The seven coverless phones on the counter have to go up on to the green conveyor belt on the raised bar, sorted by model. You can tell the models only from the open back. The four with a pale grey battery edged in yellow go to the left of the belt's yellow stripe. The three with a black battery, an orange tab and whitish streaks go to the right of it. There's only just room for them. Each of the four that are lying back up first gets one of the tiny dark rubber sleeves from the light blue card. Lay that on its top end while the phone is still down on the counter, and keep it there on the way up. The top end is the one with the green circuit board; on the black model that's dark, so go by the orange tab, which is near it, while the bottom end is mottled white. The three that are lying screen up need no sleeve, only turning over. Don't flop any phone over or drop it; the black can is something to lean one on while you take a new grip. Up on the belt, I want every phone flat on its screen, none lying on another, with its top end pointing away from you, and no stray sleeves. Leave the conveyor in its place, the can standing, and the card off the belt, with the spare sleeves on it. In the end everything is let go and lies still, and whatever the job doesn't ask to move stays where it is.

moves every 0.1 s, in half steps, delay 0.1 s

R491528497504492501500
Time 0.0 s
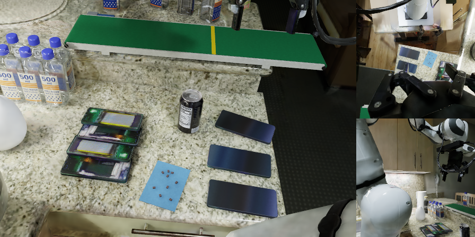C543 R538569373497596472401494490088e548500273

R482558496506486502500
R481556494506486502500
R477568488508482503500
R475572485509478503500
R472582484511474506500
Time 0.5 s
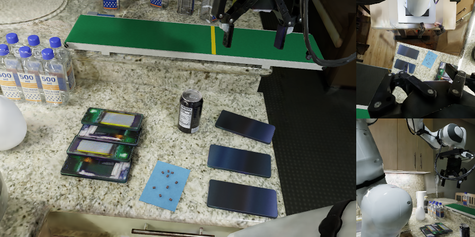C543 R536578374498596474402493483088e549500273

R478564484509480503500
R479568482511480504492
R476572483511478504492
R472582482513476506493
R478564484509480505500
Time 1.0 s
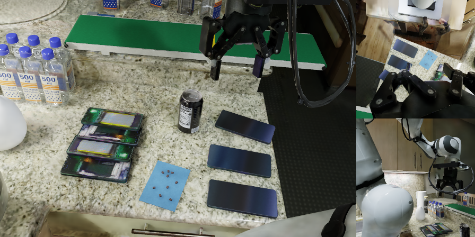C543 R531592372499598478405492470080e549500271

R476566483509480505484
R475568487511478506484
R469578485511476506486
R475562485509480505500
R473566487509480505479
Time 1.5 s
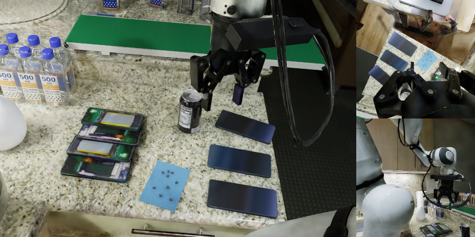C543 R527606371499598483410492458064e550500271

R472572490509478505479
R468582489509476505481
R473568491507482504492
R472570490507480504486
R469574492507480504486
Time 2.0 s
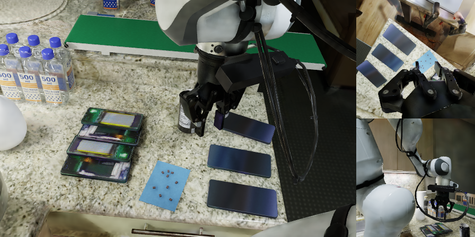C543 R523620369500599487415493447042e549500274

R465584490508476503488
R472566490506482502500
R471570492506480502494
R470574494507478504494
R468584494507476504495
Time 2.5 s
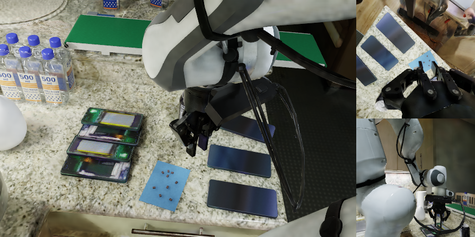C543 R518633368501600492422496437025e547499280

R473568491505482504500
R473572491504480501500
R470576494506478502500
R467582493508476503500
R473568493506480502500
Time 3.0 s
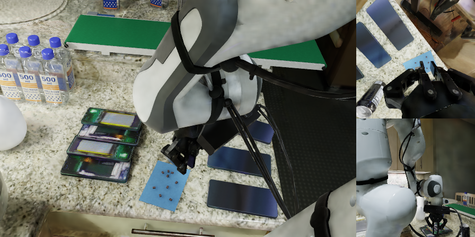C543 R513647367501600497431498428022e543499291

R477566494504484501500
R482558498504486501500
R484552499504488501500
R486546497502488501500
R490532499502490501500
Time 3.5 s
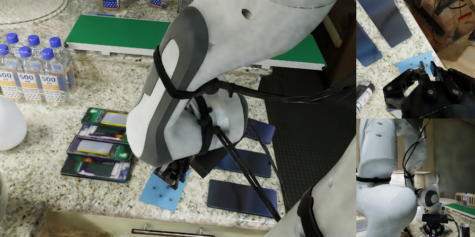C543 R510659365500600499437500422022e537501303

R493526502502492501500
R494522504
R494520504
R494520504
R494520504
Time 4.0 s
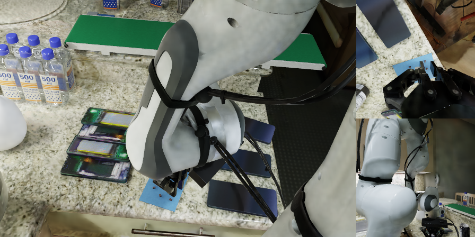C543 R509664365500600500439500421022e534503309

R494520506
R494518506
R494512506
R494506506
R494502506
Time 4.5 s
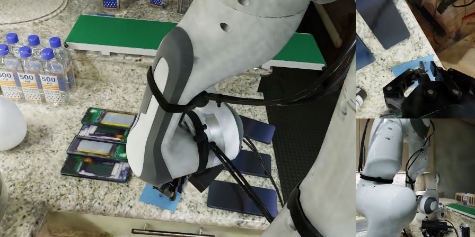C543 R509667364500600500439500421022e532505313

R494498506
R496498505
hold
hold
hold
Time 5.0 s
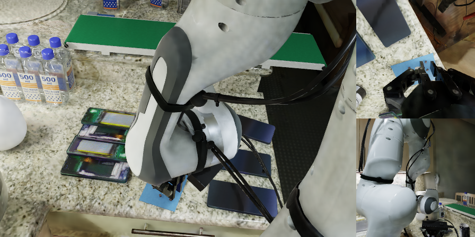C543 R508667365500600500440500420022e532505313

hold
R497512501
R496522501
R495528503
R493530502
R495524503
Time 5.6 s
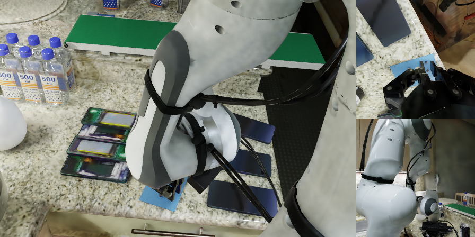C543 R508669365500600501441500419022e531506316

R495522503
R496520501
R496520501
R497518501
R497512501
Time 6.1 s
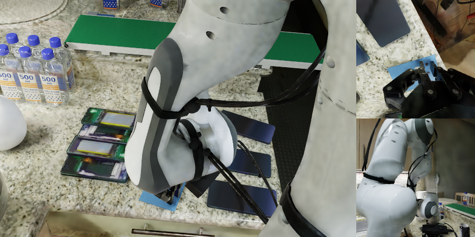C543 R508673365500600500441500419022e529509320

R497508501
hold
hold
hold
R500502500500502500477
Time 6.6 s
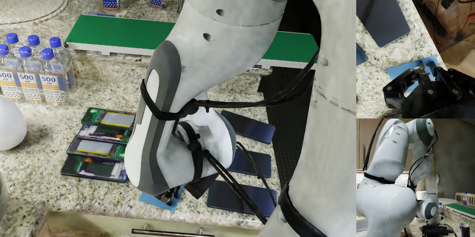C543 R507674366500600500441500419022e528509321

R500502500500502500477
R500502500500502500480
R503502499498504499490
hold
hold
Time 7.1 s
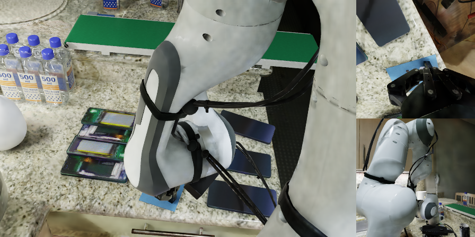C543 R507674366500600500441500419004e528510321

hold
hold
hold
hold
hold
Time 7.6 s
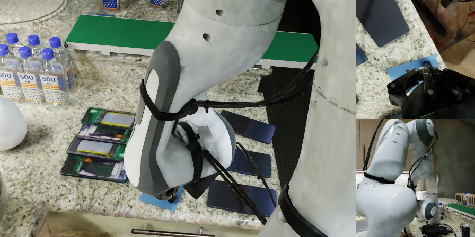C543 R507674366500600500440500420004e528509321

R503476499
R503452499
R488440517500496500496
R472432533499492502496
R455442552499488502496
R443458563499484502496
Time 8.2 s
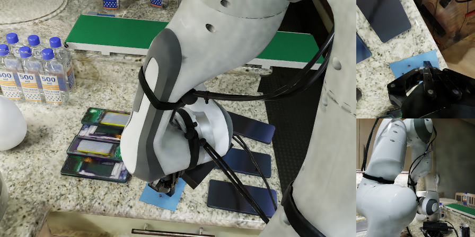C543 R505669369501600498441499420004e529508318

R440474571497480503496
R437486574497478503496
R436494576495478503496
R436500577495478503496
R454502556496482501496
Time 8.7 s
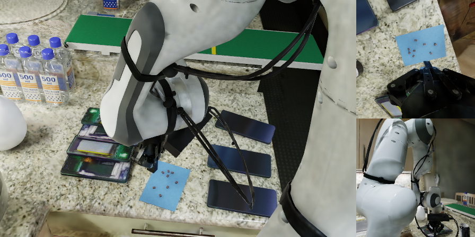C543 R494665381500600497447497415004e528509320

R451502557496480501496
R448500560495480503496
R438498570495478503496
R452498554497482503496
R449498557497480503496
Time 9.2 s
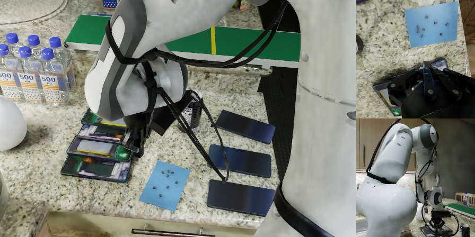C543 R485665393500600495454495411004e525514328

R446498560497480503496
R438496570495478503496
R450496555497482503496
R447496558497480503496
R443498561497478503496
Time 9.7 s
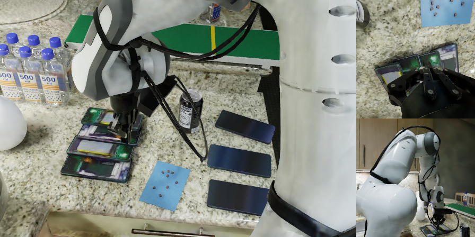C543 R477665403499600493461493408004e522520334

R436494569495478503496
R448496554497482503496
R445496557496480505496
R442496560494478504496
R432494570494478504496
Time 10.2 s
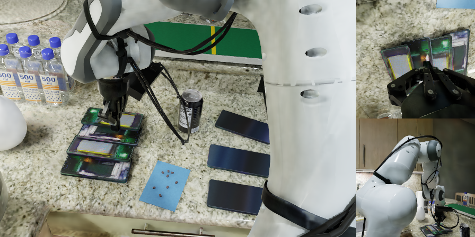C543 R468664414499600491469491405004e519526340

R445496555497482503496
R442496559496480505496
R437498561496480505496
R434494564496478505496
R442496552497482503496
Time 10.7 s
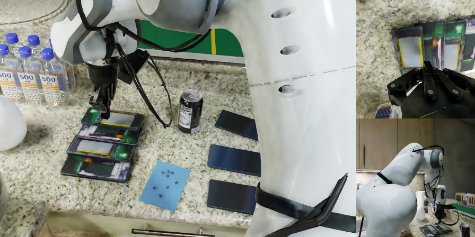C543 R460664424499599488476488404004e516535346

R446500547497482503496
R450504540497484503496
R452504536499484504496
R456502530499484504496
R464508518499486502496
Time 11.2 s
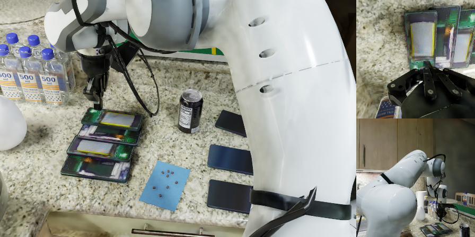C543 R454664433499599486481486403004e514545351

R470512509499488502496
R474514502501490503496
R477514499501490503496
R479514499501490503496
R479512499501490503496
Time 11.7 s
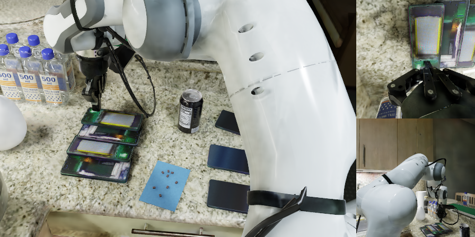C543 R453667435499599485482485403004e512550353

R477508501503490503496
R477502499503490503496
R477498501503490503496
R477494501503490503496
R477494501503490503496
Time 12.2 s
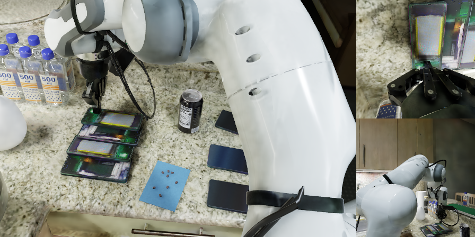C543 R453670435499599485482485403004e512551354

R479494499503490503496
R482496498503492503496
R487498500502494501496
R494500500
hold
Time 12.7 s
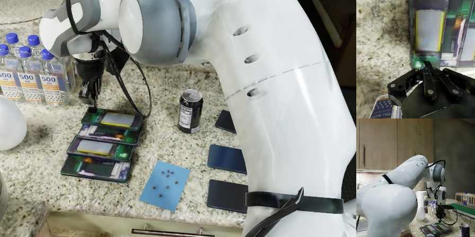C543 R450669434499599485487485402004e511552353

R503500503
R505502504
R505502504
R504502501
hold
hold
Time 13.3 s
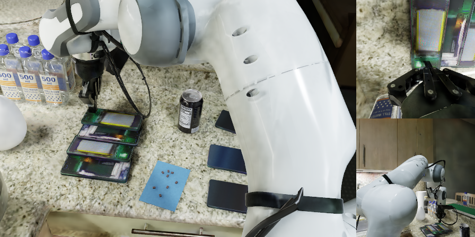C543 R450669434499599486487486402004e511552353

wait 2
R500502500
R500506500
R500508500
R501510498
R500508500500500500515
R498506499500500500515
R498502499500500500514
R498500499500500500505
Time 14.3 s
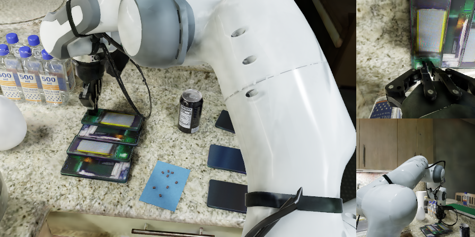C543 R450670434499599486487486402016e511552354

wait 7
R502478501
R501454503
R524450498499500502516
R546450490499500502516
R579466480497500503540
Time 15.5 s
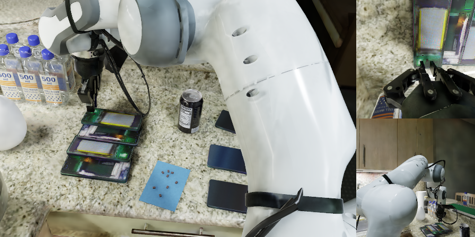C543 R449667436498599488487487402025e512551353

R600482473496500505535
R606494468497500508531
R577494465496502507524
R562494462496502507536
R545494460497500508527
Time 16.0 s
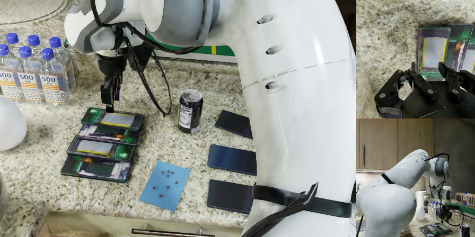C543 R465667437497599488487488402062e518544353

R541494461497500508522
R537494464497500508516
R530490468497502508507
R518494470497502508500
R508498471496502507500
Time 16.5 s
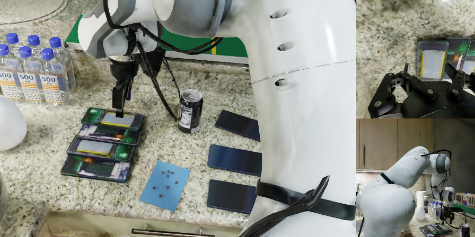C543 R472668435496599488488488401086e522541352

R503502472496502507500
R501506473496502507500
R501508477497502508500
R501510479498502506500
R500506481498502506500
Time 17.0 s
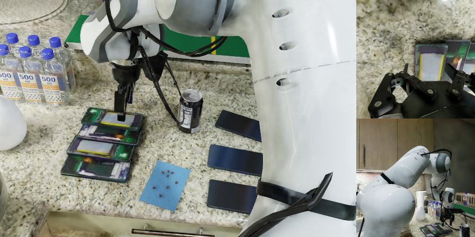C543 R473670433496599488488487402087e522540352

R499502483496502505500
R499500485496502505500
R498498487498502506500
R498498487498502506500
R498498487498502506500
R500496487496502505500
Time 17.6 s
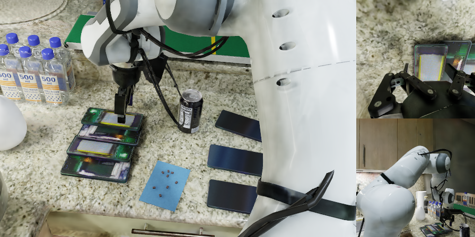C543 R473672433495599488488487402087e522540352

R501494490
R502492494
R502492494
R501492496
R501494496
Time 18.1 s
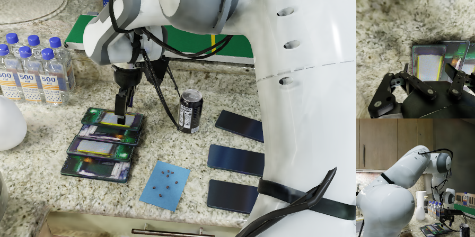C543 R473671432493599486487486402087e523540352

hold
hold
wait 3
R500510500
R499514497
R499520497
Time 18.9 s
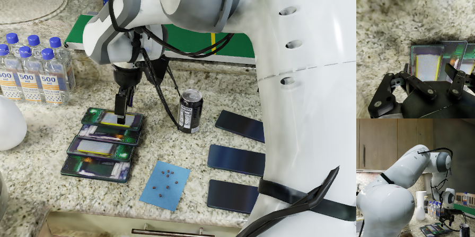C543 R473671431493599486487485402087e523539352

R497518501
R497522503
R496526505
R496530507
R496528507
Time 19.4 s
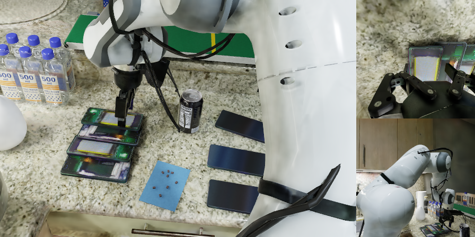C543 R473672429493599485487485402087e523539352

R495522509
R495518509
R494514511
R494512511
R494512511
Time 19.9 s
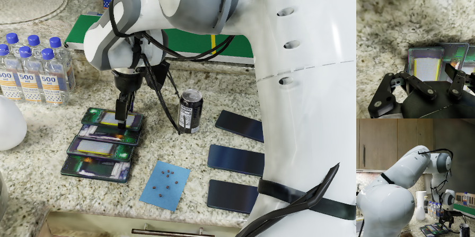C543 R473674429493599485487485402087e523540353

R495512509
R495510509
R496506507
R497502508
R498500506
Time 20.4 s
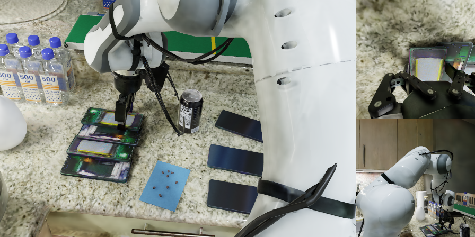C543 R473676430493599486487485402087e523541353

hold
hold
R504500499
R505500497
R503500497
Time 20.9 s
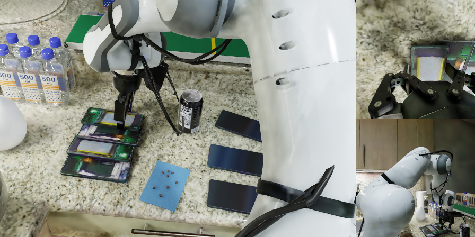C543 R472676431493599487487486402087e523542353

R503500497
R501498496
R501498496
R503498497
R503498497500498500460
R503498497500498500460
R503498497500498500460
R502500494498498499460
R501500496498498499460
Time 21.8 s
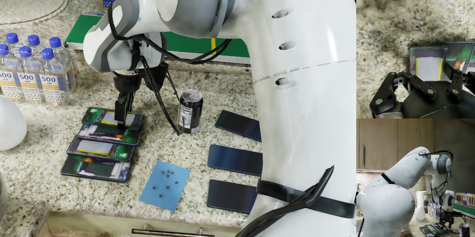C543 R473676431493599487488486402080e523542353

R501500496498498499460
R501500496
R501500496
hold
hold
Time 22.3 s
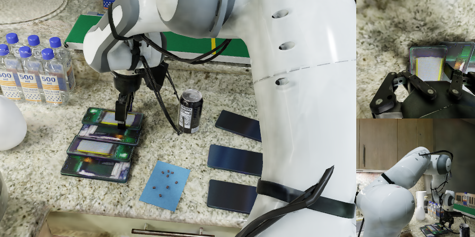C543 R473676431493599487488486402080e523542353

R501474498
R501450498
R508418503502510501490
R516390508506520502490
R535368510506536502490
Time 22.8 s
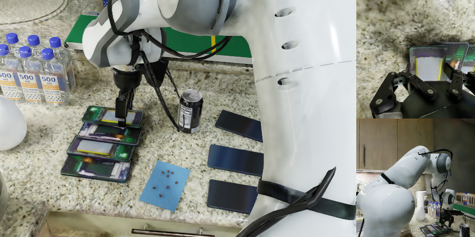C543 R473671431494599485488485402080e523539352

R551354505506548502490
R560352503506556502490
R564352503506560502490
R563364507506562502490
R562374510506562500490
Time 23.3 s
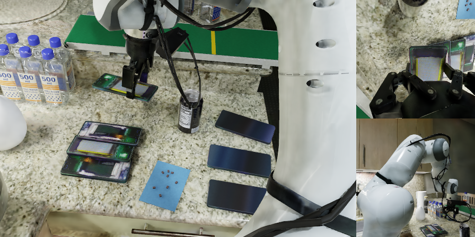C543 R483648434492599491463488408080e528526343

R560392522506562500490
R556406534506562502490
R554426548506562502490
R552442560506560502490
R535460554505548504490
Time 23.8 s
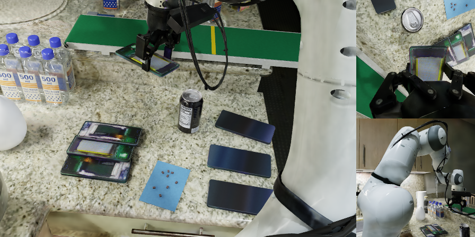C543 R496630440493600497434493425080e532518336

R531470563505546504490
R530476574505548504490
R523482569503542503490
R527488581503544503490
R531492591504546501490
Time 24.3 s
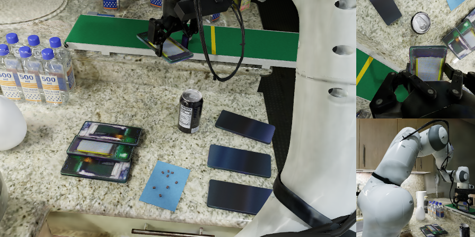C543 R505626449494600500417496444080e533519338

R525494582504540501490
R527498587506544502490
R530500592506546502490
R524500584504542501490
R529502590504542501490
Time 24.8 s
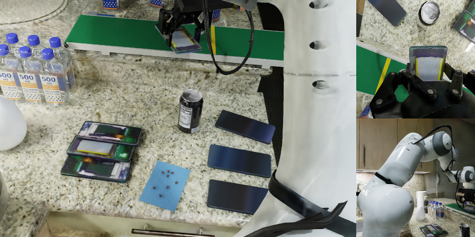C543 R513626460497600503406498465080e533526344

R531506595504546501490
R525506587506540502490
R528508592506542502490
R528510592506544502490
R520506583505538504490
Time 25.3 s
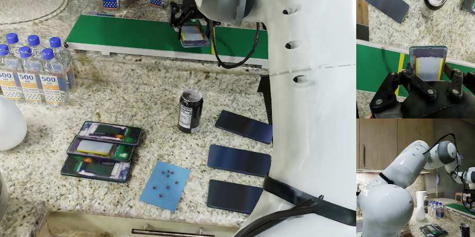C543 R520628471501600503401501487080e533535352

R514518572505530504490
R505526561505524504490
R501530553505520504490
R496522543505516504490
R493520533504512506490
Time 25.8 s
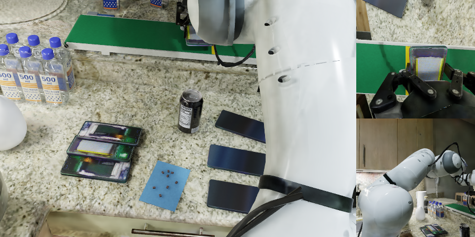C543 R525633479502600503400502501080e534546358

R491514527504510506490
R492512523504510506490
R491512520504508506490
R491512520504508506490
R491514520506508506490
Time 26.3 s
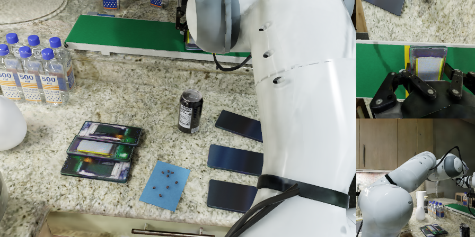C543 R525637481503600503400503502080e534550360

R490510522506508506490
R492506523506508506490
R492502525507508504490
R492502523507508504490
R492502523507508504490
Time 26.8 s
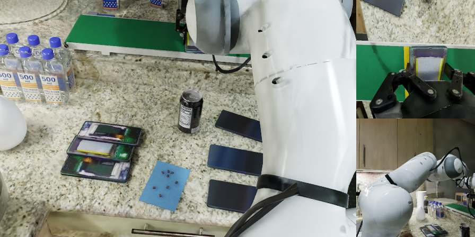C543 R525638480503600502400502503080e534551360

R492500523507508504490
R493500521507506504490
R496500518505504504490
R499498510
R500496506
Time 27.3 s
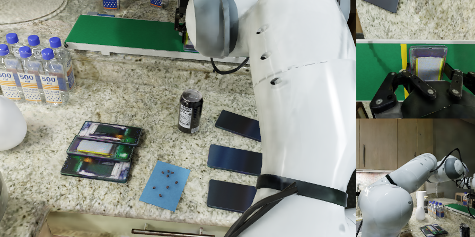C543 R524639483501600505400500506080e534552361

R499498502
hold
hold
hold
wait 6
R499500497500500500514
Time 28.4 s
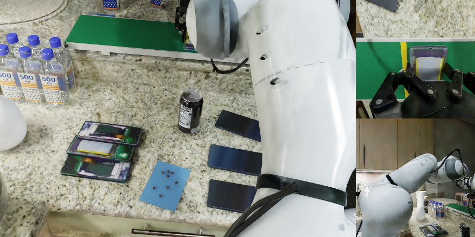C543 R524638484500600505400500506080e534553361

R499500497500500500508
R499500497500500500508
R499500497500500500505
hold
R499500496
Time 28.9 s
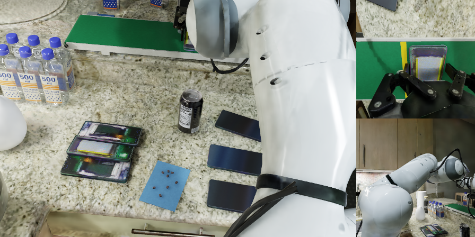C543 R524639484500600506400500506087e534553361

R499500496
R499500496
R501500496
R501500496
R501498496
R501472496
R499448496
R495438471498504499500
R491440444496510499500
R487458413494516500500
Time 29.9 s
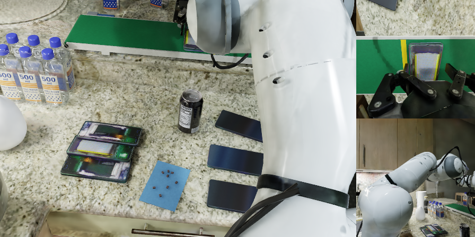C543 R523633483500600507400499507087e534549359

R487472396494520498500
R487484388496522499500
R497492410496518499500
R497496408496518499495
R500496407499518497495
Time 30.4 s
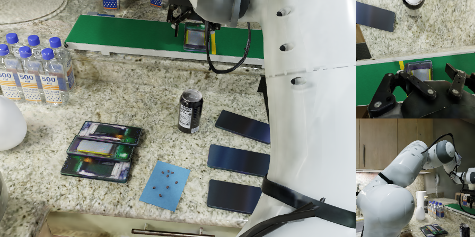C543 R519628469499600504402499518087e531532350

R496498399499520497500
R497496421501516498500
R498496419501516498488
R499498417501516498488
R499502409501518498490
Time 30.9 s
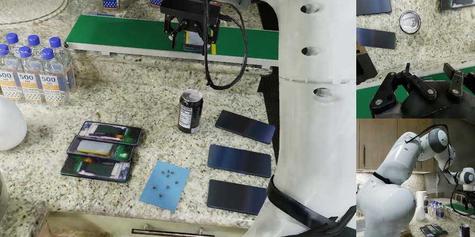C543 R516629453499600503404498529076e531522340

R500498430501514496500
R501500429501514496483
R500502426501514496483
R499506417501516496485
R502502439501512496500
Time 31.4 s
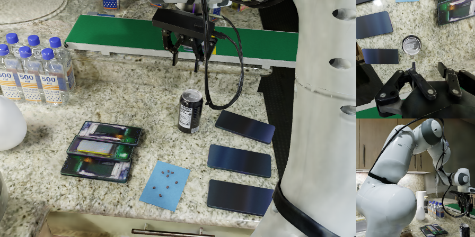C543 R514632438498600502408498538055e531514330

R502504437501512496483
R503506436503514497483
R502512427504516495485
R502506444504512495500
R502510444501512496489
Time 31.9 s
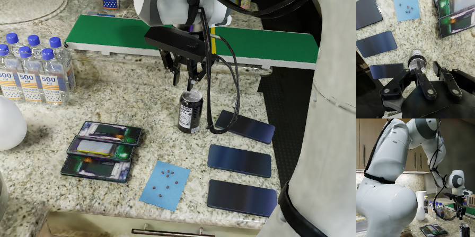C543 R512636423499600501411498546036e532509323

R503514442503514497489
R504520434503516497491
R503514453503512497500
R502516452503512497494
R502520450503514497494
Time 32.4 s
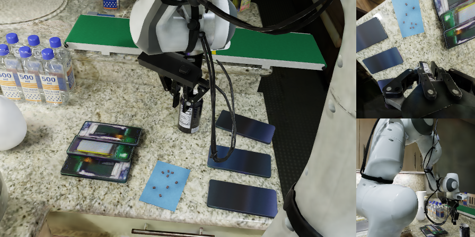C543 R511641410499600500416499554024e534506317

R503530442503514497495
R503520461503510497500
R501524460503512497500
R501528460503514499500
R500536451503514499500
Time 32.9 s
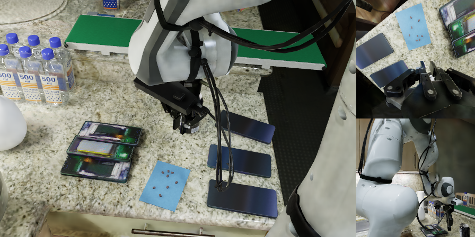C543 R511649397500600500421500561019e534505314

R499526466503510499500
R497528465503512499500
R494532462503514499500
R493538458502514501500
R493530470502512501500
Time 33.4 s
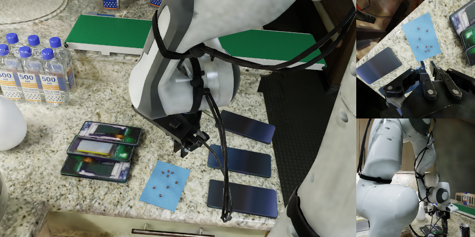C543 R512657386500600499426501567019e533505313

R492532480502510501500
R491532490502510501500
R489534496502508501500
R487534500502508501500
R489524509
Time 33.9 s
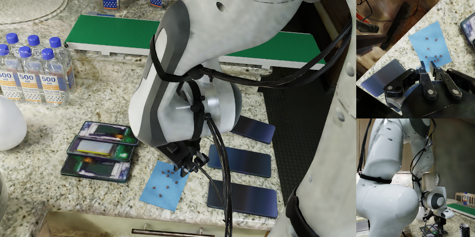C543 R512663377500600499430501571019e532505314

R488522517
R488520523
R487520527
R488522528
R488524528
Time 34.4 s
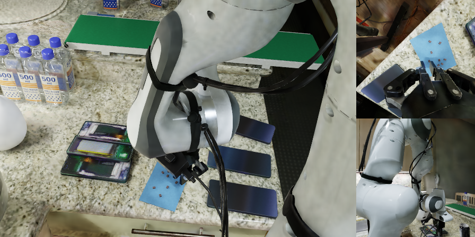C543 R512667375500600499431501573019e530507317

R490526530
R492522531
R491516533
R492510535
R492506537
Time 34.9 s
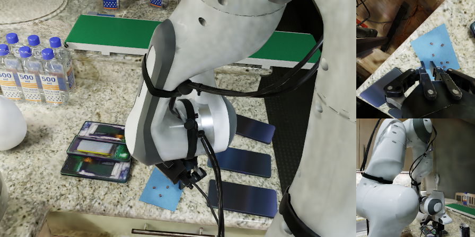C543 R512670374500600499432501573019e528508319

R492504537
R492504537
R494504532
R495504521
R497504509
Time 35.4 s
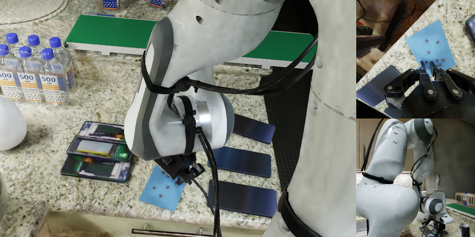C543 R511670378500600501432499573019e528509321

hold
R499498496
R500496494
R502496494
R501494496
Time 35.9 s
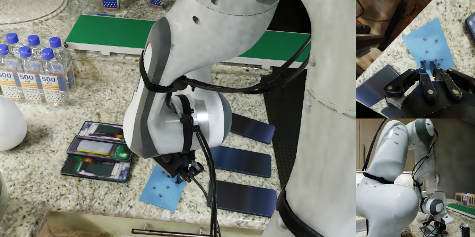C543 R511671379500600500431500573019e527510322

R501494498
R501494498
R501494498
R501494498
R501496498
R501496498
hold
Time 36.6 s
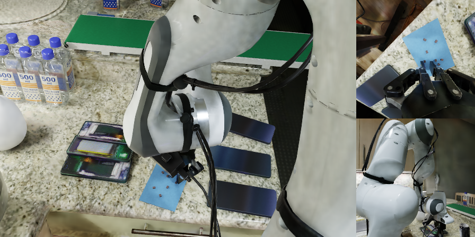C543 R511671379500600500431500573019e527510322

R503500497
R503500497
R503502497
hold
hold
hold
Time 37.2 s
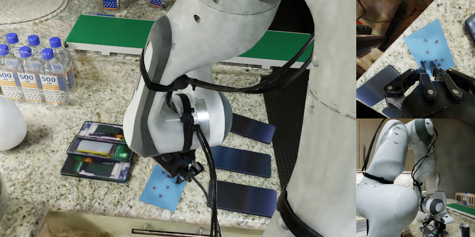C543 R511671378500600499431500573019e527510322

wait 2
R500504500
R499510497
R497514497
R496520499
R494524500
R493524502
R495522503
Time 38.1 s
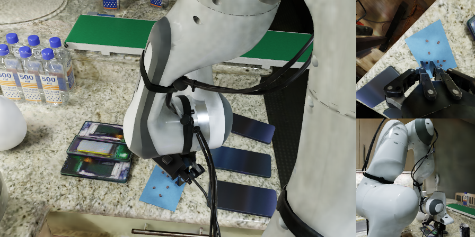C543 R511672377500600499432501573019e527510322

R496520505
R496516505
R496514507
R494514506
R494514504
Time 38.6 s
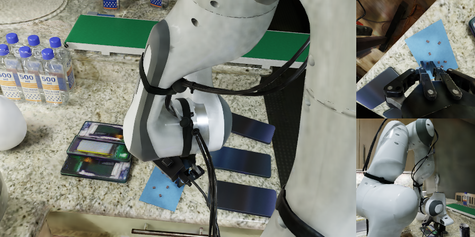C543 R511673377500600499432500573019e527511323

R496510505
R498506506
R498502506
R498500506
hold
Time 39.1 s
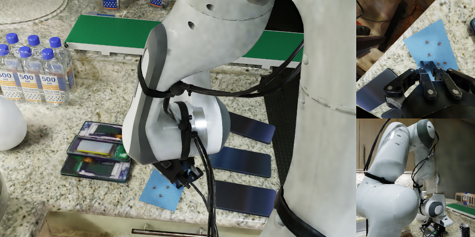C543 R511674378500600500431500573019e526512324

hold
hold
hold
hold
R501500498500500500480
R501500498500500500480
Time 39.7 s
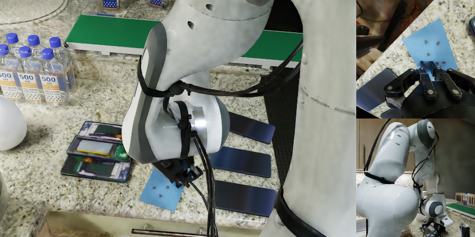C543 R510674378500600500431500573018e526512325

R501500496500500500482
R501500498500500500493
R501500498500500500495
R501500498500500500495
R501500498500500500495
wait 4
R501476498
R501452498
R490440511498506499495
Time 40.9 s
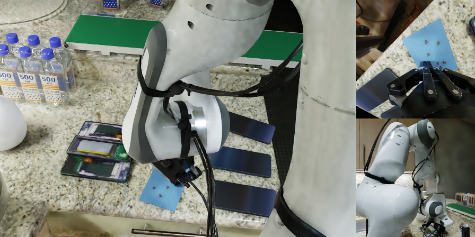C543 R510674378500600500431500573004e526511324

R478432522496514499495
R458442543494526498495
R444458559492534497495
R448476559492532497495
R448488565492534497495
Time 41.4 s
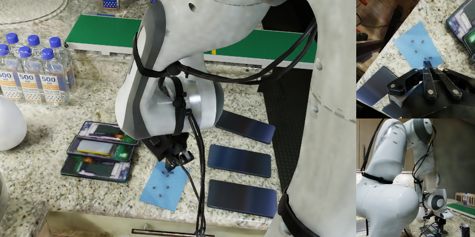C543 R505666384498600498439501580004e527509320

R447498571491536495495
R446504572491536495495
R440504579491538495495
R438504583491538495495
R438502583491538495495
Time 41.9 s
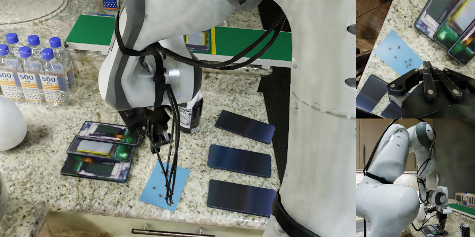C543 R495664396498600494456504590004e522513325

R438500584490540492495
R443496582490538492495
R447496575492536493495
R464498555494526494495
R470500545494522494495
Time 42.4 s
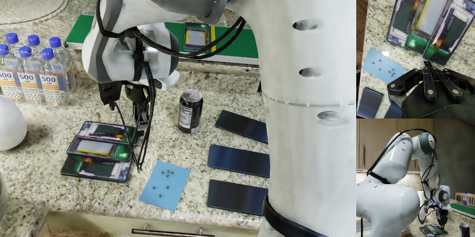C543 R485664409497599490475509596004e517520332

R475502538494522492495
R475502536496520492495
R482500528496516492495
R489508520497512495495
R496512511497510495495
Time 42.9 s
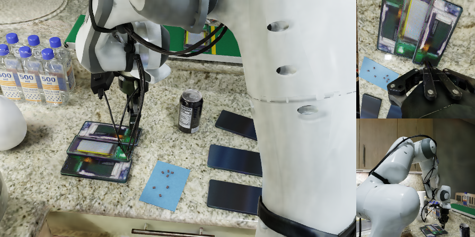C543 R480664415496599488483511598004e514525336

R499514508497508495495
R500516506498508493495
R499514508500506494495
R497514508500506494495
R497510509501506496495
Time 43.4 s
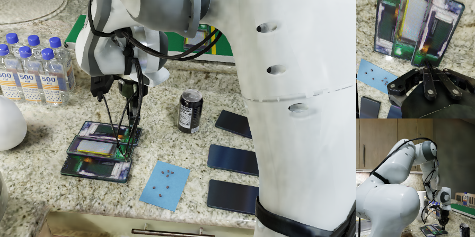C543 R480668415497599487484513598004e513527337

R497504509501506496495
R497500509501506496496
R497496509501506496496
R497496509501506496496
R497496509501506496496
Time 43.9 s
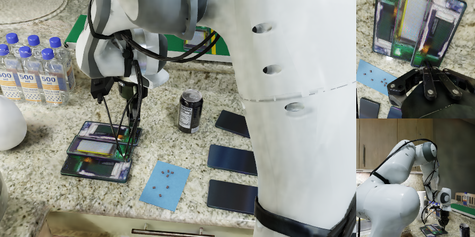C543 R480669415497599486485513598004e512528338

R497498508501504496496
hold
hold
hold
R503498497
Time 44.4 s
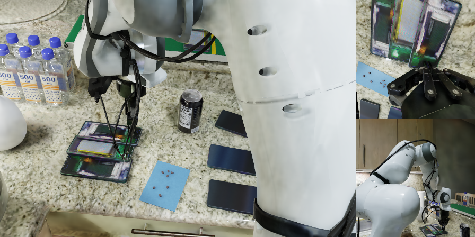C543 R479669416498599488487512598004e511529338

R505498497
R504498499
hold
hold
hold
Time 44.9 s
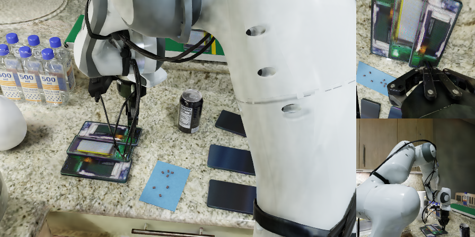C543 R480669416498599487487513598004e511529338

R501502498
R501504498
R501508498
R501510498
R501510498500500500515
R501508498500500500515
R498506499502500501514
R498504499502500501505
hold
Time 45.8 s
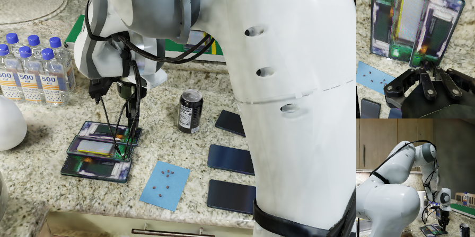C543 R480670416499599487487513598019e511529338

hold
hold
hold
hold
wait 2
R502476501
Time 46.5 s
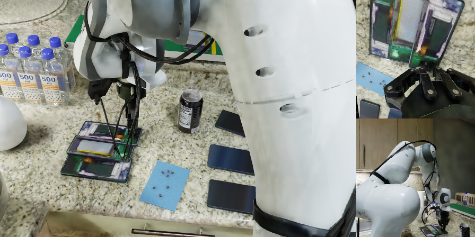C543 R479670416498599487487512598019e511529338

R502452501
R480448504501506498515
R459448503499514496515
R435464499496520492540
R417480501495524490534
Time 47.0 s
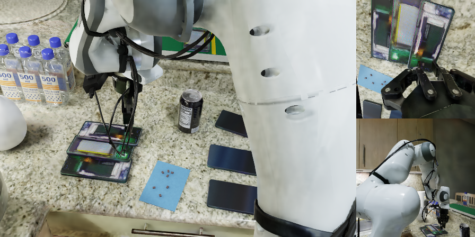C543 R476666417498599489491511599032e510528337

R416494505496524488531
R442502510496518488524
R453512514497516490536
R461516516497516490526
R463514515497514490521
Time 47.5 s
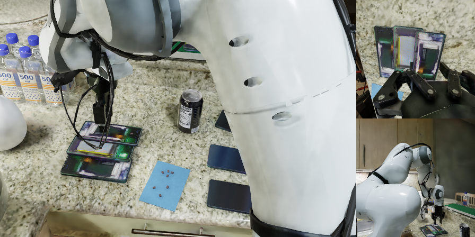C543 R462665416500599489505511599068e505531336

R464510513494512492516
R473506512496508492506
R484510509496506494500
R494512506497504495500
R499516504497502497500
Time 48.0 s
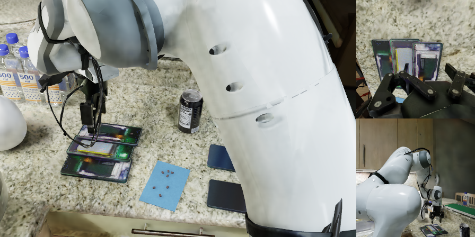C543 R456667418502599488512511599087e501536337

R499516504
R497516503
R494516504
R494510504
R492506506
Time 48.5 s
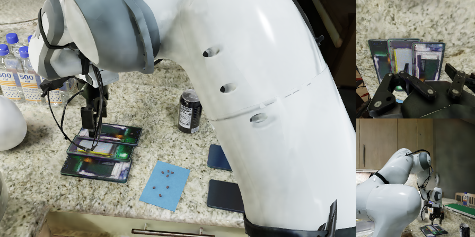C543 R457671417503599487512512599087e500538338

R492502506
R491500508
R491498508
R492498506
R494500504
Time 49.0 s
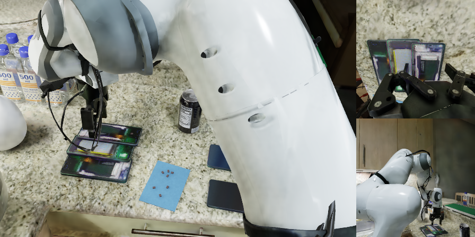C543 R456671417503599487512512599087e500538338

R497500501
hold
hold
hold
hold
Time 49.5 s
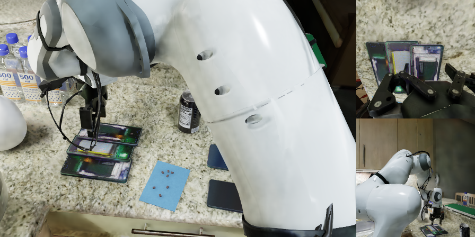C543 R456671418503599488513512598087e499539338

hold
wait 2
R501506498
R499512497500498500500
R499518497500496500500
R498518499
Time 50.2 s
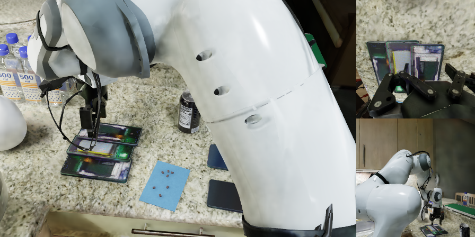C543 R456672418504599487513513598087e499540338

R497518501
R497520503
R497522503
R497518503
R494512504
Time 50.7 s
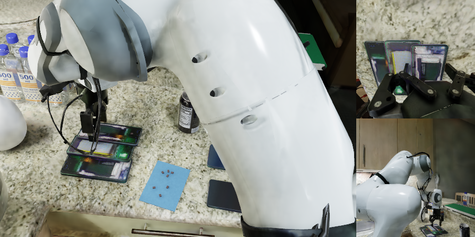C543 R456675417505599486513514598087e498541339

R494508506
R493504508
R494504506
R494504506
R494504504
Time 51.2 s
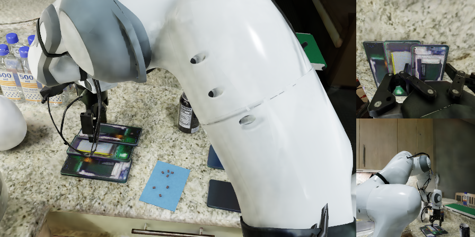C543 R456675417505599486512513598087e498542339

R497504503
hold
hold
hold
hold
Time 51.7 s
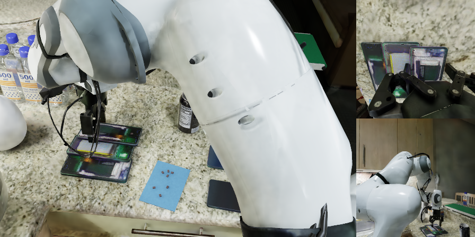C543 R456676418504599487511512599087e498542339

hold
R503500499498500499460
R503500499500500500460
R501500498500500500460
R503502499500500500460
R503500499500500500460
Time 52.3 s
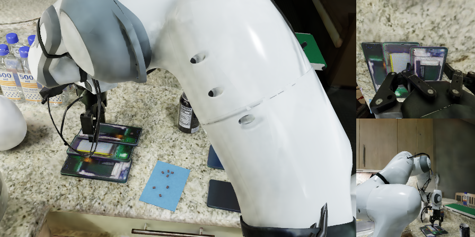C543 R456676418504599487511512599080e498542339

R503500499500500500460
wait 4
R503476499
R503450499
R518420508501494498490
R535392516501486498490
R562372528499476496490
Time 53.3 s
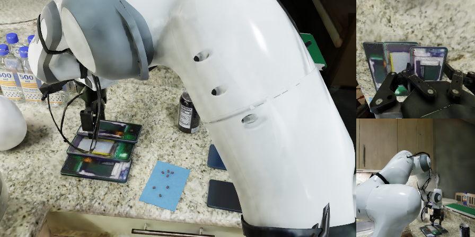C543 R456672419503599488510511599080e500540339

R585362535499470496490
R598360540499466496490
R603362539499462496490
R605368538499460496490
R605374538501458496490
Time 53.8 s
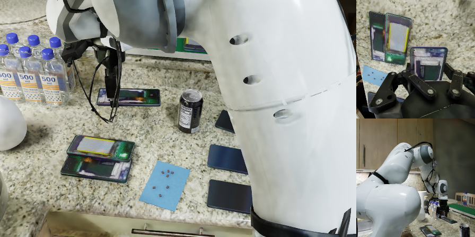C543 R470650429505599491490509599080e508530337

R611386540501456496490
R619396542501456496490
R612418536499458496490
R604434531499462496490
R592446527499466496490
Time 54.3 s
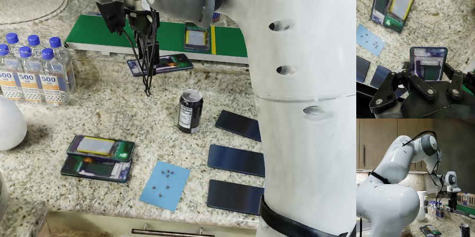C543 R491633440506600495463506593080e518523336

R564460516497476495490
R564464517497476495490
R569464521499472496490
R581462530499468496490
R568464525499476496490
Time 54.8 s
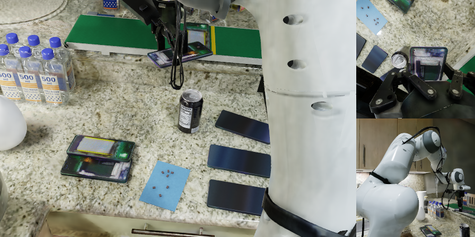C543 R504629445506600497447506584080e523521336

R570468530501476496490
R571472533501474496490
R580472538501470496490
R565476533501476496490
R567478538503474497490
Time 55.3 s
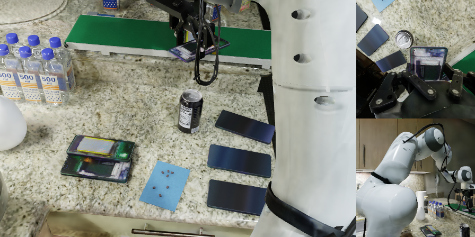C543 R518626450506600498433505574080e528521338

R568482542503472497490
R574484548503468497490
R559486543503476497490
R562490546503476497490
R566494550503472497490
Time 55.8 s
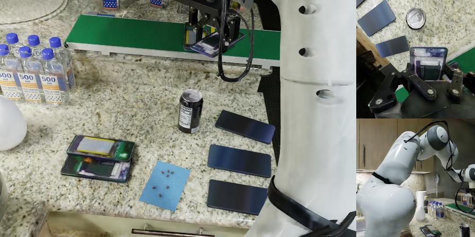C543 R532624455505600500422504562080e533521340

R574494555503468499490
R560494548503476499490
R561496550503476499490
R562498553502474501490
R569498559502470501490
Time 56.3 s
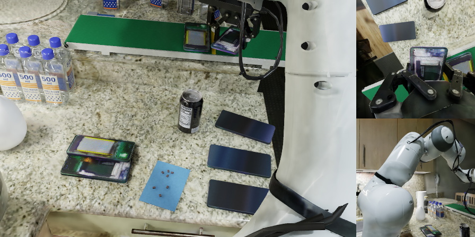C543 R546625461505600502412504548080e538524344

R555498550502476501490
R557500551501474503490
R559502552499472502490
R565504556499468502490
R552502547499476502490
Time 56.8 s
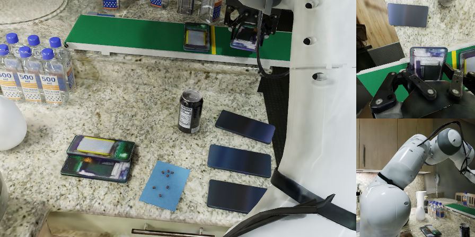C543 R560626468504600505405502531080e544529349

R554504548499476502490
R557504549497472503490
R561502550497470503490
R547500543497478501490
R535514539497482501490
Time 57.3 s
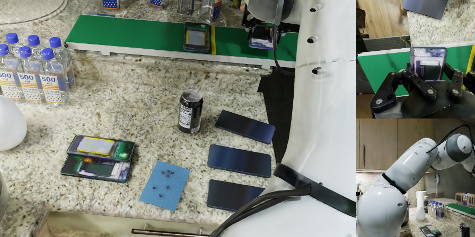C543 R573628474502600506401501515080e550537354

R519522532497486501490
R509526529497488501490
R505520523497490501490
R500516519497494501490
R496512513
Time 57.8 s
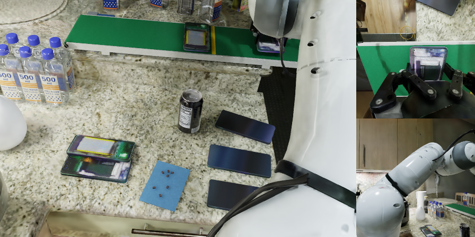C543 R579634478500600506400500507080e554544358

R492510510
R490510509
R490510509
R490510509
R492508510
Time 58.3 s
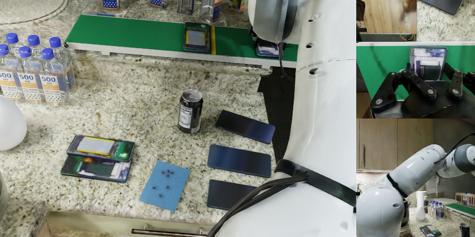C543 R579637478500600505400500506080e555547359

R492504512
R494498513
R494496513
R494496513
R494496513
R494496513
R494496513
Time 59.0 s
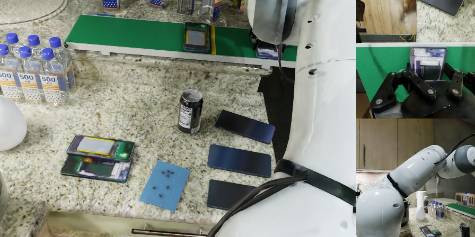C543 R579639478500600504400499506080e555548359

R495496509
R495498503
R496498499
R497498495
R499498496
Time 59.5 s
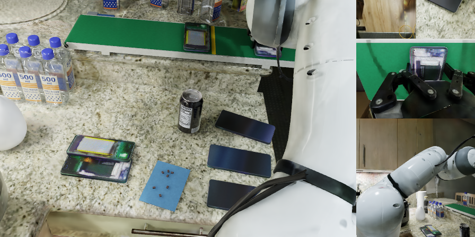C543 R578638480500600505400499506080e555549360

R502498494
R503500497
R503500497
hold
hold
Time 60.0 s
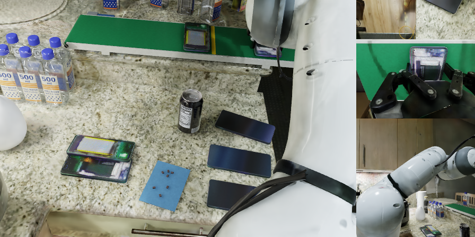C543 R578638479500600505400499506079e555549360

hold
hold
R499500497500500500514
R499500497500500500508
R499500497500500500508
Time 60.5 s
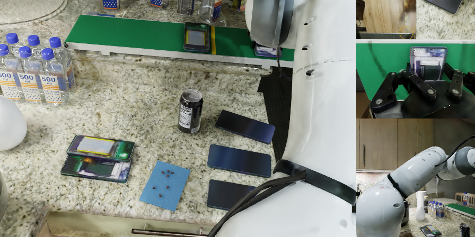C543 R578638479500600505400500506081e554549360

R501500498500500500505
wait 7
R499476497
R499450497
R486440480500510500500
R472436463498520499500
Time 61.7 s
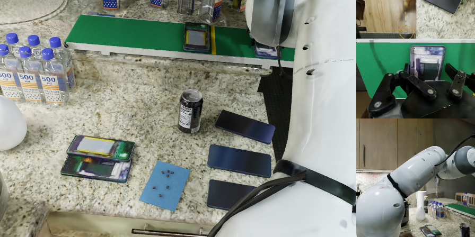C543 R578636480500600505400500506087e554547359

R455452438497532501500
R440470421496540501500
R445484424497536501500
R445490420499538502500
R446490416501542503500
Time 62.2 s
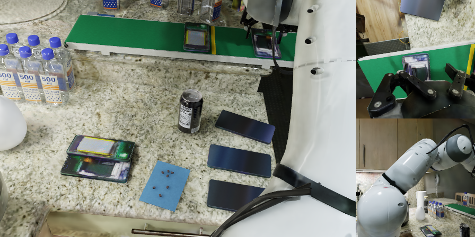C543 R570628471500600503403500523087e549535353

R454492425501538503500
R449488421502540501500
R445488420502542501500
R450488428502538501500
R447490425502538501500
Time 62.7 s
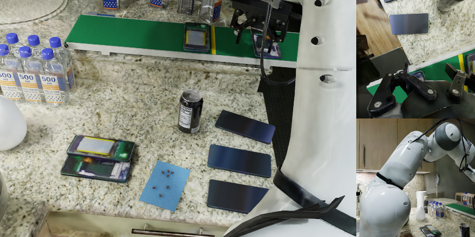C543 R561627459500600502411499546087e544524344

R449492421502540501500
R455494428503536499500
R454498423503536499500
R456500419504536499500
R456504418503536497500
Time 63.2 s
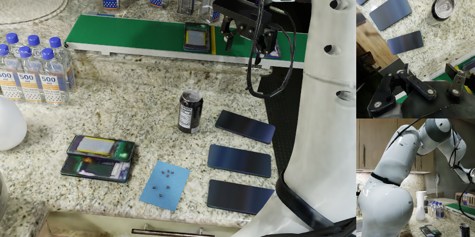C543 R551627446499600501424498565087e540516335

R457506414503536497462
R458506412503536497462
R458506412503536497464
R458506412503536497460
R458506412503536497460
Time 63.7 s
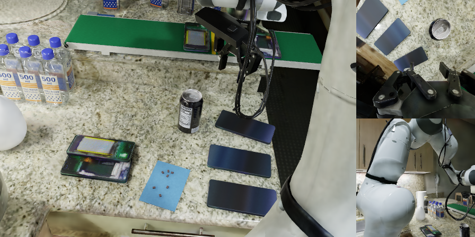C543 R542631430498600500440499580059e539509324

R457506414506536496466
R457508416506538496474
R456510418505538497485
R457512422505536497495
R457518428505536497500
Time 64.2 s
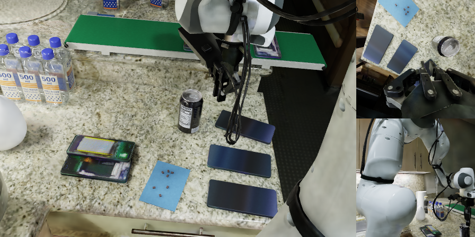C543 R534635413499600499461500592018e540505315

R454526431505536497500
R452530435505536497500
R449536438505536497500
R450538441506536496500
R449538445506536496500
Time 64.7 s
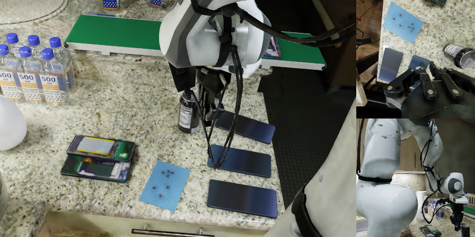C543 R525643399499600498483501599019e539503310

R463522464505524497500
R463524466505524497500
R461528466506528500500
R453536459506532500500
R460528469504524499500
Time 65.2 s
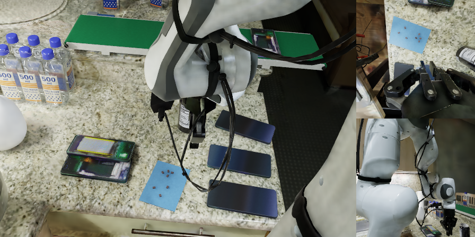C543 R519651388500600498502502600019e537503309

R456532468504526499500
R452538467504530499500
R447546463504532499500
R454538474504524501500
R458538480504522501500
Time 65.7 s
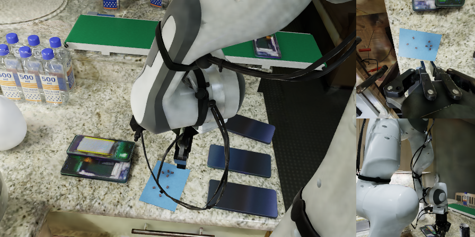C543 R512658378501600498519501598019e535503310

R464536488504520501500
R467534491504518501500
R467532493504516501500
R472522501504510501500
R477520507504506501500
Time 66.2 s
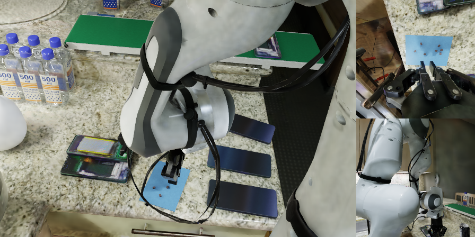C543 R508664373501600498529502596019e530505313

R481520513504504501500
R482520515
R482522515
R482522517
R482522517
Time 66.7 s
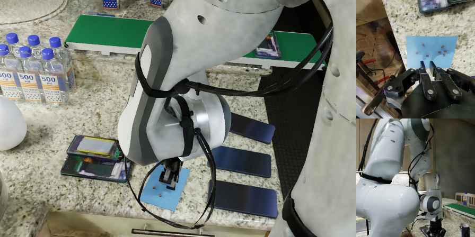C543 R508668372501600498531501595019e528507316

R483518520
R482514521
R483508524
R483504524
R483502524
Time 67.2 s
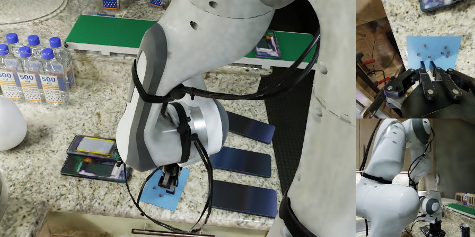C543 R508671371501600498531501595019e526508318

R483500524
R483500524
R487502521
R491502514
R497504508
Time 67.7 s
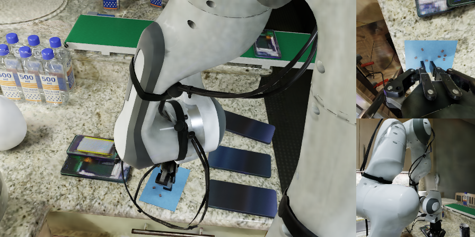C543 R506670373500600500531500595019e526509319

R499502502
hold
hold
hold
hold
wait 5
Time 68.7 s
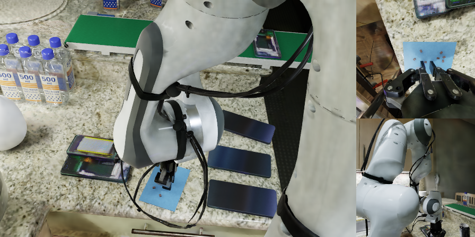C543 R505671374500600500531500595019e525509320

R498502499
R496508499
R496512501
R496518501
R498524499
R500522500
R501518503
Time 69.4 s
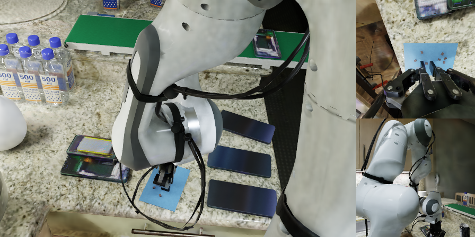C543 R505672374500600500531500595019e525510321

R501512504
R500508506
R498508506
R498508506
R499506504
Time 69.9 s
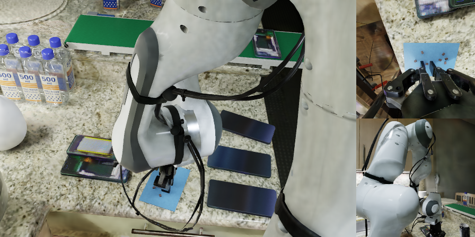C543 R505673374500600500531500595019e524511322

R499506502
hold
hold
hold
hold
R500500500500500500480
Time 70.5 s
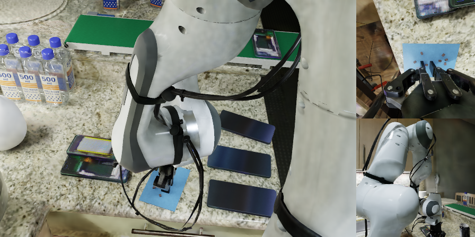C543 R505674374500600500531500595019e524511323

R500500500500500500480
R500500500500500500483
R502500501500500500493
R502500501500500500494
R502500501500500500494
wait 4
R501478498
R501456498
R488442511
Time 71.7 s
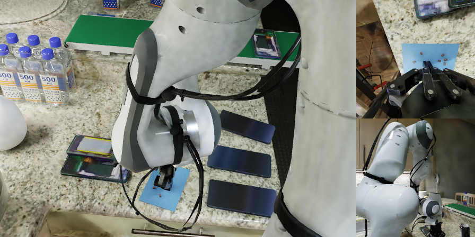C543 R505674374500600500531500595006e524511322

R475432519496496499494
R453442533494492500494
R438458545492490499494
R437474548490488499494
R432486551488486498494
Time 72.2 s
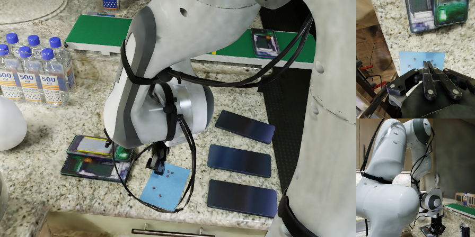C543 R498666381498600499528502596006e525509319

R431494555486486497494
R431500555486486497494
R428500558485484499494
R432498557485486499494
R438496553487486500494
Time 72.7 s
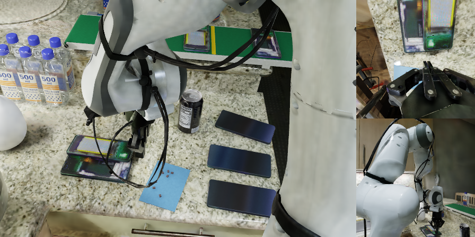C543 R486664391498600493519507598006e521513324

R458496536490492499494
R465500528490492499494
R471502522490494499494
R472502520490494499494
R478500514492496499494
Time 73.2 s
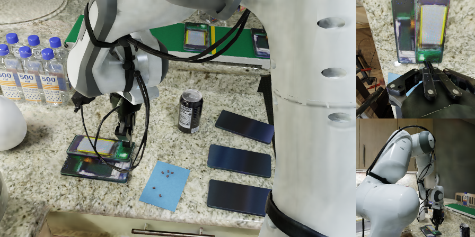C543 R478664399498599489513511598006e518518330

R487506506494496500494
R494512500
R499514496
R499516496
R497516497
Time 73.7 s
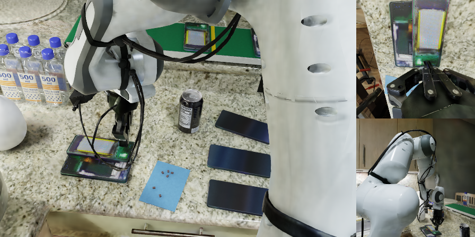C543 R476666400498599487511513598006e516520332

R496514499
R496510499
R496504501
R496500501
R496496501
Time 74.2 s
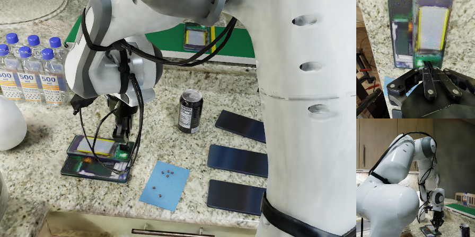C543 R476669400498599485511515598006e516522334

R497496501
R497496501
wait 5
R501502498
R501504496
R499508496
R499510496
R501510496498502499514
R501508498500502500513
R500506500500502500513
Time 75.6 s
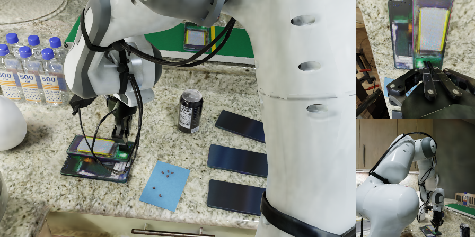C543 R475669400498599485511515598010e515522334

R500504500
R499504502
hold
hold
hold
hold
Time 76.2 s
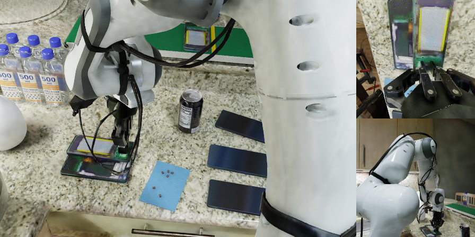C543 R476670400498599485511515598019e515523334

hold
hold
R500476500
R500454500
R480448504500500494516
R461448502498498489516
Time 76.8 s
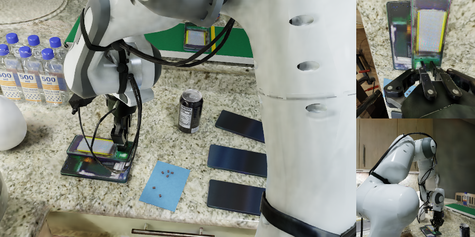C543 R475669401497599486512514598020e515523334

R438464502496498482540
R424482506497496478534
R422498512498496474531
R449508512499498478524
R461516516499498478536
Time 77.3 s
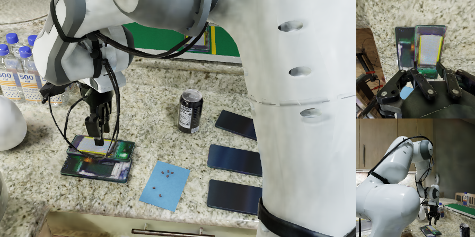C543 R461663401504599485511515598056e510524333

R471518518498498480526
R473514518498498480521
R473510516499498483515
R483506513499500483506
R495510509501500485500
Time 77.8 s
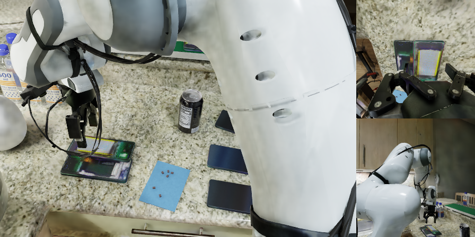C543 R453666403510598483511516598087e504531335

R504512506502500488500
R509514503501498490500
R510516501501498490500
R510516501501498490500
R508516503503498491500
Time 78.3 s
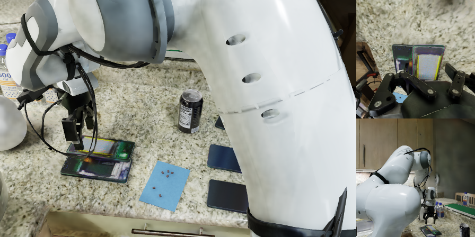C543 R451669403512598482512516598086e502535337

R508510503503498491500
R507504504503498491500
R507500504503498492500
R509496505504498493500
R509496505503498492500
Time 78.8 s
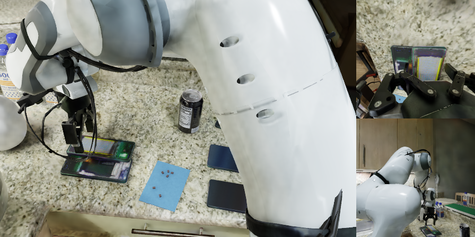C543 R451671403512598482512517598086e501536337

R509496503503498492500
R508496503503500492500
R507498498
R505498497
hold
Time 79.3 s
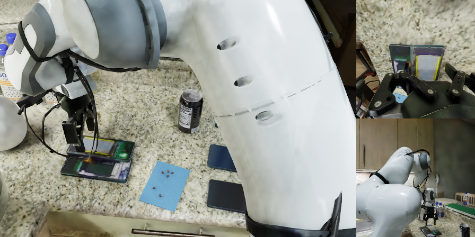C543 R452671404515597484512514598086e500536336

hold
hold
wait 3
R498508499
R501514498
R501520498
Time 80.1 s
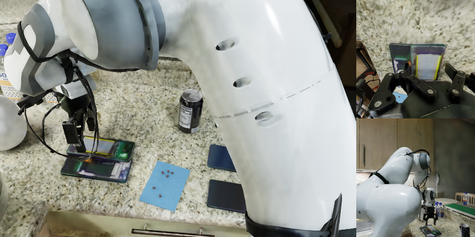C543 R452671404516597483512515598086e500536336

R498516499
R497516501
R495518503
R493520502
R493516502
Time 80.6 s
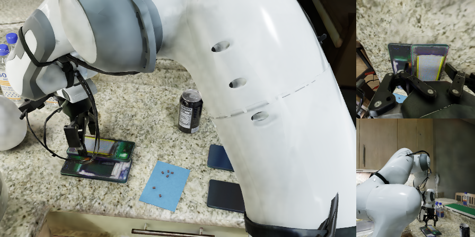C543 R453673403517597482512516598086e499538337

R492512504
R490508505
R490504505504500506500
R490504505504500506500
R493504502
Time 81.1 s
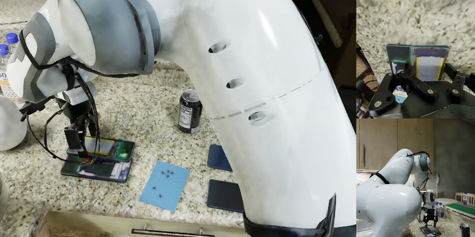C543 R453675403517597483512515598086e499539337

R497504497
R500502494
R500500494
R502498494
R501496496
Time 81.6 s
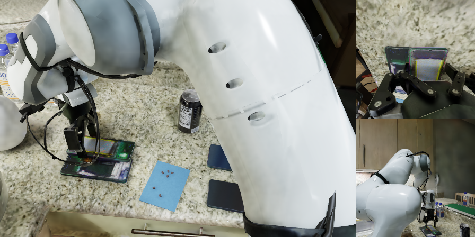C543 R452676404516597484512514598086e499539337

R501496496
R501496498
R501494498
R501494498
R501494498498500499460
R501496498498500499460
R503498499498500499460
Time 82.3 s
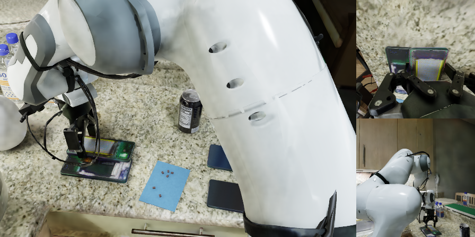C543 R452675404515598484512514598082e499539337

R503500497498500499460
R503498499498500499460
R503498499498500499460
hold
hold
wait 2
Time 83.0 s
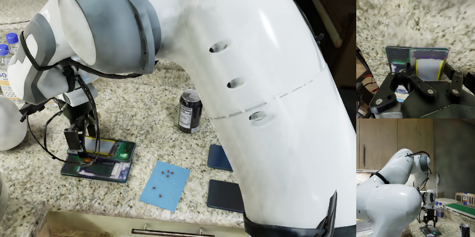C543 R452675403516597484513514598080e499538337

R500474500
R498450499
R506426513502488501490
R514412526504480501490
R532408543504466499490
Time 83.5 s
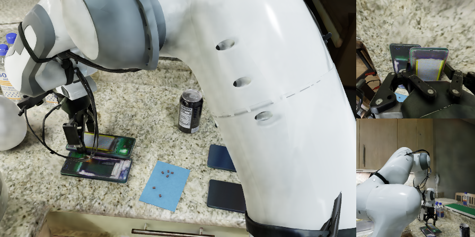C543 R452669404515597483511515598080e500536336

R547410554507454498490
R557416562507448498490
R558420564507444498490
R558420566507444498490
R558420566508444496490
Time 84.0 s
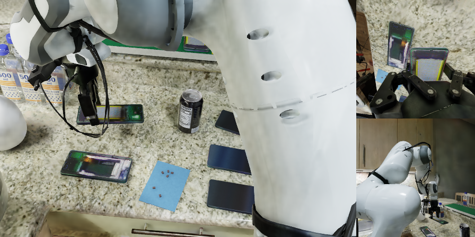C543 R459653414517598490484513598080e506528334

R557422570507442498490
R556422572507442498490
R556424578507442498490
R558424583507442498490
R553432586507446498490
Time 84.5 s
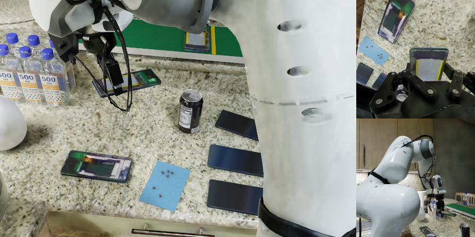C543 R469638427518598499452509587080e513523333

R547440586507450498490
R538452581507458498490
R533462583506458500490
R534468587506456500490
R530474586506460500490
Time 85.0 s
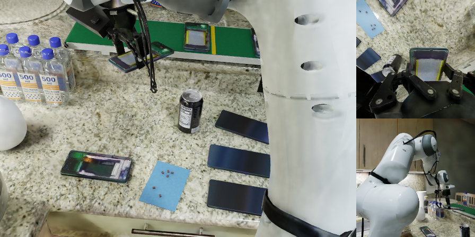C543 R479628439516599505430507571080e518521334

R529482594508458501490
R529492603508456501490
R520502596508460501490
R522510603508460501490
R520516608508458503490
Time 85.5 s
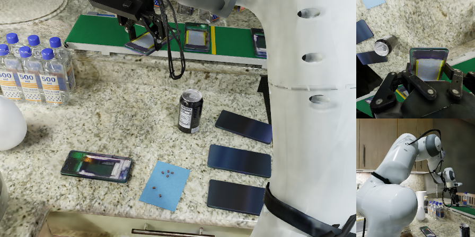C543 R488623452512599510415505553080e522523338

R515516600508462503490
R517520605507460504490
R516524609507458504490
R511524603507462504490
R515526606507460504490
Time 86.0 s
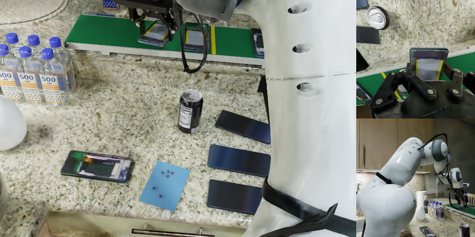C543 R495625465508599513405504532080e526530346

R513526606507460504490
R510524594505466504490
R505534580505472504490
R498542563503478503490
R493546551504482501490
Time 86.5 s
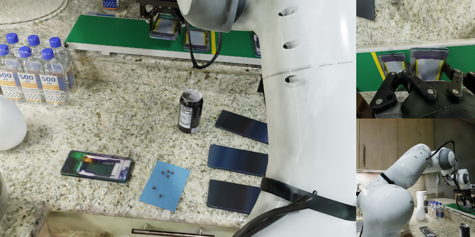C543 R500628478503599516401501513080e529539354

R491538539502488501490
R489534532502492501490
R487530525504494501490
R489528521504494501490
R489528520504494499490
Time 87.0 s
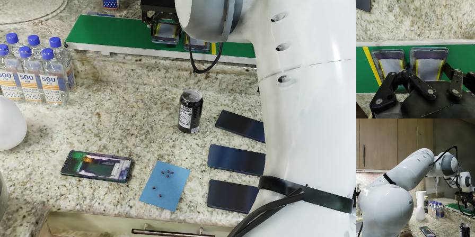C543 R500633482501599515400500508080e529545357

R489528520504496499490
R489530521504496499490
R489528521506496500490
R488522523506496500490
R488516523506496500490
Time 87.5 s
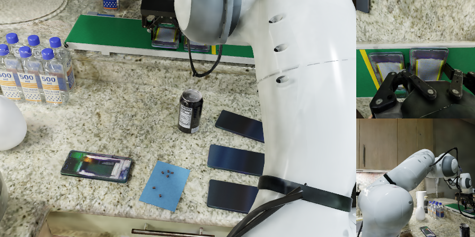C543 R500637481502599514400500508080e529547358

R488512523506496500490
R488510523506496500490
R488510523506496500490
R489512520506496500490
R493510515
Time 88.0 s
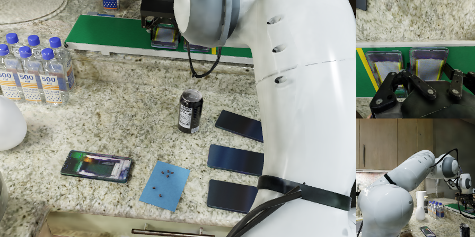C543 R500637483501599515400500507080e529548358

R495506509
hold
hold
R503498499
R505498497
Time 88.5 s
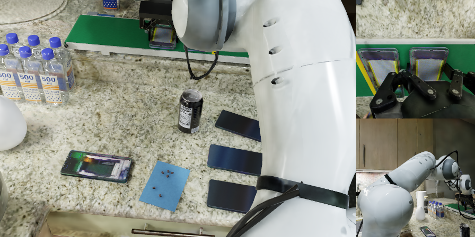C543 R498639484500599517400499506080e529550359

R507498498
R505498497
R503498497
R501498496
R501498496
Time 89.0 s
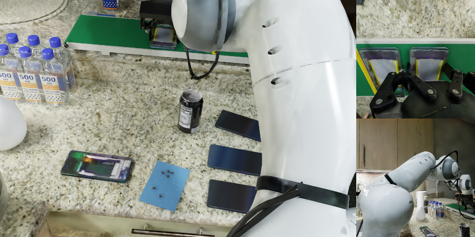C543 R499639485501598517400500506080e528550359

R501498496
R501498496
R501498496
R501498496500500500514
R501498496500500500508
R501498496500500500508
R501498496500500500505
R502502494
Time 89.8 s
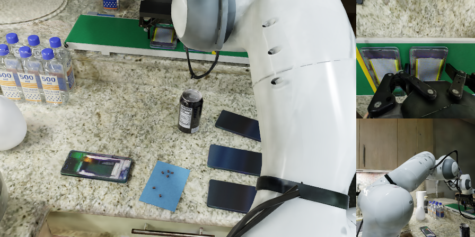C543 R499638485501598518400500506088e528550359

R502506494
R501506496
R501504498
hold
hold
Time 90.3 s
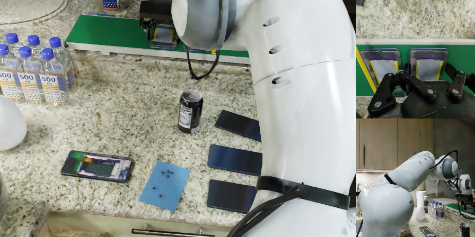C543 R499638484501598517400500506087e528549359

hold
R500474500
R501448498
R500442468498496499500
R498444436494490498500
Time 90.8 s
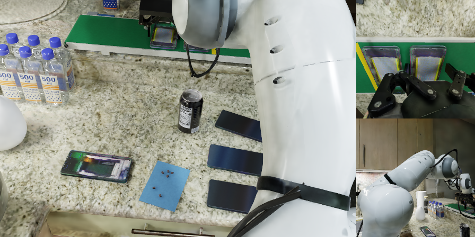C543 R499635485501598519400500506087e529547358

R499464434492492497500
R496478418490488499500
R494490407492486499500
R491498396492482499500
R492498411494486500500
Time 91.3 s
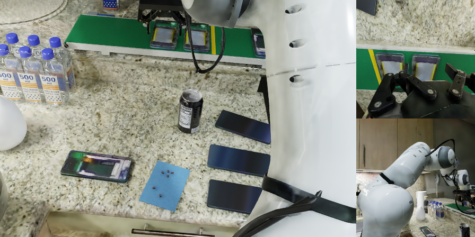C543 R499629474501599515400501499087e530535351

R493498409494486500495
R494496405496484501495
R494498399496482501500
R495496416496486501500
R495500414496486501489
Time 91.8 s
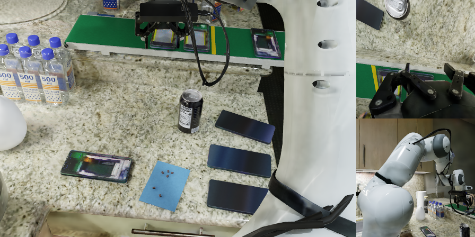C543 R498630457501599512401502490082e531524342

R495502414497486501489
R494508407497484501491
R494504424497488501500
R494506424497488501482
R495510422497486501482
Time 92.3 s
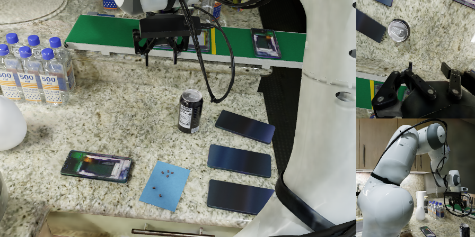C543 R497632442501600509402503482072e532516334

R493514415497486501482
R493510432499488502491
R494512430499488502485
R495514429499488502485
R495518422499488504487
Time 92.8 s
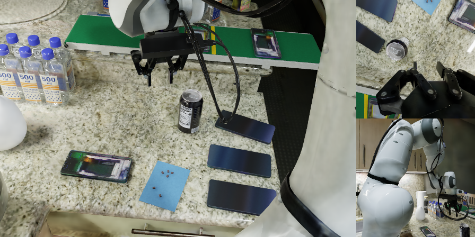C543 R497636427502600506403503475046e533511327

R493512439499490504500
R494514437499490504490
R493516434499490504490
R491520427499490504492
R490514444499492504500
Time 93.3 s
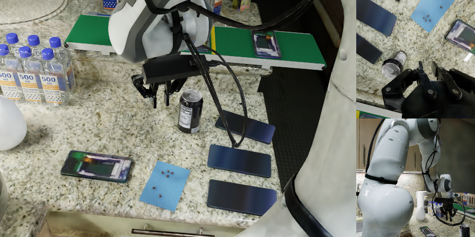C543 R498642412502600504405503468028e534508321

R490516442499492504496
R491518440501490504500
R491524432501490504495
R489516446501492504500
R489516446499492504500
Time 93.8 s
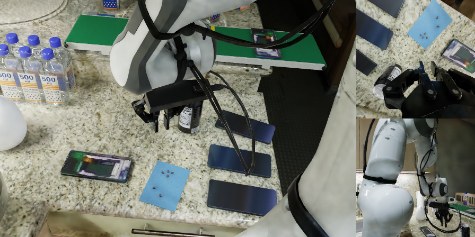C543 R500649398502600503407503462024e534506316

R490518444499492504500
R490524437499492504500
R487518451501494504500
R488520449501492504500
R489522446501492504500
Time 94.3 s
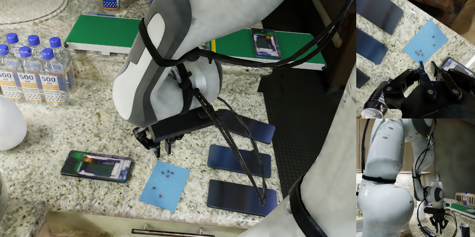C543 R501656384502600501409502458024e534505314

R489526439501492504500
R486518453501494504500
R486518461501494504500
R484518473501494503500
R484518480501494503500
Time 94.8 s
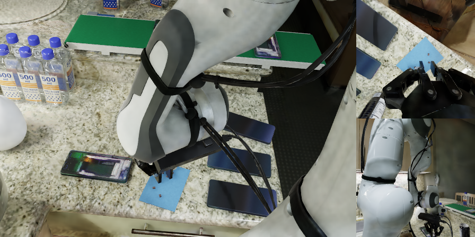C543 R502663371501600499411501454024e534505313

R484518486
R482512498
R482516511
R481518519
R480522523
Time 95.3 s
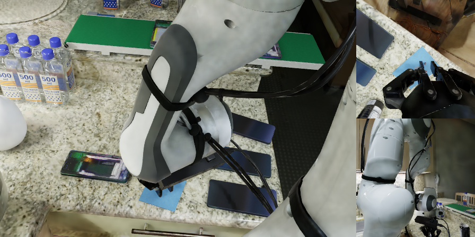C543 R503666365501600499413500451024e533505313

R479524525
R479524525
R478524526
R478520528
R476516528
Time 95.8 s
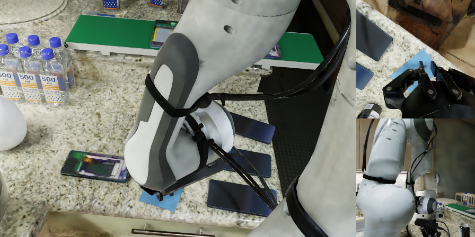C543 R503669364501600499413500450024e532506317

R475510530
R475506531
R476504532
R476502532
R476502532
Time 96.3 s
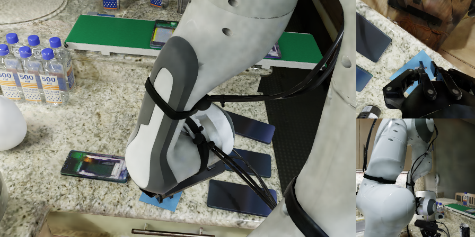C543 R503670364501600499413500450024e531507319

R480504527
R487504519
R495504509
hold
hold
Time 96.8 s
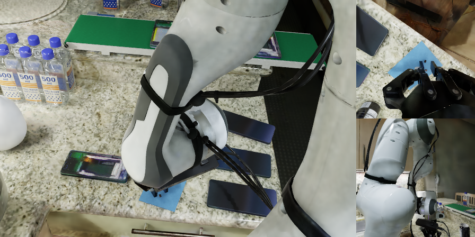C543 R500671369500600500412500452024e530509321

R503498497
R503496497
R503496497
R503496497
R503496497
R501496498
R501496498
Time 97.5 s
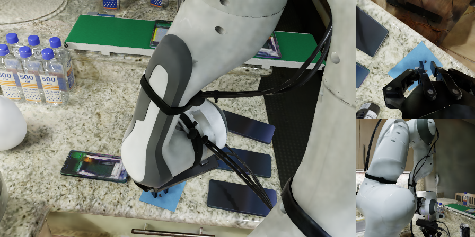C543 R500671368500600500412500452024e530509321

R501496498
R503500499500502500500
R505506497500506500500
R506510496500506500500
R504514495
R502520494
R499522496
R497522495
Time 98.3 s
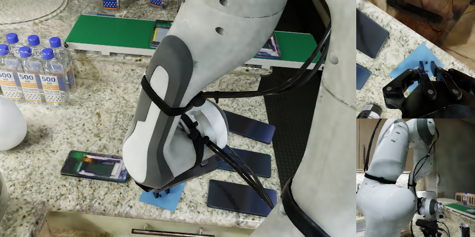C543 R501672368501600500411501454024e530509321

R496518499
R496516501
R495514503
R494512504
R495512503
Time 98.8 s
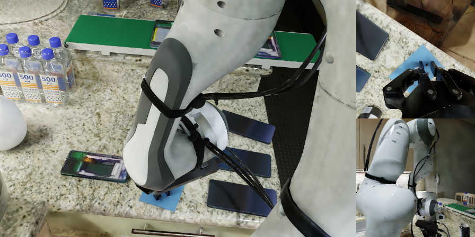C543 R501673368501600499411501454024e529510322

R496508501
R497504501
hold
hold
hold
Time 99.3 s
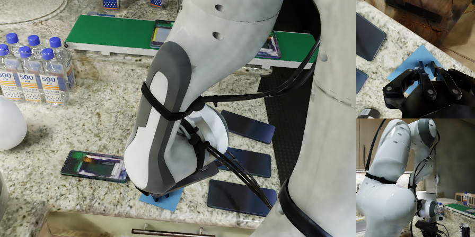C543 R501674368500600500411500454024e529510324

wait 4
R500500500500500500476
R500500500500500500476
R500500500500500500478
R500500500500500500489
R500500500500500500495
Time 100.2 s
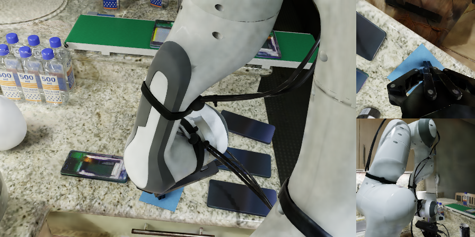C543 R501674368500600500411500454004e529510323

R500500500500500500495
R500500500500500500495
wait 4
R500474500
R500450500
R476440509500492500495
R458436517501484498495
R439450526499474497495
R426468530498468499495
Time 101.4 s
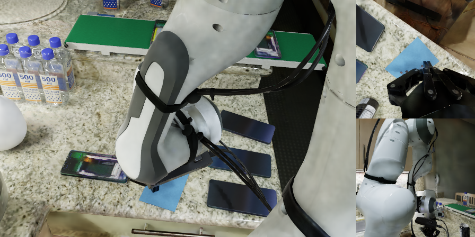C543 R496668370500600501413500451004e530508320

R420482532496464499495
R439494524496470499495
R435502524494470498495
R430506527494468498495
R418508531494464498495
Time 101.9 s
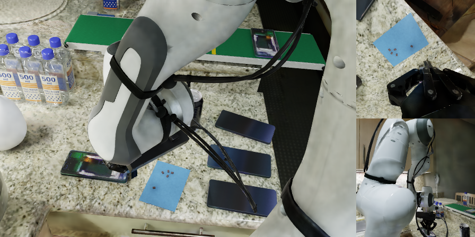C543 R482664376499600502422501437004e528509320

R432508526496470499495
R430508527496470499495
R427506528497468497495
R418504531497464497495
R432504526494470498495
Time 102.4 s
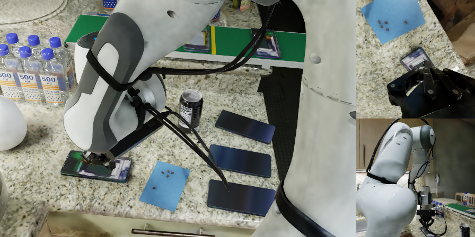C543 R469665381499600502434501425004e523513326

R430504527494470498495
R426504530494466498495
R421502532496464499495
R435502524496470499495
R440506522496474499495
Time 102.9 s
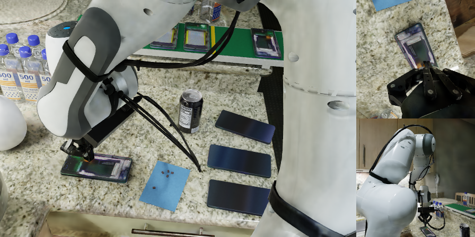C543 R455664387499600502448501415004e519518330

R449508519494476498495
R454508516494476498495
R461508514496478499495
R474514508496484499495
R485520501496488499495
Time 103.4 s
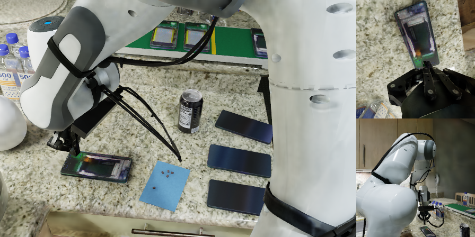C543 R446665391499600502457501410004e516522334

R492522497497490497495
R494522498497492497495
R496522499496492499495
R496522501496494499495
R497518501498494499495
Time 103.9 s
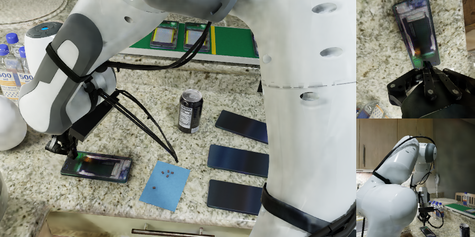C543 R445668391500600501459500409004e514525336

R497512501498494499495
R497506501498494499495
R497502501500494500495
R497502501500494500495
R498502499500494500495
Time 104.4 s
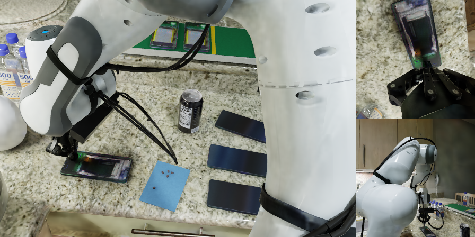C543 R445670391500600500459500409004e514526337

hold
hold
hold
hold
hold
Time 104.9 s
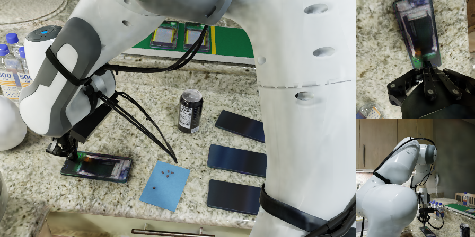C543 R445670391500600500462500408004e513526337

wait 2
R498504499
R498506499
R498510499
R498512499
R497508501500500500515
R497506501500500500515
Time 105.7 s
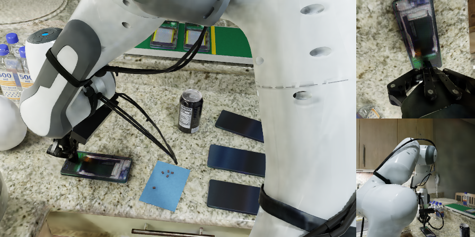C543 R445671391500600500462500408004e513527338

R497502501500500500514
R499500502500500500505
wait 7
R501476498
R501454498
R523448495501494503515
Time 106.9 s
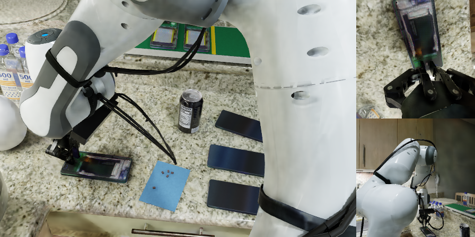C543 R444671391500600500462500408019e513527338

R546448488501486504515
R579462478500478506540
R602478473501474509534
R607488471502472511531
R582490471501480509523
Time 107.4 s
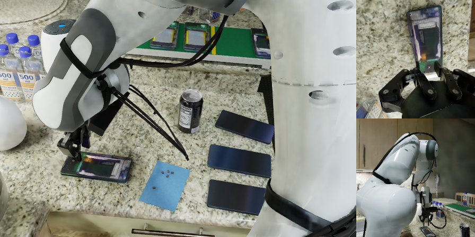C543 R452667392497600501473500404046e519522336

R569492471501482509535
R554492472501484509526
R549492472501484509522
R548492476502486507515
R536490481502490507506
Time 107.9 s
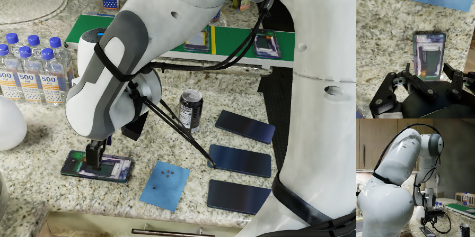C543 R464669390492600501485499401084e526520336

R525494483503494505500
R514498484
R509502486
R506506487
R507510492
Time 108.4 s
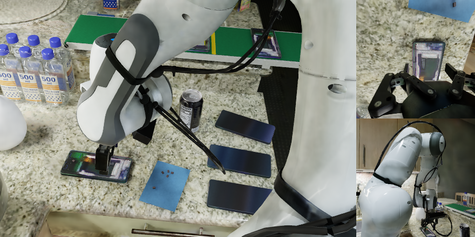C543 R468670389490600501488499401087e528519336

R506514494
R506512494
R504508495
R502502494
R501500496
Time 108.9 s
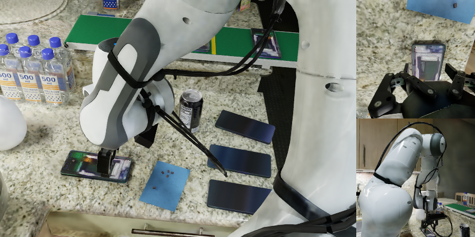C543 R468672388490599500487499401087e528520337

R501498496
R501498496
R502498494
R504498495
R503498497
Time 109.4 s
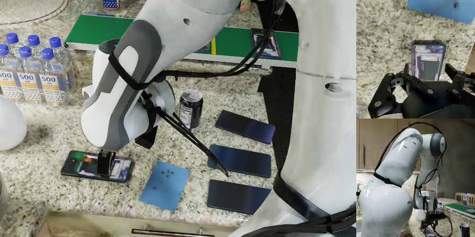C543 R468672388489599501489500401087e528520337

R503496499
R502496501
R500494500
R500494500
R500496500
R501496498
hold
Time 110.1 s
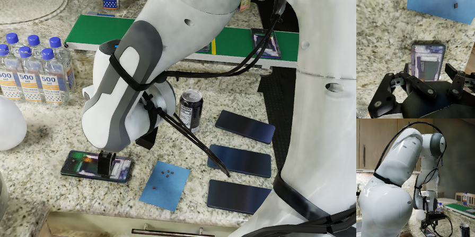C543 R468672388489599501488500401087e528520337

hold
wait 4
R500508500
R500514500
R500520500
R500520500
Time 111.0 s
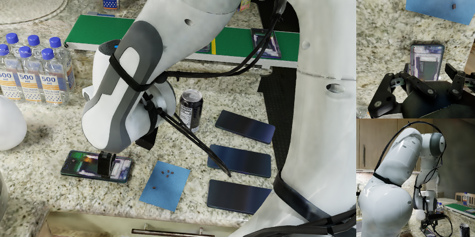C543 R469672387490599502488500401087e528520337

R497524501
R495528503
R494532504
R494528504
R492522506
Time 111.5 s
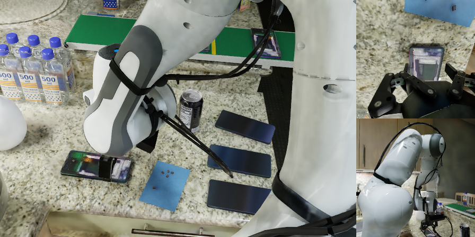C543 R469674387491600502488501401087e527520337

R491518508
R490514509
R492514510
R492514510
R493514508
R494512506
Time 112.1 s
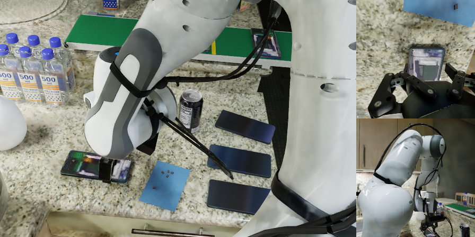C543 R469676387490600502488500401087e527521338

R494506504
R497502503
hold
hold
R503498499
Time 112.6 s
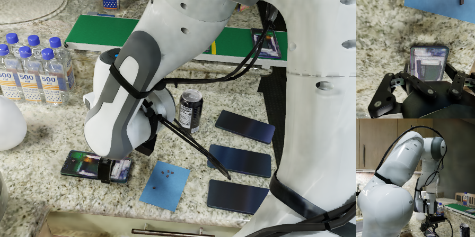C543 R468677388489599501488500401087e526523340

R503498497
R503498497
R503498497
R503498497
R503498497
R503498497
R503498497500498500460
R503498497500498500460
R503498499500498500460
R503500499498498499460
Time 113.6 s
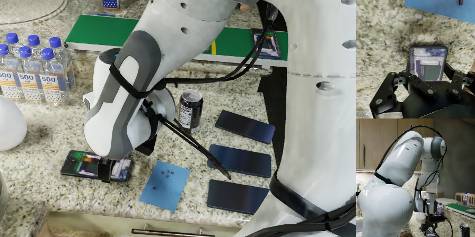C543 R468677388490599501488500401080e526523340

R502498501500498500460
R502498501500498500460
hold
hold
hold
hold
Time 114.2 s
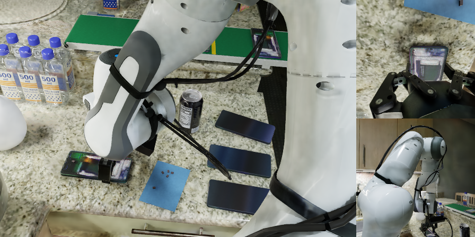C543 R468677387490599501489500401080e527523340

R502472501
R502448501
R518422515498508499490
R536404525498516499490
R564396543498528499490
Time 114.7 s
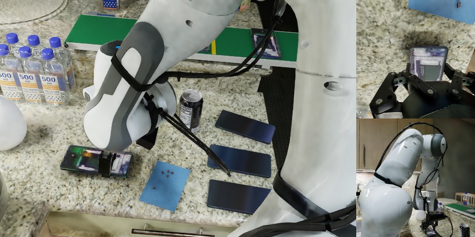C543 R469671389489599502488500401080e529520337

R583394555499534497490
R593396561499538497490
R595396564498540499490
R593400563497540501490
R592402565497540501490
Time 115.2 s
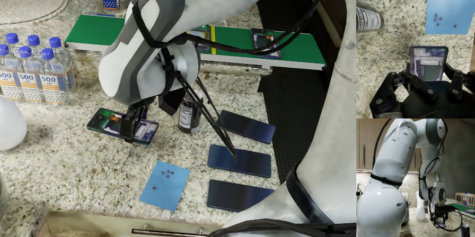C543 R486653403491599504466501406080e537511327

R579416559497536501490
R568430555497532501490
R559440550497528503490
R537458536497522503490
R538462538497522503490
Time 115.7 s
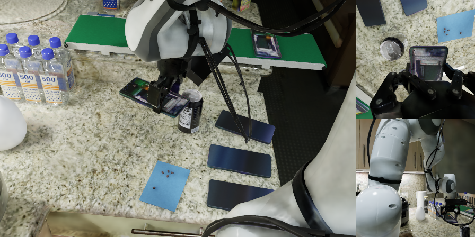C543 R503640413493600507448502415080e541507320

R543464542497522503490
R554460548499526504490
R542466539498522506490
R545466541496524505490
R548466544496524505490
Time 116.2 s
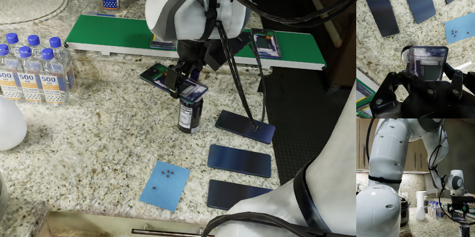C543 R514635421493599508439502420080e543506319

R557464551497526503490
R541472541499524504490
R545476543496524505490
R548480546496524505490
R556480553496526505490
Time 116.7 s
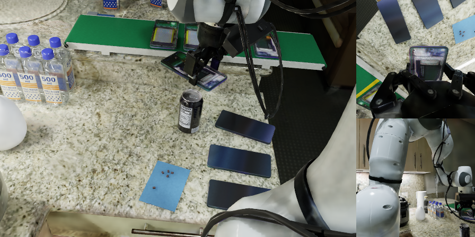C543 R526629427494599509431502428080e545506319

R542486546496522505490
R545490549496522505490
R548492552496524505490
R558492560498526506490
R546494551498522506490
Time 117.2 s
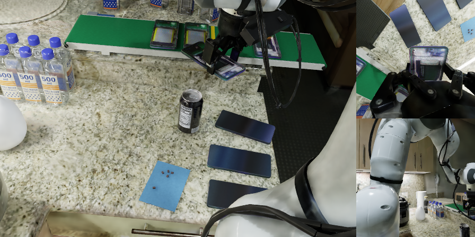C543 R538626434495599509424502436080e548507321

R550496553496522505490
R553498556496524505490
R562496561496528505490
R547500554496524505490
R551502555497524503490
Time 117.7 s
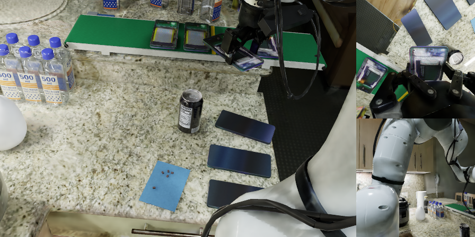C543 R551623441496599510417502445080e551510325

R554504558497524503490
R563504564497528503490
R549506555497522503490
R555508557497524503490
R558510560497526503490
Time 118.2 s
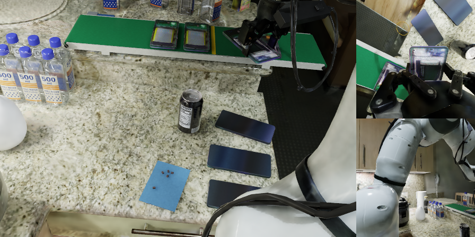C543 R563622449496599511411501455080e555513331

R567510565497530503490
R553512556497524501490
R554516558497526501490
R557520562497528501490
R566520567497530501490
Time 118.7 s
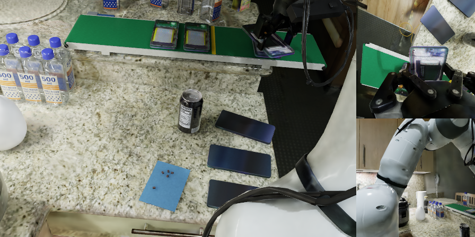C543 R575622456497599511405501468080e559518337

R554520558497524501490
R556522559497526503490
R559524562497528503490
R567526569497532503490
R552524560497526501490
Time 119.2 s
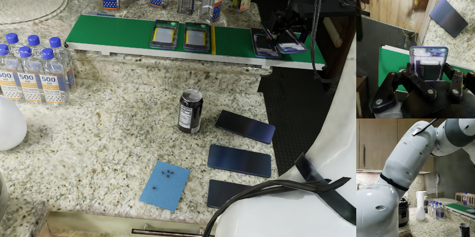C543 R587624464499599511402501481080e562526343

R553528562497528501490
R557528564497530503490
R560528567499530504490
R546526558499524502490
R533538551499520502490
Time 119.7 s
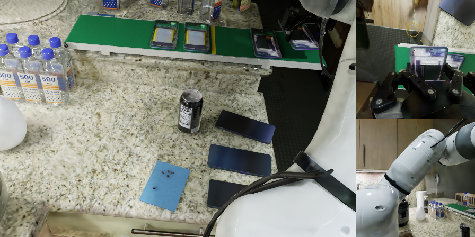C543 R600626472501599511400501496080e566536351

R519546542499516504490
R512548538499516504490
R507544530499512504490
R501540523499510504490
R494536519499508504490
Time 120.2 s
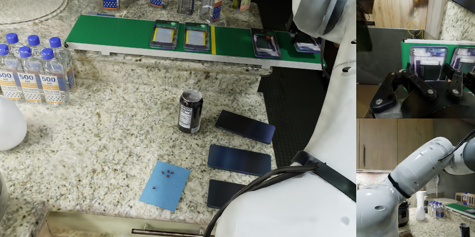C543 R606631476502599511400501503080e569545355

R490534516499508504490
R489534513499506504490
R488534511499506504490
R488534511499506502490
R487532513501506503490
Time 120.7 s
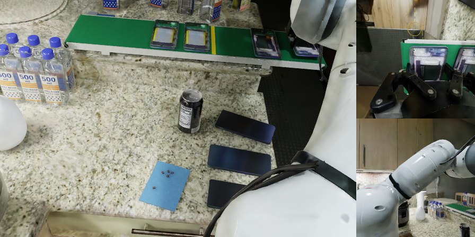C543 R606635477501599510400501503080e569549357

R489526513501506503490
R489522515501506503490
R489520515501506503490
R489518515501506503490
R489518515501506503490
R489518515501506503490
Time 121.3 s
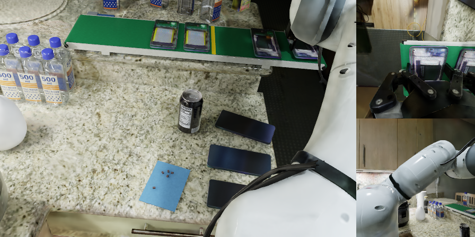C543 R606636477501600510400501504080e569550357

R489516513
R490510511
R493504508
R499500504
hold
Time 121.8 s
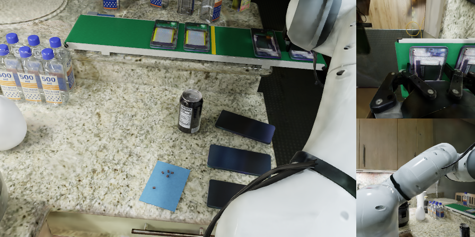C543 R604639479500599510400500506080e569552358

R503496497
R501498496
R499498496
R497500495
R497500495
R497500495
R499500496
R499500496
R499500496
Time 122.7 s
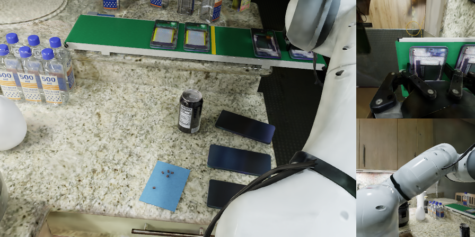C543 R605638479500599510400500506080e569553358

hold
hold
R499498497500500500514
R499498497500500500508
R499498497500500500508
R499498497500500500505
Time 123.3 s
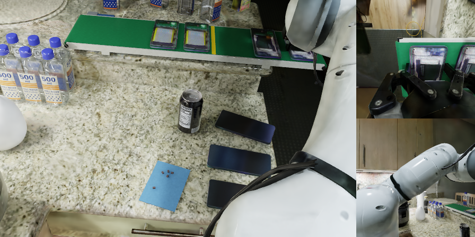C543 R605639479500599510400500506085e569552358

hold
hold
hold
hold
hold
hold
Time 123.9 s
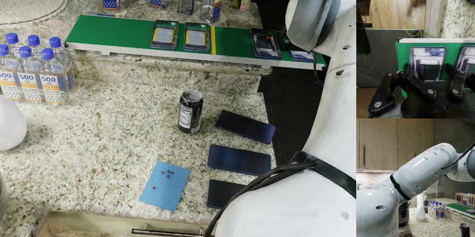C543 R605638478500599510400500506087e569552358

hold
R502476501
R502452501
R496442492499510502500
R489442483498518506500
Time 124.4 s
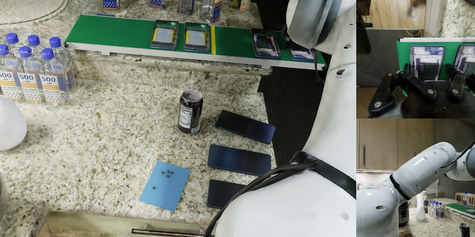C543 R605635478501599511400500507087e569550357

R481458475494532511500
R474474466493542515500
R470486463492548516500
R469490460492550518500
R470490458492552518500
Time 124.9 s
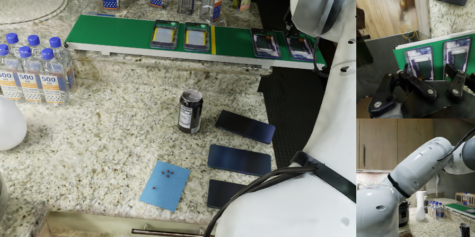C543 R601628475495599510404492528087e568544355

R469488456494552519500
R469488456496552518500
R467488455498552518500
R466492457501552517500
R466494457501552517500
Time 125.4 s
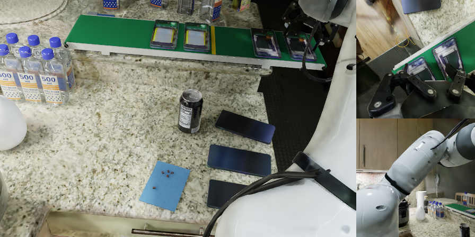C543 R596626468485598510420483558087e567536350

R464502450501552517500
R460510444498552518500
R454522436496550518500
R452530429494550519500
R449534426494550519500
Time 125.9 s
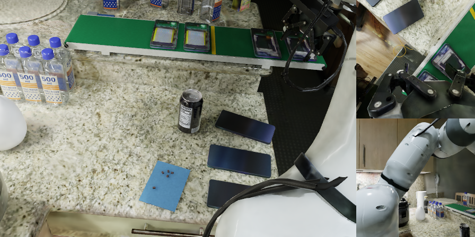C543 R589628458476596514446475580087e564526343

R449536426492550518500
R450540430490550518500
R450542435488550517500
R455550445486548516500
R459556452484548516500
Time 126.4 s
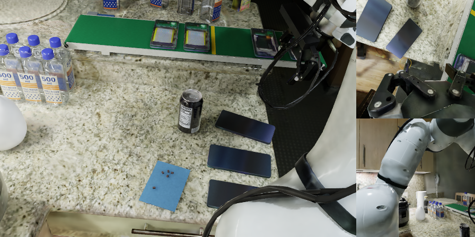C543 R580637444468594515477477595087e562519337

R462562462482548515500
R466566469482548515500
R469570475484548516500
R468574481485546518500
R470578483485546518500
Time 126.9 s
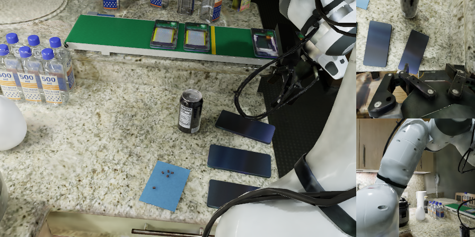C543 R573649434461591515510488599087e561519336

R472576488487544519500
R478558501491532514500
R483550507494526511500
R485544514497522509500
R487542514497520508500
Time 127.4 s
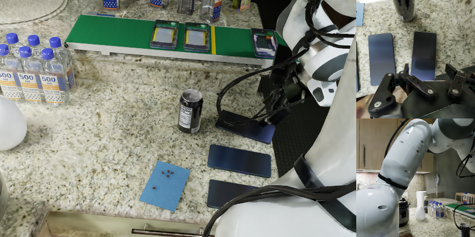C543 R568661427456588517533498594087e561521339

R490534518498514506500
R495530521501508504500
R498526525501506503500
R499526527
R499526529
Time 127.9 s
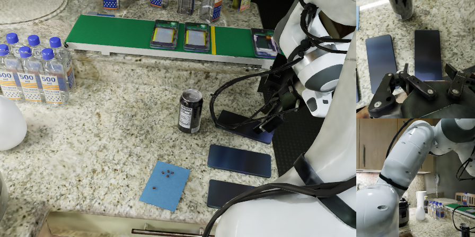C543 R567666426455587518540501592087e562523341

R499526529
R500526532
R500524532
R501518534506498502500
R500514536506498502500
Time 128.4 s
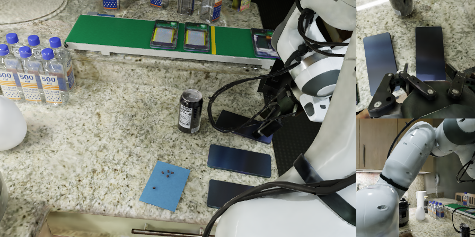C543 R567670425455588518541502591087e562525342

R502510537508498503500
R502508537508498503500
R500508536506498502500
R500508536506496502500
R502508532506496502500
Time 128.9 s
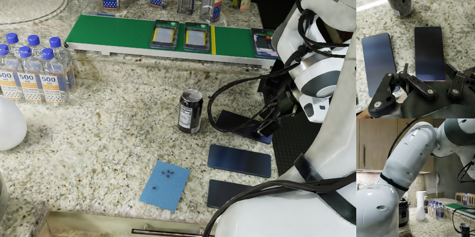C543 R567670426455587519541502591087e563525343

R501508522
R503506510
hold
hold
R499494497
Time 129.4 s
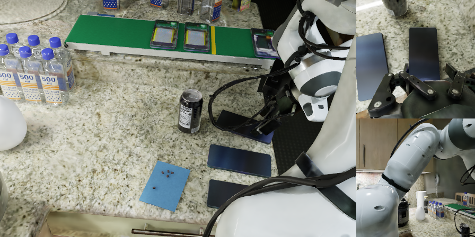C543 R567672430454586520540500592087e565528345

R497494497
R497494495
R497496495
R499496496
R499496496
R499496496
R499496496
R496502492
R492510491
R491514490
R490514492
R493518496
R496522499
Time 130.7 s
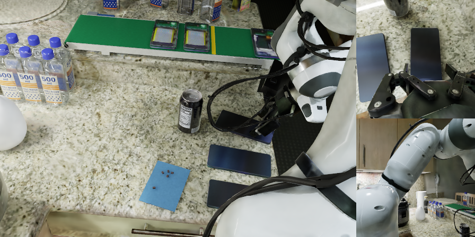C543 R566672429453586519540501592087e565528345

R500526500
R499526502
R501524503
R501520504
R500516506
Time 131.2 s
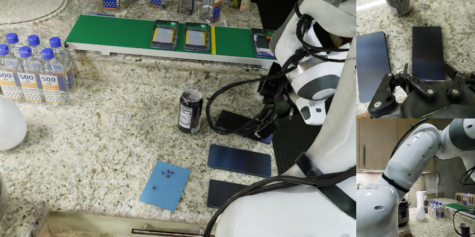C543 R566674428453587518539501592087e565529345

R499514508
R499514508
R500512506
R500510506
R502506507
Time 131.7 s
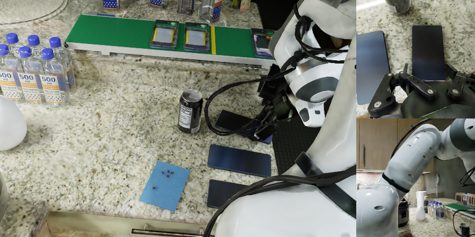C543 R566675428454586519540501592088e565529346

R500506506
R501502504
hold
R499496502
R500496500
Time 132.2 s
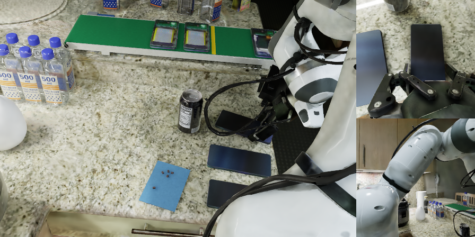C543 R566676429454586520540500592088e565530347

hold
hold
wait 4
R499498497500498500460
R499498497500498500460
R499498497500498500460
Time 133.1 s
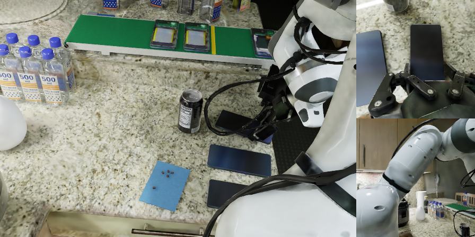C543 R566676429454586520540500592083e565530347

R501498498500498500460
R501498498500500500460
R501498498498500499460
R501498498
R501498498
R501498496
hold
R501472496
R501446496
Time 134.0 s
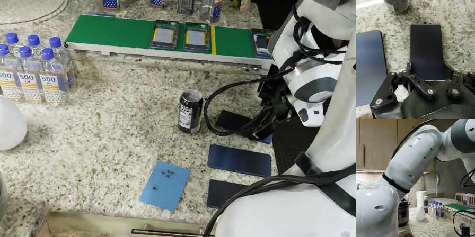C543 R566676429454587520539500592080e565530346

R496410499496494492490
R492382497492490487490
R487354500487484475490
R483338501486482466490
R477334499486478459490
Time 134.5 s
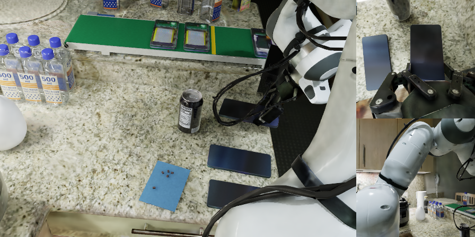C543 R567660431461591514532499595080e559522340

R476336496487478458490
R467354491488478456490
R460368488489478456490
R441392488492476455490
R424408487495476454490
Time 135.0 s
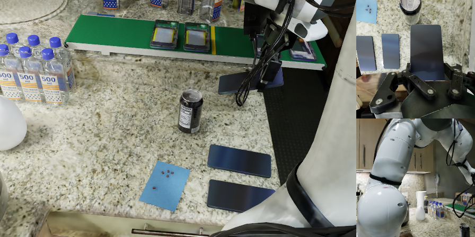C543 R561631431487599502514500599079e548510327

R416432486495478458490
R412450485498480461490
R418462485499482466490
R419476483500484468490
R415482482501486471490
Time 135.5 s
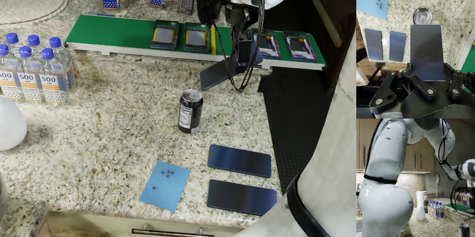C543 R544620429513599500498500600079e541506319

R413486483503486472490
R430488487503490478490
R429492486503488478490
R427496486504486476490
R418498487505484472490
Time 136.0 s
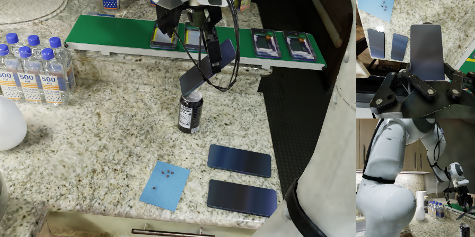C543 R529618426529596503489501599079e536506318

R432500490505488479490
R429510493506486477490
R427520496508484471490
R431526498508484471490
R432548500509482467490
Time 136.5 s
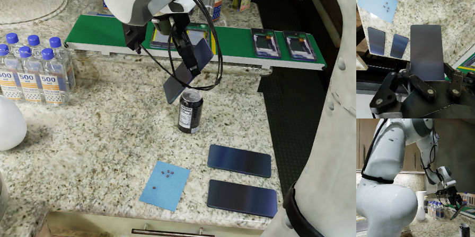C543 R516619422544590509479500598079e531507317

R439566507510480465490
R454562512508482471490
R470574515510484472490
R482580521510484472490
R488582523511484474490
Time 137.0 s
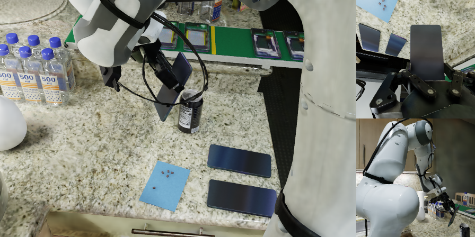C543 R508629421558579520467500595079e523511322

R494580523509486480490
R496572524506490487490
R496560524504492493490
R494544525505494497490
R492536525504494499490
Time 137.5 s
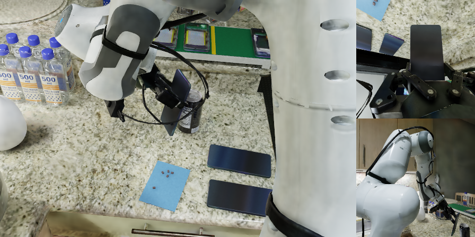C543 R511642421566570526462502593079e517517328

R490532524504496501490
R489530521
R489530521
R489532521
R489532520
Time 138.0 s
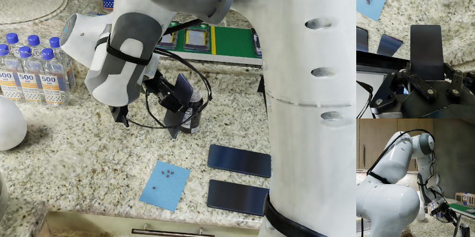C543 R513645423567569527462501592079e516519330

R487530519
R485524518
R483520518
R482516517503496503490
R482514515503496503490
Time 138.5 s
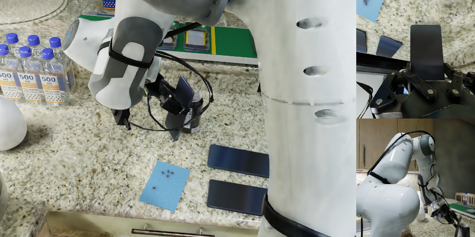C543 R513648423567569527462501592079e516520332

R485514512
R491510508
R494506504
R496502501
hold
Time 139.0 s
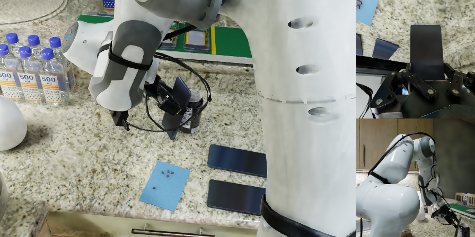C543 R511650425566570529460500592079e515522333

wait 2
R503498499
R503498499
R503498499
R503498499
R503498499
R503498499
R503498499
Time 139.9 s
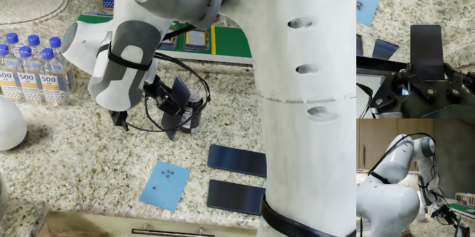C543 R511650425566570529460500592079e515522333

R503496499
R501496498
R501496498
R501496498498500499514
R501496498498500499508
R501496498498500499508
R501498498498500499505
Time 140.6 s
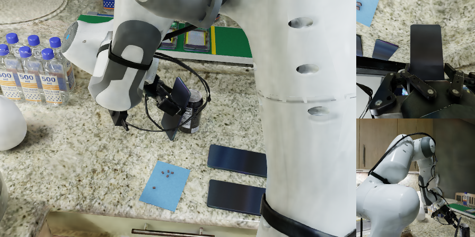C543 R511650425566570529460499592085e515522333

hold
R501504496
R501504496
R501504496
R501504496
R501504496
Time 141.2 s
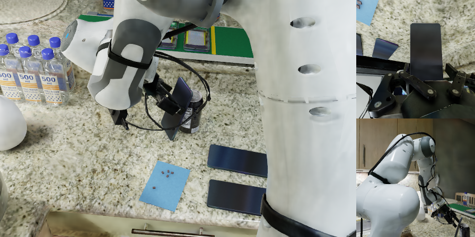C543 R511649425566570529460500592088e515522333

R501504496
R488494492496500507500
R474482485494500513500
R467472485493500521500
R467462487492500525500
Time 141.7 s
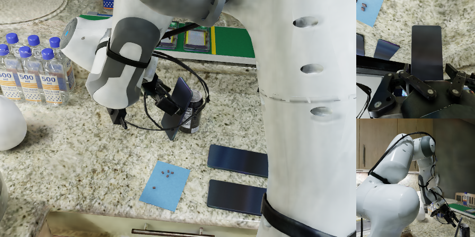C543 R509649424564572527460501592088e516521332

R482450492489500532500
R495444496487500540500
R510438501485498545500
R518432502483498551500
R522436503482498553500
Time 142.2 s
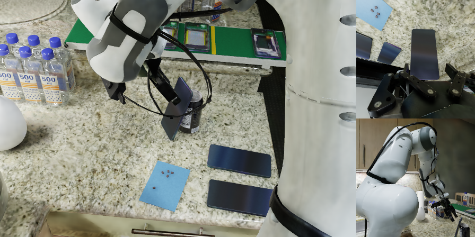C543 R507640424548586519461502592088e523515328

R520442503482498553500
R520456503485498552500
R518468504485500552500
R517480506485500552500
R518486510485500552500
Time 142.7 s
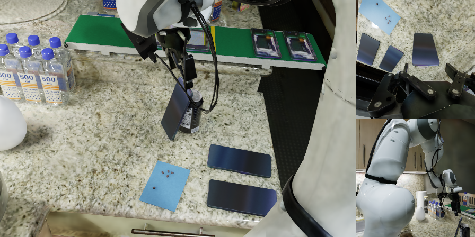C543 R512631425517598505460502592088e534509323

R520492515485500550500
R521496520483502549500
R521500520481502549500
R519504524479502550500
R518512527479500550500
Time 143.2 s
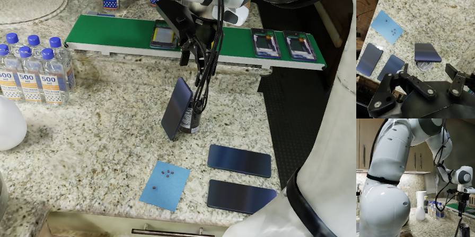C543 R516629425484598493460500592088e541509324

R517516531479502550500
R517520531479502550500
R514522532479502550500
R512524532477502549500
R511526531477502549500
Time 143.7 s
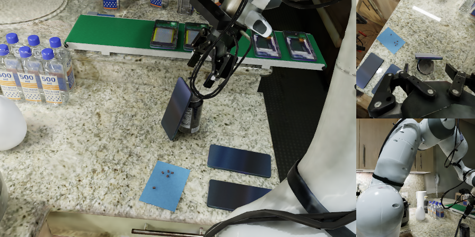C543 R520630426454586480459499591088e548515334

R506532527477502549500
R502538526477502549500
R495546521477502549500
R491550520478502547500
R494542519483502532500
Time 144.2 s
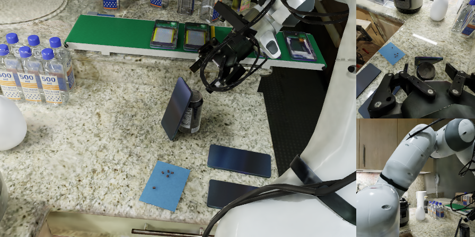C543 R520634426429563469459498591088e558527346

R492538516485502526500
R489530513487502521500
R488526511488502517500
R492522510490504511500
R496522507490504509500
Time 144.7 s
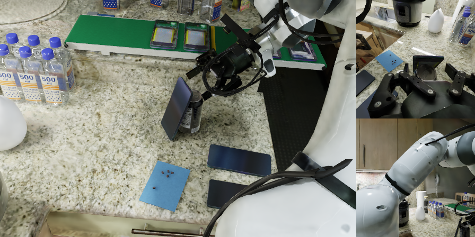C543 R517639427419547465459497591088e563538353

R496522505489502509500
R495524503489502509500
R492526504489502509500
R496526505492504506500
R501522504493504502500
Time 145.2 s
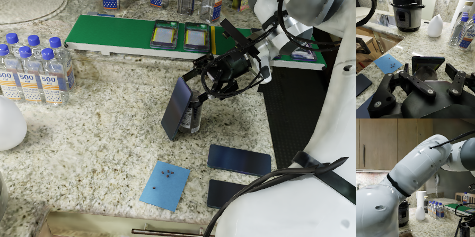C543 R515640426416540463459497591088e565542355

R504518506494504500500
R506514506494502498500
R506514506494502498500
R507516504494502498500
R508516503492502497500
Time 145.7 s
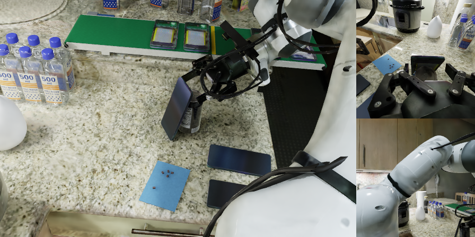C543 R514641427415539464459497591088e565543355

R506512502492502497500
R506508502495502496500
R504502501
hold
hold
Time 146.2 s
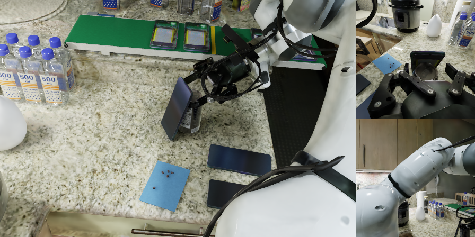C543 R515643427415538464460499592088e565546356

hold
R497500497
R497500497
hold
hold
hold
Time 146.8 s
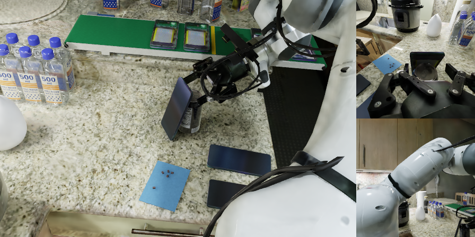C543 R515643427415539463460500592088e565546356

hold
hold
hold
hold
hold
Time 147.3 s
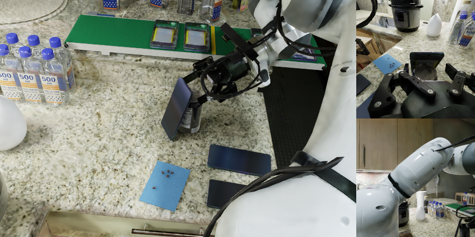C543 R515643427415539464460500592088e565545356

R499502496
R492504493
R486508491
R484508492
R481506494
R480504497
R484502499
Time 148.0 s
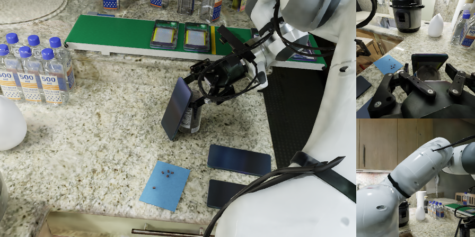C543 R513644425416539462459501591088e564545356

R483500501
R481500500
R482500502
R484500503
R488500504
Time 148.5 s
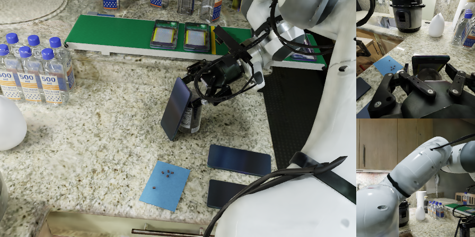C543 R511644424416539462459501591088e563543356

R490502505
R492502506
R492502506
R494500506
R496498505
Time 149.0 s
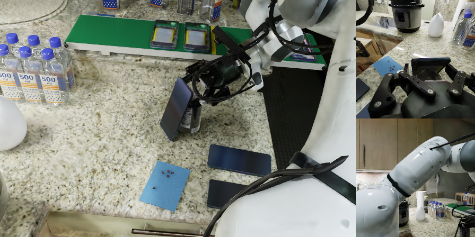C543 R510644424416539463460501592088e563543356

hold
hold
hold
hold
hold
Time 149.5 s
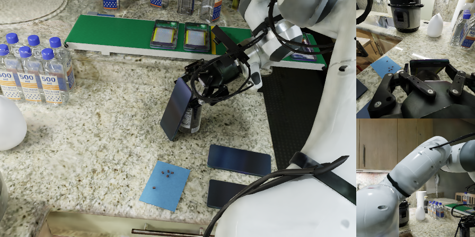C543 R510644425416540463460500592088e563543356

hold
hold
hold
hold
hold
R500502500500498500460
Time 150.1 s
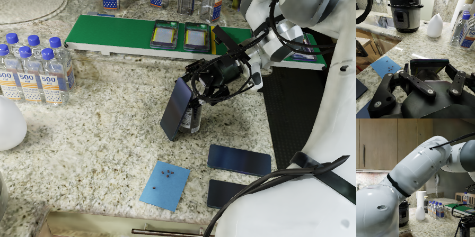C543 R510644425415539464460499592088e563543355

R500502500500500500460
R500502500500500500460
R500502500500498500460
R500502500500498500460
R500502500500498500460
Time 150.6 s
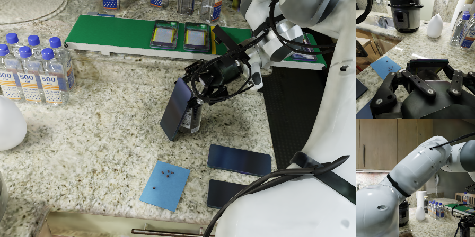C543 R510644425415539464460499592080e563542355

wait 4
R489478494
R478454490
R461432491503494491490
R449414493506490481490
R437404498511484468490
R432404502514478458490
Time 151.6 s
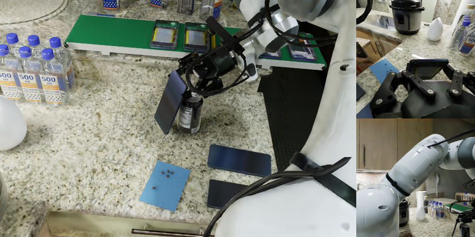C543 R504637425418542462456497590080e560539354

R428410507520478452490
R430414512523478451490
R437422519525478451490
R446428522526480454490
R457436528527480456490
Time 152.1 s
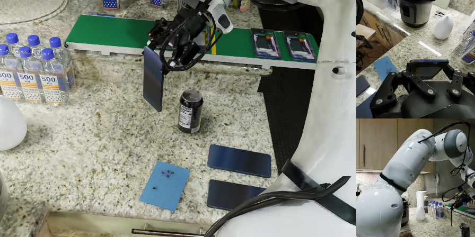C543 R490621427440567457440497580080e547527347

R464444532529480459490
R471450537531480460490
R474456540532482460490
R481462542536482463490
R486464542537480464490
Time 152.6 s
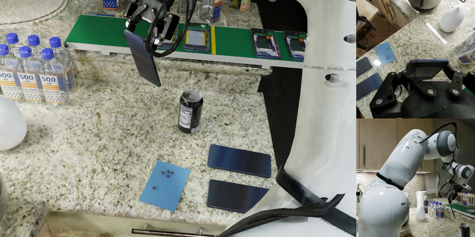C543 R482612431466587464426499567080e537524343

R492468542539480467490
R497470541539480467490
R500474542540480469490
R503476541541480472490
R505482542543478474490
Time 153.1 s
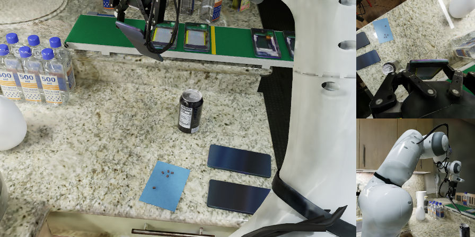C543 R479608439489598483416499554080e530522340

R507488541544476475490
R509494543544474477490
R508498545546474477490
R508506551545472479490
R505510554546472482490
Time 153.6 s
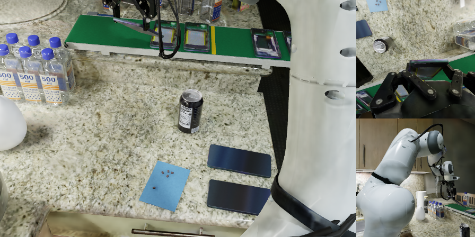C543 R478609449504599511408499539080e527519336

R502520562546472484490
R498526569545474486490
R500520551533482490490
R494526555532486494490
R488532566531486496490
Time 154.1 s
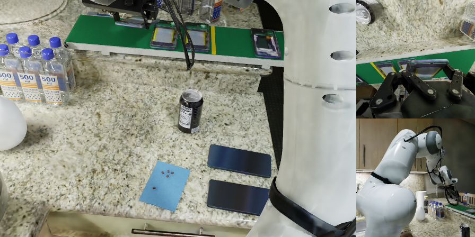C543 R478614461509592537402500522080e525520336

R486538573534486494490
R481546580533486496490
R480548584535486497490
R477544585532486498490
R479542575528490499490
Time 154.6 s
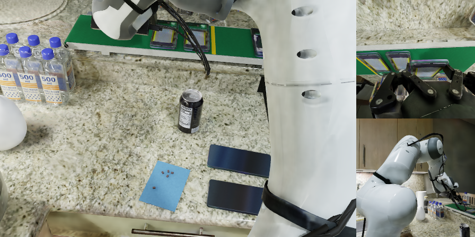C543 R477623473507583555401501511080e522526341

R479538561522492499490
R480530548517496499490
R481518538515498501490
R483512530512500502490
R487508525509500503490
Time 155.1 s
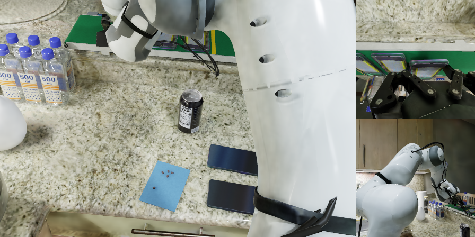C543 R475633480505578562400501506080e517534346

R489508520508500503490
R490506518508500503490
R490506516506502502490
R491506514506502502490
R491504514506502502490
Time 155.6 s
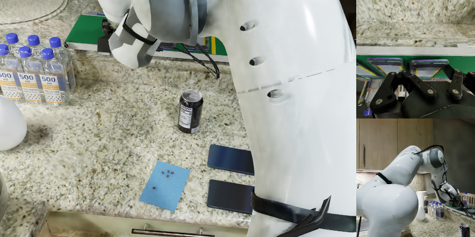C543 R475636481504578563400501505080e516537348

R491500514506502502490
R491498514506502502490
R492496512
R492496512
R492496510
R492496510
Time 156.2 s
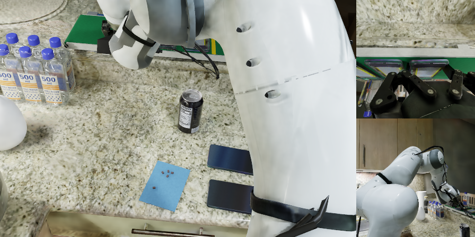C543 R475637481504577563400501506080e516538348

R492496510
R493494508
R496494505
R499496504
R502496501
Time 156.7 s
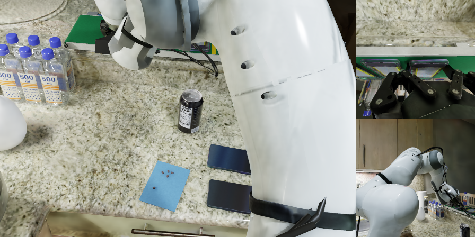C543 R473637482504576565400500506080e515539348

hold
hold
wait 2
R501500498500500500514
R501500498500500500508
R501500498500500500508
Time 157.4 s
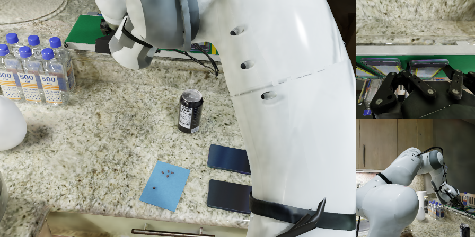C543 R473637483504576565400500506082e515539348

R501500498500500500505
R501502496
R501502496
R501502496
R501502496
R501502496
R501502496
R501502496
R503478491
R503452486
R515442469494492494500
R527440452487484487500
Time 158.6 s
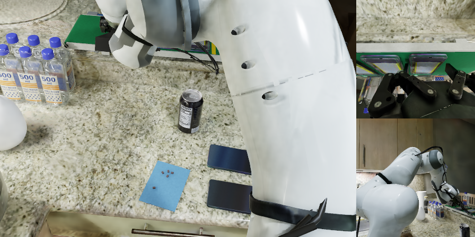C543 R473634483503575566400499506088e516537348

R545458431478474478500
R558472416472468471500
R566482406470464469500
R568486400469462466500
R550490422477472475500
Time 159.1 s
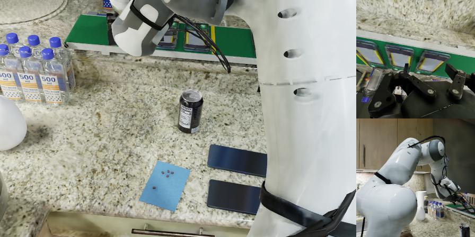C543 R481627474505581559401513490088e523527343

R548490419477474475500
R552490416477472473500
R546492427480476478500
R553490425480476478500
R561492419478474478500
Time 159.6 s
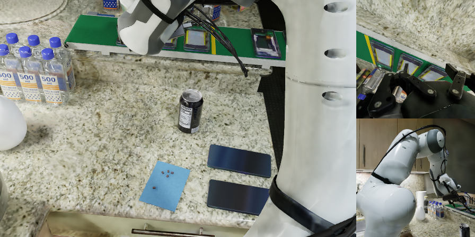C543 R489627462509585551407526473088e528519336

R561492419477474480500
R565492414475474481500
R566492412474474483500
R569492409474474483500
R550492428479480487500
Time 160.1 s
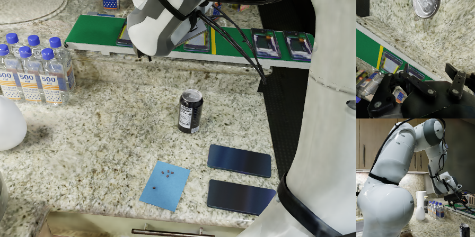C543 R501628450514590542416533457088e533513330

R550492428479480487500
R551492424477478488500
R559492419475476487500
R548490434480480491500
R550490433480478491500
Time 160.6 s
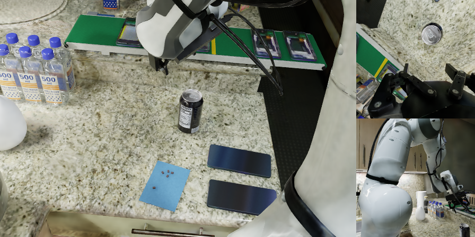C543 R511629438517593533425534443088e536509323

R552494427478476490500
R559496419476474490500
R545492437481480494500
R543506441480478495500
R543520441478476497500
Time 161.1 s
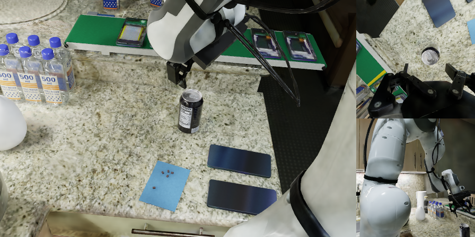C543 R521630427520595525435531431088e539505317

R549534436474472495500
R551544437474470495500
R550550441473470497500
R546554444475470498500
R532538462481476500500
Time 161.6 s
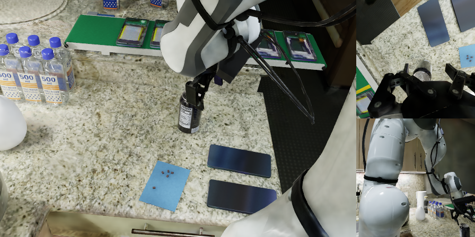C543 R531639415521597514447523418088e541505316

R530544468481476500500
R531550470481474500500
R537562466479472499500
R530550479483478501500
R532554479484476499500
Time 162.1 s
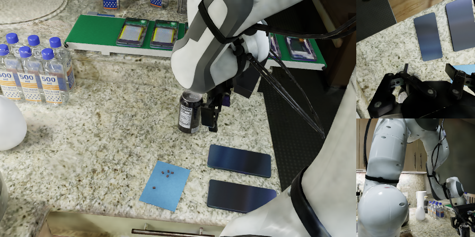C543 R538649406522597504459513410088e542506318

R534556480484472497500
R540562476484470497500
R530550485488476498500
R525548489490478499500
R520544496492480499500
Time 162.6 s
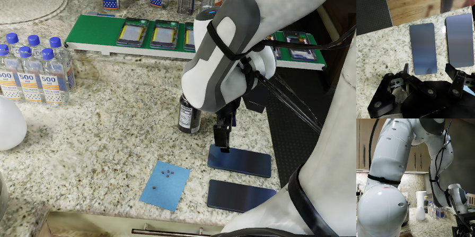C543 R544659399526597497472505404088e543509324

R518542498492482499500
R515538499493484502500
R511526506495488503500
R504522512497490503500
R503520516499492502500
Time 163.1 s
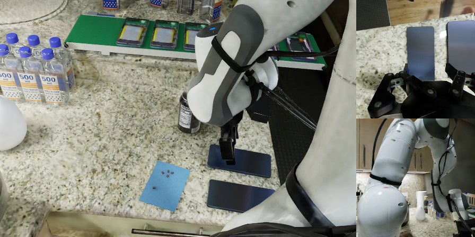C543 R547666396528596494478500402088e544512329

R500520519501492503500
R499522521501494503500
R499522521
R497522522
R497520522
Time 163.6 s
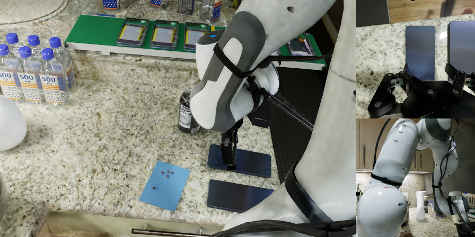C543 R548670395528596494481499402088e544513331

R496514524
R496508524
R494504523
R494502523
R494502523
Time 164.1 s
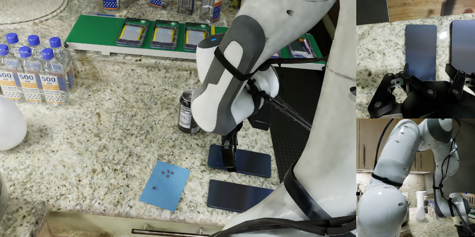C543 R548671395528596494482499402088e544514333

R495502520
R496502511
R498502506
hold
hold
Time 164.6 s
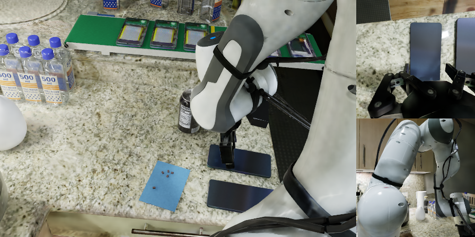C543 R548672398527596495482500402088e544515334

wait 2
R498506499
R497512501
R497518503
R499516504
R501516503
R501518503
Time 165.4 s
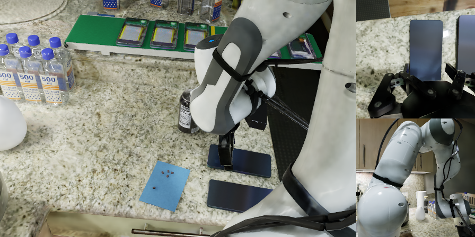C543 R547674398527596495482500402088e544516336

R503518503
R503516503
R503510503
R503506503
R504502501
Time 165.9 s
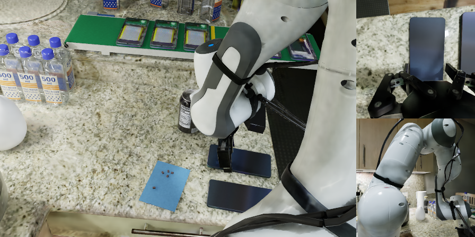C543 R547676398527596495482500402088e544518338

hold
hold
hold
hold
hold
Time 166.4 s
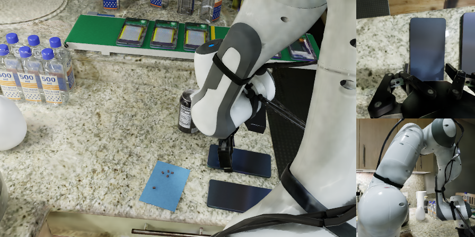C543 R547676399527596495482500402088e544518338

hold
R498500499500502500460
R498500499500502500460
R500500500500500500460
R500500500500500500460
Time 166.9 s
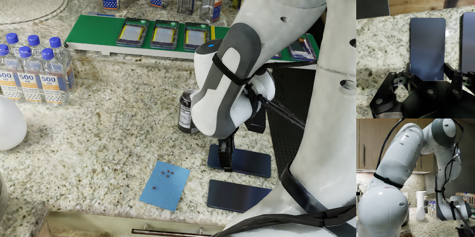C543 R547676399527596495481500402079e544518338

R500500500500500500460
R500500500500500500460
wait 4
R500474500
R500446500
R501424511502498513490
R501406515502496526490
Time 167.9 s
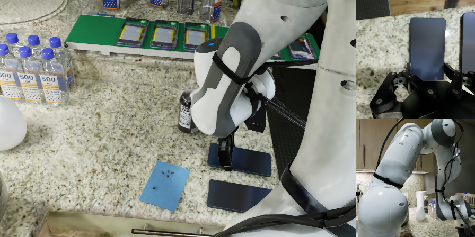C543 R547675400527596496481501402079e544517337

R506402519504494539490
R513406519505492548490
R514414522508490551490
R509422524509488554490
R501426528511486554490
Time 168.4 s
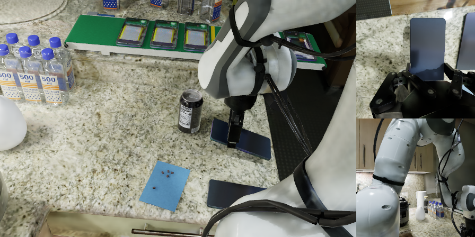C543 R547661407500600499481499402079e552511328

R494428532511486554490
R481430538509486556490
R470430545508486558490
R452434554507486559490
R437442561509486562490
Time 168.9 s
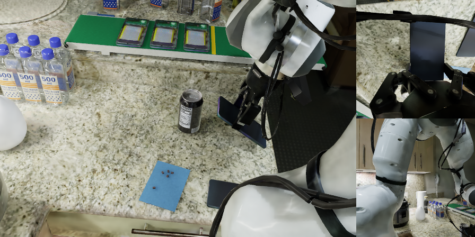C543 R546650413468595504486499401079e560510324

R435454562509486562490
R437462561510486565490
R450468555509488566490
R459470552509490566490
R468474546509490566490
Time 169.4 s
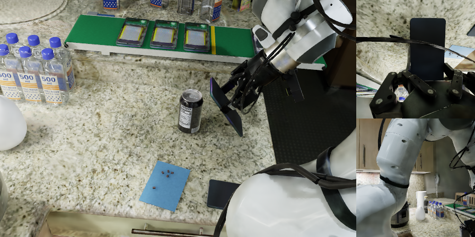C543 R537644421438578502492497400079e570516329

R470476545510492565490
R468488540511492554490
R467496535512494544490
R469492530512496534490
R471490522511498525490
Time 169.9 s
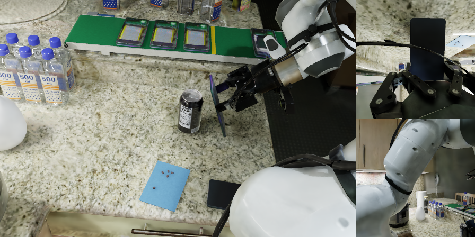C543 R533647426418558501496495400079e582528336

R477484518511498518490
R482482515510498514490
R485482514509498511490
R485484514509498510490
R483490511509498510490
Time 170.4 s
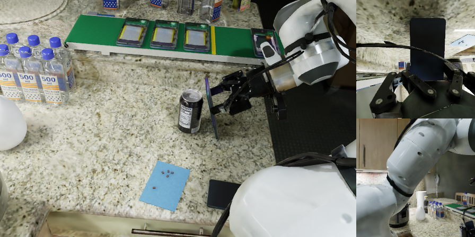C543 R530650427416554500497496400079e585533339

R483494511509498510490
R485492512509500510490
R488492511508500507490
R490492511508500507490
R492492510508500507490
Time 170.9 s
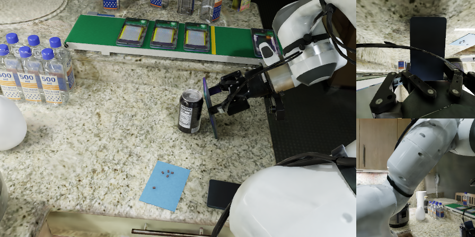C543 R529650427415553500497496400079e585533339

R492492510508500507490
R492492510508500507490
R494492511509500505490
R497492509505500504490
R498492506
R499492504
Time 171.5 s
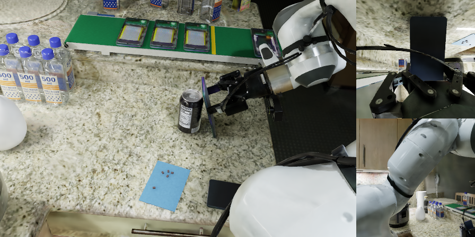C543 R528650428414550502497499400079e586534339

R499492502
R500492500
R501494498
R501496496
R501496496
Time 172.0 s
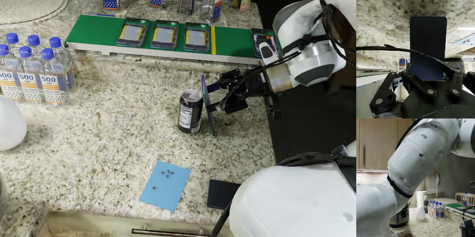C543 R528649429413550502497500400079e586534340

R502496494
R502496494
R502496494
R502496494
R502496494
R502496494
R501496496
R499498496
R499500496
R499500496
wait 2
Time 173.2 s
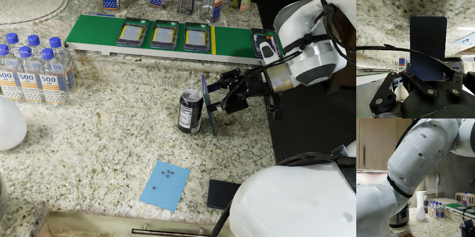C543 R528649428413550502497500400079e586534339

hold
hold
hold
R499500502500500500514
R499500502500500500509
R499500502500500500509
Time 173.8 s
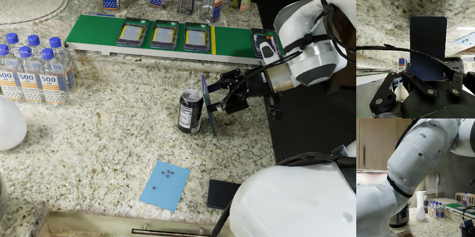C543 R528649428413550502497499400081e586534339

R499502502500500500505
hold
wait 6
R511494499501500492500
R522486499501500485500
R530478500499500478500
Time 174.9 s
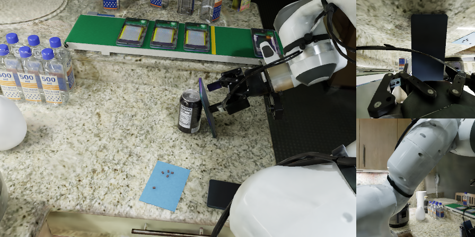C543 R528648428413550502497499400088e585533339

R537474496499498472500
R534474493499498466500
R527474490500498462500
R511468491500498451500
R499460491500498445500
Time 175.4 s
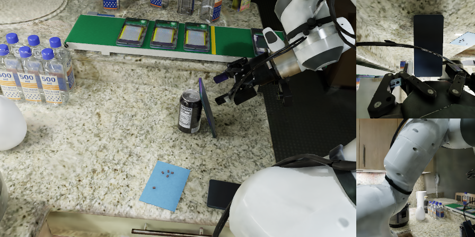C543 R532642429420560502497499400088e580526335

R490452492500498439500
R486446491499500434500
R491452490502500433500
R492458491502500433500
R494470492503502436500
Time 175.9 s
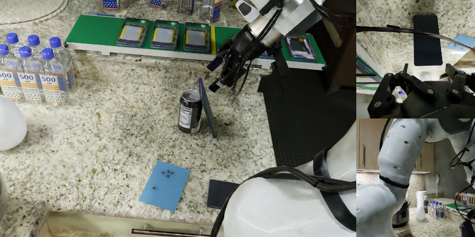C543 R527633429445584499498498400088e564514329

R495478496502502437500
R494488498503502440500
R493492502503500440500
R490496505505500442500
R487498508505500442500
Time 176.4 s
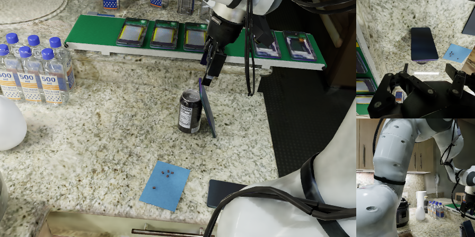C543 R524630428481598498498497400088e551509325

R483500511504500444500
R483500513504500444500
R482502515502500446500
R481506519502500446500
R480514523502500446500
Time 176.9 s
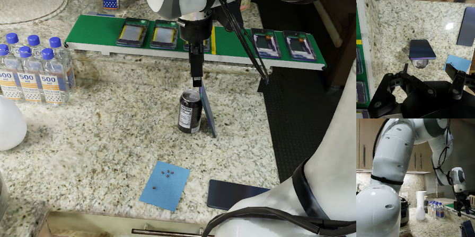C543 R521629426517598499497499400088e543510326

R478518526500500445500
R480522527499500447500
R482524530499500447500
R485528531502500446500
R486530529502500446500
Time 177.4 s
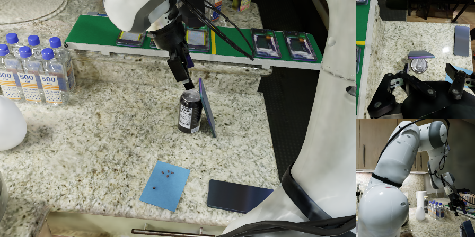C543 R518631425550586497497499400088e535516334

R490536528500498445500
R495540528500498445500
R501544528500498445500
R504548527502500446500
R508546526501500454500
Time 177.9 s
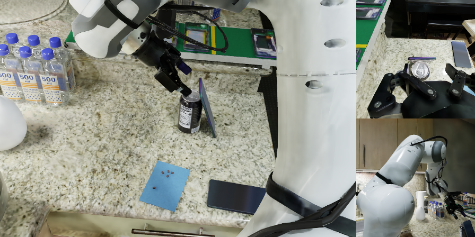C543 R519635426577564497497499400088e524528343

R508540526502498463500
R506532525501498471500
R507524523501498477500
R506520519502498482500
R507518517501498484500
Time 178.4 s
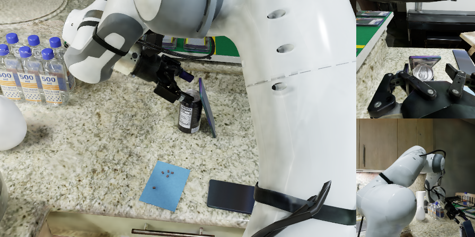C543 R522640427588546496496499400088e516539349

R508518515501498484500
R503518516503496486500
R497516514503496491500
R494514513503496492500
R492510512502496494500
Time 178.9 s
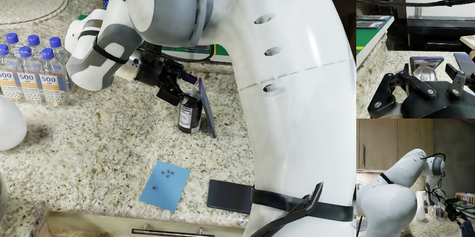C543 R524642427591541496496499400088e514543350

R491508514
R491508514
R492510510
R496508507
R499506504
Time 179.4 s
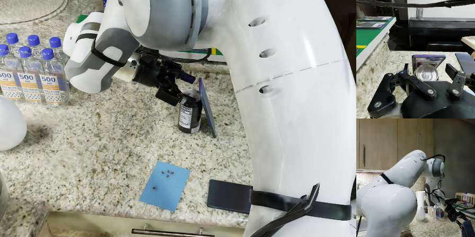C543 R523643428592539497497500400088e513544351

hold
hold
hold
hold
hold
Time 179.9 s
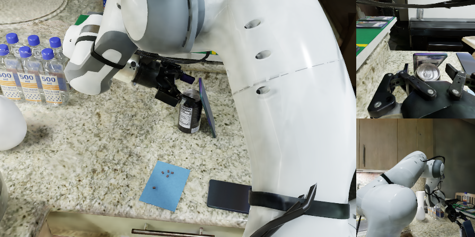C543 R523643429592538498497500400088e512546351

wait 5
R507504492
R513508487497498501500
R515510486
R519508487
R522504493
R522500497501496503500
R523498499503496505500
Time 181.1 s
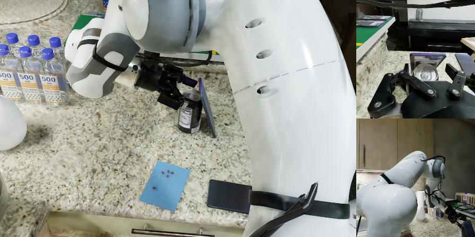C543 R525644427593537497497498400088e513545351

R523500499503496505500
R521500501503496505500
R515502501503496505500
R508502501503496505500
R506504500501496504500
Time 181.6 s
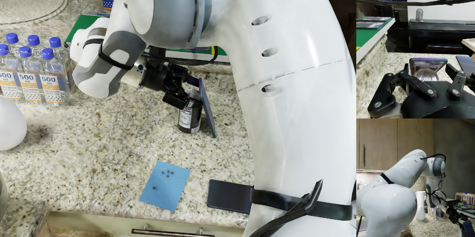C543 R528644427593537497497499400088e514543351

R504504501501496504500
R504504501501496504500
R504502501
R504500501
hold
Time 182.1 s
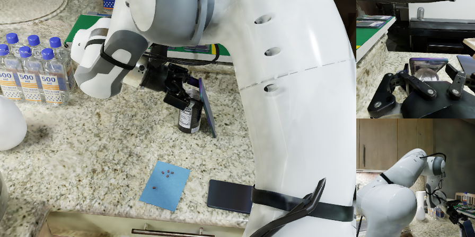C543 R528644427592538498499499400088e515542350

hold
hold
hold
hold
R498502499500500500460
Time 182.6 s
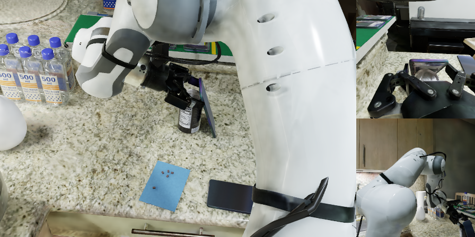C543 R529644427592539499499499400088e515541350

R498502499500500500460
R498500499500500500460
R498500499500500500460
R498500499500500500460
R498500499500500500460
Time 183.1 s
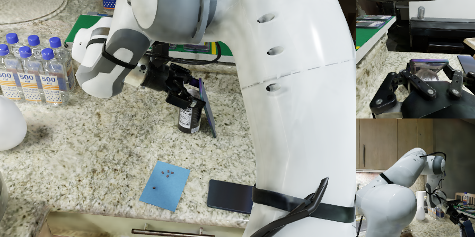C543 R529644427592539499499499400080e516541350

R498500499
R498500499
R498500499
R498500499
R511476499
R523454499
R537428504501508509490
R550408508501516517490
R557400513500526530490
R557400513499532540490
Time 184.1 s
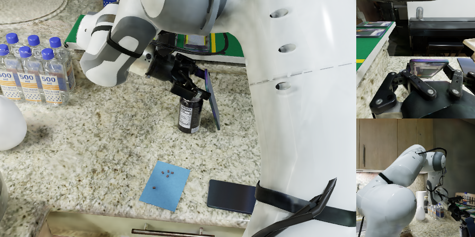C543 R533636429591542496495502400080e519536348

R554404514499534546490
R549408517501534547490
R540418520505534548490
R531426521507532549490
R523438520509532547490
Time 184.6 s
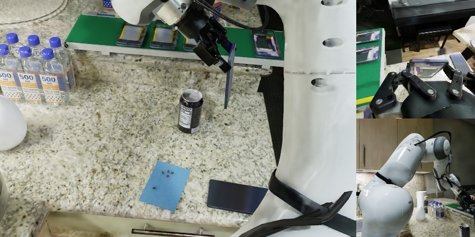C543 R544618432574564480471503404080e531525343

R518446521510532546490
R512454521512532546490
R509460522514532545490
R505466523519530544490
R501468522521530543490
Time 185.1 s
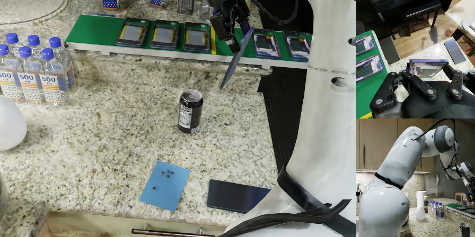C543 R549609435549583473449502414080e539520340

R497474520524532542490
R494478517525534538490
R492484512528536537490
R489488507528536535490
R488492504531536534490
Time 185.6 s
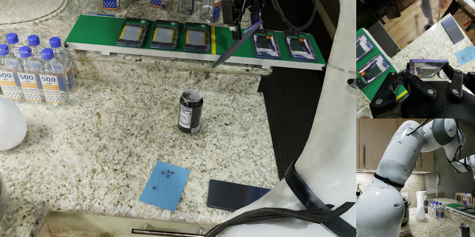C543 R550605440522596480432501427080e546516336

R489494502531536532490
R490496505535538529490
R492498506535538529490
R492500510536538525490
R496502513536536525490
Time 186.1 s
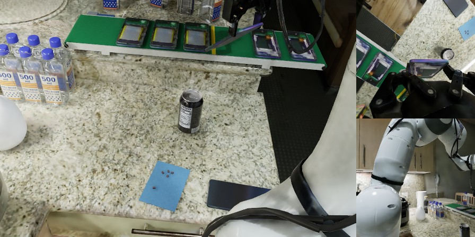C543 R549606444501600499417501445080e548511327

R497506520539536522490
R499510527540536520490
R503516535540538518490
R505520542540538518490
R507528555541538516490
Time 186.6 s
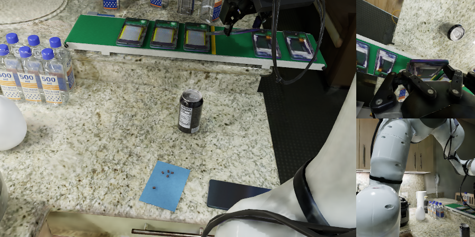C543 R548610450492596526406501466080e549508322

R509536566540536512490
R507544578539534509490
R504550588535532508490
R502548581529526508490
R507548587530526506490
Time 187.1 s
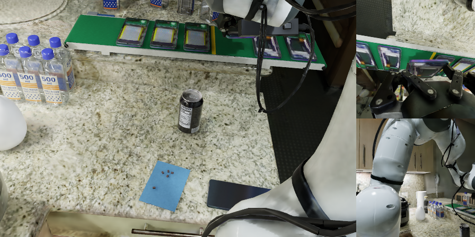C543 R549617461495586551401501488080e549511327

R512546591530526504490
R513540587527522501490
R510544577522518499490
R509544566517512499490
R508540558513510498490
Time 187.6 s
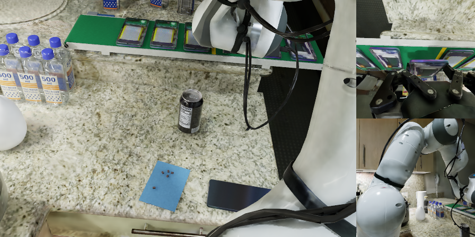C543 R549626472501577564400499502080e546519338

R510530550511508499490
R512524540507506498490
R508520532
R507518528
R508516526
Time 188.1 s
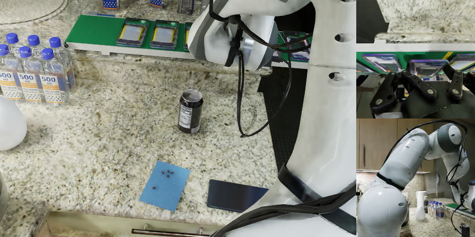C543 R550633475503574567400499505080e545524344

R508518526
R507518523
R507518523
R507512523
R507506523
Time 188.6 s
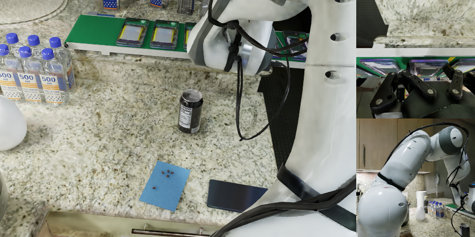C543 R550636475503574567400499506080e545526346

R505500523
R505498523
R504500518
R504502512
R504504508
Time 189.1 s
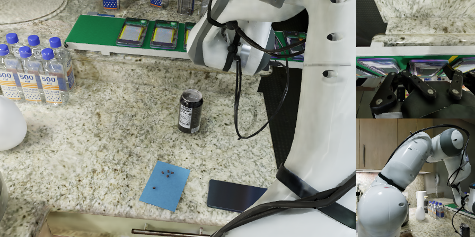C543 R550636478504573568400499507080e545528348

R501502503
hold
hold
R501498496
R501498496
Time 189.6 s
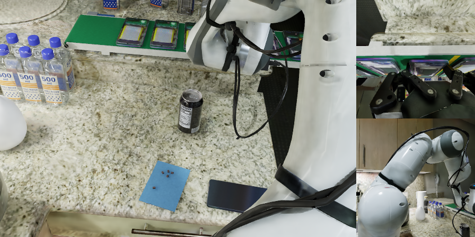C543 R551637479504573569400500507080e544529348

R501498496
R501498496
R499498496
R499498496
R499498496
R499498496500500500514
R499498496500500500508
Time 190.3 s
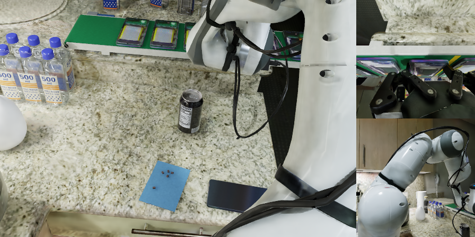C543 R551637479504573569400500506080e544529348

R499498496500500500508
R499500496500500500505
R499502496
R500504494
R500504494
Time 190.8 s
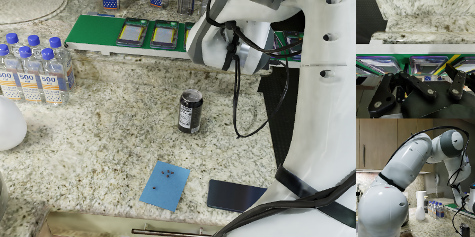C543 R551636479504573569400500506088e544528348

R499502496
hold
hold
hold
R500474494
R499450489
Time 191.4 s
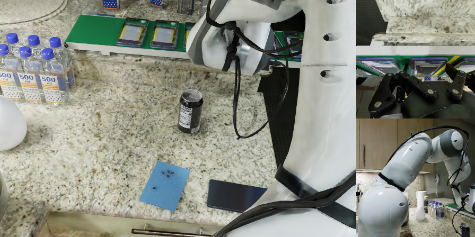C543 R551636478504573568400500506088e544528347

R501442473493508508500
R501446454489514515500
R499464434481522525500
R499480422478530533500
R499492415478534539500
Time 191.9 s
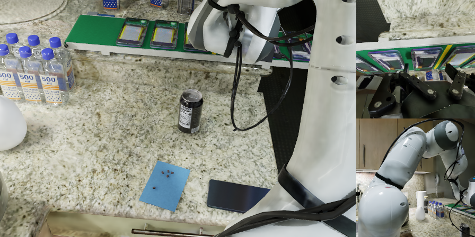C543 R551628473504576565401494513088e544521341

R498496413478536541500
R499496411481536544500
R499494411483536545500
R502496408484536547500
R502498406484536547500
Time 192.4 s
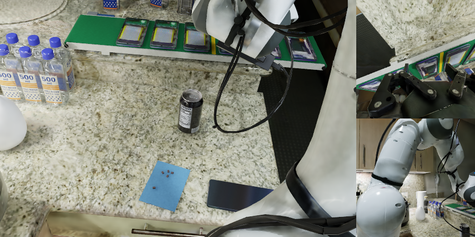C543 R551627458497583556410472535088e546513331

R503504404485532545500
R504510402484528541500
R502508425487520532500
R503516429487518527500
R501524429485516526500
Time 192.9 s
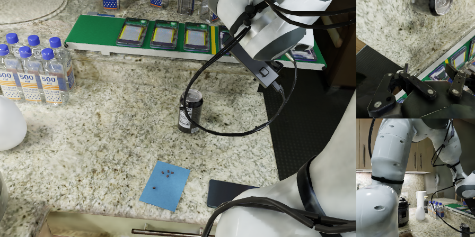C543 R552630441486585550429456555088e550507322

R502530425483516526500
R505534422481518525500
R506532420481518525500
R504532419481520525500
R504530419480522527500
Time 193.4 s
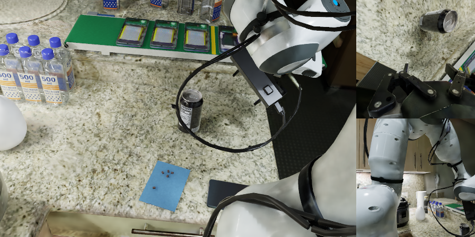C543 R553638425478588542442454567088e550506317

R504530419478524526500
R507528422478524526500
R507528422475528523500
R507528422472530520500
R504522432475528517500
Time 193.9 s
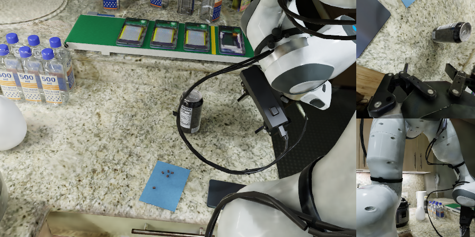C543 R554647408470590532457457579088e551504314

R505522430471530516500
R506522426469532517500
R508516439472528514500
R509518437471530516500
R508522433469532517500
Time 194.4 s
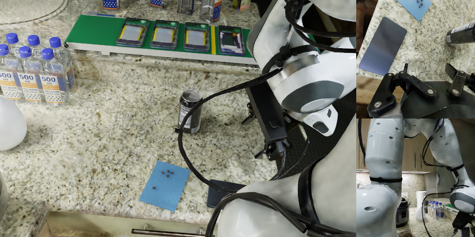C543 R554653394466592522474468591088e551504313

R508516446474528514500
R510518440474530514500
R509520436471534518500
R508514450476528515500
R510518446475530517500
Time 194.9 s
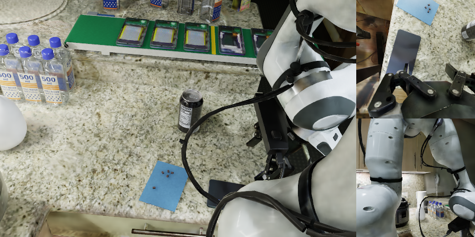C543 R554659380461591514492482598088e552504312

R510520446475530519500
R508518456478528516500
R510522463480526516500
R508526471482522515500
R508528477483522513500
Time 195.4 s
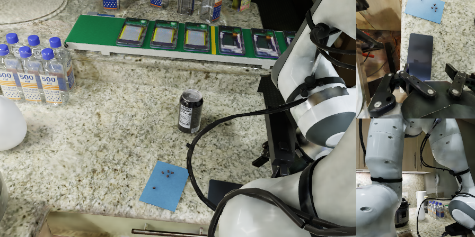C543 R555662369455589509507493600088e555504312

R506522489488518511500
R504522501491514508500
R502520511494510506500
R505522516496508505500
R508524520497508503500
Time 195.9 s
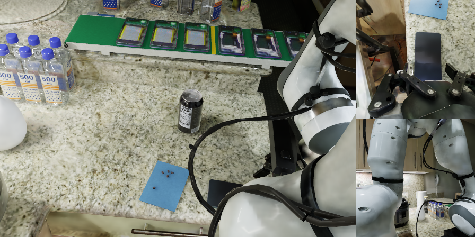C543 R554666364452587507513499599088e558505315

R509526522499506504500
R511528523
R514526522
R516522522
R516516522
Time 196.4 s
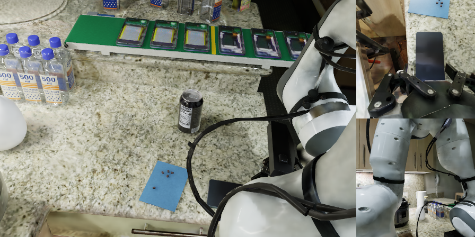C543 R554669364450586507514500599088e559507318

R517512525
R518510523
R518510523
R513508519
R509508511
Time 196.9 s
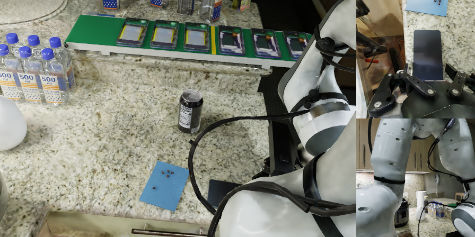C543 R555670366450587508515500599088e561508320

R503506505
hold
hold
R498496499
R498496499
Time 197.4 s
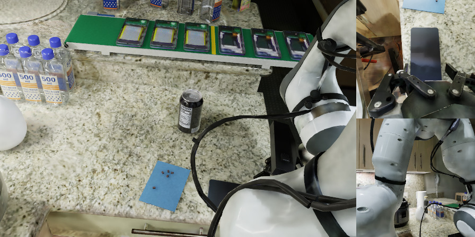C543 R556671367450586508516500599088e562509322

R498496499
R499496497
R501496498
R501496498
R501496498
R501496498
R499504497
R497510497
R496516494
R496516494
R496522494
R497526497
R497530497
R496526499
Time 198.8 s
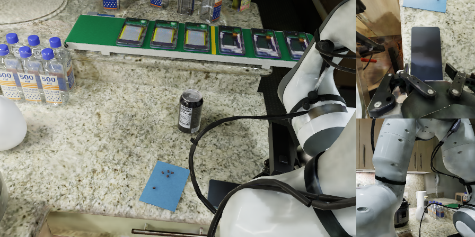C543 R556673366451587508516500599088e562510322

R497520503
R498516506
R499512508
R499512508
R498512506
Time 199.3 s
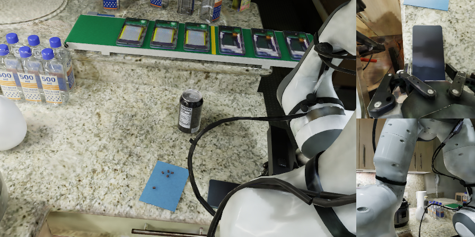C543 R555674366451587508516500599088e563511324

R499512504
R499510502
R499506502
hold
hold
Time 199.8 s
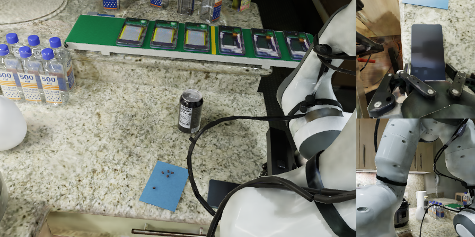C543 R555676367450586508516500599088e564512326

hold
hold
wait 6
R501496498500500500460
R501496498500500500460
R501496498500500500460
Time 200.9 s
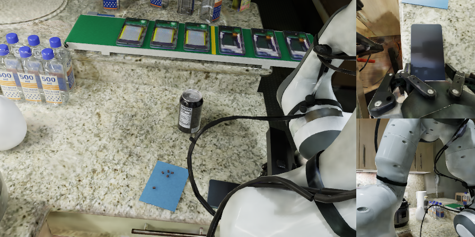C543 R555676367450586508516500599083e565512326

R499498497498500499460
R499498497498500499460
R499498497498500499460
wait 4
R500472500
R500448500
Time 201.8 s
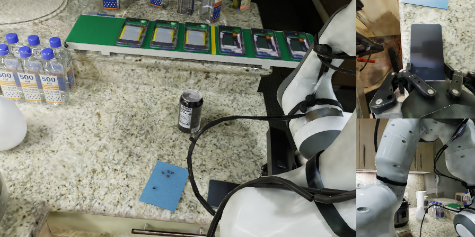C543 R555676367451587508516500599080e564511325

R487428521499496491490
R470416538498494482490
R454420554498490476490
R443430563498488470490
R447444562498490468490
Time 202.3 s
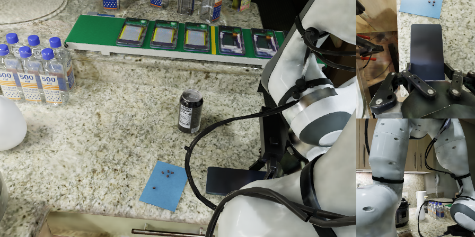C543 R553665373459591504512500599080e555506317

R445454557496490467490
R445458555496490467490
R446462553498490468490
R439462555500490468490
R431462555502492469490
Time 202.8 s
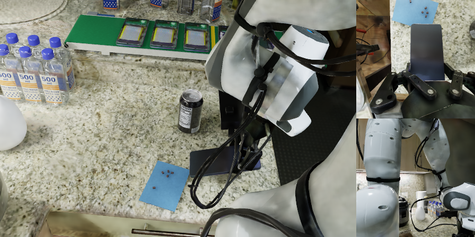C543 R542656383481598500503501600080e546503310

R430462552501492471490
R424462550501492471490
R421462545500490470490
R421462541498490470490
R443472531497494478490
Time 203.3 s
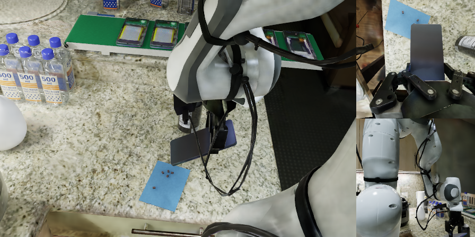C543 R528649391502600502495498600080e541502308

R444474536498494476490
R444474540497492472490
R442478541498492470490
R431480555499488466490
R429486565499486460490
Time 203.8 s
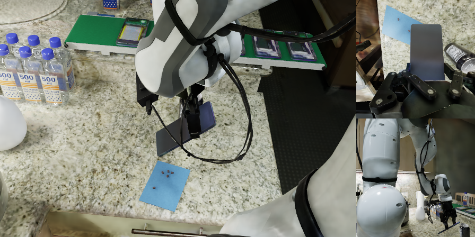C543 R517641396520598505489497599080e538503308

R447496556498490470490
R455506565498492468490
R464510574498490461490
R474516588501486454490
R477524598503486453490
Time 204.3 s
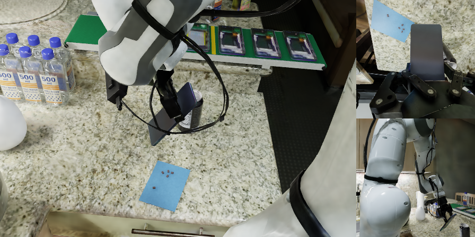C543 R509637405542590512480497598080e534506317

R486532599505486453490
R493538597505488455490
R496536573501492466490
R503546558498496474490
R511550544498498480490
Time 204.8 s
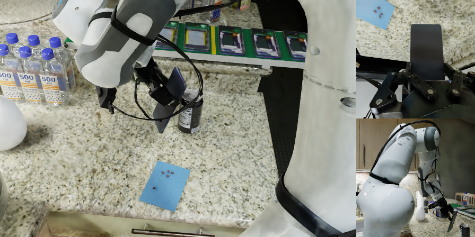C543 R507638419562575522470496595080e527515330

R517550537497498484490
R514544528496498488490
R513542519495500490490
R510538514494500492490
R509538510494500494490
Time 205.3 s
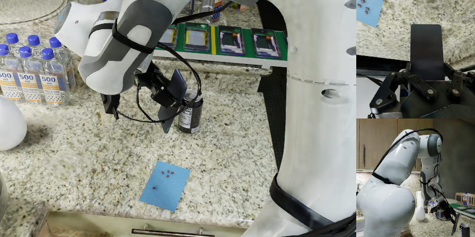C543 R509643424566571524468497595080e524520336

R510538508494500494490
R512540508496500494490
R511540510495500496490
R509540510495500496490
R506536508495500496490
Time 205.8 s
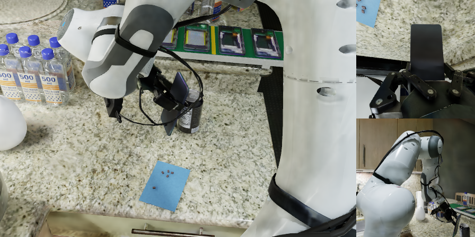C543 R511645424567570524469497595080e524522337

R501532509
R499528508
R499526508
R499526508494498498490
R502526507494498498490
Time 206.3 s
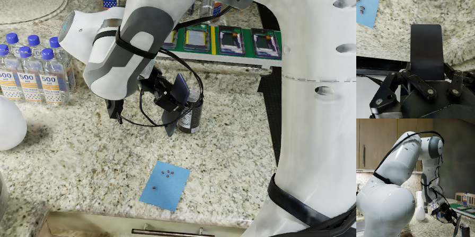C543 R511647425567570524469497595080e524522338

R500524506494498498490
R500518506
R499508504
hold
hold
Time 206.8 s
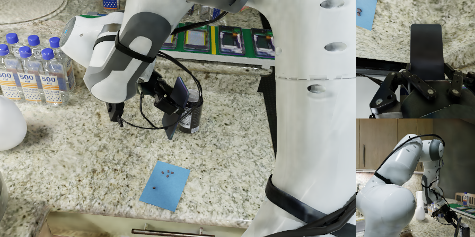C543 R511650426568570523469499595080e523525340

hold
hold
hold
hold
hold
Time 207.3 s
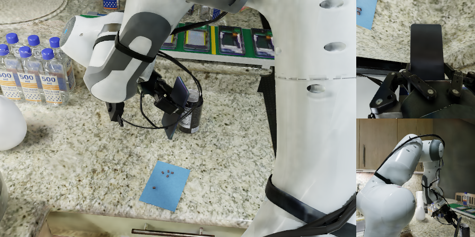C543 R511650426568570523468500595080e523525340

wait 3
R501498498500502500514
R501498498500502500508
R501498498500502500508
R501498498500502500505
hold
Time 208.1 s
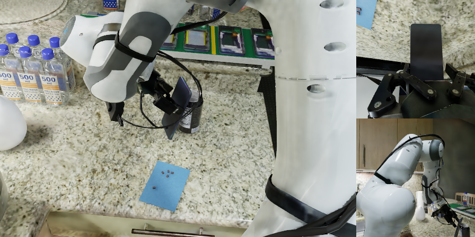C543 R511650426568570523468500595088e523525340

R501502496
R501502496
hold
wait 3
R489490494498500506500
R474480489496500513500
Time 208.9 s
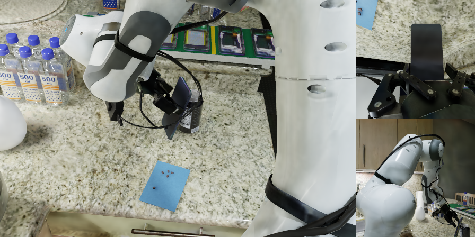C543 R511650426568570522469500595088e523524340

R466468488494498519500
R463462490494496525500
R479454495491496533500
R497448497488496540500
R516442501486498546500
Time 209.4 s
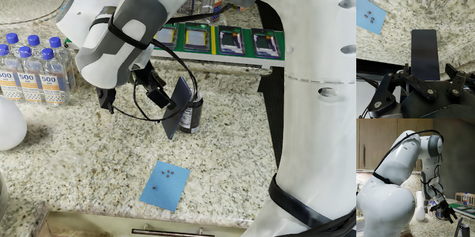C543 R505644424559579518470501595088e525520336

R527434503485498550500
R529438501486496552500
R528444499486496552500
R526458498486496552500
R524470498486496552500
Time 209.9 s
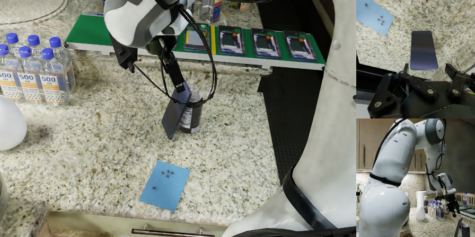C543 R509633426531595508470502595088e536512328

R525480502486496552500
R526488505489496551500
R527494507489498551500
R527500507489498551500
R527504509487498551500
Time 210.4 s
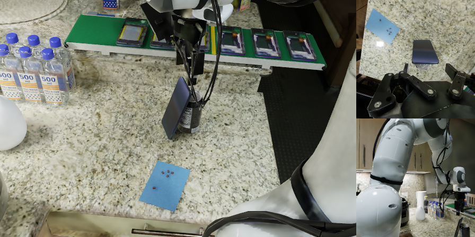C543 R514629426496600497469502595088e544510326

R526508511487498551500
R523512512485498550500
R522514516483500551500
R519516519482500553500
R518516523482500553500
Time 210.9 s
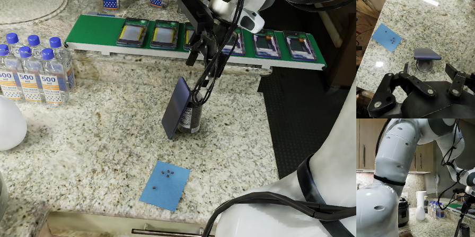C543 R519630426465593488468500595088e552512329

R516520522481500555500
R511522523481500555500
R506526521481500555500
R502530520481500555500
R494536517483500556500
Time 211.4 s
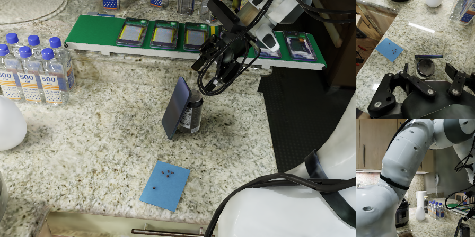C543 R521633427437575478468501595088e563521338

R490538516484502554500
R493530515487502538500
R491526514489502532500
R490518511491502527500
R490512509492502525500
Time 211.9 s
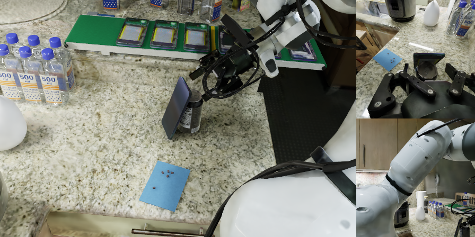C543 R518640427420553472467500595088e573534347

R497508508492502516500
R500508506493502515500
R499508504494502513500
R497510503494502513500
R496512501493502515500
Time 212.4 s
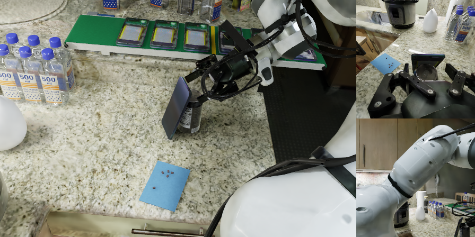C543 R516642427416545471467500594088e575540350

R499510502494502513500
R505508504495502509500
R509504505496502505500
R511500506
R511498506
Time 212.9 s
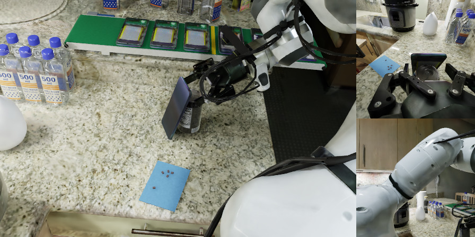C543 R514643427414540470467500594088e576543351

R511500504
R510502501
R508504501
R503504499
hold
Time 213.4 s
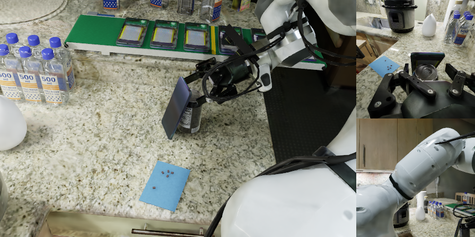C543 R515643427412538471468499595088e578544351

hold
hold
hold
hold
hold
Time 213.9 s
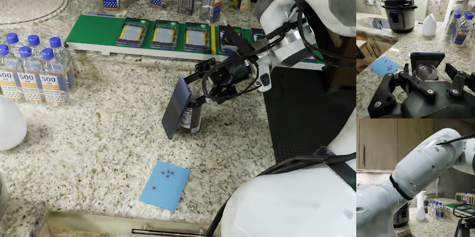C543 R515643427413538470468501595088e578545351

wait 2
R492504497
R485508495
R483508494
R479508493
R477508492502502501500
R479508493
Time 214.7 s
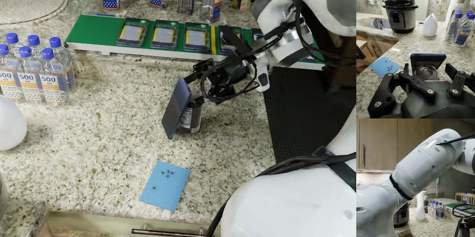C543 R513643426413538469467501594088e577545352

R479506495
R478504497
R480504497
R484504499
R487502500
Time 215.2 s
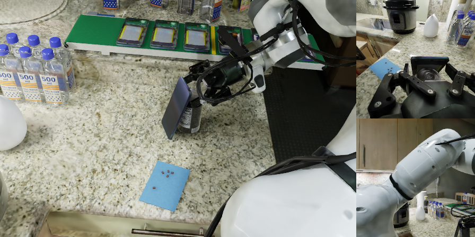C543 R511644425413538468466501594088e577545352

R491502501504504499500
R491502501504504499500
R492500499
R494498498
R499498497
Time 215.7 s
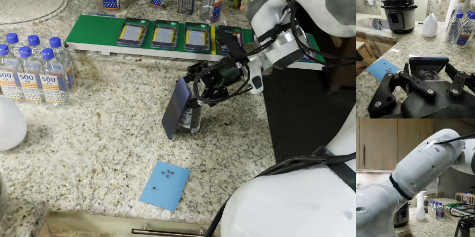C543 R510644426413538470468501595088e577544352

hold
hold
hold
R504502499
hold
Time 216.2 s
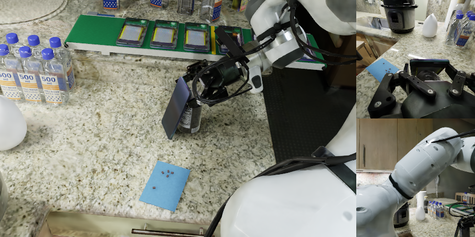C543 R509644425413539470468499595088e576543351

hold
hold
hold
hold
R498500499498500499460
R498500499498500499460
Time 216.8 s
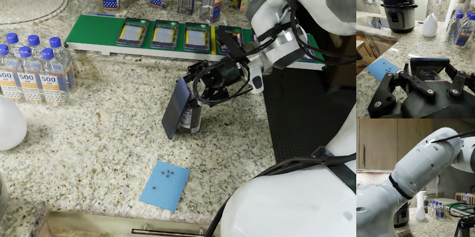C543 R510644425413539470468499595087e576543351

R500500500498500499460
R500500500498500499460
R500500500498500499460
R500500500498500499460
hold
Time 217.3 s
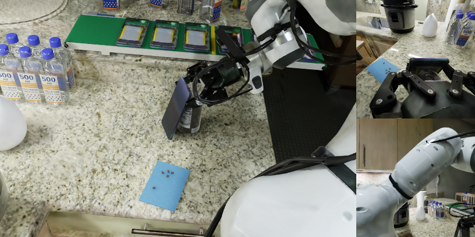C543 R510644425413539470468500595080e575542351

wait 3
R489476496
R477452492
R460432495503494491490
R449416495506488481490
R437412498513480468490
R435418499515474461490
R436428502520470454490
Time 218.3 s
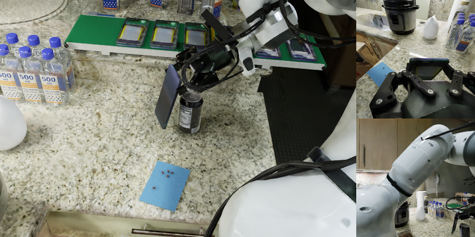C543 R501633426418547467462500593080e569535349

R440436509524470453490
R446442517526470456490
R450446523527472456490
R457450528529472459490
R459454533531472460490
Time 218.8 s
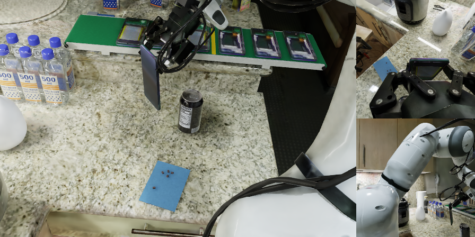C543 R488621426443572461444500583080e553526345

R464458537532472462490
R466460539534472463490
R469464540535472465490
R471468543535472465490
R473472548536472468490
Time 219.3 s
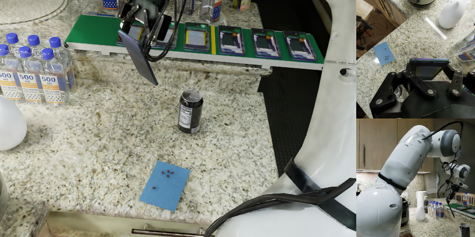C543 R479612430469590469429500570080e542523343

R476476551538472469490
R479480556539472471490
R481484557541472472490
R479488561543470474490
R479492563544470475490
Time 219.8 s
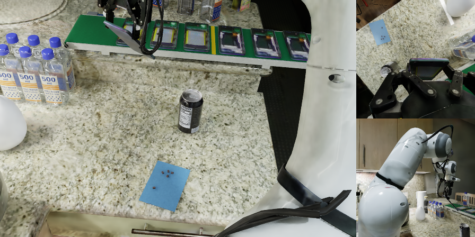C543 R473608437492599487417501556080e533522341

R477498568544470477490
R474506569545468479490
R470518576545468479490
R466528581544466481490
R463540585544468483490
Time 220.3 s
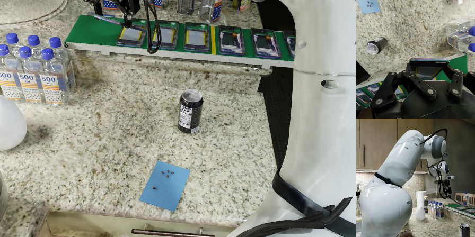C543 R467607449506599515408500540080e527522340

R458548587541470486490
R463550578533476490490
R460552579530478493490
R459552583530478493490
R453554590530478493490
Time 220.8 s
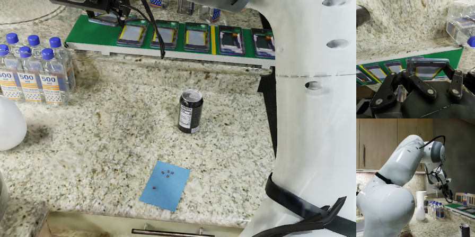C543 R461613462510592539403500525080e522527342

R458546574525482496490
R455548578524482498490
R453550583526480498490
R451552587528480497490
R459546573522484497490
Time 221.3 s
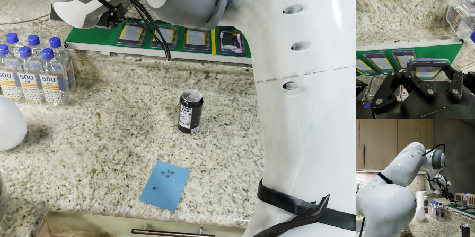C543 R455620474508584553401500515080e518535347

R463554559518486498490
R468554550515488501490
R474552544513490500490
R479546537511492499490
R484542528508492501490
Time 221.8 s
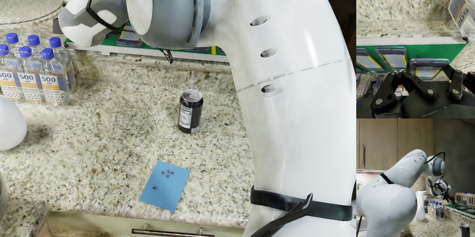C543 R450628481506579561400500509080e514544351

R484538522506494500490
R488536517504494501490
R489536515504496501490
R489536513504496501490
R492536512504496501490
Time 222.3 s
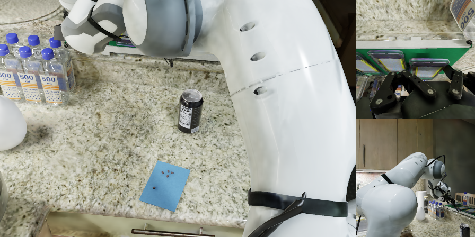C543 R450632483505578562400500508080e513548352

R492536512504494499490
R492530512504494499490
R492524512504496501490
R490520511
R490518509
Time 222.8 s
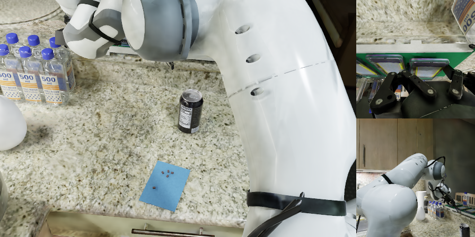C543 R450635483505578562400500508080e512549353

R490518509
R492518510503494499490
R493518508
R496512507
R496506505
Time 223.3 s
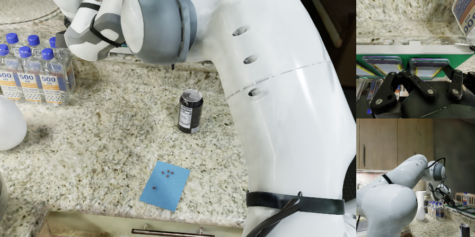C543 R449637484505577563400501507080e512551353

hold
hold
hold
R503498497
R503500497
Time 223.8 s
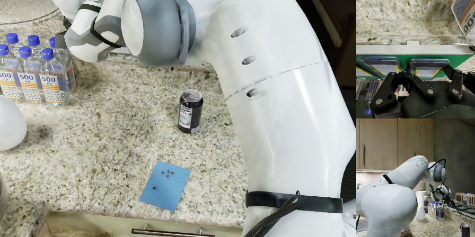C543 R448637485504577564400500506080e512552354

R503500497
R503500497
R501500496
R501500496
R501500496
R503500497
R503502497
R503500497
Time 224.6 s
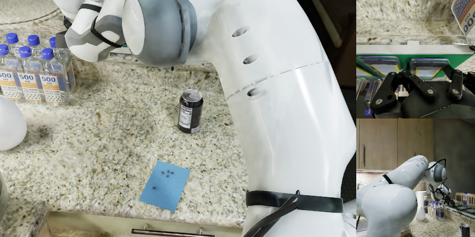C543 R448637485504577564400500506080e512552354

R503500497500500500514
R503498497500502500508
R503498497500502500508
R503496497500502500505
R503476492
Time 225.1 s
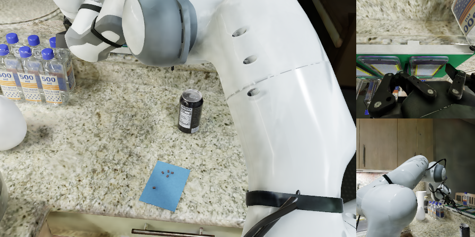C543 R448637485504577564400500506088e512552354

R502456488
R503434472
R503422454
R504414432
R504410413
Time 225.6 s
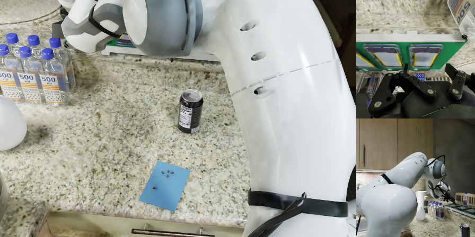C543 R447627484503576565400499505087e513546351

R508424414494502500500
R511438419494504500500
R514466439494506500500
R514490458495506503500
R512506472495506503500
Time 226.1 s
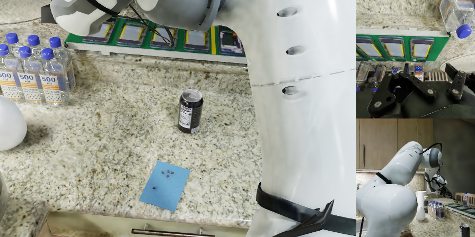C543 R446612473503576565400501503087e516532344

R508512482495508503500
R506510487496508505500
R505506491496508505500
R502502494499506504500
R503498497
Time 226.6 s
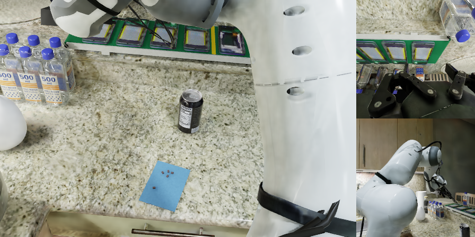C543 R447614471503577564400500505087e516530343

hold
hold
hold
hold
hold
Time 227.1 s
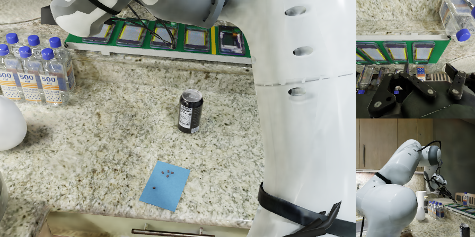C543 R448613470504577564400500506087e516530342

hold
hold
hold
hold
hold
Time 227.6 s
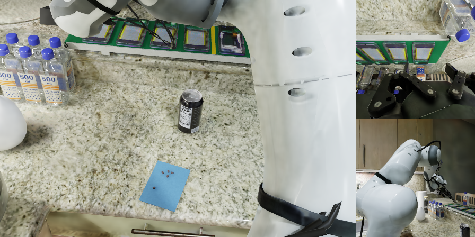C543 R448613470504577564400500506087e516530342

hold
hold
hold
hold
hold
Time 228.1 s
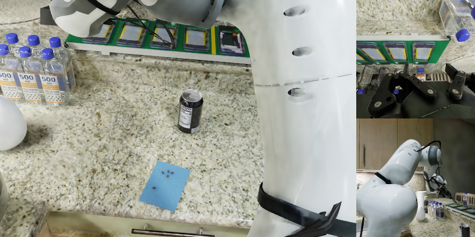C543 R448613470504577564400500506087e516530342

hold
hold
hold
hold
hold
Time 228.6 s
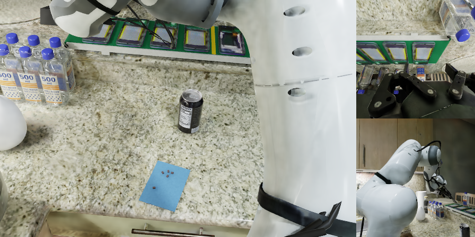C543 R448613470504577564400500506087e516530342

done
